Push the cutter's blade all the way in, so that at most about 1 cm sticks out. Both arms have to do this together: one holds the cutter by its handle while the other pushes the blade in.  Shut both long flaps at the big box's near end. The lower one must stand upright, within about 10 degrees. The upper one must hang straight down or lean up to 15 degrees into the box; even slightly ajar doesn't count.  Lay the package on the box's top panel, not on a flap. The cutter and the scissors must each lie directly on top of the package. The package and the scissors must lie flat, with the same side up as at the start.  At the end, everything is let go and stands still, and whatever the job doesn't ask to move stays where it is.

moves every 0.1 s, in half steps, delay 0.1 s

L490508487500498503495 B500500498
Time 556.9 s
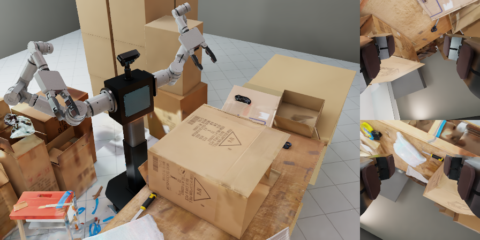C534 R347738606550566444540540582101e251734671 L547737770553565446585463538102e507727877 E500528

L480512472497494506495
L465524452499490510496
L454532438500488511491e467446476
L445542427502486516500e458434465
L436546416500486517490
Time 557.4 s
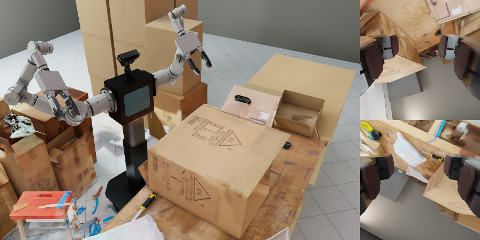C534 R347738606550566444541540582101e251734671 L538742759551569449584471545089e500718874 E500528

L436548416500484517481
L436548416500482517490
L436548416500482517488e445424427
L436546416502484516493e456428419
L436548413500484517500
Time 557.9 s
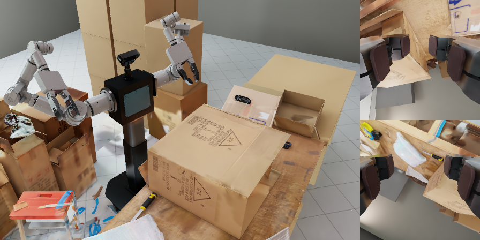C534 R347738606550566444541540582101e251734671 L519755736546577456580484557052e483699859 E500528

L436548413500484517488
L435546415500484517483
L438546415500482517500e464452399
L438546415500484517500e474458394
L434548413500486517489
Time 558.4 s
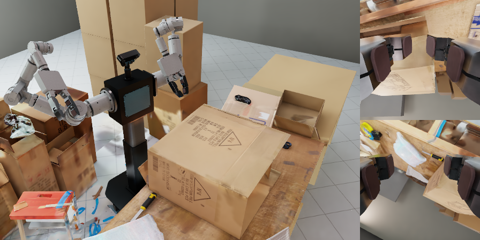C534 R347738606550566444541540582101e251734671 L499770711538585464572498570033e470685832 E500528

L436550413500484517482
L439554413500484514500
L445562416500486514491e481486398
L449570423499488513493e493492404
L454584430499490510500
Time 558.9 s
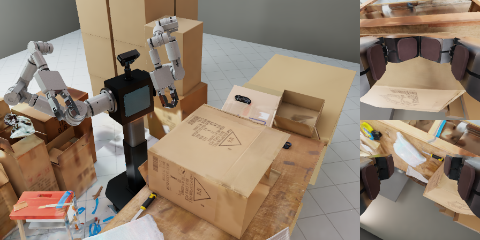C534 R347738606550566444541540582101e251734671 L483785689530590468561508579000e462680806 E500528

L461592434502492507500
L472600442
L478604448e502508421
L482608455e510510421
L482612458
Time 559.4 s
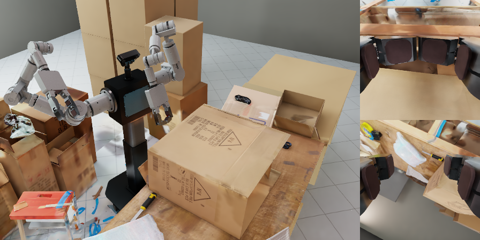C534 R347738606550566444541540582101e251734672 L475808675528591469558510581000e459682786 E500528

L488606461
L488600461
L508572460e523518428
L530546460e548510436
L528520466
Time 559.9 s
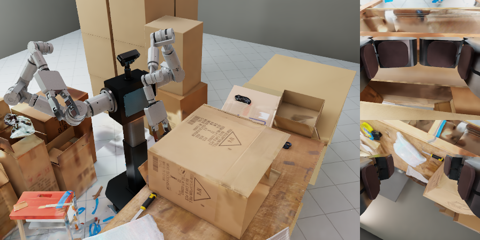C534 R347738606550566444541540582101e251734672 L475834665528591470558509581001e459687766 E500528

L528506474
L517498483e528498488
L506498491e521498495
L497496494
L499496496
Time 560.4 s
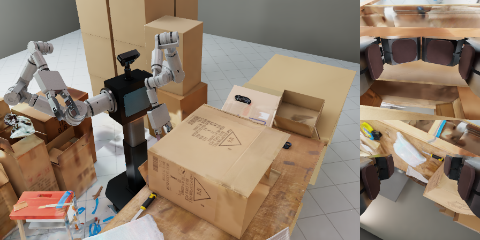C534 R347738606550566444541540582101e251734672 L479835662528591470558508581000e465688760 E500528

L500496494
L501496496
L500498497
hold
L513494490
L524490484
L529486478e546498487
L532486478e555500484
L528484477
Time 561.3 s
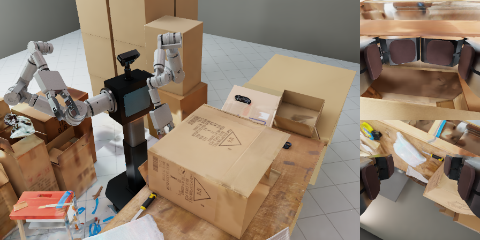C534 R347738606550566444541540582101e251734672 L484832658529591469558509581000e470688758 E500528

L527482478
L531480477
L529482478e547502489
L527486481e548504488
L521492481
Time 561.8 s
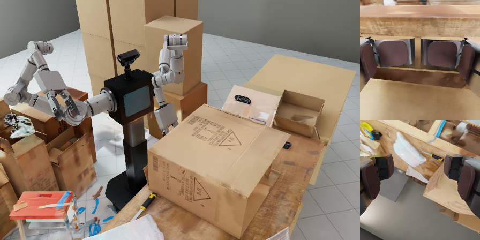C534 R347738606550566444541540582101e251734672 L492828652529591469558509581000e479688755 E500528

L521496484
L520498486
L511500491
L503500497e516502498
Le513500498
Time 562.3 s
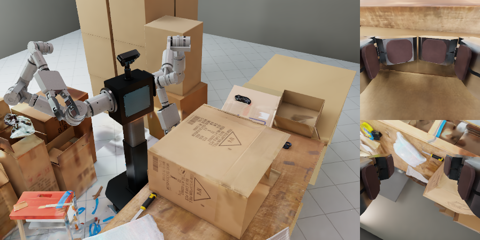C534 R347738606550566444541540582101e251734672 L496827649528591469558509581001e484689753 E500528

hold
hold
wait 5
L486492509
L473482519
L466464523
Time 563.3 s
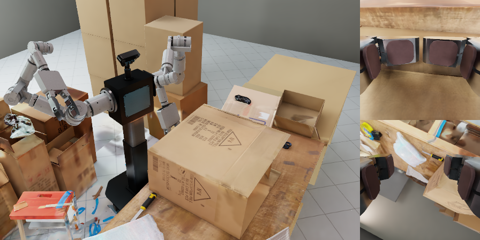C534 R347738606550566444541540582101e251734672 L495825650528591469558509581000e485689754 E500528

L465452525e500484531
L480438512e513488527
L493432499
L507446490
L518462484
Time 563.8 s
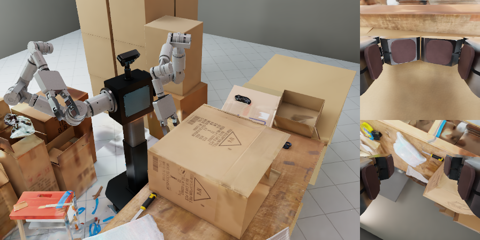C534 R347738606550566444541540582101e251734672 L490812654528591470558509581000e485686760 E500528

L527482481
L529492478
L529498478
L529500478e532510484
L528502480e534512485
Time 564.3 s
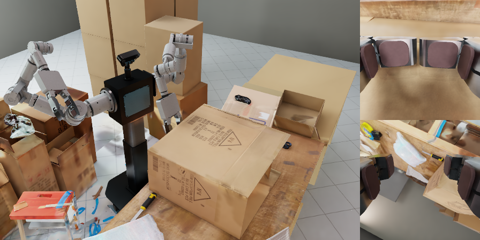C534 R347738606550566444541540582101e251734672 L496808648528591469558509581001e489687758 E500528

L524502481
L514502491
L504502499
hold
hold
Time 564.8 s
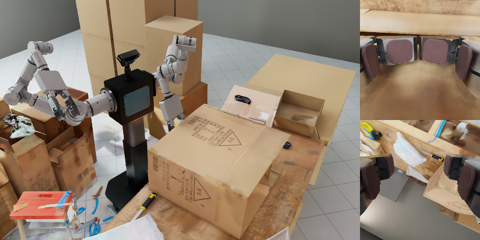C534 R347738606550566444541540582101e251734672 L500808646528591469558509581000e493689755 E500528

hold
L504500496
L511500491
L508500494
hold
hold
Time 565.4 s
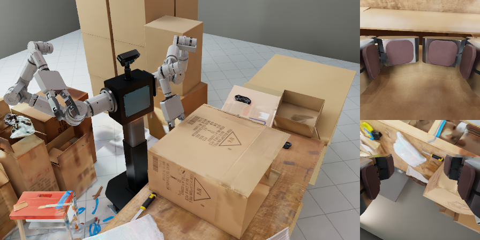C534 R347738606550566444541540582101e251734672 L501808645528591469558509581000e494689755 E500528

hold
hold
L487496510
L475494517
L459488528
L445484539
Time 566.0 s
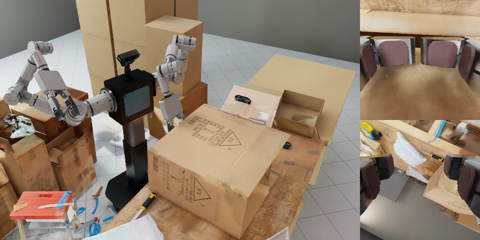C534 R347738606550566444541540582101e251734672 L497806648528591469558510581000e492687758 E500528

L447460549500506497500
L454438556500512494500e488476555
L477418547501516490500
L499408538503520489500
L506418528501518490500
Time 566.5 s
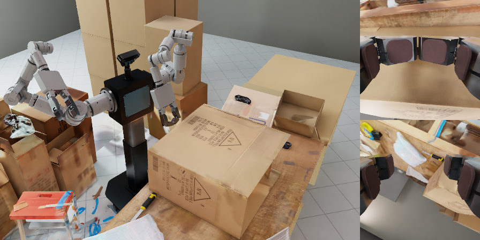C534 R347738606550566444541540582101e251734672 L489790661530590468568503574000e489683769 E500528

L506432525500514492500
L503452517500510494500
L502466510501506496500
L500486506
hold
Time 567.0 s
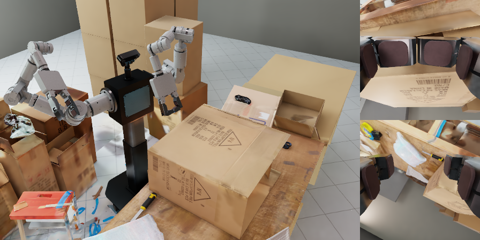C534 R347738606550566444541540582101e251734672 L490779665532589466573500568000e490680776 E500528

hold
hold
hold
hold
hold
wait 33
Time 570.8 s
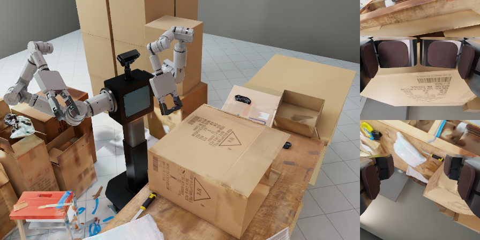C534 R347738606550566444541540582101e251734672 L490778665532588466574500568001e489680776 E500528

hold
hold
hold
hold
hold
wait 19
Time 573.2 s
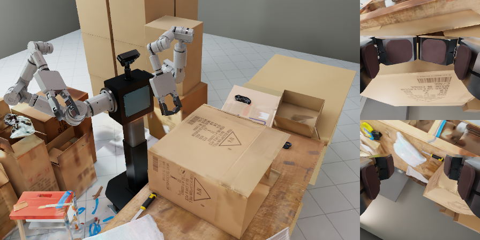C534 R347738606550566444541540582101e251734672 L489778665532588466574500568001e489680776 E500528

hold
hold
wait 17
R500486500e500486500 L500486500e503486503
R500472500e500472500 L500472500e503472503
R500464500e500464500 L500464500e503464503
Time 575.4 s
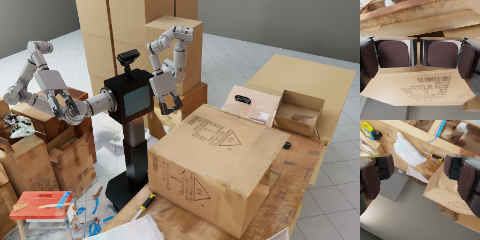C534 R347736606550566444541540582101e251733672 L490777665532588466574499568000e489679776 E500528

R500464500e500464500 L500464500e503464503
R500464500e500464500 L500464500e503464503
R500464500e500464500 L500464500e501464504
R500464500e500464500 L500464500e500464503
R500464500e500464500 L500464500e501464504
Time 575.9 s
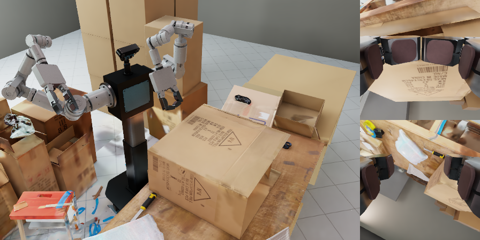C534 R347728606550566444541540582101e251724672 L490768665532588466574499568000e490670776 E500528

R500464500e500464500 L500464500e503464503
R500464500e500464500 L500464500e503464503
R500464500e500464500 L500464500e501464504
R500464500e500464500 L500464500e500464503
R500464500e500464500 L500464500e501464504
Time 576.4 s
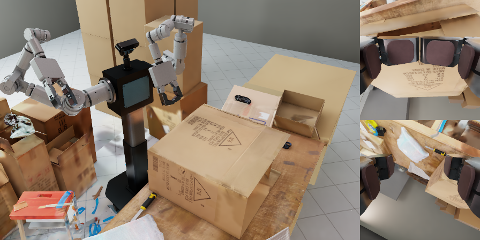C534 R347719606550566444541540582101e251715672 L490759665532588466574499568000e490661776 E500528

R500464500e500464500 L500464500e503464503
R500464500e500464500 L500464500e503464503
R500464500e500464500 L500464500e501464504
R500464500e500464500 L500464500e501464504
R500464500e500466500 L500464500e501464504
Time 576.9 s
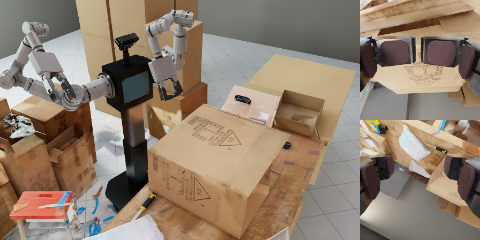C534 R347710606550566444541540582101e251706672 L490751665532588466574499568000e490653776 E500528

R500466500e500466500 L500466500e501464504
R500476500e500476500 L500476500e501476504
R500488500e500488500 L501488501e503490503
Re500496500 Le503496503
Re500498500 Le501496501
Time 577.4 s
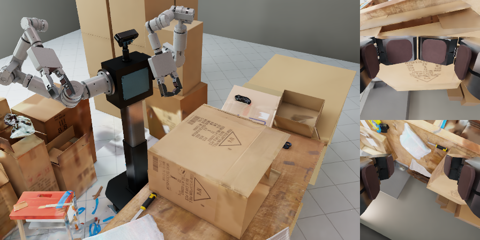C534 R347705606550566444541540582101e251701671 L490745665532588466574499568001e490647776 E500528

Re500498500 Le501496501
Re500498500 Le501496501
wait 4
B504497499
B507493497
B511490496
B514488495
B515487495
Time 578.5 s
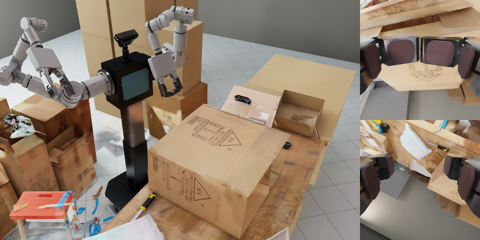C534 R347705604550566444541540582101e251701670 L489745663532588466574499567000e490647774 E500528

B516487495
B516487494
B515487494
B515487494
B515487494
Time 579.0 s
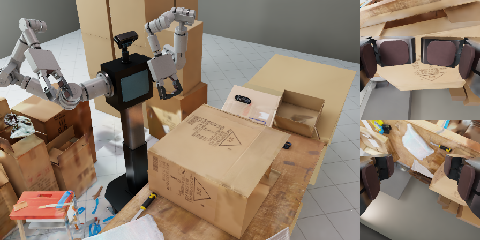C534 R346705599549566443542540582101e251701666 L489745656531588465575500567000e491647767 E500528

B515487494
B516487494
B516487494
B516487494
B515487495
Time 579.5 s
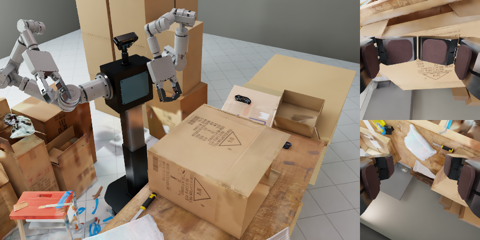C534 R345705593548566442543540581101e251701662 L489745649531588465575500566001e492647760 E500528

B515487494
B515487494
B515487494
B516487494
B516487494
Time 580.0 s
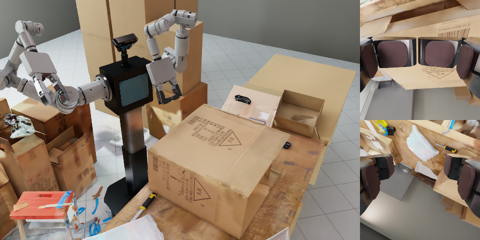C534 R343705588548566442544540581101e250701658 L488745642530588465576500565000e493647753 E500528

B516487494
B515487494
B515487494
B515487494
B515487495
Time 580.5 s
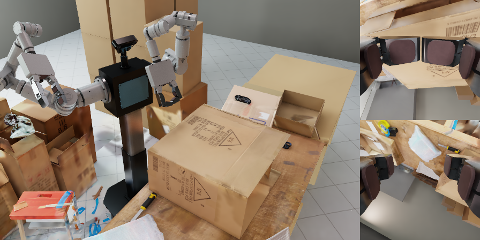C534 R342705582547566441545540580101e250701653 L487745634530588464577500564000e493647745 E500528

B515487494
B516487494
B516487494
B516487494
B515487494
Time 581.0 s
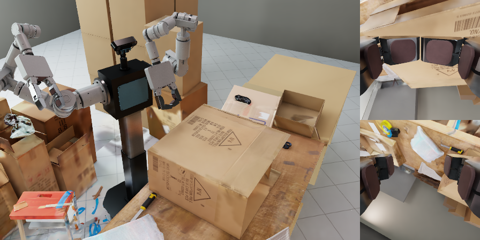C534 R341705577546566441546540580101e250701649 L487745627530588464578500563000e494647738 E500528

B515487494
B515487494
B515487494
B516487495
B516487494
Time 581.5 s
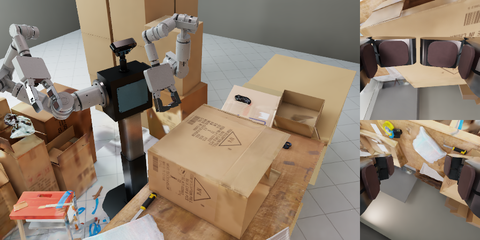C534 R339705572545566440547540579101e249701645 L486745620529588463579500562001e495647730 E500528

B516487494
B515487494
B515487494
B515487494
B515487494
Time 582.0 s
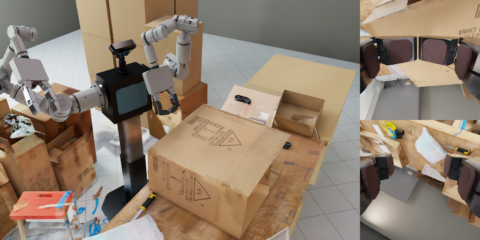C534 R338705567545566440548540579101e249701641 L485745613529588463579500561001e495647724 E500528

B516487494
B516487495
B516488494
B516487494
B515487494
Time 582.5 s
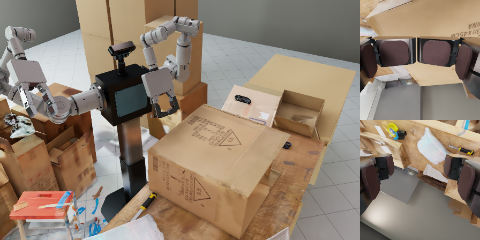C534 R337705562544566439549540578101e248701637 L484745606528588463580500560000e496647717 E500528

B515487494
B515487494
B515487494
B516487494
B516487494
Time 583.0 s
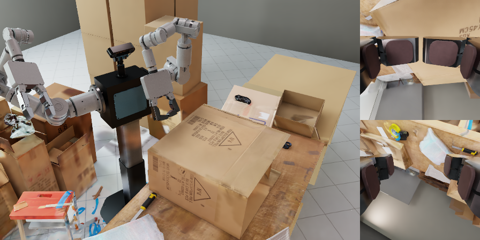C534 R335705556543566439550540577101e247701633 L483745599528588462581500559000e496647710 E500528

B516487494
B516487494
B515487494
B515488495
B515488495
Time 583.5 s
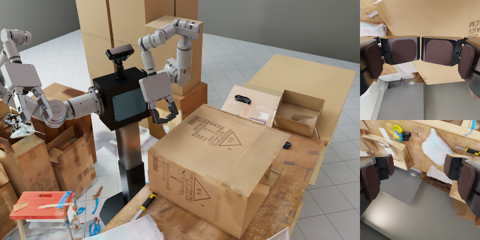C534 R334705551542566438550540577101e247701628 L482745592527588462581500558000e496647702 E500528

B515488494
B516487494
B516487494
B516487494
B516487494
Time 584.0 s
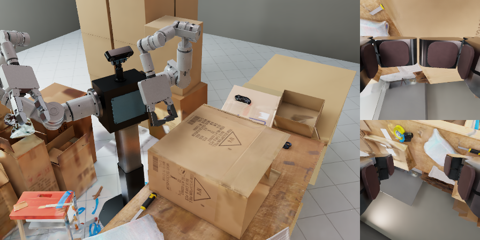C534 R332705546542566438551540576101e246701624 L481745585527588462582500557001e496647695 E500528

B515487494
B515487494
B515487494
B515487494
B516487494
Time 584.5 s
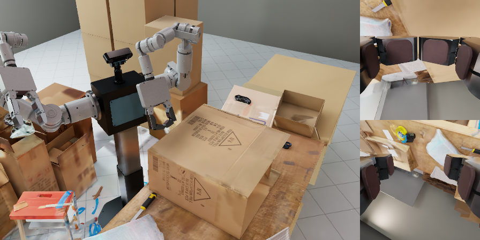C534 R330705541541566437552540575101e245701620 L480745578526588461583500556000e496647688 E500528

B516487494
B516487494
B516487494
B515487495
B515487494
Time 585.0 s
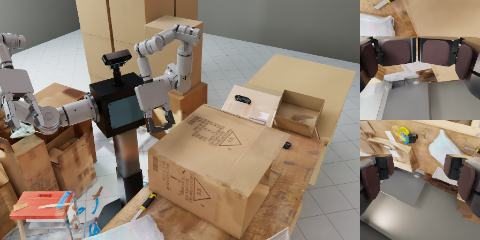C534 R328705536540566437553540575101e244701616 L478745571526588461584500555000e496647681 E500528

B515487494
B515487494
B516487494
B516488494
B516488494
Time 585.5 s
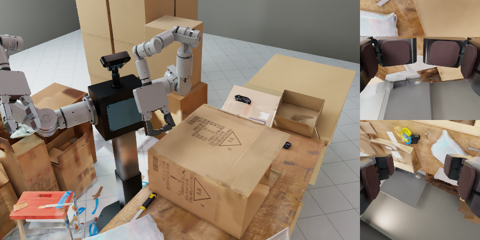C534 R326705531539566436554540574101e243701612 L477745564525588461584500554000e496647674 E500528

B516488494
B515487495
B515487494
B515487494
B516487494
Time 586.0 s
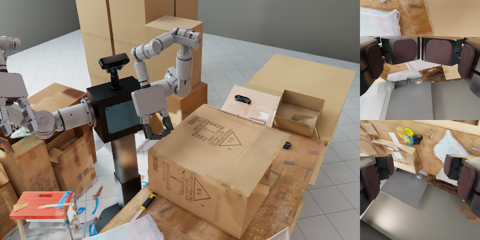C534 R325705526539566436555540574101e243701608 L475745558525588460585500553001e496647667 E500528

B516487494
B516487494
B516487494
B515487494
B515487494
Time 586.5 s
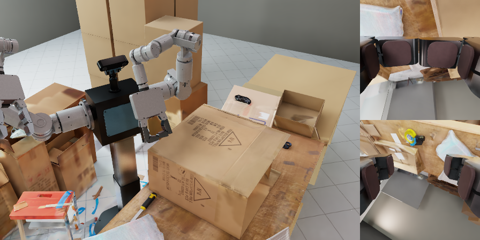C534 R323705520538566435556540573101e242701604 L474745551525588460585500552000e496647660 E500528

B512491496
B508494497
B505497498
hold
hold
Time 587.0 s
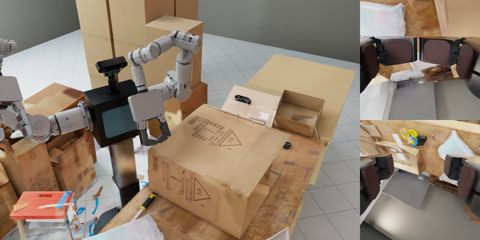C534 R321705517537566435556540572101e241700601 L473745546524588460586500551000e496647655 E500528

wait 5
R512504489507502497500 L499504490501502503514
R524508480514504492500 L500508481500502507508
R541516465525506487500 L500514469501502510511
R556520453533508485500 L500518462500504512505
R567526443540510482500 L501524453500504514518
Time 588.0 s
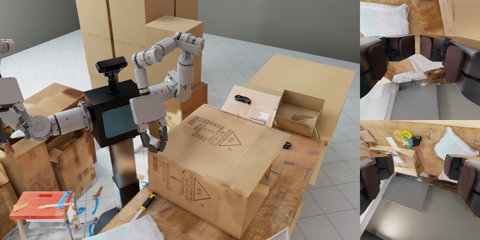C534 R328706512539571442561527574101e244693597 L473747541519590460587504549015e500649651 E500528

R574528435544512478500 L500526448501504517516
R575530434547512478500 L502528444500504519520
R576530432546510479500 L502528444500504519513
R578532433546510479500e526448387 L499530445501504517519
R578534433546512479500e523464377 L500530443501504517515
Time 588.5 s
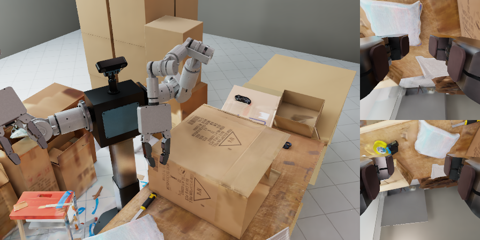C534 R347713495550581468570484570101e252675579 L472754527503591459588517545051e513654641 E500528

R580542432544510478500 L501532446501504517519
R580550432544512478500 L501534449501504517514
R578562433543512480500 L499536452500504514520
R574572435541510481500e516520377 L500538455501502513514
R565586442534508484500e506536386 L501542458501502513517
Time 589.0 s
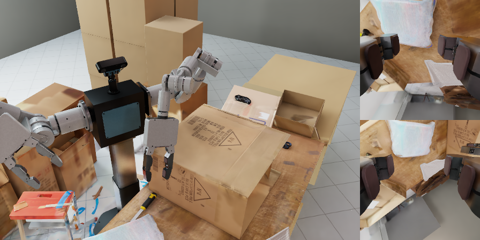C534 R371728475566575496568443545101e260670547 L472764512487591460586530541091e524665629 E500528

R562592449527506486500 L499546460500502512512
R552602455522504491500 L501554461501502510500
R546608460519504493500e507540424 L501560461502502508500
R536614469511504497500e497548437 L500568462500502507500
R531616477506500499500 L498572466501502506500
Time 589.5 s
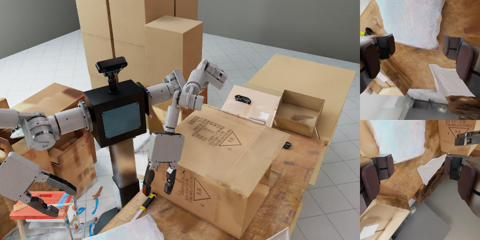C534 R384751464572569506564431532101e262677526 L473776502479589460583538540101e530674620 E500528

R526618481 L498576473e501534468
R525620483 L499580476e497530472
R524622484e507542452 L499580478
R522622483e507548448 L498580480
R525618483 L500570481
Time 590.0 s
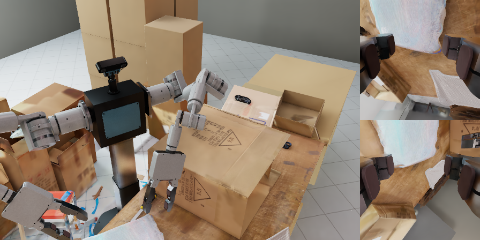C534 R392785457572569507564430531101e266687512 L472797493477589460583539540101e530685612 E500528

R524620484 L501564484
R519606486 L499552487
R516592489e519542458 L499544490
R513564491e506540471 L500530493
R507546497 L499522494
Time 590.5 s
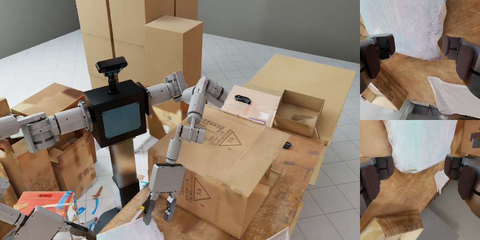C534 R397808453572569507564430532101e271695501 L472809490477589461583539540101e530692607 E500528

R504522498 L499510497
R503506499
hold
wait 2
R502514501 L503514502
R507530504 L507528504
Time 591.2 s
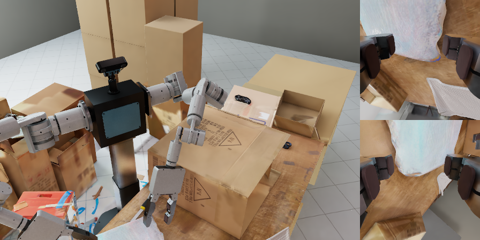C534 R398813453572569507564430531101e272699499 L472812489477589460583539540101e530693606 E500528

R504550505 L504544505
R502562504e500538481 L502556504
R501566503e500542481 L500562504
R500562504 L501560503
R507544507 L494546498
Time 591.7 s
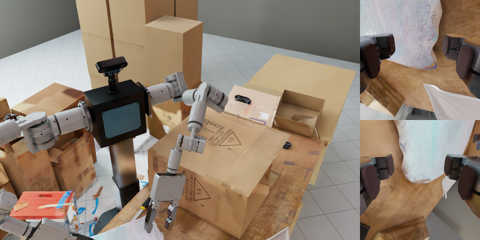C534 R399827453572569508564430532101e274705495 L473824490477589460583539540101e531698604 E500528

R514528509 L488534497
R519516512 L483520494
R522508514 L479510492
R525504513 L478506491
R523504512e503508495 L478504491
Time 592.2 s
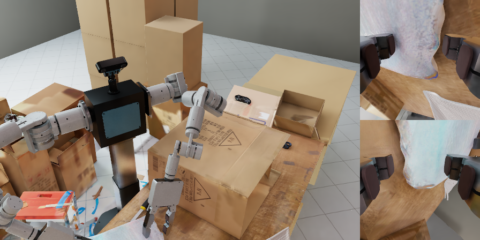C534 R403832454572569507564430531101e276707492 L470831489477589461583539539101e529703601 E500528

R523504512e503510495 L479504489
R524502515 L479504489
R522502514 L478504491
R522502514 L477504492
R514502509 L486502496
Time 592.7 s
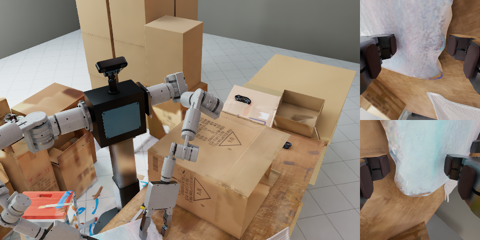C534 R408834456572569506565430531101e278708490 L466832485478589460583538540102e524704598 E500528

R504500505 L496500500
R502498504
R503498502
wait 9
R501486503 L496486500
R501474503 L497476501
R502468504 L498466499
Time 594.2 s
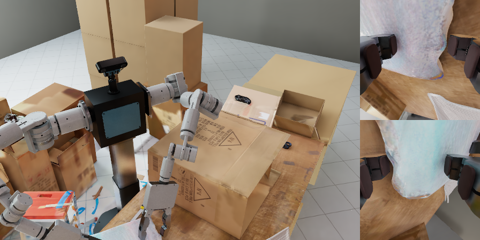C534 R409834457571570506565431531101e279708491 L465832486478589461583538540102e523704598 E500528

R503464502 L497462498
R502454501 L497454498
R502446501 L498446499
R503454499 L499454497
R503466499 L498466496
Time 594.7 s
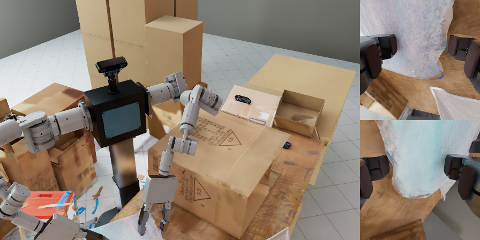C534 R409823458571570507565431531101e277703493 L465821486478590461583538540102e523699600 E500528

R503482499 L497482498
R502492501 L498494499
hold
R503498502 L496498500
L496498500
hold
hold
L498496499
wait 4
L496498500
R504480505 L498482503
R506462509 L503464507
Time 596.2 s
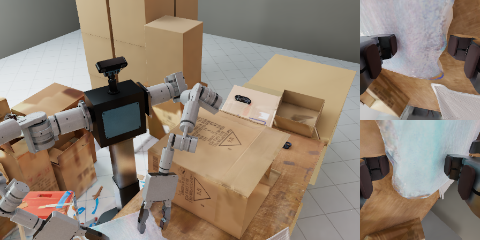C534 R409820458571570506565430531101e276701495 L465818486478589461584538540102e523697601 E500528

R511434512 L507434507
R514416516 L510414511
R516396515 L512396515
R519384519 L514384516
R522378518 L514380516
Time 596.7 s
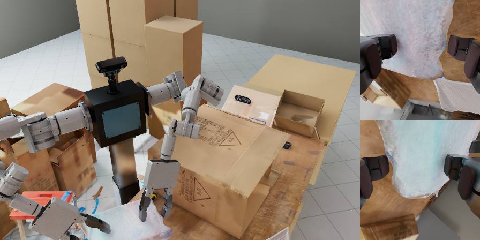C534 R411800462571570507565430530101e274693500 L467798490478590462583538540102e524688607 E500528

R519378519 L515380517
R519380519 L514380519
R520380520 L513380517
R523382524e511452531 L518382521
R525382528e516452531 L522384526497498501500
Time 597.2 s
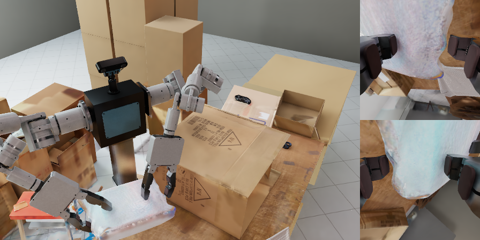C534 R416770467571570507565430530101e274683508 L472768495478590462583538540102e524677615 E500528

R537392542498498499500 L530394543
R549404554 L540404556499496502500
R561428569500496500500 L551426572
R570446580500494500500 L560444585499494502500
R575470587500492500500 L564468594500492500500e555460605
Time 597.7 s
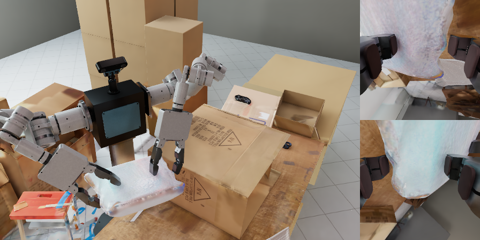C534 R429745482571570509564430532101e282670514 L484744512479589460582538542102e531667632 E500528

R577488588500492500500 L567484596500492500500e558468612
R578502591500492500500 L569494597497494501500
R579506592500492500500 L568500599497494501500
R578506591500494500500 L568500599499492502500
R578506591500494500500 L566500598500494500500
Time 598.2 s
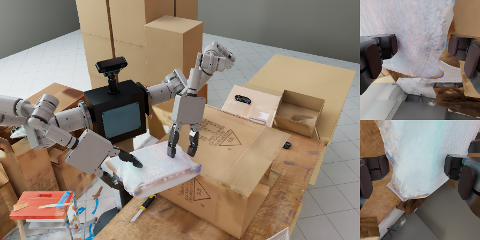C534 R448745502571569513562430536101e294663516 L501743536482589459579538547102e545663657 E500528

R576506593500492500500 L566502598500494500500
R576508593500492500500 L566502598499492502500
R578508591500492500500 L566502598499492502500
R578508591500492500500 L566502598497494501500e537540603
R578508594502492501500 L566502598497494501500e533546598
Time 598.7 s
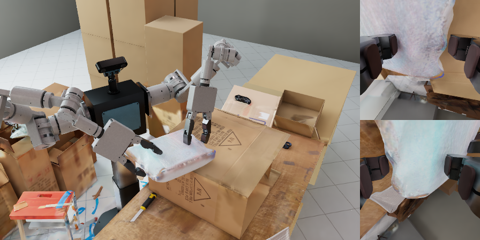C534 R468746526570569517559430541101e312656520 L519745562485589458576538552102e558670682 E500528

R578508594501494503500 L567502596499494502500
R579508592500494500500 L565502595499492502500
R577508591500492500500e584498517 L565502595500492500500
R576508590500492500500e584502517 L565502595498494499500
R576506593500492500500 L564502594497494501500
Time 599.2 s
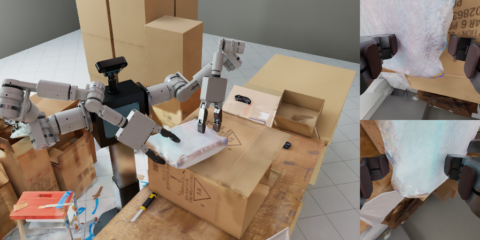C534 R489747549569569521556430544101e333652526 L537747589487590457573537558102e566686705 E500528

R568506580500494500500 L555500582499494502500
R558506569500494500500 L547500567499494502500
R540506549 L534500547
R528502534 L521498530
R514500519 L509498513
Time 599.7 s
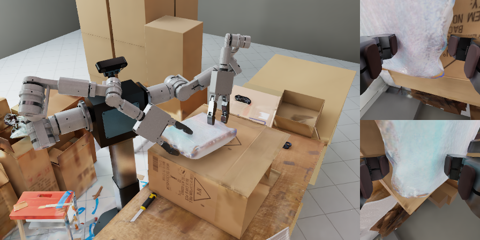C534 R503749566568569525554430547101e350653532 L549748608489590457570538561102e570701715 E500528

R503498507e504504493
Re501504491
hold
hold
hold
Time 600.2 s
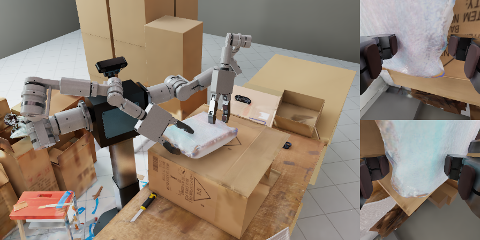C534 R504749567568569525554431547101e351654533 L550748609489590457570538560102e571703716 E500528

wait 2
R502508501 L500508500
R502518501 L500518500
R502526501 L498524499
R502526501 L498524499
R499524502 L498524499
R499524502 L498524499
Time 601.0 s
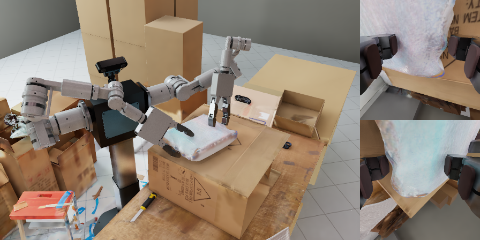C534 R505754567568569525554430547101e352654532 L551753609489589457570538561102e572708716 E500528

R502524501 L498522499
R502522501 L498520499
R501510503 L498512499
hold
hold
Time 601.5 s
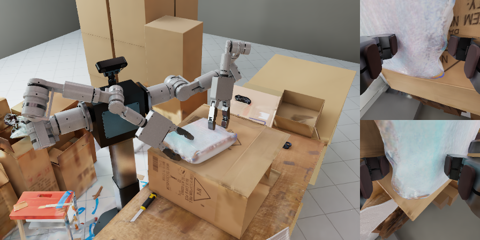C534 R505759567568569525554430547101e353655532 L551758609489589456570538560102e573712717 E500528

hold
R489500491 L511498509
R477500481 L523498519
R469498474 L529498525
R468498468 L532498527
R469490471 L531490526
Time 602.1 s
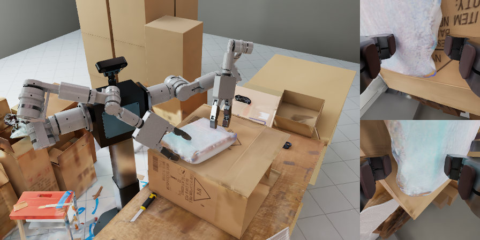C534 R500758565568569525553430547101e349655529 L555758613489589457570538560101e574715718 E500528

R470482472 L529482525
R476454475 L525456520
R480430480 L520432517
R486418484 L518422513
R488418485 L518422513
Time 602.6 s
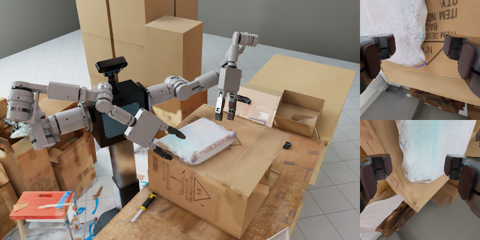C534 R493747558568569526554430546101e340654525 L562745619488589456570539560101e572711718 E500528

R490440489 L512442510
R494458491 L508462505
R496480495 L505482503
R499494502 L502494501
hold
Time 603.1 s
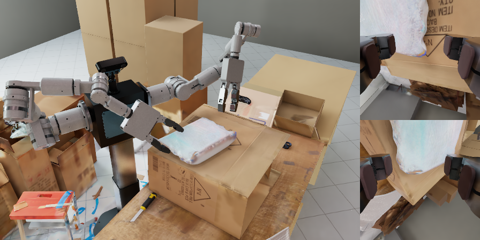C534 R491738556568569525554430546101e336653525 L564736620488589456570539560101e570702718 E500528

hold
B499505499
B498509499
B497514498
B497518498
B496519497
B496520497
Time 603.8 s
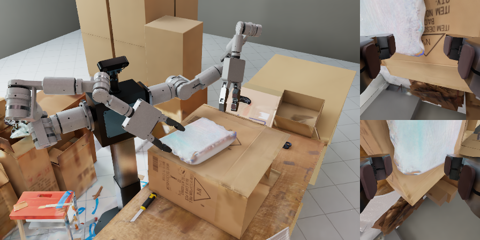C534 R493738558568569525554430546101e338653527 L566736622488589456570539560101e572702719 E500528

B497519497
B497519497
B497519497
B497520497
B497520497
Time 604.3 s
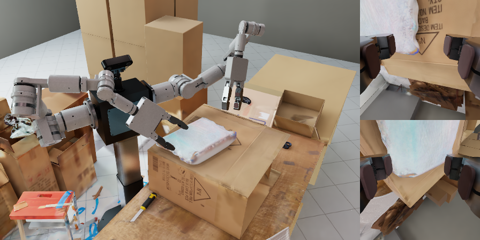C534 R498738562568569525554430546101e342653532 L571736626488589456570539560101e578702723 E500528

B497520497
B497520497
B497520497
B497520497
B498520497
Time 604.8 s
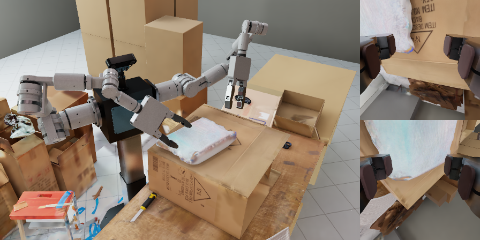C534 R501738565568569524555430545101e345653536 L575736629488589456571539559101e582702726 E500528

B498519497
B498519497
B497519497
B497520497
B497520497
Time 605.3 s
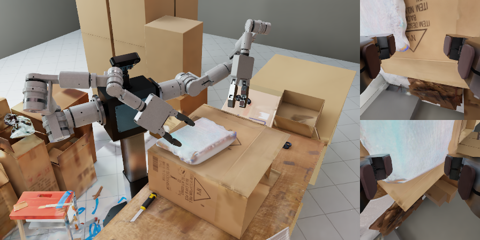C534 R505738569568569524555430545101e349653541 L579736632488589456571539559101e587702729 E500528

B497520497
B498520497
B498520497
B498520497
B497520497
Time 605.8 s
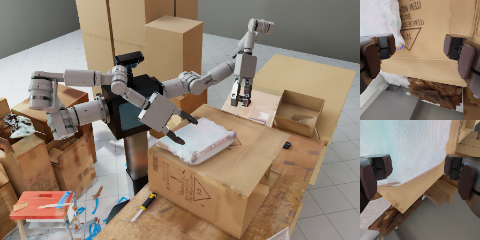C534 R510738572569569524555430545101e353653546 L584736635487589456571539558101e592702732 E500528

B497519497
B497519497
B497519497
B497520497
B498520497
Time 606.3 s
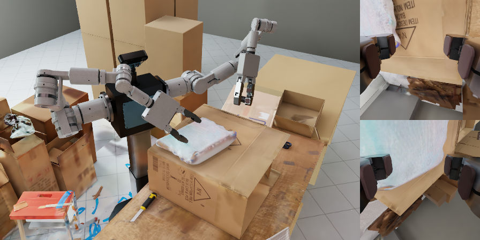C534 R514738576569569523555430544101e357653550 L588736638487589456572539558101e598702735 E500528

B498520497
B498520497
B497520497
B497520497
B497520497
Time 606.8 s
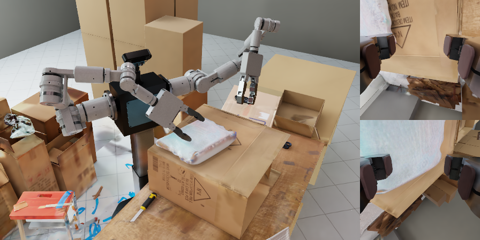C534 R518738580569569523556430544101e362653554 L593736641487589456572539557101e603702738 E500528

B497519497
B497519497
B497519497
B498520497
B498520497
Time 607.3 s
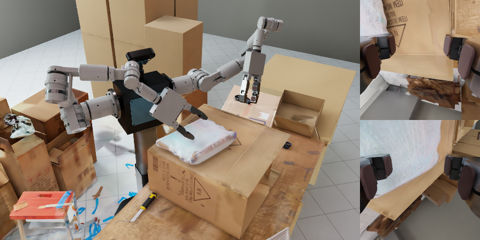C534 R522738583569569522556430544101e366653559 L598736644486589456572539557101e608702741 E500528

B498520497
B497520497
B497520497
B497520497
B497520497
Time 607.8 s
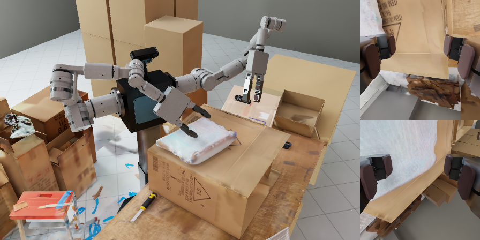C534 R527738587569569522556430543101e370653563 L602736647486589456573539557101e613702744 E500528

B498520497
B498519497
B498519497
B497519497
B497520497
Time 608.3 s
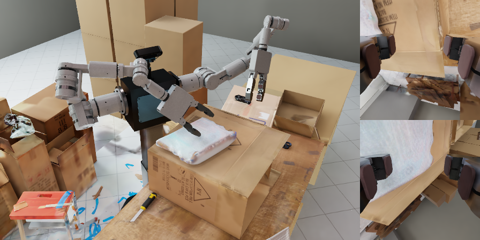C534 R531738590569569522557430543101e374653568 L607736650486589456573539556101e618702747 E500528

B497520497
B497520497
B497520497
B497520497
B498520497
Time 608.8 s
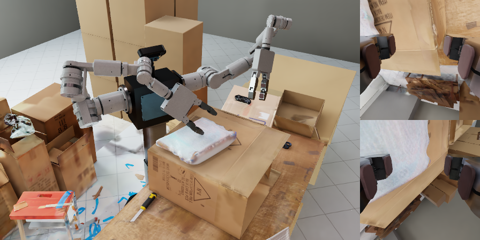C534 R535738593569569521557430543101e378653572 L612736653486589457573539556101e624702750 E500528

B498520497
B499515498
B499510499
B500505499
hold
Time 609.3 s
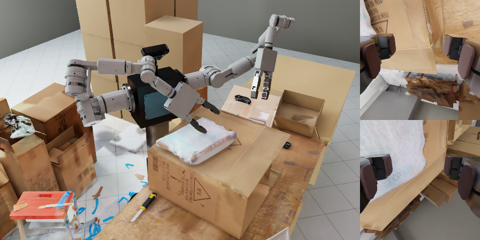C534 R539738596569569521557430543101e381653576 L616736656486589457573539555101e628703752 E500528

hold
hold
R484500491501504503500 L511500506500492500500
R469500481501508507500 L518502512500484500500
R447498467501516510500 L530504521503472499500
R431498460502522513500 L540506526504464500500
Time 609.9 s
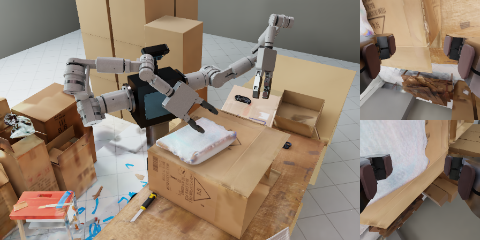C534 R535737594568571518561431539101e379651578 L619736658489589456568539563101e628703753 E500528

R412494448500526516492 L549506531504458500494
R402494445501530519492 L554506534506454501494
R399494443501532519500 L556506535506452501500
R400494441501530519495 L556506535505452498500
R402494442502530517493 L555506537505452498494
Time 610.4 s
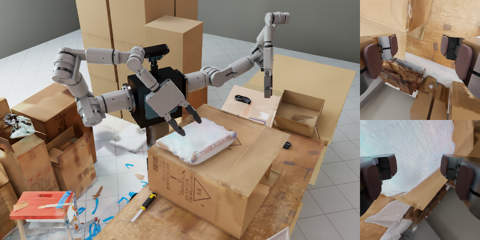C534 R510738581558581503580443520087e367646591 L633738666507591460535535587093e628704755 E500528

R402494442502530517505 L555508537506452501493
R400496441501530519500 L556510535506452501500
R402494442503532520500 L556512535506452501500
R401498444503532520500 L553516536506452501494
R402502442501530519492 L552520535505452503494
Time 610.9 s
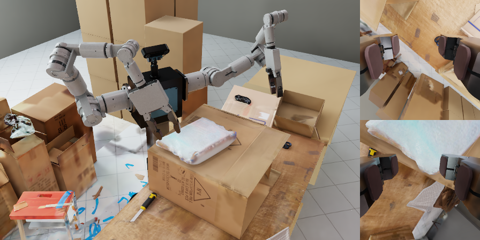C534 R483737566541591492590458493089e361644599 L648741676522594472492530595082e627702755 E500528

R403516443503530520487e496502495 L549528531507452504500
R406530447505530521500e501502485 L547534530507452504500e499490497
R419558456506526519505 L546544532506452506493
R431578460507526517500 L545550531503452506500
R448596474508520515506 L539562525502452508506
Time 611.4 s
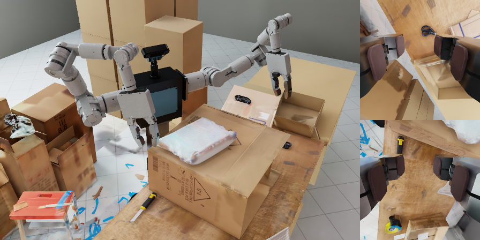C534 R457748552519597486590477464074e363644598 L662751685528596490445524580073e628702754 E500528

R466608484508514515500 L536572522501452510500
R480616494509508514500 L531590519501452512500
R493618501509506509500e539512457 L525604518500454513500
R495618504507506508506e542514457 L516616513499458515500
R497618505507504508500 L511620508497458514500
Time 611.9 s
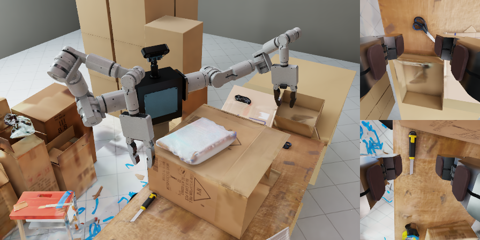C534 R453774549510599491589487455073e371646591 L670772690520598500415517551072e632713752 E500528

R499618506507504508500 L511622508497458514500
R497620505509504509507 L511622508496460516500
R497620505509504509500 L510622507496460516500
R499620506508504506500 L510622507495460513500
R498618508506502506500 L508622506496464512500
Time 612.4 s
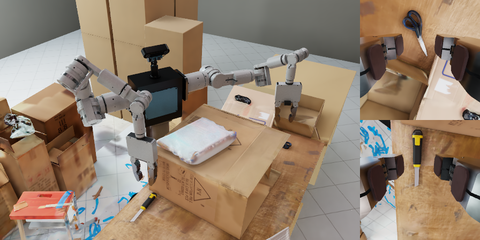C534 R453805550503600498587496451067e387653580 L674804692507600502401507514071e635736750 E500528

R496616507504502505507e578540474 L506622506496470512500
R497602505e570534483 L502606505498482508500
R495586504 L498592504500492504500
R497560505501500503505 L497564501e488550496
R497540505501500503505 L496544500e491538495
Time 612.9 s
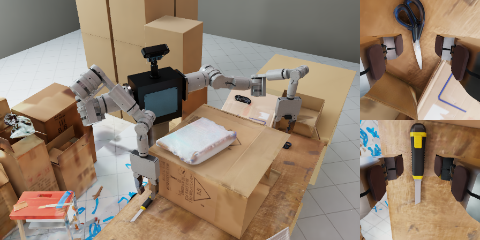C534 R454831551501600500587499450072e402661574 L676831693500600501400501494071e633755751 E500528

R499520502 L497520496
R499506502 L500506500
R500500500500500500508
hold
hold
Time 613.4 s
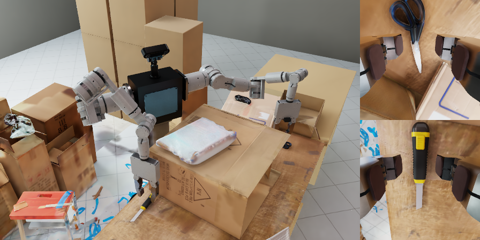C534 R453835551500600500587500450071e406663573 L675835693500600501400500494072e632760750 E500528

hold
R500500500500500500507
hold
hold
R500500500500500500506
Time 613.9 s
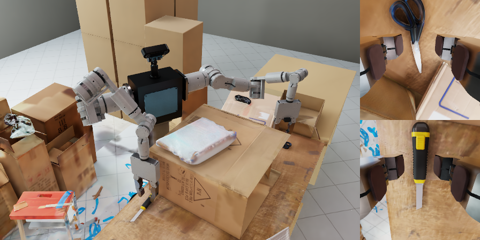C534 R453835551500600500587500450072e406663573 L675835693500600501400500494072e632760750 E500528

hold
hold
hold
R500498500500500500507
hold
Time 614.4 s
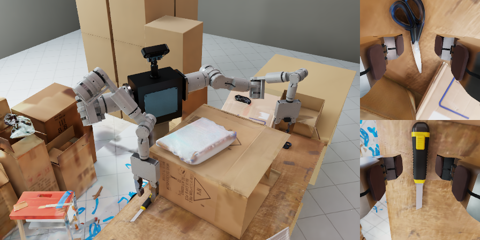C534 R453835551500600500587500450074e406663573 L675835693500600501400500494072e632760750 E500528

hold
hold
R500500500500500500508
hold
hold
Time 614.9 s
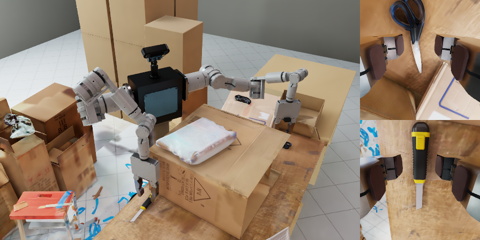C534 R453835551500600500587500450070e406663573 L675835693500600501400500494071e632760750 E500528

R500500500500500500505
R500500500500500500506
hold
hold
R500500500500500500507
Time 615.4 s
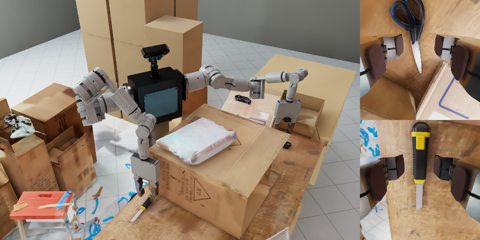C534 R453835551500600500587500450070e406663573 L675835693500600501400500494071e632760750 E500528

hold
hold
hold
R500498500500500500507
hold
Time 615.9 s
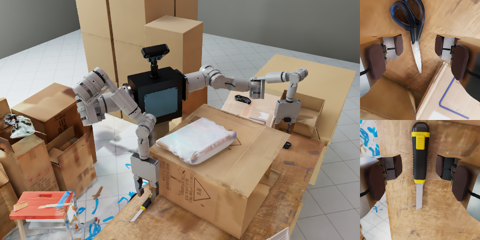C534 R453835551500600500587500450073e406663573 L675835693500600501400500494070e632760750 E500528

hold
R500500500500500500505
R500500500500500500506
hold
hold
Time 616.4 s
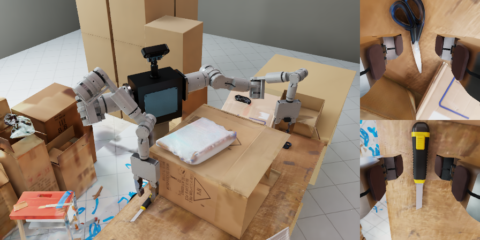C534 R453835551500600500587500450069e406663573 L675835693500600501400500494072e632760750 E500528

R500500500500500500506
hold
hold
hold
R500500500500500500508
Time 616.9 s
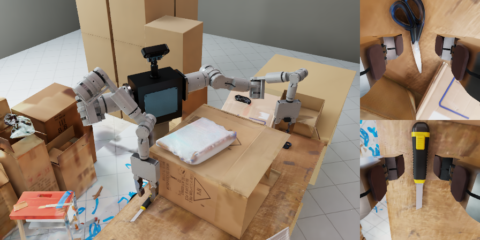C534 R453835551500600500587500450069e406663573 L675835693500600501400500494072e632760750 E500528

hold
hold
hold
R500498500500500500508
hold
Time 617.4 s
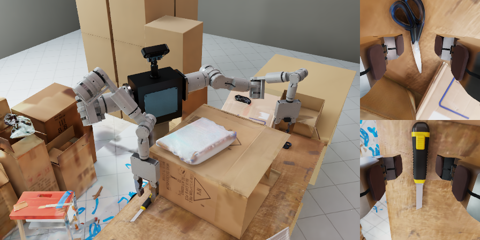C534 R453835551500600500587500450073e406663573 L675835693500600501400500494072e632760750 E500528

hold
R500500500500500500505
hold
hold
hold
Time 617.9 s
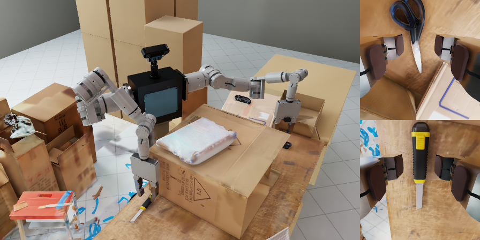C534 R453835551500600500587500450068e406663573 L675835693500600501400500494071e632760750 E500528

R500500500500500500508
hold
hold
hold
R500498500500500500507
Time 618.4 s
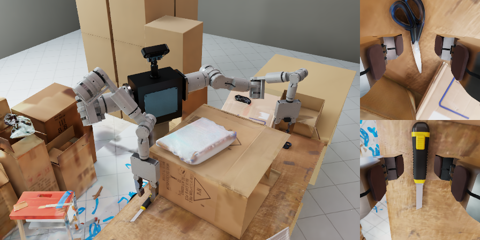C534 R453835551500600500587500450071e406663573 L675835693500600501400500494071e632760750 E500528

hold
hold
R501500498500500500507
hold
hold
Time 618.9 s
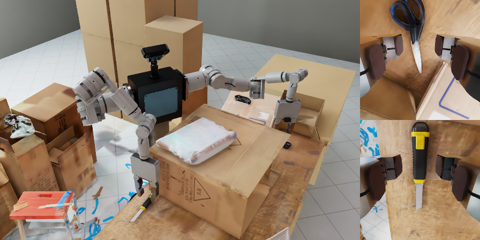C534 R454835551500600500587500450071e406663573 L675835693500600501400500494071e632760750 E500528

hold
R500500500500500500506
hold
hold
R500500500500500500507
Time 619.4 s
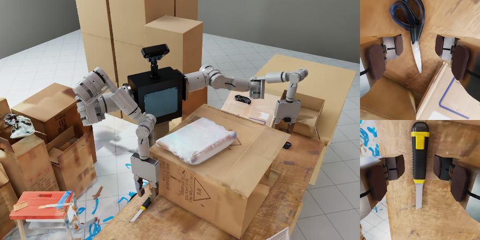C534 R454835551500600500587500450069e406663573 L675835693500600501400500494072e632760750 E500528

hold
hold
hold
R500500500500500500508
hold
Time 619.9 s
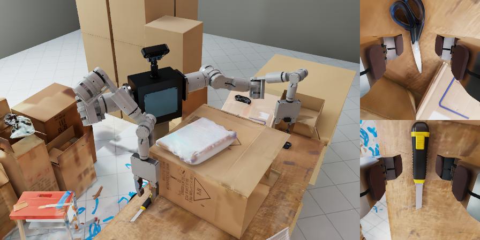C534 R454835551500600500587500450073e406663573 L675835693500600501400500494072e632760750 E500528

hold
R500498500500500500506
hold
hold
hold
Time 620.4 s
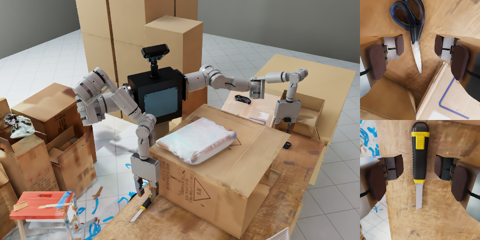C534 R454835551500600500587500450068e406663573 L675835693500600501400500494072e632760750 E500528

R500500500500500500508
hold
hold
hold
R500500500500500500506
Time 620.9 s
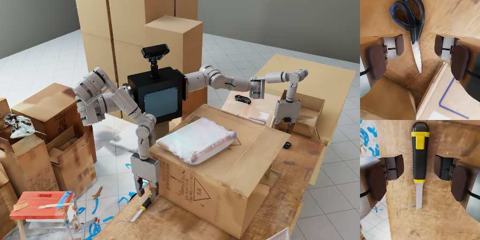C534 R454835551500600500587500450072e406663573 L675835693500600501400500494071e632760750 E500528

hold
hold
R500498500500500500507
R500498500
hold
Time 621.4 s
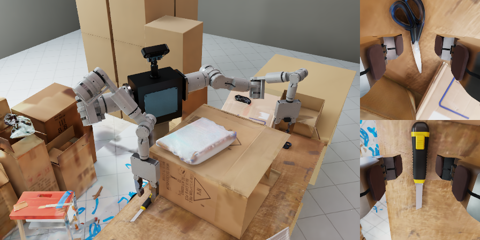C534 R454835551500600500587500450071e406663573 L675835693500600501400500494071e632760750 E500528

hold
R500500500500500500507
hold
hold
R500500500500500500506
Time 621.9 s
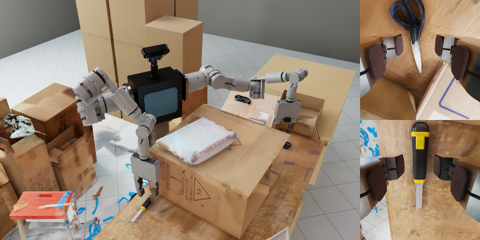C534 R454835551500600500587500450068e406663573 L675835693500600501400500494071e632760750 E500528

R500500500500500500505
hold
hold
R502514501500498500500 L503514499500506500493
R502528501500496500494 L507530499500510500490
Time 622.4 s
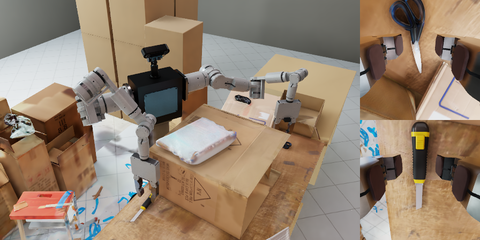C534 R454836551500600500587500451074e406664572 L676836693501600500400501496060e631760750 E500528

R498536504500496500488 L509538500499510502490
R498536504 L509538500499510502495
R497530501500498500512 L504532502500506500508
R497526501 L499528502
R499520502e520510504 L497522501
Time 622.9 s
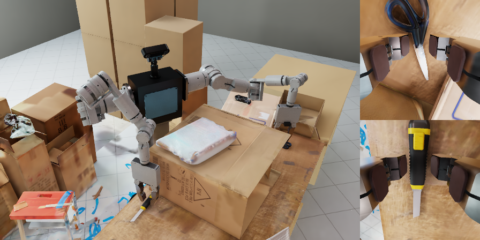C534 R454844551501600500588499452055e410667571 L677845693500600500400500503050e630763751 E500528

R499514502500500500507e518506505 L500514500
R498508499499500502492 L500508500500500500491
R498504499500500500491 L500504500500500500493
R500502500500500500493 L500504500500500500496
R500502500 L500504500500500500492
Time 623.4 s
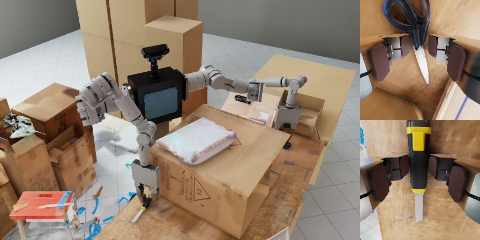C534 R454847551500600500588499453045e413669571 L678847693500600500400500503039e630765751 E500528

L500502500500500500496
R500502500500500500491 L500500500500500500493
R500500500500500500493 L500500500500500500507
R500500500500500500511
hold
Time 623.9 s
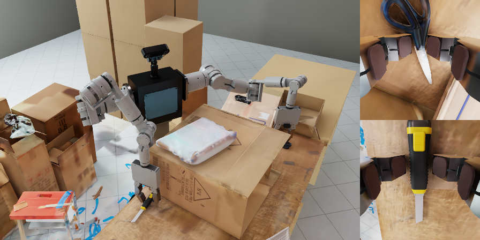C534 R454847551500600500588500453036e413669571 L678848693500600500400500503025e629765751 E500528

hold
R500500500500500500507
hold
R500500500500500500505
hold
R500500500500500500506
R500500500500500500505
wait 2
R500498500500500500505
R500484500500500500505 L500484500
R500470500500500500505 L500470500
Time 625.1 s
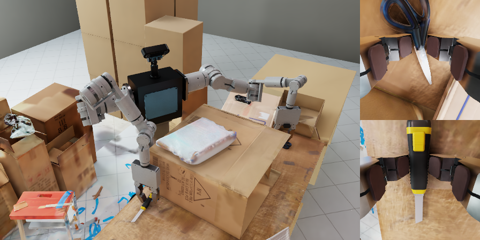C534 R453847551500600500588500453034e413669571 L677848693500600500400500503025e630765751 E500528

R500456500 L500456500
R501444498 L500444500
R503454499 L503454499
R503468499 L503466499
R503484499 L501482498
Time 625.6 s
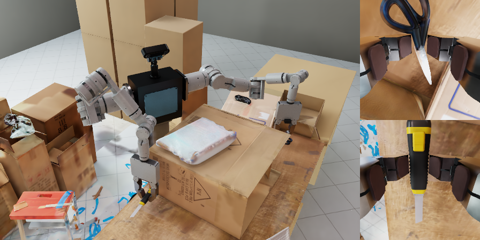C534 R453836552499600500588501453034e407664574 L677837693500600500400500503025e632760750 E500528

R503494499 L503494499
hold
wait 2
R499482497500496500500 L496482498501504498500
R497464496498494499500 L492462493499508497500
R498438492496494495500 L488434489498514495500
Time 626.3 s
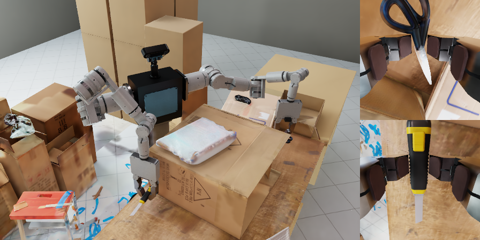C534 R453833551500600500589500454034e404662575 L676834693500600500400500504025e632757750 E500528

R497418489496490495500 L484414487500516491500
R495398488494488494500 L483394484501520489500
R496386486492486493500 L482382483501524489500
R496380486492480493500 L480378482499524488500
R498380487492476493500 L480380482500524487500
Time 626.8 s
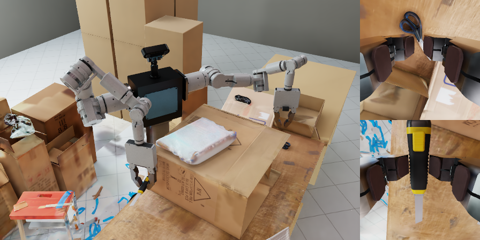C534 R451809549504600495594495465034e388652582 L671808689508600499403508522024e635742750 E500528

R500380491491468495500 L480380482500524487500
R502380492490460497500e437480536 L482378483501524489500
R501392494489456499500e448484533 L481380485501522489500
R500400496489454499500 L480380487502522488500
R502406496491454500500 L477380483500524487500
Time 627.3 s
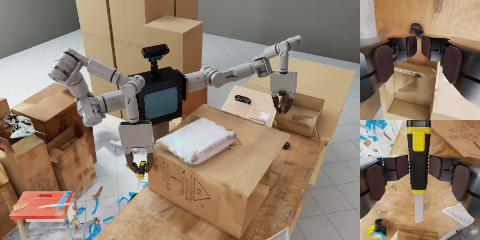C534 R450780547508599490600492501034e371647589 L665777684518598497412517544023e633715751 E500528

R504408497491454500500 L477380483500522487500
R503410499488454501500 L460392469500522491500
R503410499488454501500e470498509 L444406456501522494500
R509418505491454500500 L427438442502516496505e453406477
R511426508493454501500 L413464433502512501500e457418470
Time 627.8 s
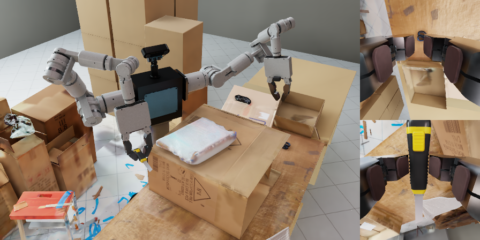C534 R450756547513598485589495545034e361647591 L653750675524597492424524561027e623689749 E500528

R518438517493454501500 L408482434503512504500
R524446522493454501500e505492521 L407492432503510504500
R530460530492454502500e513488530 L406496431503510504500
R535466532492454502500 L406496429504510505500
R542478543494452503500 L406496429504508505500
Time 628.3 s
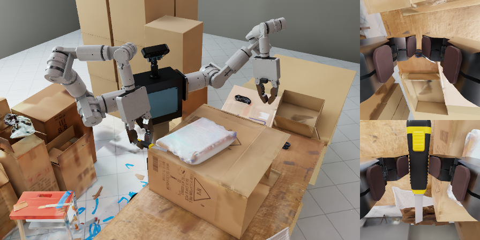C534 R456742552518597485561501579034e360646593 L628746656519598492430520569023e613672739 E500528

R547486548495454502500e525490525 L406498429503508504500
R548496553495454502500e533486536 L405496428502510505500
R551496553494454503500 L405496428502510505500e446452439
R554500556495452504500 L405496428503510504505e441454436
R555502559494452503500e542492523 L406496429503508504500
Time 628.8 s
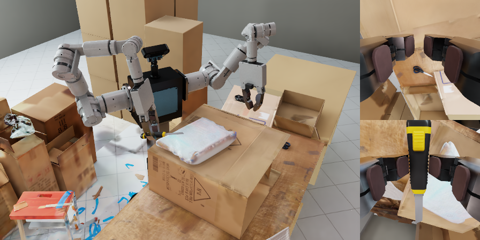C534 R468739566521597489520507598034e367644596 L602745637514599492435515575027e602660722 E500528

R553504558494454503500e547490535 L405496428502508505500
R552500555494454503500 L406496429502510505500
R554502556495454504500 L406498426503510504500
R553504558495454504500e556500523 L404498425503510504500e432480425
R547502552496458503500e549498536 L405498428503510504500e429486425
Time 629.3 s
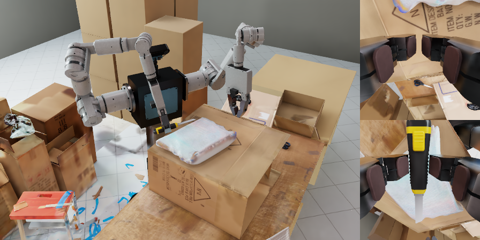C534 R483739581522597494475512596034e378644599 L576744618508599492441511580023e588653702 E500528

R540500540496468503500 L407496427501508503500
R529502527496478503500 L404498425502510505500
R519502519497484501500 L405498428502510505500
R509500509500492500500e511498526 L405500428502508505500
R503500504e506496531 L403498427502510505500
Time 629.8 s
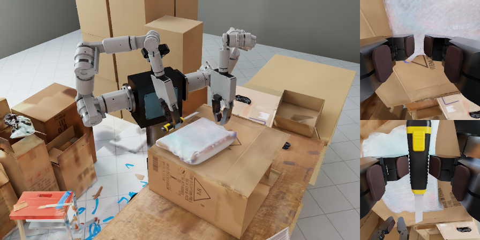C534 R491740590522597497452513587034e387644603 L551742598502600493448507585027e571654681 E500528

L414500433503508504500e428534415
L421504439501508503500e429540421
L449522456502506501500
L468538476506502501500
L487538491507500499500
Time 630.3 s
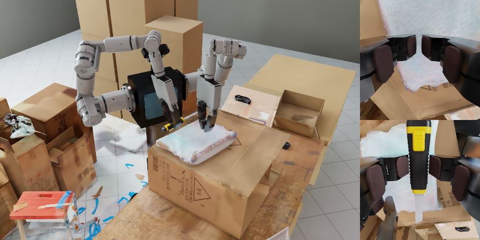C534 R491740590522598497452513587034e388644605 L532744584498600494453504588023e556662663 E500528

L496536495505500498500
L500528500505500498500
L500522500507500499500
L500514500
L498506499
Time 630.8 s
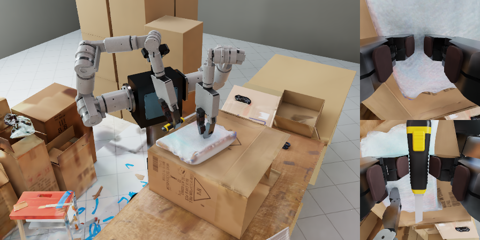C534 R491740590522598497452513587034e388644606 L531752583499600500453499588027e554667656 E500528

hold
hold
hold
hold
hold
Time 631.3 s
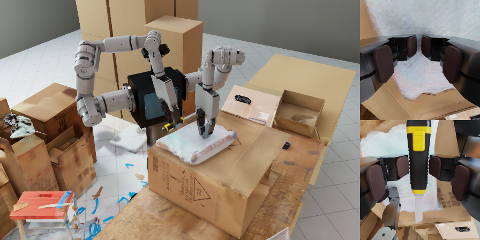C534 R491740590522598497452513587034e387644606 L530752583499600501453499588024e554668656 E500528

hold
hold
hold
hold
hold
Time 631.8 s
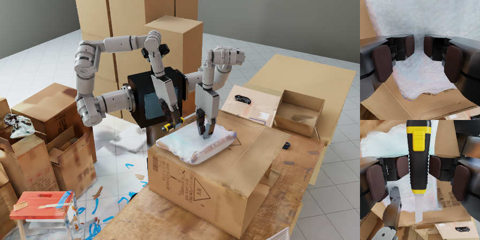C534 R491740590522598497452513587034e387644606 L530752583499600501453499588026e554668656 E500528

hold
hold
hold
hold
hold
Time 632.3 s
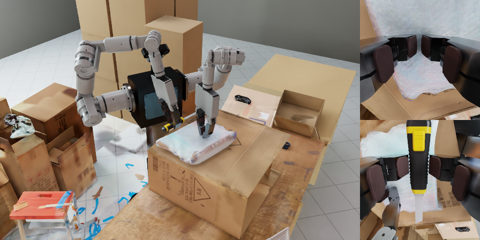C534 R491740590522598497452513587034e387644606 L530752583499600501453499589024e554668656 E500528

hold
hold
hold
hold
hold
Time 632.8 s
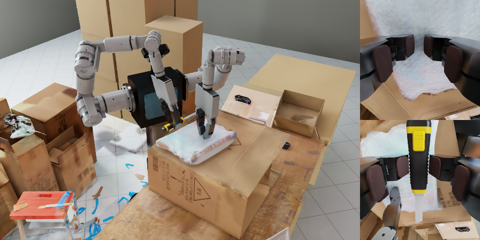C534 R491740590522598497452513587034e387644606 L530752583499600501453499589026e554668656 E500528

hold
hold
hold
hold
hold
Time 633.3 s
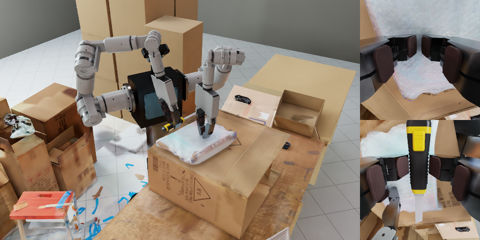C534 R491740590522598497452513587034e387644606 L530752583499600501453499589024e554668656 E500528

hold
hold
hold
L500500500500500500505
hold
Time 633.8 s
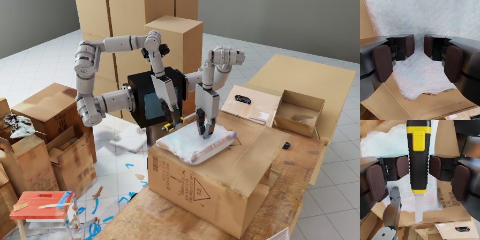C534 R491740590522598497452513587034e387644606 L530752583499600501453499589025e554668656 E500528

hold
L500500500500500500505
hold
hold
hold
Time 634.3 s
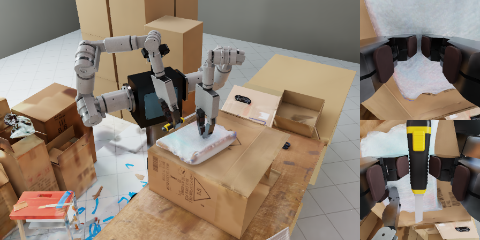C534 R491740590522598497452513587034e387644606 L530752583499600501453499589024e554668656 E500528

hold
hold
hold
hold
hold
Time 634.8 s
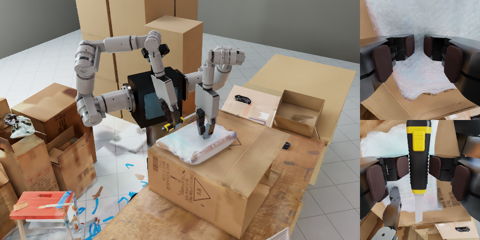C534 R491740590522598497452513587034e387644606 L530752583499600501453499589025e554668656 E500528

hold
hold
hold
hold
hold
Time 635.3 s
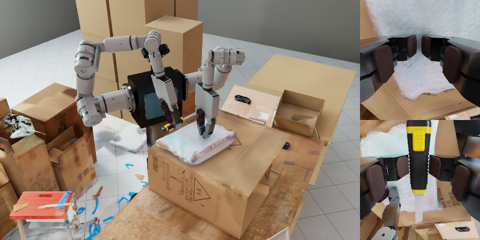C534 R491740590522598497452513587034e387644606 L530752583499600501453499589023e554668656 E500528

hold
hold
hold
L500500500500500500505
hold
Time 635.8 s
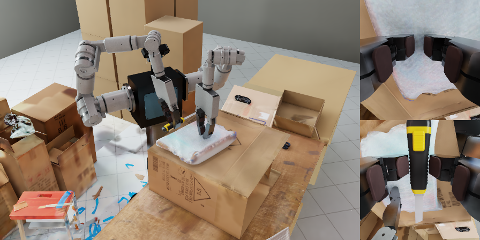C534 R491740590522598497452513587034e387644606 L530752583499600501453499589027e554668656 E500528

hold
hold
hold
hold
hold
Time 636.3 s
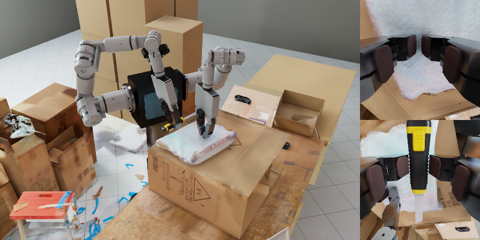C534 R491740590522598497452513587034e387644606 L530752583499600501453499589023e554668656 E500528

hold
hold
hold
L500500500500500500505
hold
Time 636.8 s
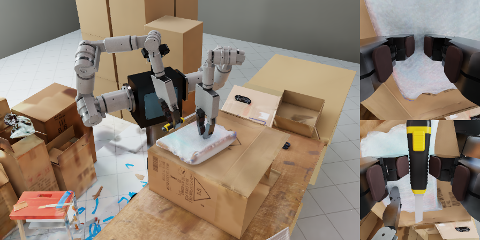C534 R491740590522598497452513587034e387644606 L530752583499600501453499589027e554668656 E500528

hold
hold
hold
hold
hold
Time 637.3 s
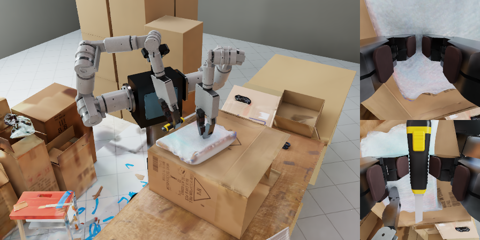C534 R491740590522598497452513587034e387644606 L530752583499600500453499589022e554668656 E500528

hold
hold
hold
hold
hold
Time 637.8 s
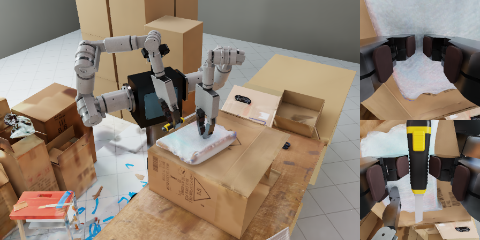C534 R491740590522598497452513587034e387644606 L530752583499600500453499589026e554668656 E500528

hold
hold
L500500500500500500505
hold
hold
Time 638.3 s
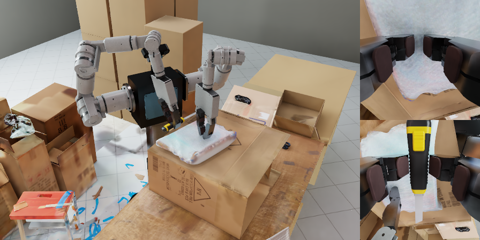C534 R491740590522598497452513587034e387644606 L530752583499600500453499589024e554668656 E500528

hold
hold
hold
hold
hold
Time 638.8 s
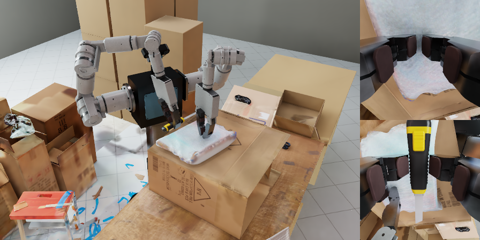C534 R491740590522598497452513587034e387644606 L530752583499600500453499589025e554668656 E500528

hold
hold
hold
hold
hold
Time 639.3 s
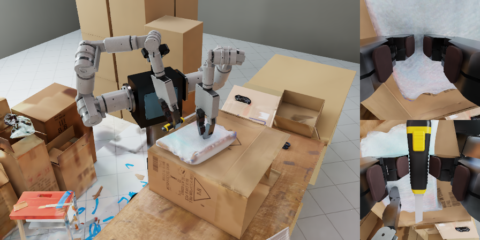C534 R491740590522598497452513587034e387644606 L530752583499600500453499589024e554668655 E500528

hold
hold
L502480501
L504462502
L518452512498498499505
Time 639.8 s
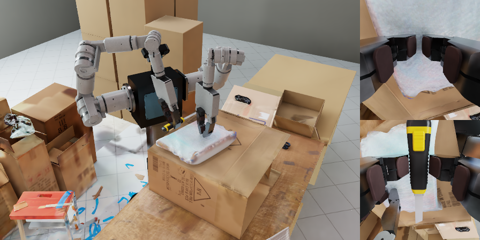C534 R491740590522598497452513587034e387644606 L531748583499600501453499588028e555667657 E500528

L532446524
L562464545497494496505
L586492560497490494509
L591498576497490496500
L592500574496488495508
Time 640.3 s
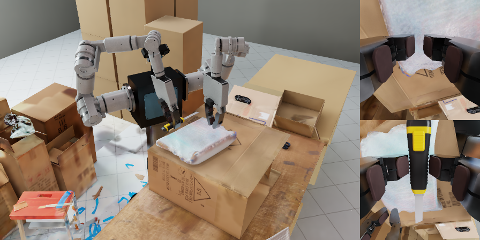C534 R490740590522598497452513587034e387644606 L545742593503600499449502586028e562659668 E500528

L594500575496488495511
L594500575497488496500
L595502573497488496506
L596504572496488495506
L596504572496488495500e540490594
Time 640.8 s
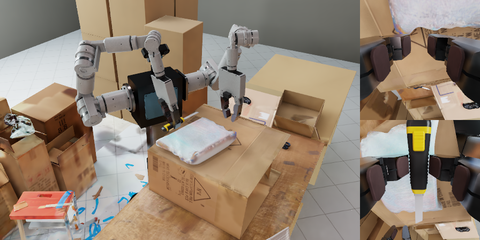C534 R491740590522598497452513587034e387644606 L571743613508600497440507580040e579651694 E500528

L595502573496490495509e535494591
L595502573496488495510
L593502572496488495500
L594504571497488496506
L594504571497488496505
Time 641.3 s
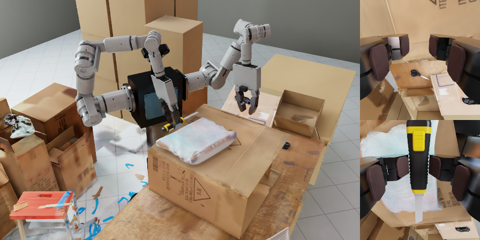C534 R491740590522598497452513587034e387644606 L597744632514599495432513572050e590652717 E500528

L594504571496488495500
L594504571496488495508
L593504572496488495510e526526575
L593504572496490495500e523528571
L594504571496488495505
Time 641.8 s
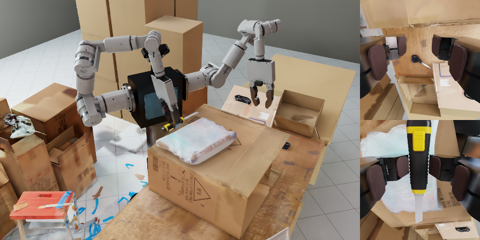C534 R491740590522598497452513587034e387644606 L623745651519598493425519564059e599659736 E500528

L592504570496488495506
L592510570497488496505
L593514568496486498507
L588532565496484500505
L582550562496482503509
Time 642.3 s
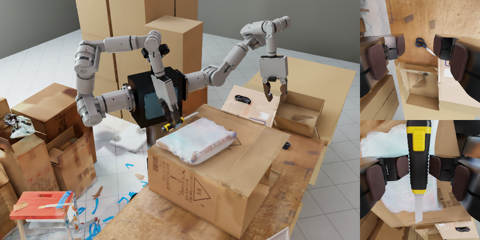C534 R491740590522598497452513587034e387644606 L648748670524597494419524554067e608671751 E500528

L569572553497478505500
L559588543498476508500e539562528
L542604532499478511500e540562519
L531612526499476511500
L525614518498476512500
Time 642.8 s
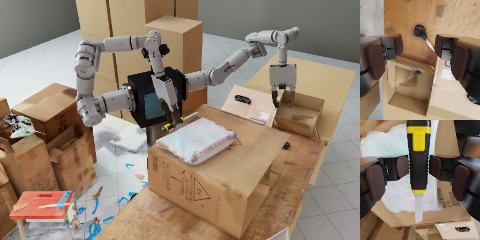C534 R491740590522598497452513587034e388644606 L665770683519598497408519534071e618687759 E500528

L524614515500476513500
L523614517500476513500
L524614519500476513500
L525612520500476513500
L524614522500476513500
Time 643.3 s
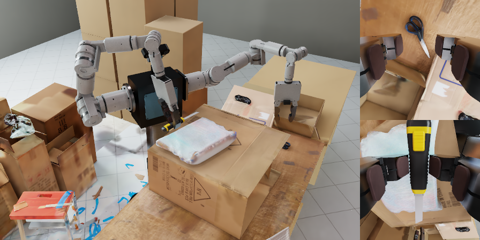C534 R491740590522598497452513587034e388644606 L672801688508600499401508513071e625698760 E500528

L520616522501478512500
L516616520502480510500
L509604514502488505500
L502590508
L498564504
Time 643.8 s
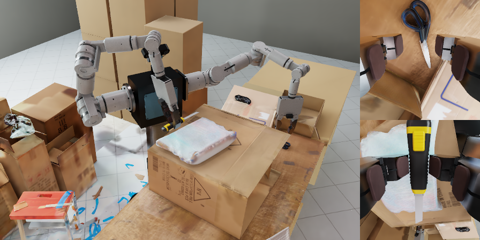C534 R491740590522598497452513587034e388644606 L678829692501600500400501496072e629700755 E500528

L496542503
L499520502e501490489
L499506502e498488492
L502500505
L499500502
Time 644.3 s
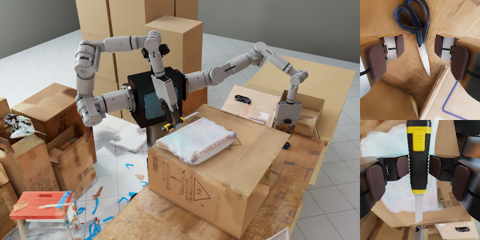C534 R491740590522598497452513587034e388644606 L676838691500600500400500496073e630700753 E500528

hold
hold
hold
hold
hold
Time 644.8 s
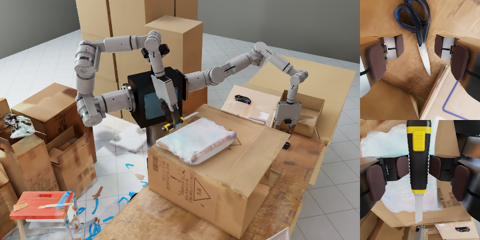C534 R491740590522598497452513587034e388644606 L676838692500600500400500496071e630700753 E500528

hold
hold
hold
hold
hold
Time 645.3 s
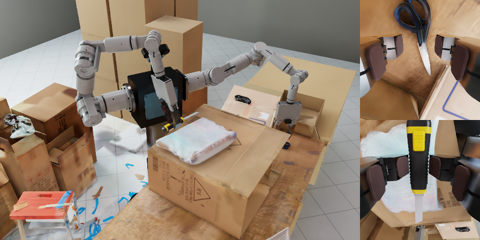C534 R491740590522598497452513587034e388644606 L676838692500600500400500496070e630700753 E500528

hold
hold
hold
hold
hold
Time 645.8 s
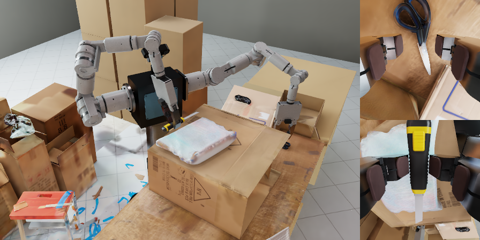C534 R491740590522598497452513587034e388644606 L676838692500600500400500496071e630700753 E500528

hold
hold
hold
hold
hold
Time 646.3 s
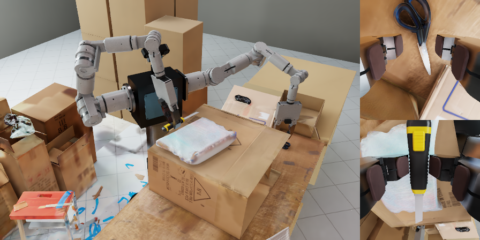C534 R491740590522598497452513587034e388644606 L676838692500600500400500496071e630700753 E500528

hold
hold
hold
hold
hold
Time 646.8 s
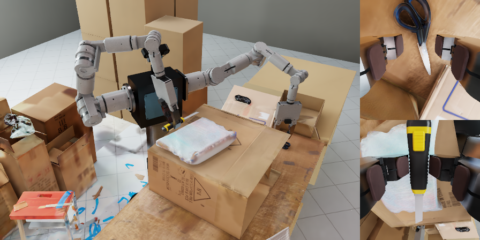C534 R491740590522598497452513587034e388644606 L676838692500600500400500496072e630700753 E500528

hold
hold
hold
hold
hold
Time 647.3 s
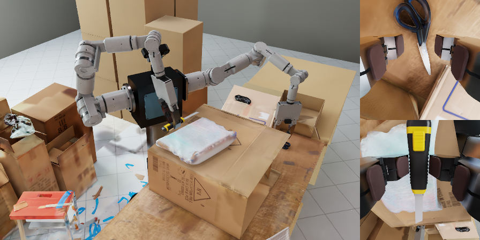C534 R491740590522598497452513587034e388644606 L676838692500600500400500496071e630700753 E500528

hold
hold
hold
hold
hold
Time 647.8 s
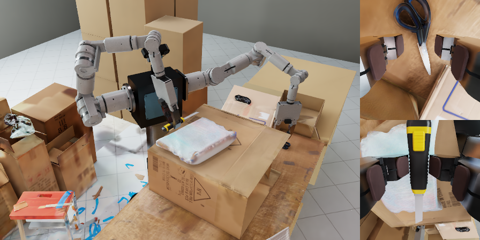C534 R491740590522598497452513587034e388644606 L676838692500600500400500496071e630700753 E500528

hold
hold
hold
hold
hold
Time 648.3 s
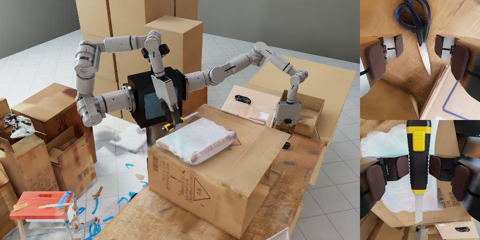C534 R491740590522598497452513587034e388644606 L676838692500600500400500496071e630700753 E500528

hold
hold
hold
hold
hold
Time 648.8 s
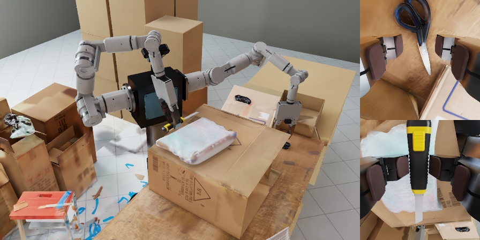C534 R491740590522598497452513587034e388644606 L676838692500600500400500496071e630700753 E500528

L496512503500498500490
L492526502500498500490
L488530505499498502492
L489530503499498502493
L494528503502498501505e502488483
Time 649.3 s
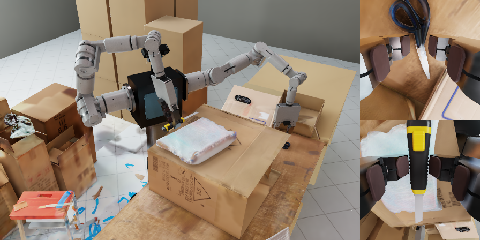C534 R491740590522598497452513587034e388644606 L675842692500600499400500495050e631700752 E500528

L497524501e502488479
L500518509
L498514504500500500505
L500508500500500500492
L499504502500500500491
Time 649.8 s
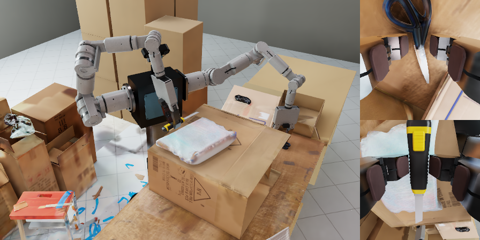C534 R491740590522598497452513587034e388644606 L675847692500600500400500494045e631699749 E500528

L497504501500500500496e499488490
L499502502500500500493e498486487
L497504505502500501493
hold
hold
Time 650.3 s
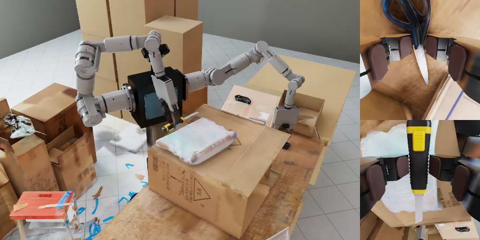C534 R491740590522598497452513587034e388644605 L675848693500600500400500494026e631697748 E500528

hold
L500500500500500500505
hold
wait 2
L500484500
L502466501
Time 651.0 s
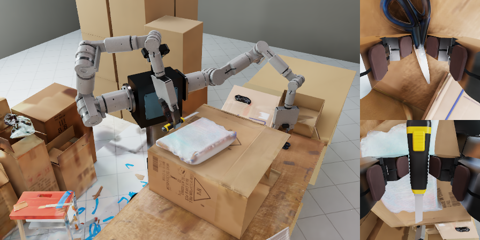C534 R491740590522598497452513587034e388644605 L674847693499600500400499494026e630697748 E500528

L503464499
L501466498
L500480500
L502494501
hold
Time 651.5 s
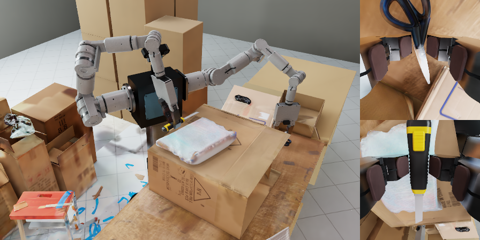C534 R491740590522598497452513587034e388644605 L675841693500600500400500494026e629694749 E500528

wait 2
L499482493501504498500
L498466487499506497500
L497448480499508497500
L496436478500510496500
L496428478499514493500
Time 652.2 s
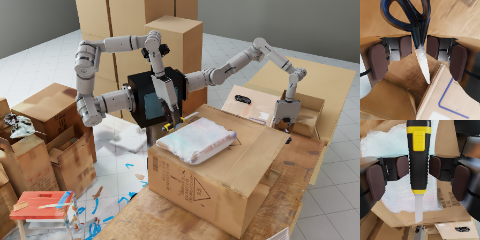C534 R491740590522598497452513587034e388644605 L674832690501600500400501499026e627691750 E500528

L491424484499516493500
L487404486500518491500
L482388488501522489500
L481382485499524488500
L478382486499524488500
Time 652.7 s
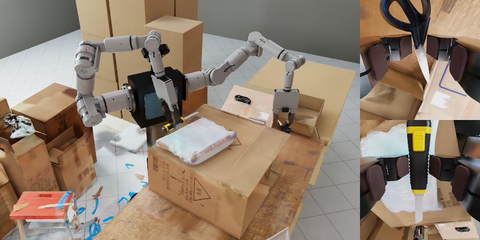C534 R491740590522598497452513587034e388644605 L670808686509600500402508516026e619682754 E500528

L478380486499524488500
L480380487501526489500
L480380487501526489500
L478382486499524488500
L476382485499524488500
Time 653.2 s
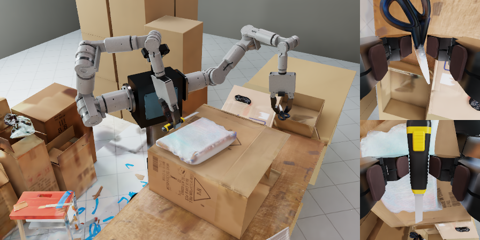C534 R491740590522598497452513587034e388644605 L663777683517598497410517540026e607673758 E500528

L476382485499524488500
L461394472500522491500
L444406461501522494500
L427436445502520496500
L417462435500514500500
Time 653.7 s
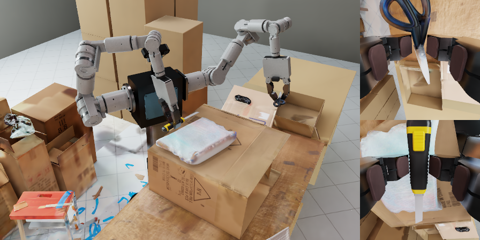C534 R491740590522598497452513587034e388644605 L651750675523597493422523558026e597664755 E500528

L409482433503512504500
L408492430503510504500
L407496427503510504500
L406496429503510504500
L406496429503510504500
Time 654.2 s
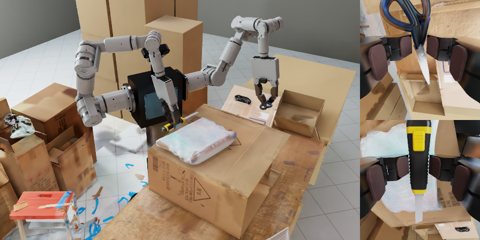C534 R491740590522598497452513587034e388644605 L626746656519598491428520566026e589655743 E500528

L406496429502510505500
L409496428502510505500
L409496428503510504500
L407498427503510504500
L407498427503510504500
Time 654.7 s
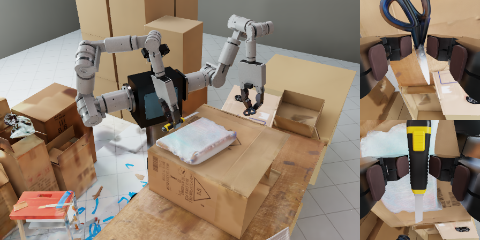C534 R491740590522598497452513587034e388644605 L601745637514599491434516573026e580648727 E500528

L407496427503510504500
L406496426502510505500
L406498426502510505500
L407498427503510504500
L406498429503510504500
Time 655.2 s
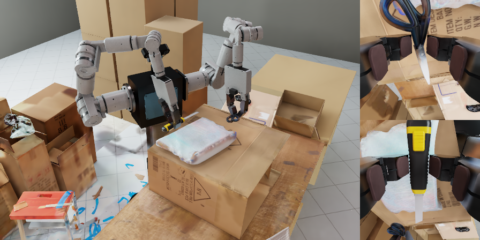C534 R491740590522598497452513587034e388644605 L576744617508599492440512579026e570646707 E500528

L406498429502510505500
L407496427502510505500
L407496425503510504500e442522410
L406498426503510504500e441528407
L407500427503510504500
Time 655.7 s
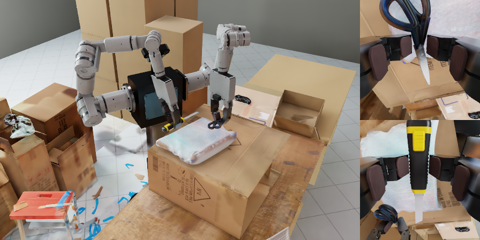C534 R491740590522598497452513587034e388644605 L550742598502600493447507585026e558650685 E500528

L415502434503510504500
L426506439503508504500
L449522459504504502500
L470538475504502500500
L488538489507502499500
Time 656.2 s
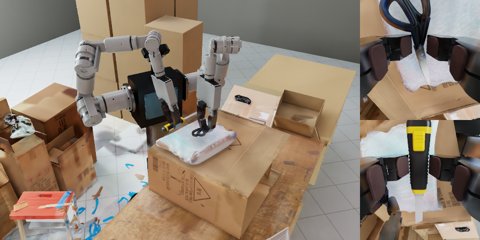C534 R491740590522598497452513587034e388644606 L531744584499600495453504588026e549660665 E500528

L497534496507502499500
L500528500505500498500e509516480
L499524502505500498500e510518478
L496512498
L499504497
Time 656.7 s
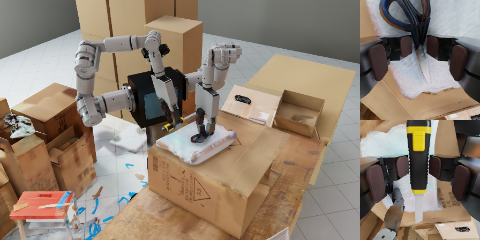C534 R491740590522598497452513587034e388644606 L531752583500600501454499589026e549665658 E500528

hold
hold
hold
L500500500500500500520
L500500500500500500520
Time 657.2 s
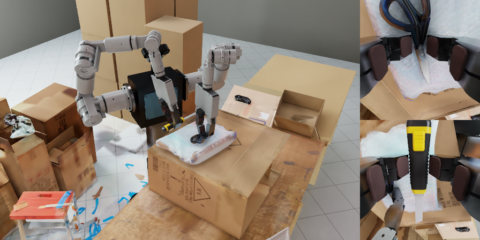C534 R491740590522598497452513587034e388644606 L530752583500600501454499589033e549666657 E500528

L500500500500500500506
hold
hold
hold
hold
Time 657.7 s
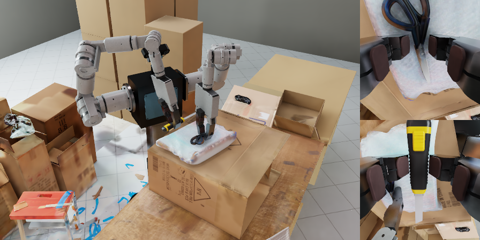C534 R491740590522598497452513587034e388644606 L530752583500600501454499589045e549666657 E500528

hold
hold
hold
hold
hold
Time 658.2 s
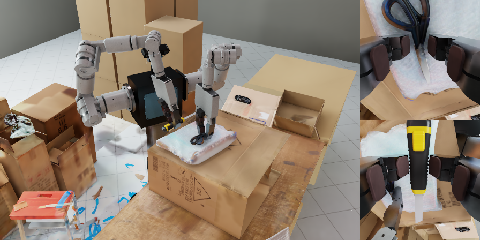C534 R491740590522598497452513587034e388644606 L530752583500600501454499589043e549666657 E500528

hold
hold
hold
hold
hold
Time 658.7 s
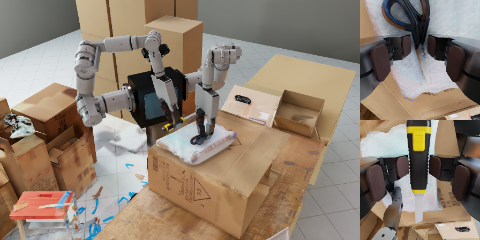C534 R491740590522598497452513587034e388644606 L530752583500600501454499589044e549666657 E500528

hold
hold
hold
hold
hold
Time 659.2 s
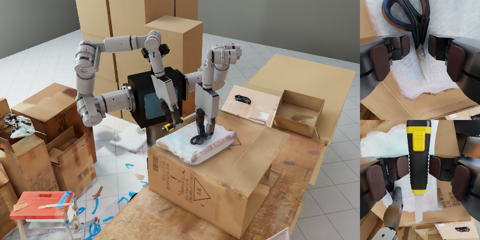C534 R491740590522598497452513587034e388644606 L530752583500600501454499589044e549666657 E500528

hold
hold
hold
hold
hold
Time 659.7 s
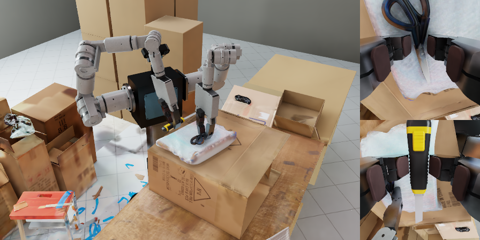C534 R491740590522598497452513587034e388644606 L530752583500600501454499589043e549666657 E500528

hold
hold
hold
hold
hold
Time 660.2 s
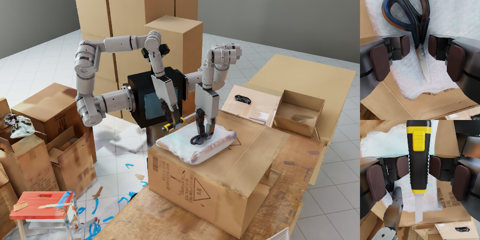C534 R491740590522598497452513587034e388644606 L530752583500600501454499589045e549666657 E500528

hold
hold
hold
hold
hold
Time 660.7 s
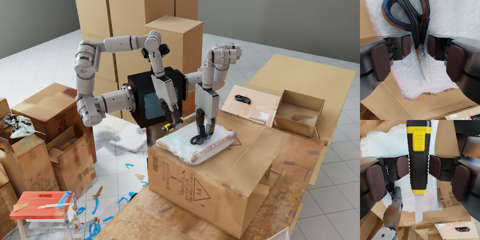C534 R491740590522598497452513587034e388644606 L530752583500600501454499589042e549666657 E500528

hold
hold
hold
hold
hold
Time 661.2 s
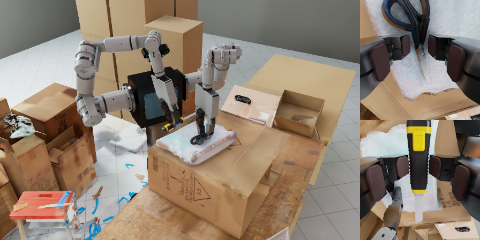C534 R491740590522598497452513587034e388644606 L530752583500600501454499589045e549666657 E500528

L500498500500500500510
L500498500500500500512
L500484500
L499472502
L501472498
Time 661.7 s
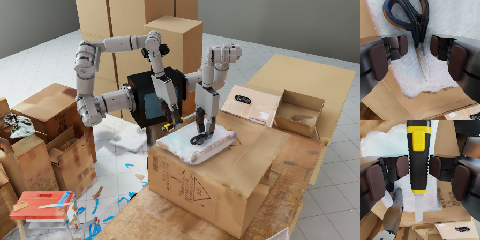C534 R491740590522598497452513587034e388644606 L530750583500600501454499589055e548667656 E500528

L501476498
L501486498
hold
hold
hold
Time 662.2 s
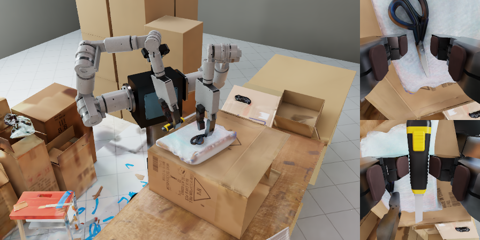C534 R491740590522598497452513587034e388644606 L531746583500600501454499589051e548668655 E500528

hold
R504500502 L507500508497506501500
R508502502 L512500516495514502500
R514504503 L522494530489524503496
R516504504 L530496537486530504500
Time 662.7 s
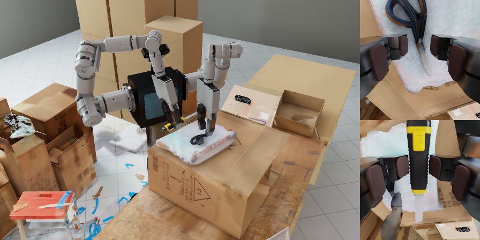C534 R492740590522598497452514587034e389644606 L532746584499600497461502592051e552663662 E500528

R520504506 L537492549484538505500
R521504507 L541494551483542507500
R526506507 L541492554482544508496
R529506509 L542494552480544508494
R533506511 L542494552480542508500
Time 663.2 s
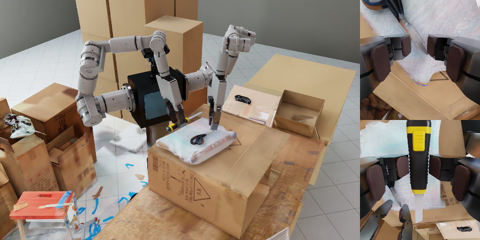C534 R497741591522598497453514587034e394645607 L543746596491598484498516599041e575652691 E500528

R537508511 L542494552481542506500
R539508512 L542494549481544506495
R539510512 L542496549482544508495
R537508511 L539498546482542508500
R535508512 L535498544480542507494
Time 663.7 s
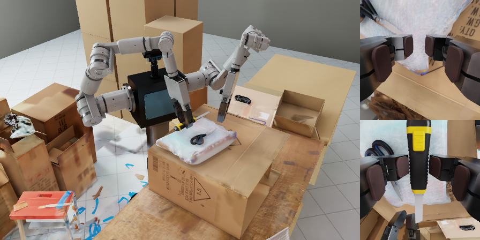C534 R508742594522597496453514587034e404648609 L555745609477594474536534587030e604661713 E500528

R531508510 L527498539480542507493
R529508509 L521498536482542508500
R525506509 L515500531483542507493
R521504507 L511502526483540507500
R518504505 L507502522486532506500
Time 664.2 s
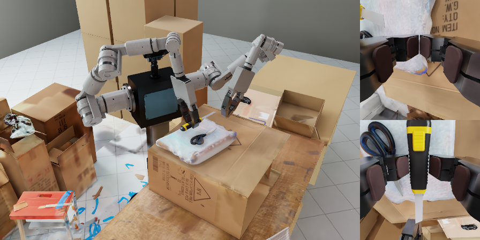C534 R515744596522597496452514587034e412651610 L561745619460587471564549559015e622679724 E500528

R515504506e517508514 L503502515488526505500
R512502504e513506514 L494502506492518502500
R507502499 L488504498496508503500
L492502498
hold
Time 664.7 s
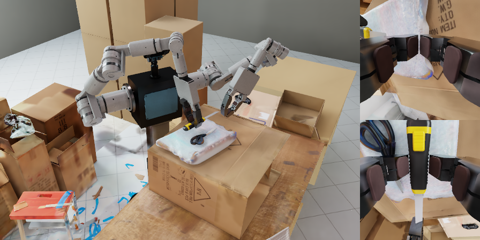C534 R519744597522597497452514587034e415653612 L561746622452583472572555542016e627686725 E500528

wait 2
L489502494
L479504489
L477504488
L479506489
L481506490
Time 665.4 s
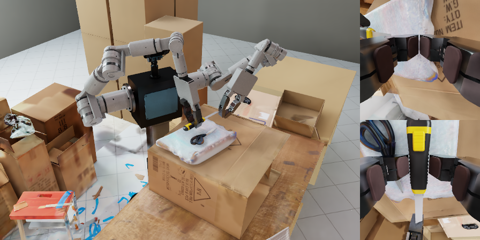C534 R519744597522597497452514587034e415653612 L556747619452583472572556542016e627685724 E500528

L481504490
L481504490
L481504490
L481504490
L481504490
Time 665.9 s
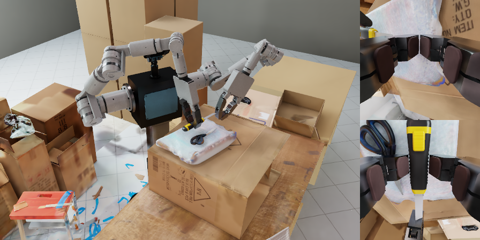C534 R518745597521598496452514587034e415653612 L552748616452583472571556543016e626683721 E500528

L481504490
L479504489
L481504490
L481504490
L481504490
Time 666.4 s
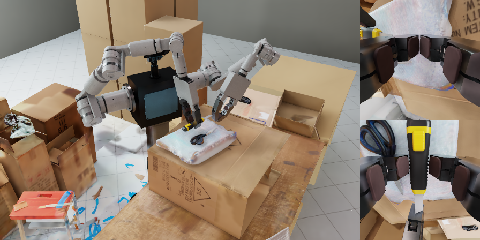C534 R518745597521598496452514587034e415653612 L547749613452583471571556543016e624681718 E500528

L481506490
L481506490
L481504490
R500500500500500500505 L479504489
R500500500500500500505 L479504489e498500478
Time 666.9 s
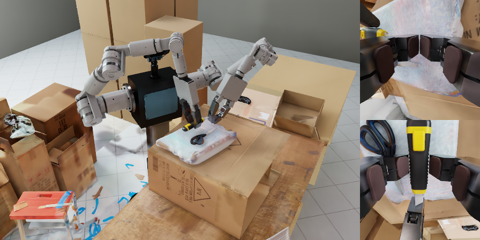C534 R518745597521598496452514587034e415653612 L542750610452583471571556543016e623679715 E500528

L480504491e500502479
L481504490
L481504490
L479504489
L481504490
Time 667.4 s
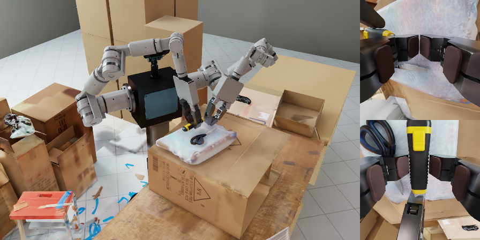C534 R518745597521598496452514587034e415653612 L536751607452583471571556543016e622678711 E500528

L482504491
L489504494
L496502498
hold
hold
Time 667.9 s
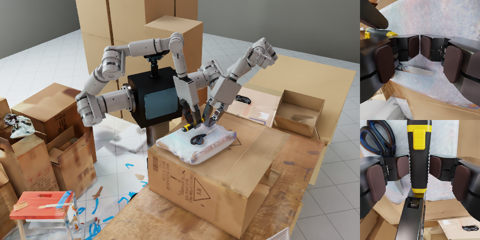C534 R517745596521598496452514587034e415653612 L534751606452583472571556543016e621677709 E500528

hold
L511494508
L524488515
L542480523
L555474529
R499508502500500504500 L568466539
R500516500500500509500 L577462546
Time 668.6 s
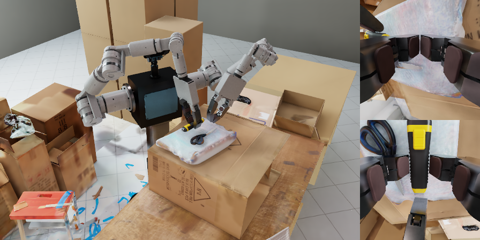C534 R518745597521598496453514587034e416653612 L544747614452583473572555542016e624681716 E500528

R501522503500500509500 L573460559
R502520501 L563460570
R502518501 L550460577
R498516499 L541460581
R498510499 L533466570
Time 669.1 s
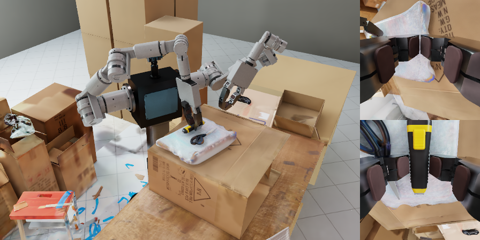C534 R518749598517598496452512587034e421656613 L559738631452584473572555542016e627687728 E500528

L526472557
L519482540
L514486525
L507492513
L501498503
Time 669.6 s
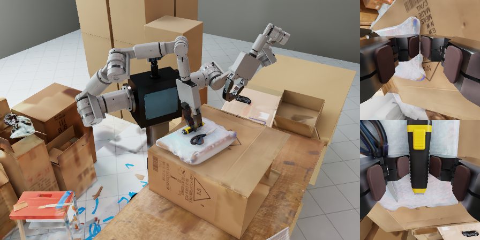C534 R518751598516599496451512586034e421656612 L564733643452583473572555542016e628691736 E500528

hold
hold
R500500500500500500525
R500500500500498500525
R500498500500500500506
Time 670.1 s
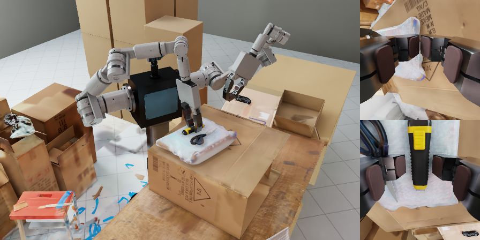C534 R518751598516599496451512586053e421656612 L564732643452583472572555542016e628691736 E500528

hold
hold
hold
R500500500500500500506
hold
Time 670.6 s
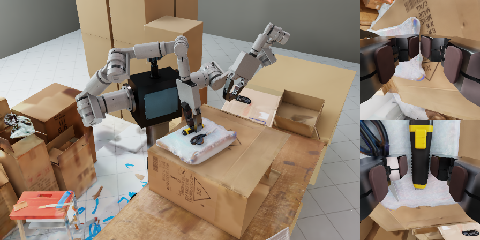C534 R518750598517599496451512587055e421656612 L564732643452583472572555542016e628691736 E500528

hold
hold
R500500500500500500506
R500500500500500500506
hold
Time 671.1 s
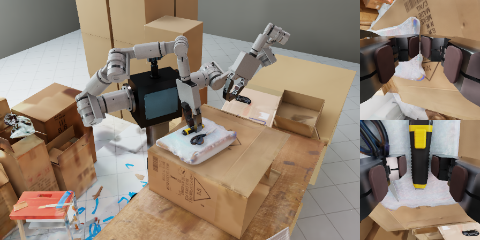C534 R518750598517599496451512587056e421656612 L564732643452583472572555542016e628691736 E500528

hold
R500500500500500500505
R500500500500500500506
hold
hold
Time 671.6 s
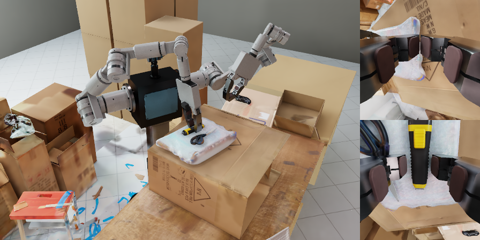C534 R518750598517599496451512587053e421656612 L564732643452583472572555542016e628691736 E500528

R500500500500500500505
R500500500500500500508
hold
hold
hold
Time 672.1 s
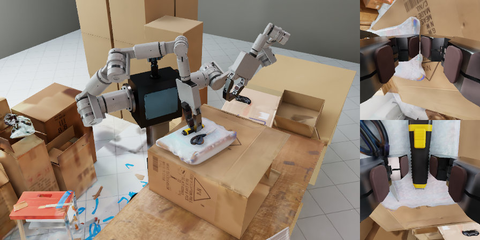C534 R518750598517599496451512587050e421656612 L564732643452583472572555542016e628691736 E500528

R500500500500500500507
hold
hold
hold
R500500500500500500508
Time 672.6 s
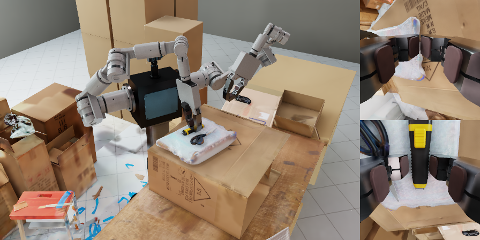C534 R518750598517599496451512587057e421656612 L564732643452583472572555542016e628691736 E500528

hold
hold
hold
R500500500500500500507
hold
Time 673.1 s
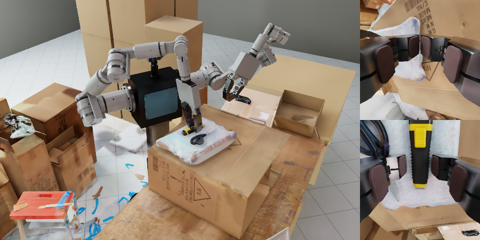C534 R518750598517599496451512587057e421656612 L564732643452583472572555542016e628691736 E500528

hold
hold
R500500500500500500509
hold
hold
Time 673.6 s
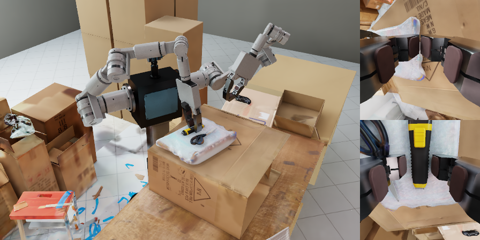C534 R518750598517599496451512587054e421656612 L564732643452583472572555542016e628691736 E500528

hold
R500500500500500500508
hold
hold
R500494500500500500507
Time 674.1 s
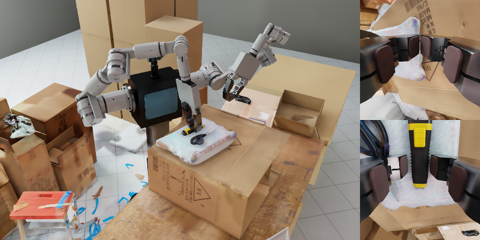C534 R518750598517599496451512587050e421656612 L564732643452583472572555542016e628691736 E500528

R497488501500500500513
R496472500
R491458500
R477456501499498497507
R462462500498498495500
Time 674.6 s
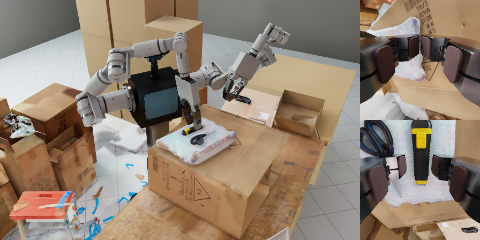C534 R516745597517598496452511587060e418655613 L564732643452583472572555542016e628691736 E500528

R433462494497500489500
R415462493494500486500
R413464489493500487507
R422468492497500489500
R447478494498500492500
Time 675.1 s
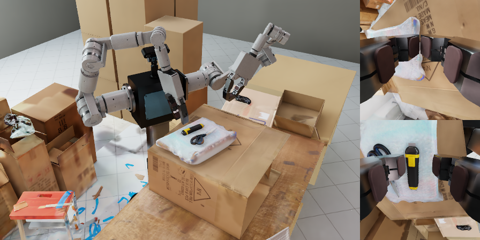C534 R498736597526596493452519586059e392644614 L565732643452583472572555542016e628691736 E500528

R463484496498500495500
R483492498499500497509
R496496500
hold
hold
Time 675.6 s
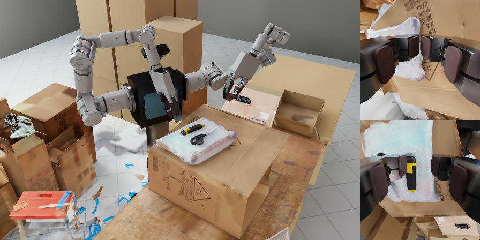C534 R492734596529595493453521586055e381642615 L565732643452583472572555542016e628691736 E500528

R500500500500500500508
hold
hold
hold
R500500500500500500508
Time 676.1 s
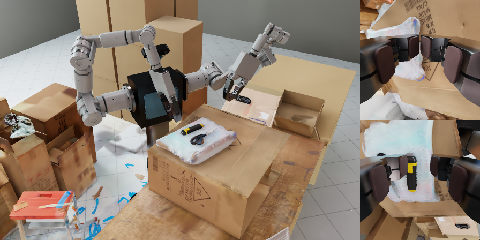C534 R492734596529595492453521585057e381642615 L565732643452583472572555542016e628691736 E500528

hold
hold
hold
R500500500500500500508
hold
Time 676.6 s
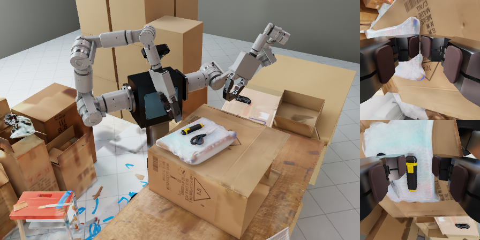C534 R492734596529595492453521585060e381642615 L565732643452583472572555542016e628691736 E500528

hold
hold
R500500500500500500509
hold
hold
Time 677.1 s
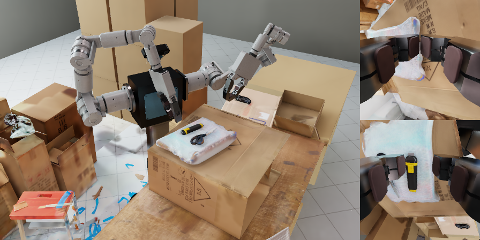C534 R492734596529595493453521585059e381642615 L565732643452583472572555542016e628691736 E500528

hold
R500500500500500500508
hold
hold
hold
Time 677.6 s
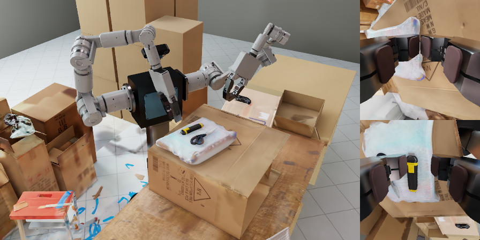C534 R492734596529595493453521585055e381642615 L565732643452583472572555542016e628691736 E500528

R500500500500500500507
hold
hold
hold
R500500500500500500508
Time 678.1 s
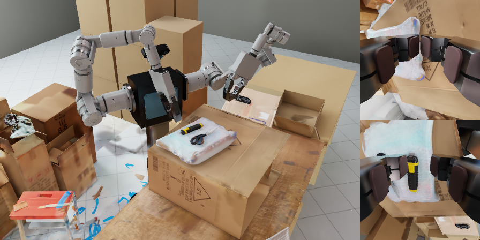C534 R492734596529595492453521586058e381642615 L565732643452583472572555542016e628691736 E500528

hold
hold
R500500500500500500505
R500500500500500500507
hold
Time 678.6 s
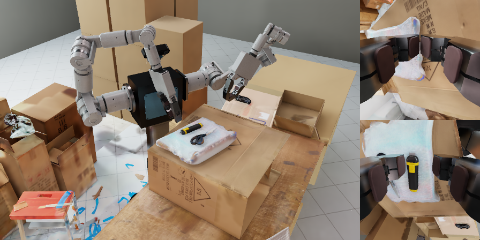C534 R492734596529595492453521586060e381642615 L565732643452583472572555542016e628691736 E500528

hold
R500500500500500500506
R500500500500500500506
hold
hold
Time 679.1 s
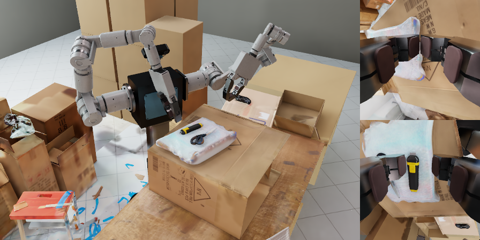C534 R492734596529595492453521586057e381642615 L565732643452583472572555542016e628691736 E500528

R500500500500500500506
hold
hold
hold
R500500500500500500507
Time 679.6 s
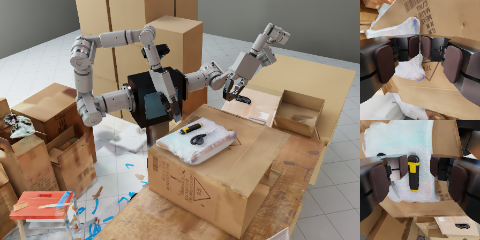C534 R492734596529595492453521586059e381642615 L565732643452583472572555542016e628691736 E500528

hold
hold
hold
R500500500500500500509
hold
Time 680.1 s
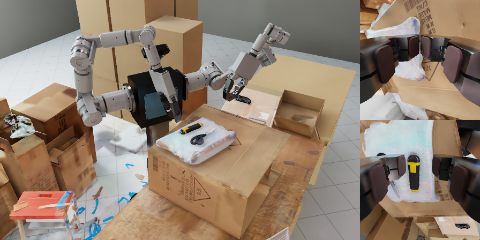C534 R492734596529595492453521586062e381642615 L565732643452583472572555542016e628691736 E500528

hold
hold
R500500500500500500508
hold
hold
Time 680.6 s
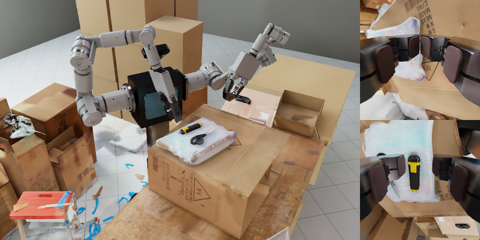C534 R492734596529595492453521586058e381642615 L565732643452583472572555542016e628691736 E500528

hold
R500498500500500500506
hold
hold
R500500500500500500505
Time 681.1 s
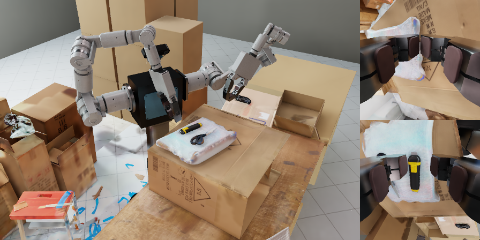C534 R492734596529595492453521586054e381642615 L565732643452583472572555542016e628691736 E500528

R501500498500500500507
hold
hold
R500500500500500500507
R500500500500500500505
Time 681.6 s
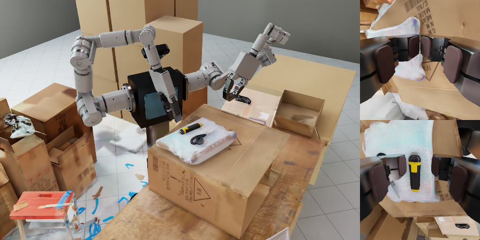C534 R492734596529595492453521585062e381642615 L565732643452583472572555542016e628691736 E500528

hold
hold
R500500500500500500507
hold
hold
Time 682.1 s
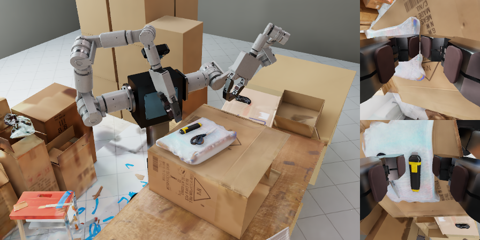C534 R492734596529595492453521585060e381642615 L565732643452583472572555542016e628691736 E500528

hold
R500500500500500500507
hold
hold
hold
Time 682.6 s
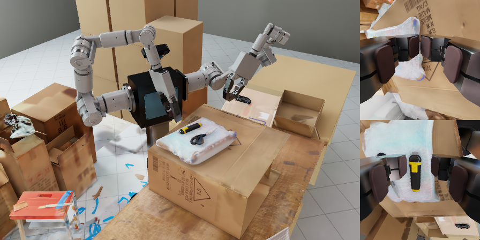C534 R492734596529595492453521585055e381642615 L565732643452583472572555542016e628691736 E500528

R500500500500500500508
hold
hold
hold
R500500500500500500508
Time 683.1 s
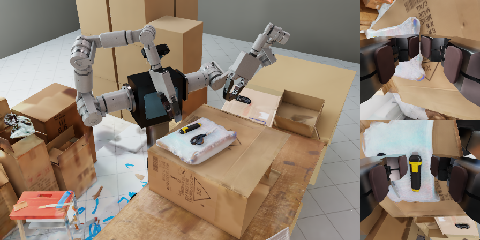C534 R492734596529595492453521585062e381642615 L565732643452583472572555542016e628691736 E500528

hold
hold
hold
R499500502500500500506
hold
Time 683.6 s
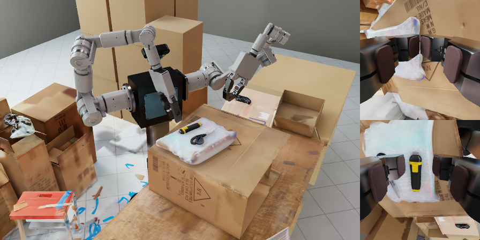C534 R492734596529595492453521585062e381642615 L565732643452583472572555542016e628691736 E500528

hold
hold
R500500500500500500507
hold
hold
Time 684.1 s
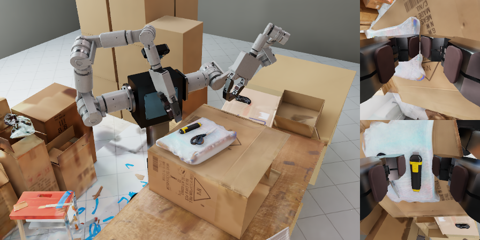C534 R492734596529595492453521585057e381642615 L565732643452583472572555542016e628691736 E500528

R500500500500500500505
R500500500500500500505
hold
hold
R500500500500500500506
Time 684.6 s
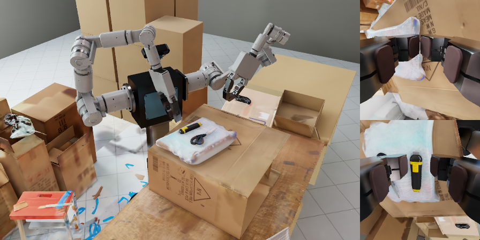C534 R492734596529595492453521585055e381642615 L565732643452583472572555542016e628691736 E500528

R500500500500500500505
hold
hold
R500500500500500500506
R500500500500500500505
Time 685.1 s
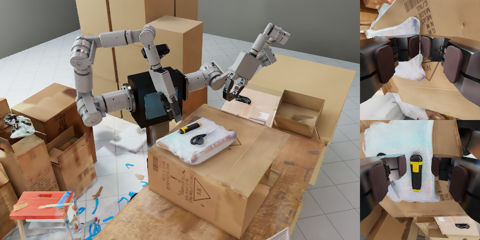C534 R492734596529595492453521585060e381642615 L565732643452583472572555542016e628691736 E500528

hold
hold
R500500500500500500506
hold
hold
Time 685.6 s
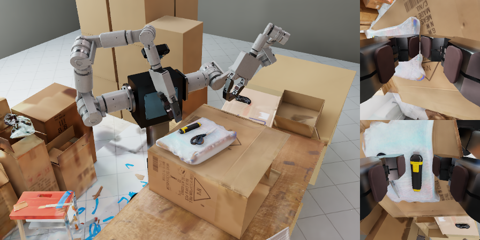C534 R492734596529595492453521585060e381642615 L565732643452583472572555542016e628691736 E500528

hold
R500500500500500500507
hold
hold
hold
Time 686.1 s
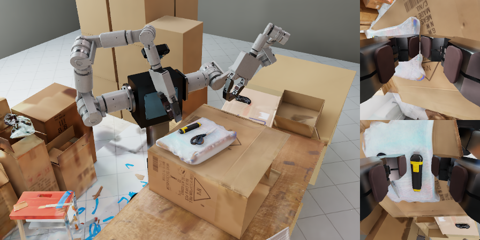C534 R492734596529595492453521585056e381642615 L565732643452583472572555542016e628691736 E500528

R500500500500500500507
hold
hold
hold
R500500500500500500507
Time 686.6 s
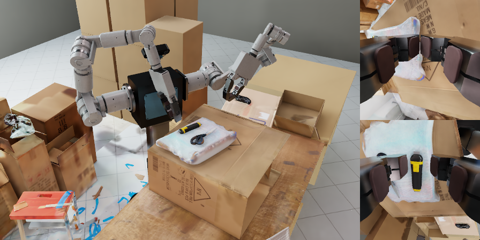C534 R492734596529595492453521585056e381642615 L565732643452583472572555542016e628691736 E500528

hold
hold
hold
R500500500500500500507
hold
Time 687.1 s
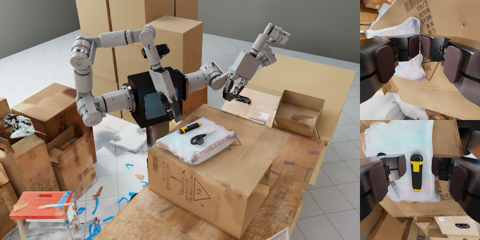C534 R492733596529595492453521585060e381642615 L565732643452583472572555542016e628691736 E500528

hold
hold
R500500500500500500507
hold
hold
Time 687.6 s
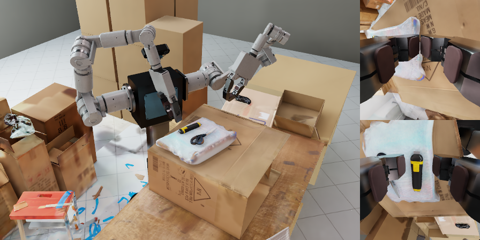C534 R492733596529595492453521585060e381642615 L565732643452583472572555542016e628691736 E500528

L500500500500500500540
R500498500500500500508 L501500498500500500540
L500500500500500500519
L500500500500500500506
hold
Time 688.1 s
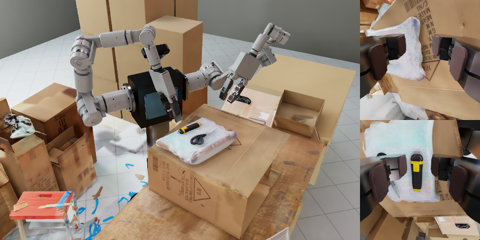C534 R492733596529595492453521585055e381642615 L565732643452583472572555542061e628691736 E500528

R500500500500500500508
hold
hold
hold
R500500500500500500508
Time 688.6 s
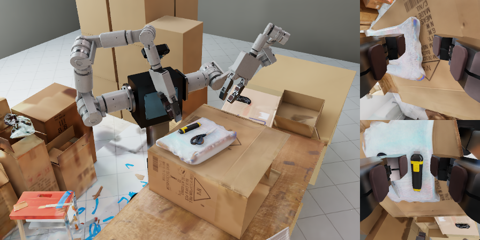C534 R492733596529595492453521585057e381642615 L565732643452583472572555542062e628691736 E500528

hold
hold
hold
R500500500500500500508
hold
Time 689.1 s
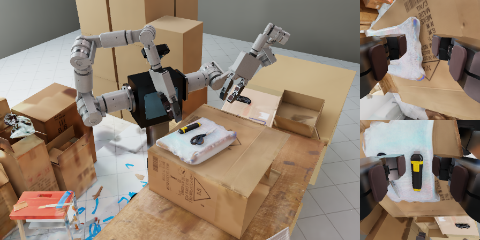C534 R492733596529595492453521585062e381642615 L565732643452583472572555542063e628691736 E500528

hold
hold
R500500500500500500509
hold
hold
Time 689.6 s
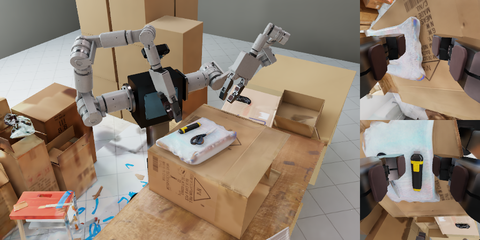C534 R492733596529595492453521585059e381642615 L565732643452583472572555542060e628691736 E500528

hold
R500500500500500500507
hold
L500500500500500500505
hold
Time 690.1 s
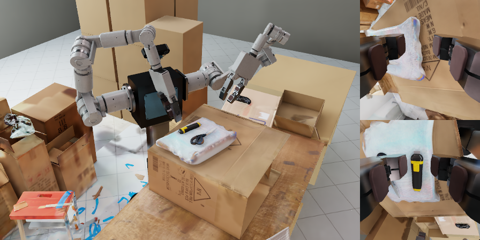C534 R492733596529595492453521585053e381642615 L565732643452583472572555542062e628691736 E500528

R500500500500500500508
hold
hold
hold
R500500500500500500509
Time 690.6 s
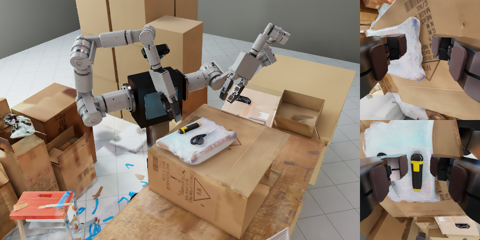C534 R492733596529595492453521585061e381642615 L565732643452583472572555542063e628691736 E500528

hold
hold
hold
R500500500500500500508
hold
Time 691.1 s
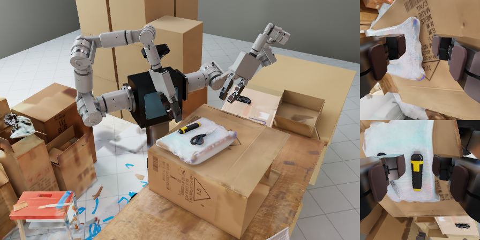C534 R492733596529595492453521585061e381642615 L565732643452583472572555542059e628691736 E500528

hold
hold
R500500500500500500508
hold
hold
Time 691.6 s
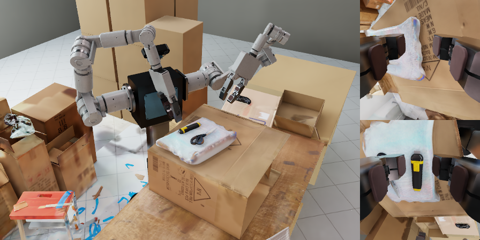C534 R492733596529595492453521585058e381642615 L565732643452583472572555542062e628691736 E500528

R500500500500500500505
R500500500500500500506
hold
hold
R500500500500500500505
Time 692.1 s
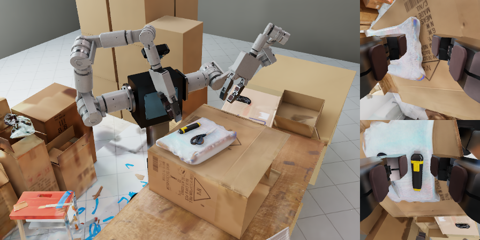C534 R492733596529595492453521585056e381641615 L565732643452583472572555542063e628691736 E500528

R500500500500500500506
hold
hold
R500500500500500500505
R500500500500500500507
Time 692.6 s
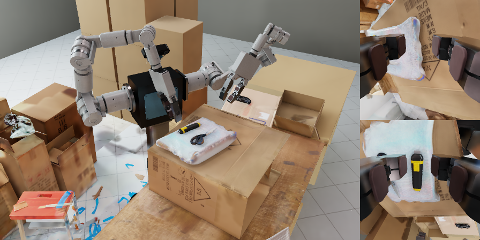C534 R492733596529595492453521585059e381641615 L565732643452583472572555542060e628691736 E500528

hold
hold
R500500500500500500506
hold
hold
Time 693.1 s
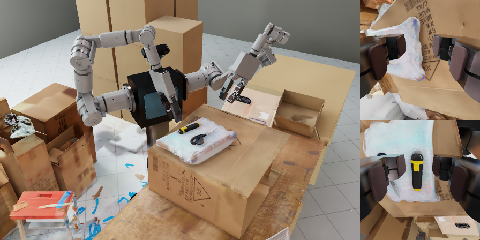C534 R492733596529595492453521585059e381641615 L565732643452583472572555542061e628691736 E500528

hold
R500500500500500500507
hold
hold
hold
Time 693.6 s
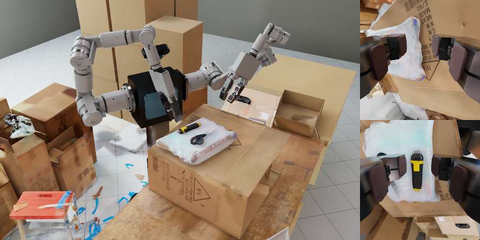C534 R492733596529595492453521585055e381641615 L565732643452583472572555542061e628691736 E500528

R500500500500500500507
hold
L500500500500500500505
hold
R500498500500500500509
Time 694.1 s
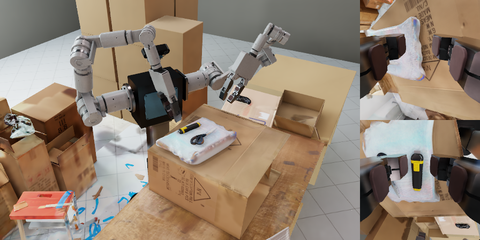C534 R492733596529595492453521585057e381641615 L565732643452583472572555542060e628691736 E500528

hold
hold
hold
R500500500500500500508
hold
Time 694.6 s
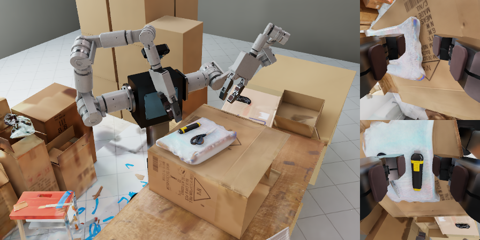C534 R492733596529595492453521585062e381641615 L565732643452583472572555542062e628691736 E500528

hold
L500500500500500500505
R500500500500500500507
hold
hold
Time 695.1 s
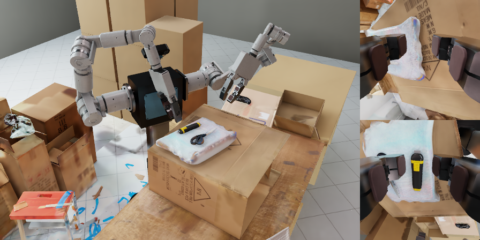C534 R492733596529595492453521585058e381641615 L565732643452583472572555542061e628691736 E500528

hold
R500500500500500500507
hold
hold
R500500500500500500505
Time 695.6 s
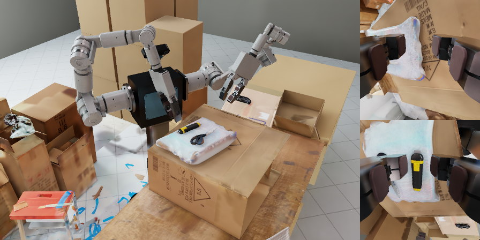C534 R492733596529595492453521585055e381641615 L565732643452583472572555542060e628691736 E500528

R500500500500500500507
hold
hold
R500500500500500500505
R500500500500500500505
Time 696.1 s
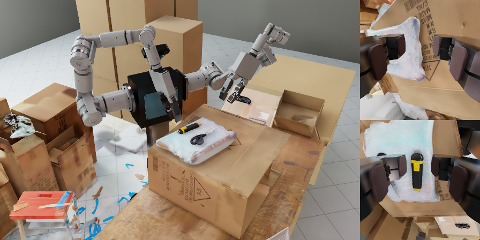C534 R492733596529595492453521585060e381641615 L565732643452583472572555542062e628691736 E500528

hold
hold
R500500500500500500505
R500500500500500500506
hold
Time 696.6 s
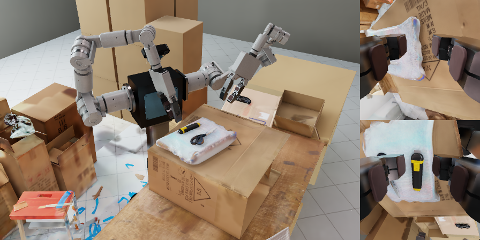C534 R492733596529595492453521585061e381641615 L565732643452583472572555542061e628691736 E500528

hold
R500500500500500500506
R500500500500500500506
hold
hold
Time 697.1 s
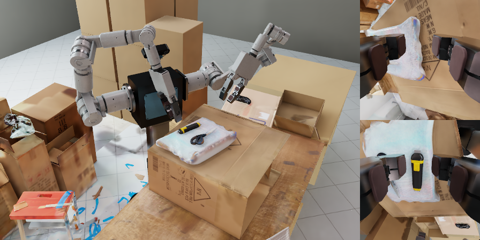C534 R492733596529595492453521585057e381641615 L565732643452583472572555542060e628691736 E500528

R500500500500500500506
R500500500500500500506
hold
hold
R500500500500500500506
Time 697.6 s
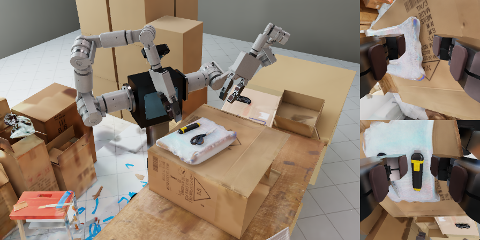C534 R492733596529595492453521585056e381641615 L565732643452583472572555542062e628691736 E500528

R500500500500500500505
hold
hold
R500500500500500500506
R500500500500500500505
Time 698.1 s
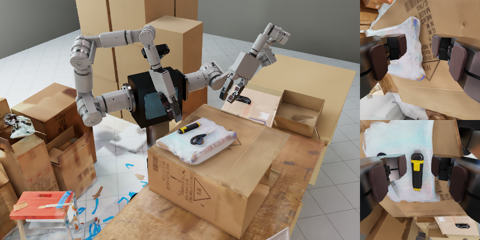C534 R492733596529595492453521585060e381641615 L565732643452583472572555542061e628691736 E500528

hold
hold
R501500498500500500506
hold
hold
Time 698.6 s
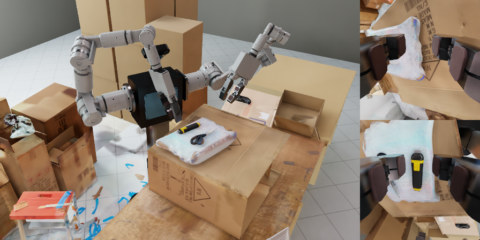C534 R492733596529595492453521585060e381641615 L565732643452583472572555542060e628691736 E500528

hold
R500498500500500500507
R500498500500500500505
L500500500500500500505
hold
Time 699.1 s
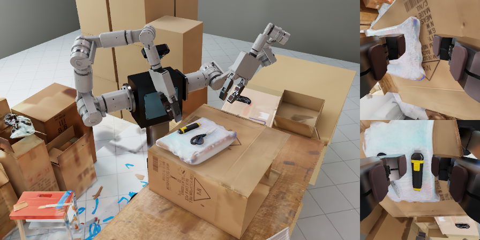C534 R492733596529595492453521585056e381641615 L565732643452583472572555542062e628691736 E500528

R500500500500500500507
hold
hold
hold
R500500500500500500508
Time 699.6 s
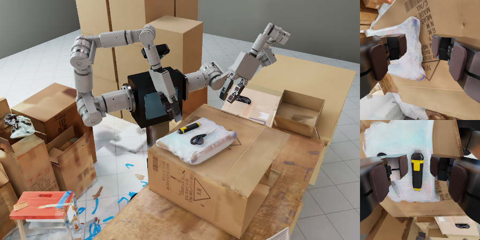C534 R492733596529595492453521585056e381641615 L565732643452583472572555542061e628691736 E500528

hold
hold
hold
R500500500500500500508
hold
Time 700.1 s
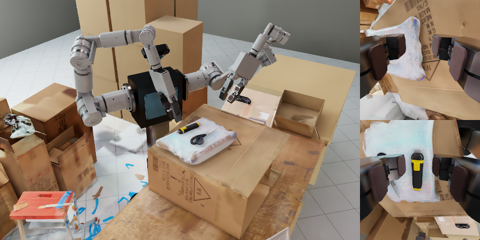C534 R492733596529595492453521585061e381641615 L565732643452583472572555542060e628691736 E500528

hold
hold
R500500500500500500508
hold
hold
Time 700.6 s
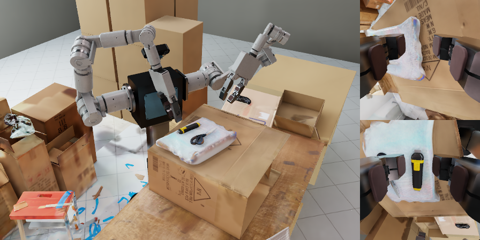C534 R492733596529595492453521585058e381641615 L565732643452583472572555542062e628691736 E500528

hold
R500500500500500500509
hold
hold
hold
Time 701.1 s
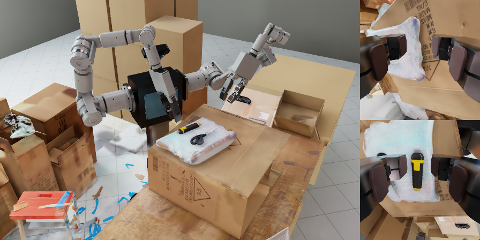C534 R492733596529595492453521585055e381641615 L565732643452583472572555542061e628691736 E500528

R500500500500500500507
hold
hold
hold
R500500500500500500509
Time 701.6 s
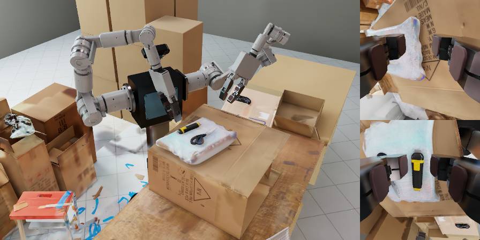C534 R492733596529595492453521585057e381641615 L565732643452583472572555542060e628691736 E500528

L500500500500500500505
hold
hold
R500498500500500500507
hold
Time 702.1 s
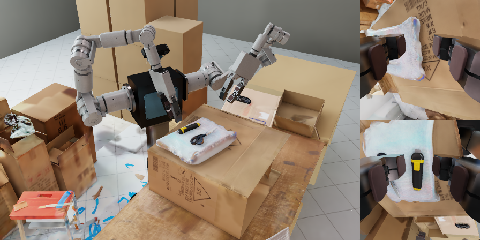C534 R492733596529595492453521585062e381641615 L565732643452583472572555542062e628691736 E500528

hold
hold
R500500500500500500508
hold
hold
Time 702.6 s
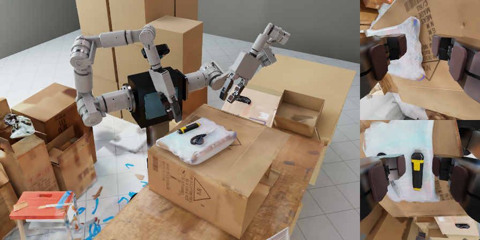C534 R492733596529595492453521585058e381641615 L565732643452583472572555542061e628691736 E500528

hold
R500500500500500500507
hold
hold
hold
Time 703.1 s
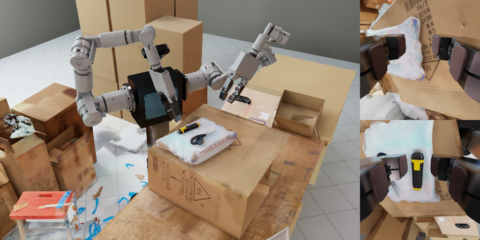C534 R492733596529595492453521585055e381641615 L565732643452583472572555542060e628691736 E500528

R500500500500500500507
hold
hold
R500500500500500500505
R500500500500500500507
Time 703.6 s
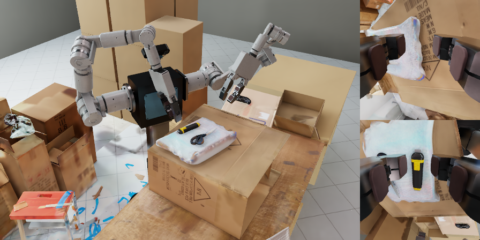C534 R492733596529595492453521585059e381641615 L565732643452583472572555542062e628691736 E500528

hold
hold
R500500500500500500505
R500500500500500500505
hold
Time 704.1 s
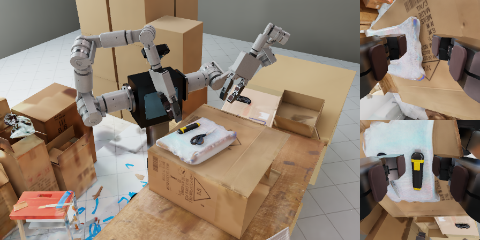C534 R492733596529595492453521585061e381641615 L565732643452583472572555542063e628691736 E500528

hold
R500500500500500500506
R500500500500500500506
hold
hold
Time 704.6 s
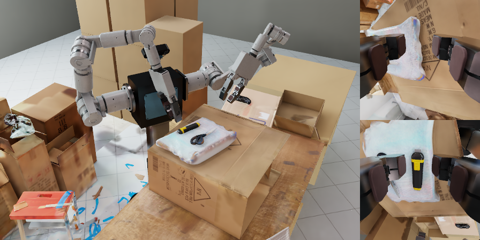C534 R492733596529595492453521585057e381641615 L565732643452583472572555542060e628691736 E500528

R500500500500500500506
R500500500500500500505
hold
hold
R500500500500500500506
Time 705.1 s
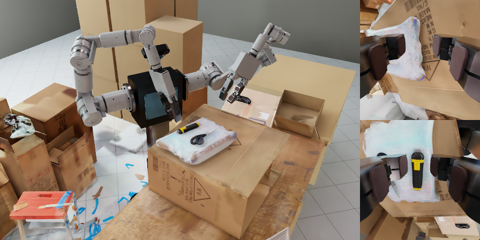C534 R492733596529595492453521585056e381641615 L565732643452583472572555542062e628691736 E500528

hold
hold
hold
R500498500500500500508
hold
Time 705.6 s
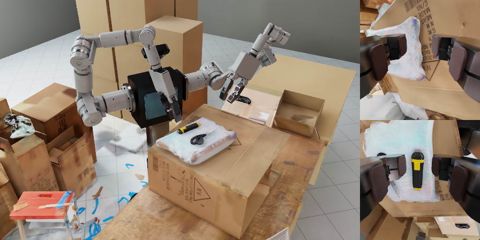C534 R492733596529595492453521585061e381641615 L565732643452583472572555542061e628691736 E500528

hold
hold
R500500500500500500507
hold
hold
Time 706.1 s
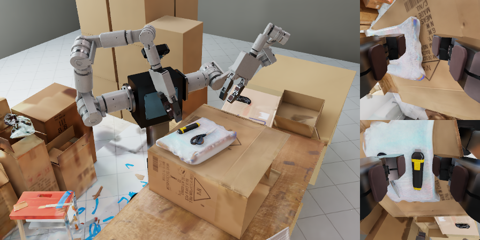C534 R492733596529595492453521585060e380641615 L565732643452583472572555542060e628691736 E500528

hold
R500500500501500498507
hold
hold
hold
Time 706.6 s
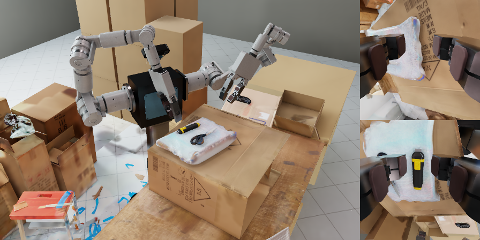C534 R492733596530595493453521586055e380641615 L565732643452583472572555542062e628691736 E500528

R500500500500500500509
hold
hold
hold
R500500500500500500508
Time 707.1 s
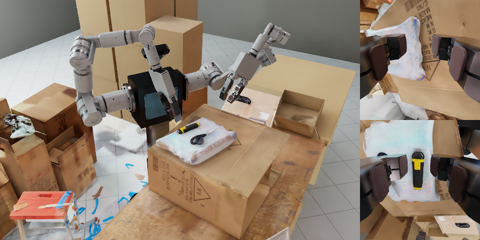C534 R492733596530595493453521585057e380641615 L565732643452583472572555542061e628691736 E500528

hold
hold
hold
R500500500500500500508
hold
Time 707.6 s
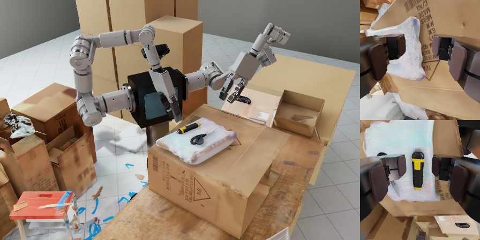C534 R492733596530595493453521585060e380641615 L565732643452583472572555542061e628691736 E500528

hold
hold
R500500500500500500507
hold
hold
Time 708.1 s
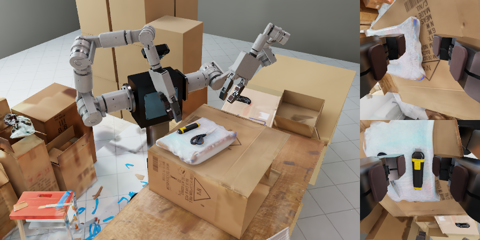C534 R492733596530595493453521586059e380641615 L565732643452583472572555542063e628691736 E500528

hold
R500500500500500500509
hold
hold
hold
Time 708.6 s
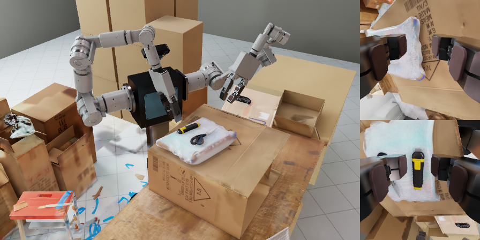C534 R492733596530595493453521586055e380641615 L565732643452583472572555542061e628691736 E500528

R500500500500500500507
hold
hold
hold
R500500500500500500508
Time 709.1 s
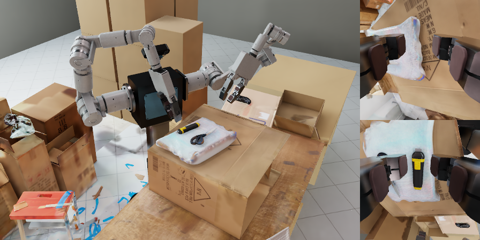C534 R492733596530595493453521586062e380641615 L565732643452583472572555542059e628691736 E500528

hold
hold
R500500500500500500506
R500500500500500500505
hold
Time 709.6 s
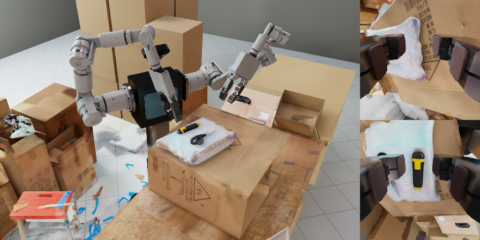C534 R492733596530595493453521586061e380641615 L565732643452583472572555542063e628691736 E500528

hold
R502500501500500500506
hold
hold
hold
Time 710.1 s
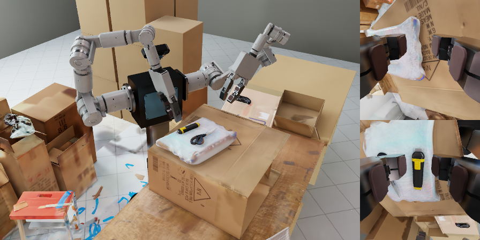C534 R492733596530595493453521586056e380641615 L565732643452583472572555542061e628691736 E500528

R500500500500500500508
hold
hold
hold
R500498500500500500508
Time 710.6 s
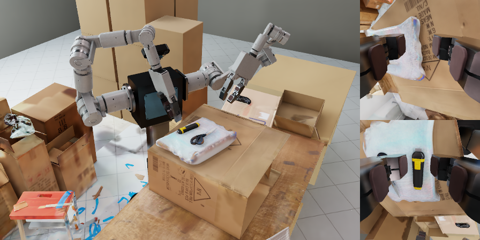C534 R492733596530595493453521586058e380641615 L565732643452583472572555542061e628691736 E500528

hold
hold
hold
R500500500500500500508
hold
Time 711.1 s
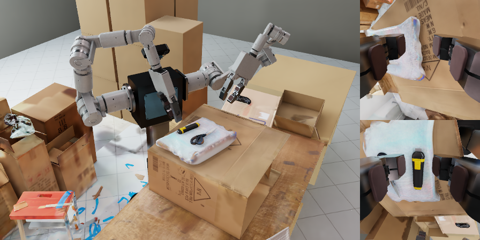C534 R492733596530595493453521586062e380641615 L565732643452583472572555542062e628691736 E500528

hold
hold
R500500500500500500508
hold
hold
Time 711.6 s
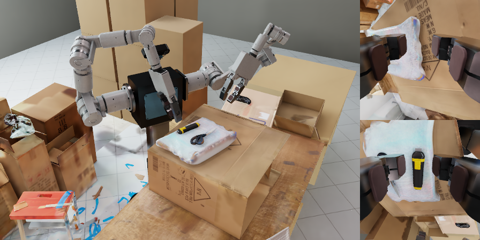C534 R492733596530595493453521586058e380641615 L565732643452583472572555542061e628691736 E500528

hold
R500500500500500500508
hold
hold
R500500500500500500505
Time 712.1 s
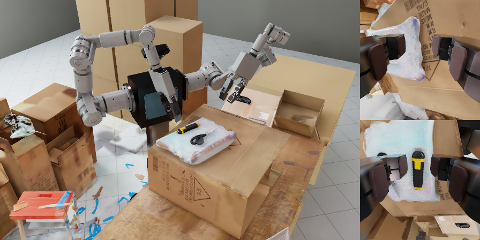C534 R492733596530595493453521586055e380641615 L565732643452583472572555542061e628691736 E500528

R500500500500500500507
hold
hold
R500500500500500500506
R500500500500500500506
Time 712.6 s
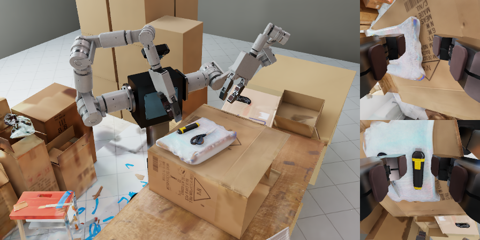C534 R492733596530595493453521586059e380641615 L565732643452583472572555542063e628691736 E500528

hold
hold
R500500500500500500506
R500500500500500500505
hold
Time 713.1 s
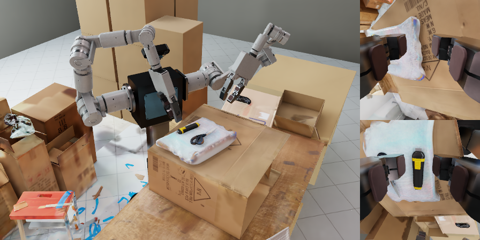C534 R492733596530595493453521586061e380641615 L565732643452583472572555542061e628691736 E500528

hold
R500500500500500500506
R500500500500500500505
hold
hold
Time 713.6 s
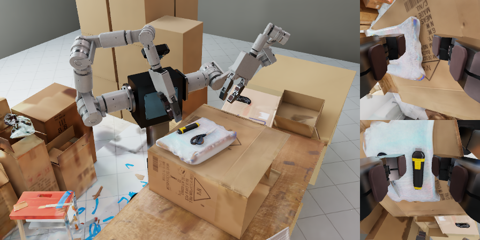C534 R492733596530595493453521586053e380641615 L565732643452583472572555542059e628691736 E500528

R500500500500500500507
hold
hold
hold
R498500499500500500508
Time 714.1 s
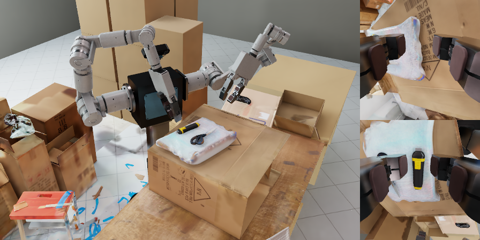C534 R492733596530595493453521586057e380641615 L565732643452583472572555542063e628691736 E500528

hold
hold
hold
R500500500500500500508
hold
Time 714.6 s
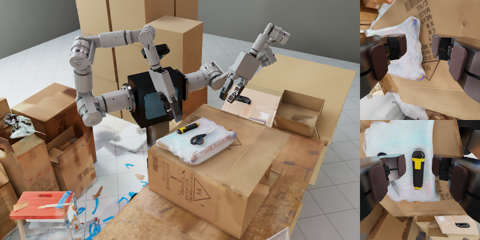C534 R492733596530595493453521586061e380641615 L565732643452583472572555542061e628691736 E500528

hold
hold
R500500500500500500508
hold
hold
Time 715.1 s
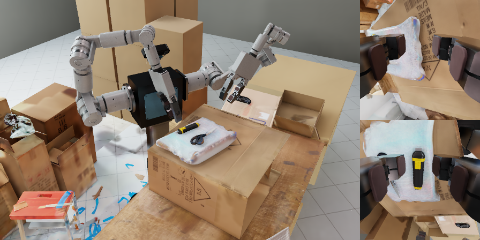C534 R492733596530595493453521586059e380641615 L565732643452583472572555542061e628691736 E500528

hold
R500500500500500500508
hold
hold
hold
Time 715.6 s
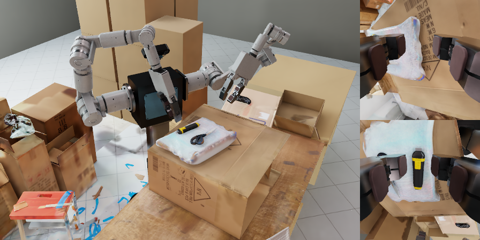C534 R492733596530595493453521586055e380641615 L565732643452583472572555542063e628691736 E500528

R502498501500500500508
hold
hold
hold
R500500500500500500509
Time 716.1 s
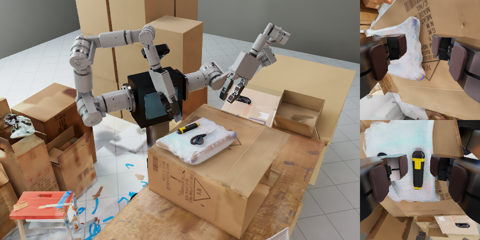C534 R492733596530595493453521586057e380641615 L565732643452583472572555542061e628691736 E500528

hold
hold
hold
R500500500500500500508
hold
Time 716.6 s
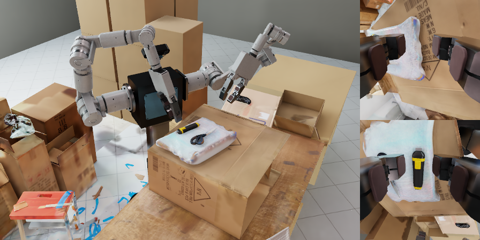C534 R492733596530595493453521586062e380641615 L565732643452583472572555542059e628691736 E500528

hold
hold
R500500500500500500507
hold
hold
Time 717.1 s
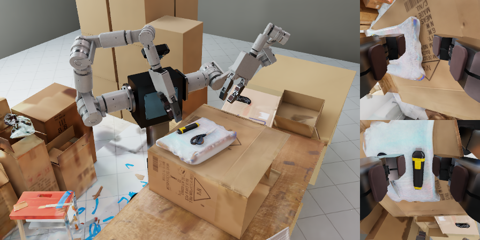C534 R492733596530595493453521586058e380641615 L565732643452583472572555542063e628691736 E500528

hold
R500500500500500500508
hold
hold
hold
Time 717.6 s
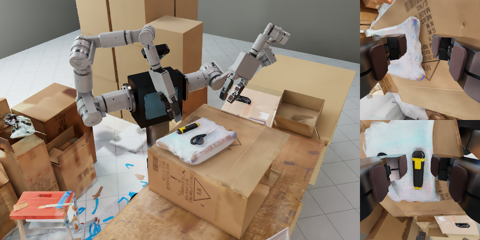C534 R492733596530595493453521586055e380641615 L565732643452583472572555542061e628691736 E500528

R500500500500500500507
hold
hold
R500500500500500500505
R500500500500500500506
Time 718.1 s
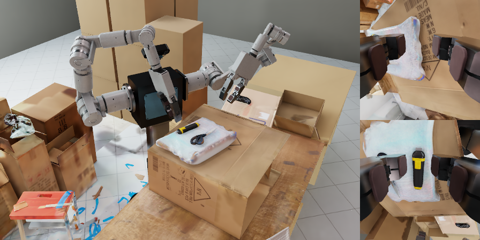C534 R492733596530595493453521586059e380641615 L565732643452583472572555542061e628691736 E500528

hold
hold
R500498500500500500505
R500500500500500500505
R500500500500500500540 L502500501500500500540
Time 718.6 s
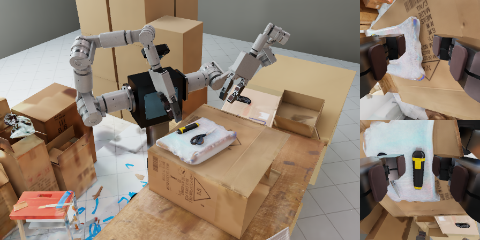C534 R492733596530595493453521586061e380641615 L565732643452583472572555542063e628691736 E500528

R500500500500500500540 L500498500500500500540
R500500500500500500516 L500498500500500500515
hold
hold
hold
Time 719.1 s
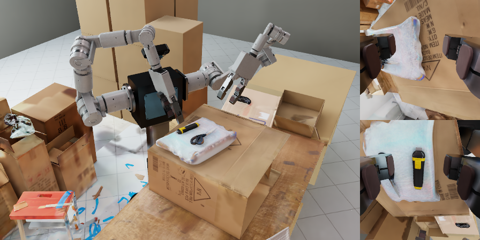C534 R492733596530595493453521586101e380641615 L565732643452583472572555542102e628691736 E500528

hold
hold
hold
hold
hold
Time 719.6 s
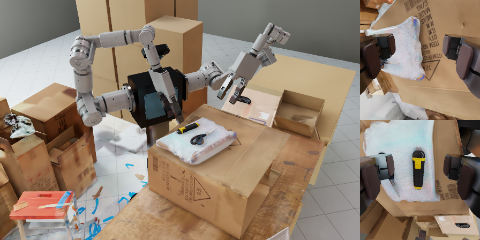C534 R492733596530595493453521586101e380641615 L565732643452583472572555542102e628691736 E500528

hold
hold
hold
hold
hold
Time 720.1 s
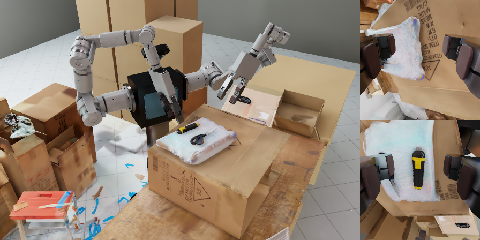C534 R492733596530595493453521586101e380641615 L565732643452583472572555542102e628691736 E500528

hold
hold
hold
hold
hold
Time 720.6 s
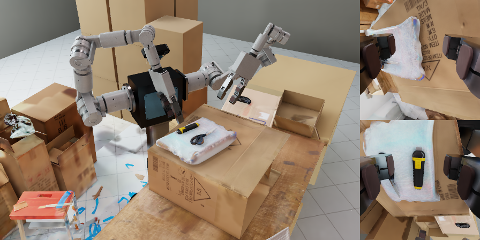C534 R492733596530595493453521586101e380641615 L565732643452583472572555542102e628691736 E500528

done
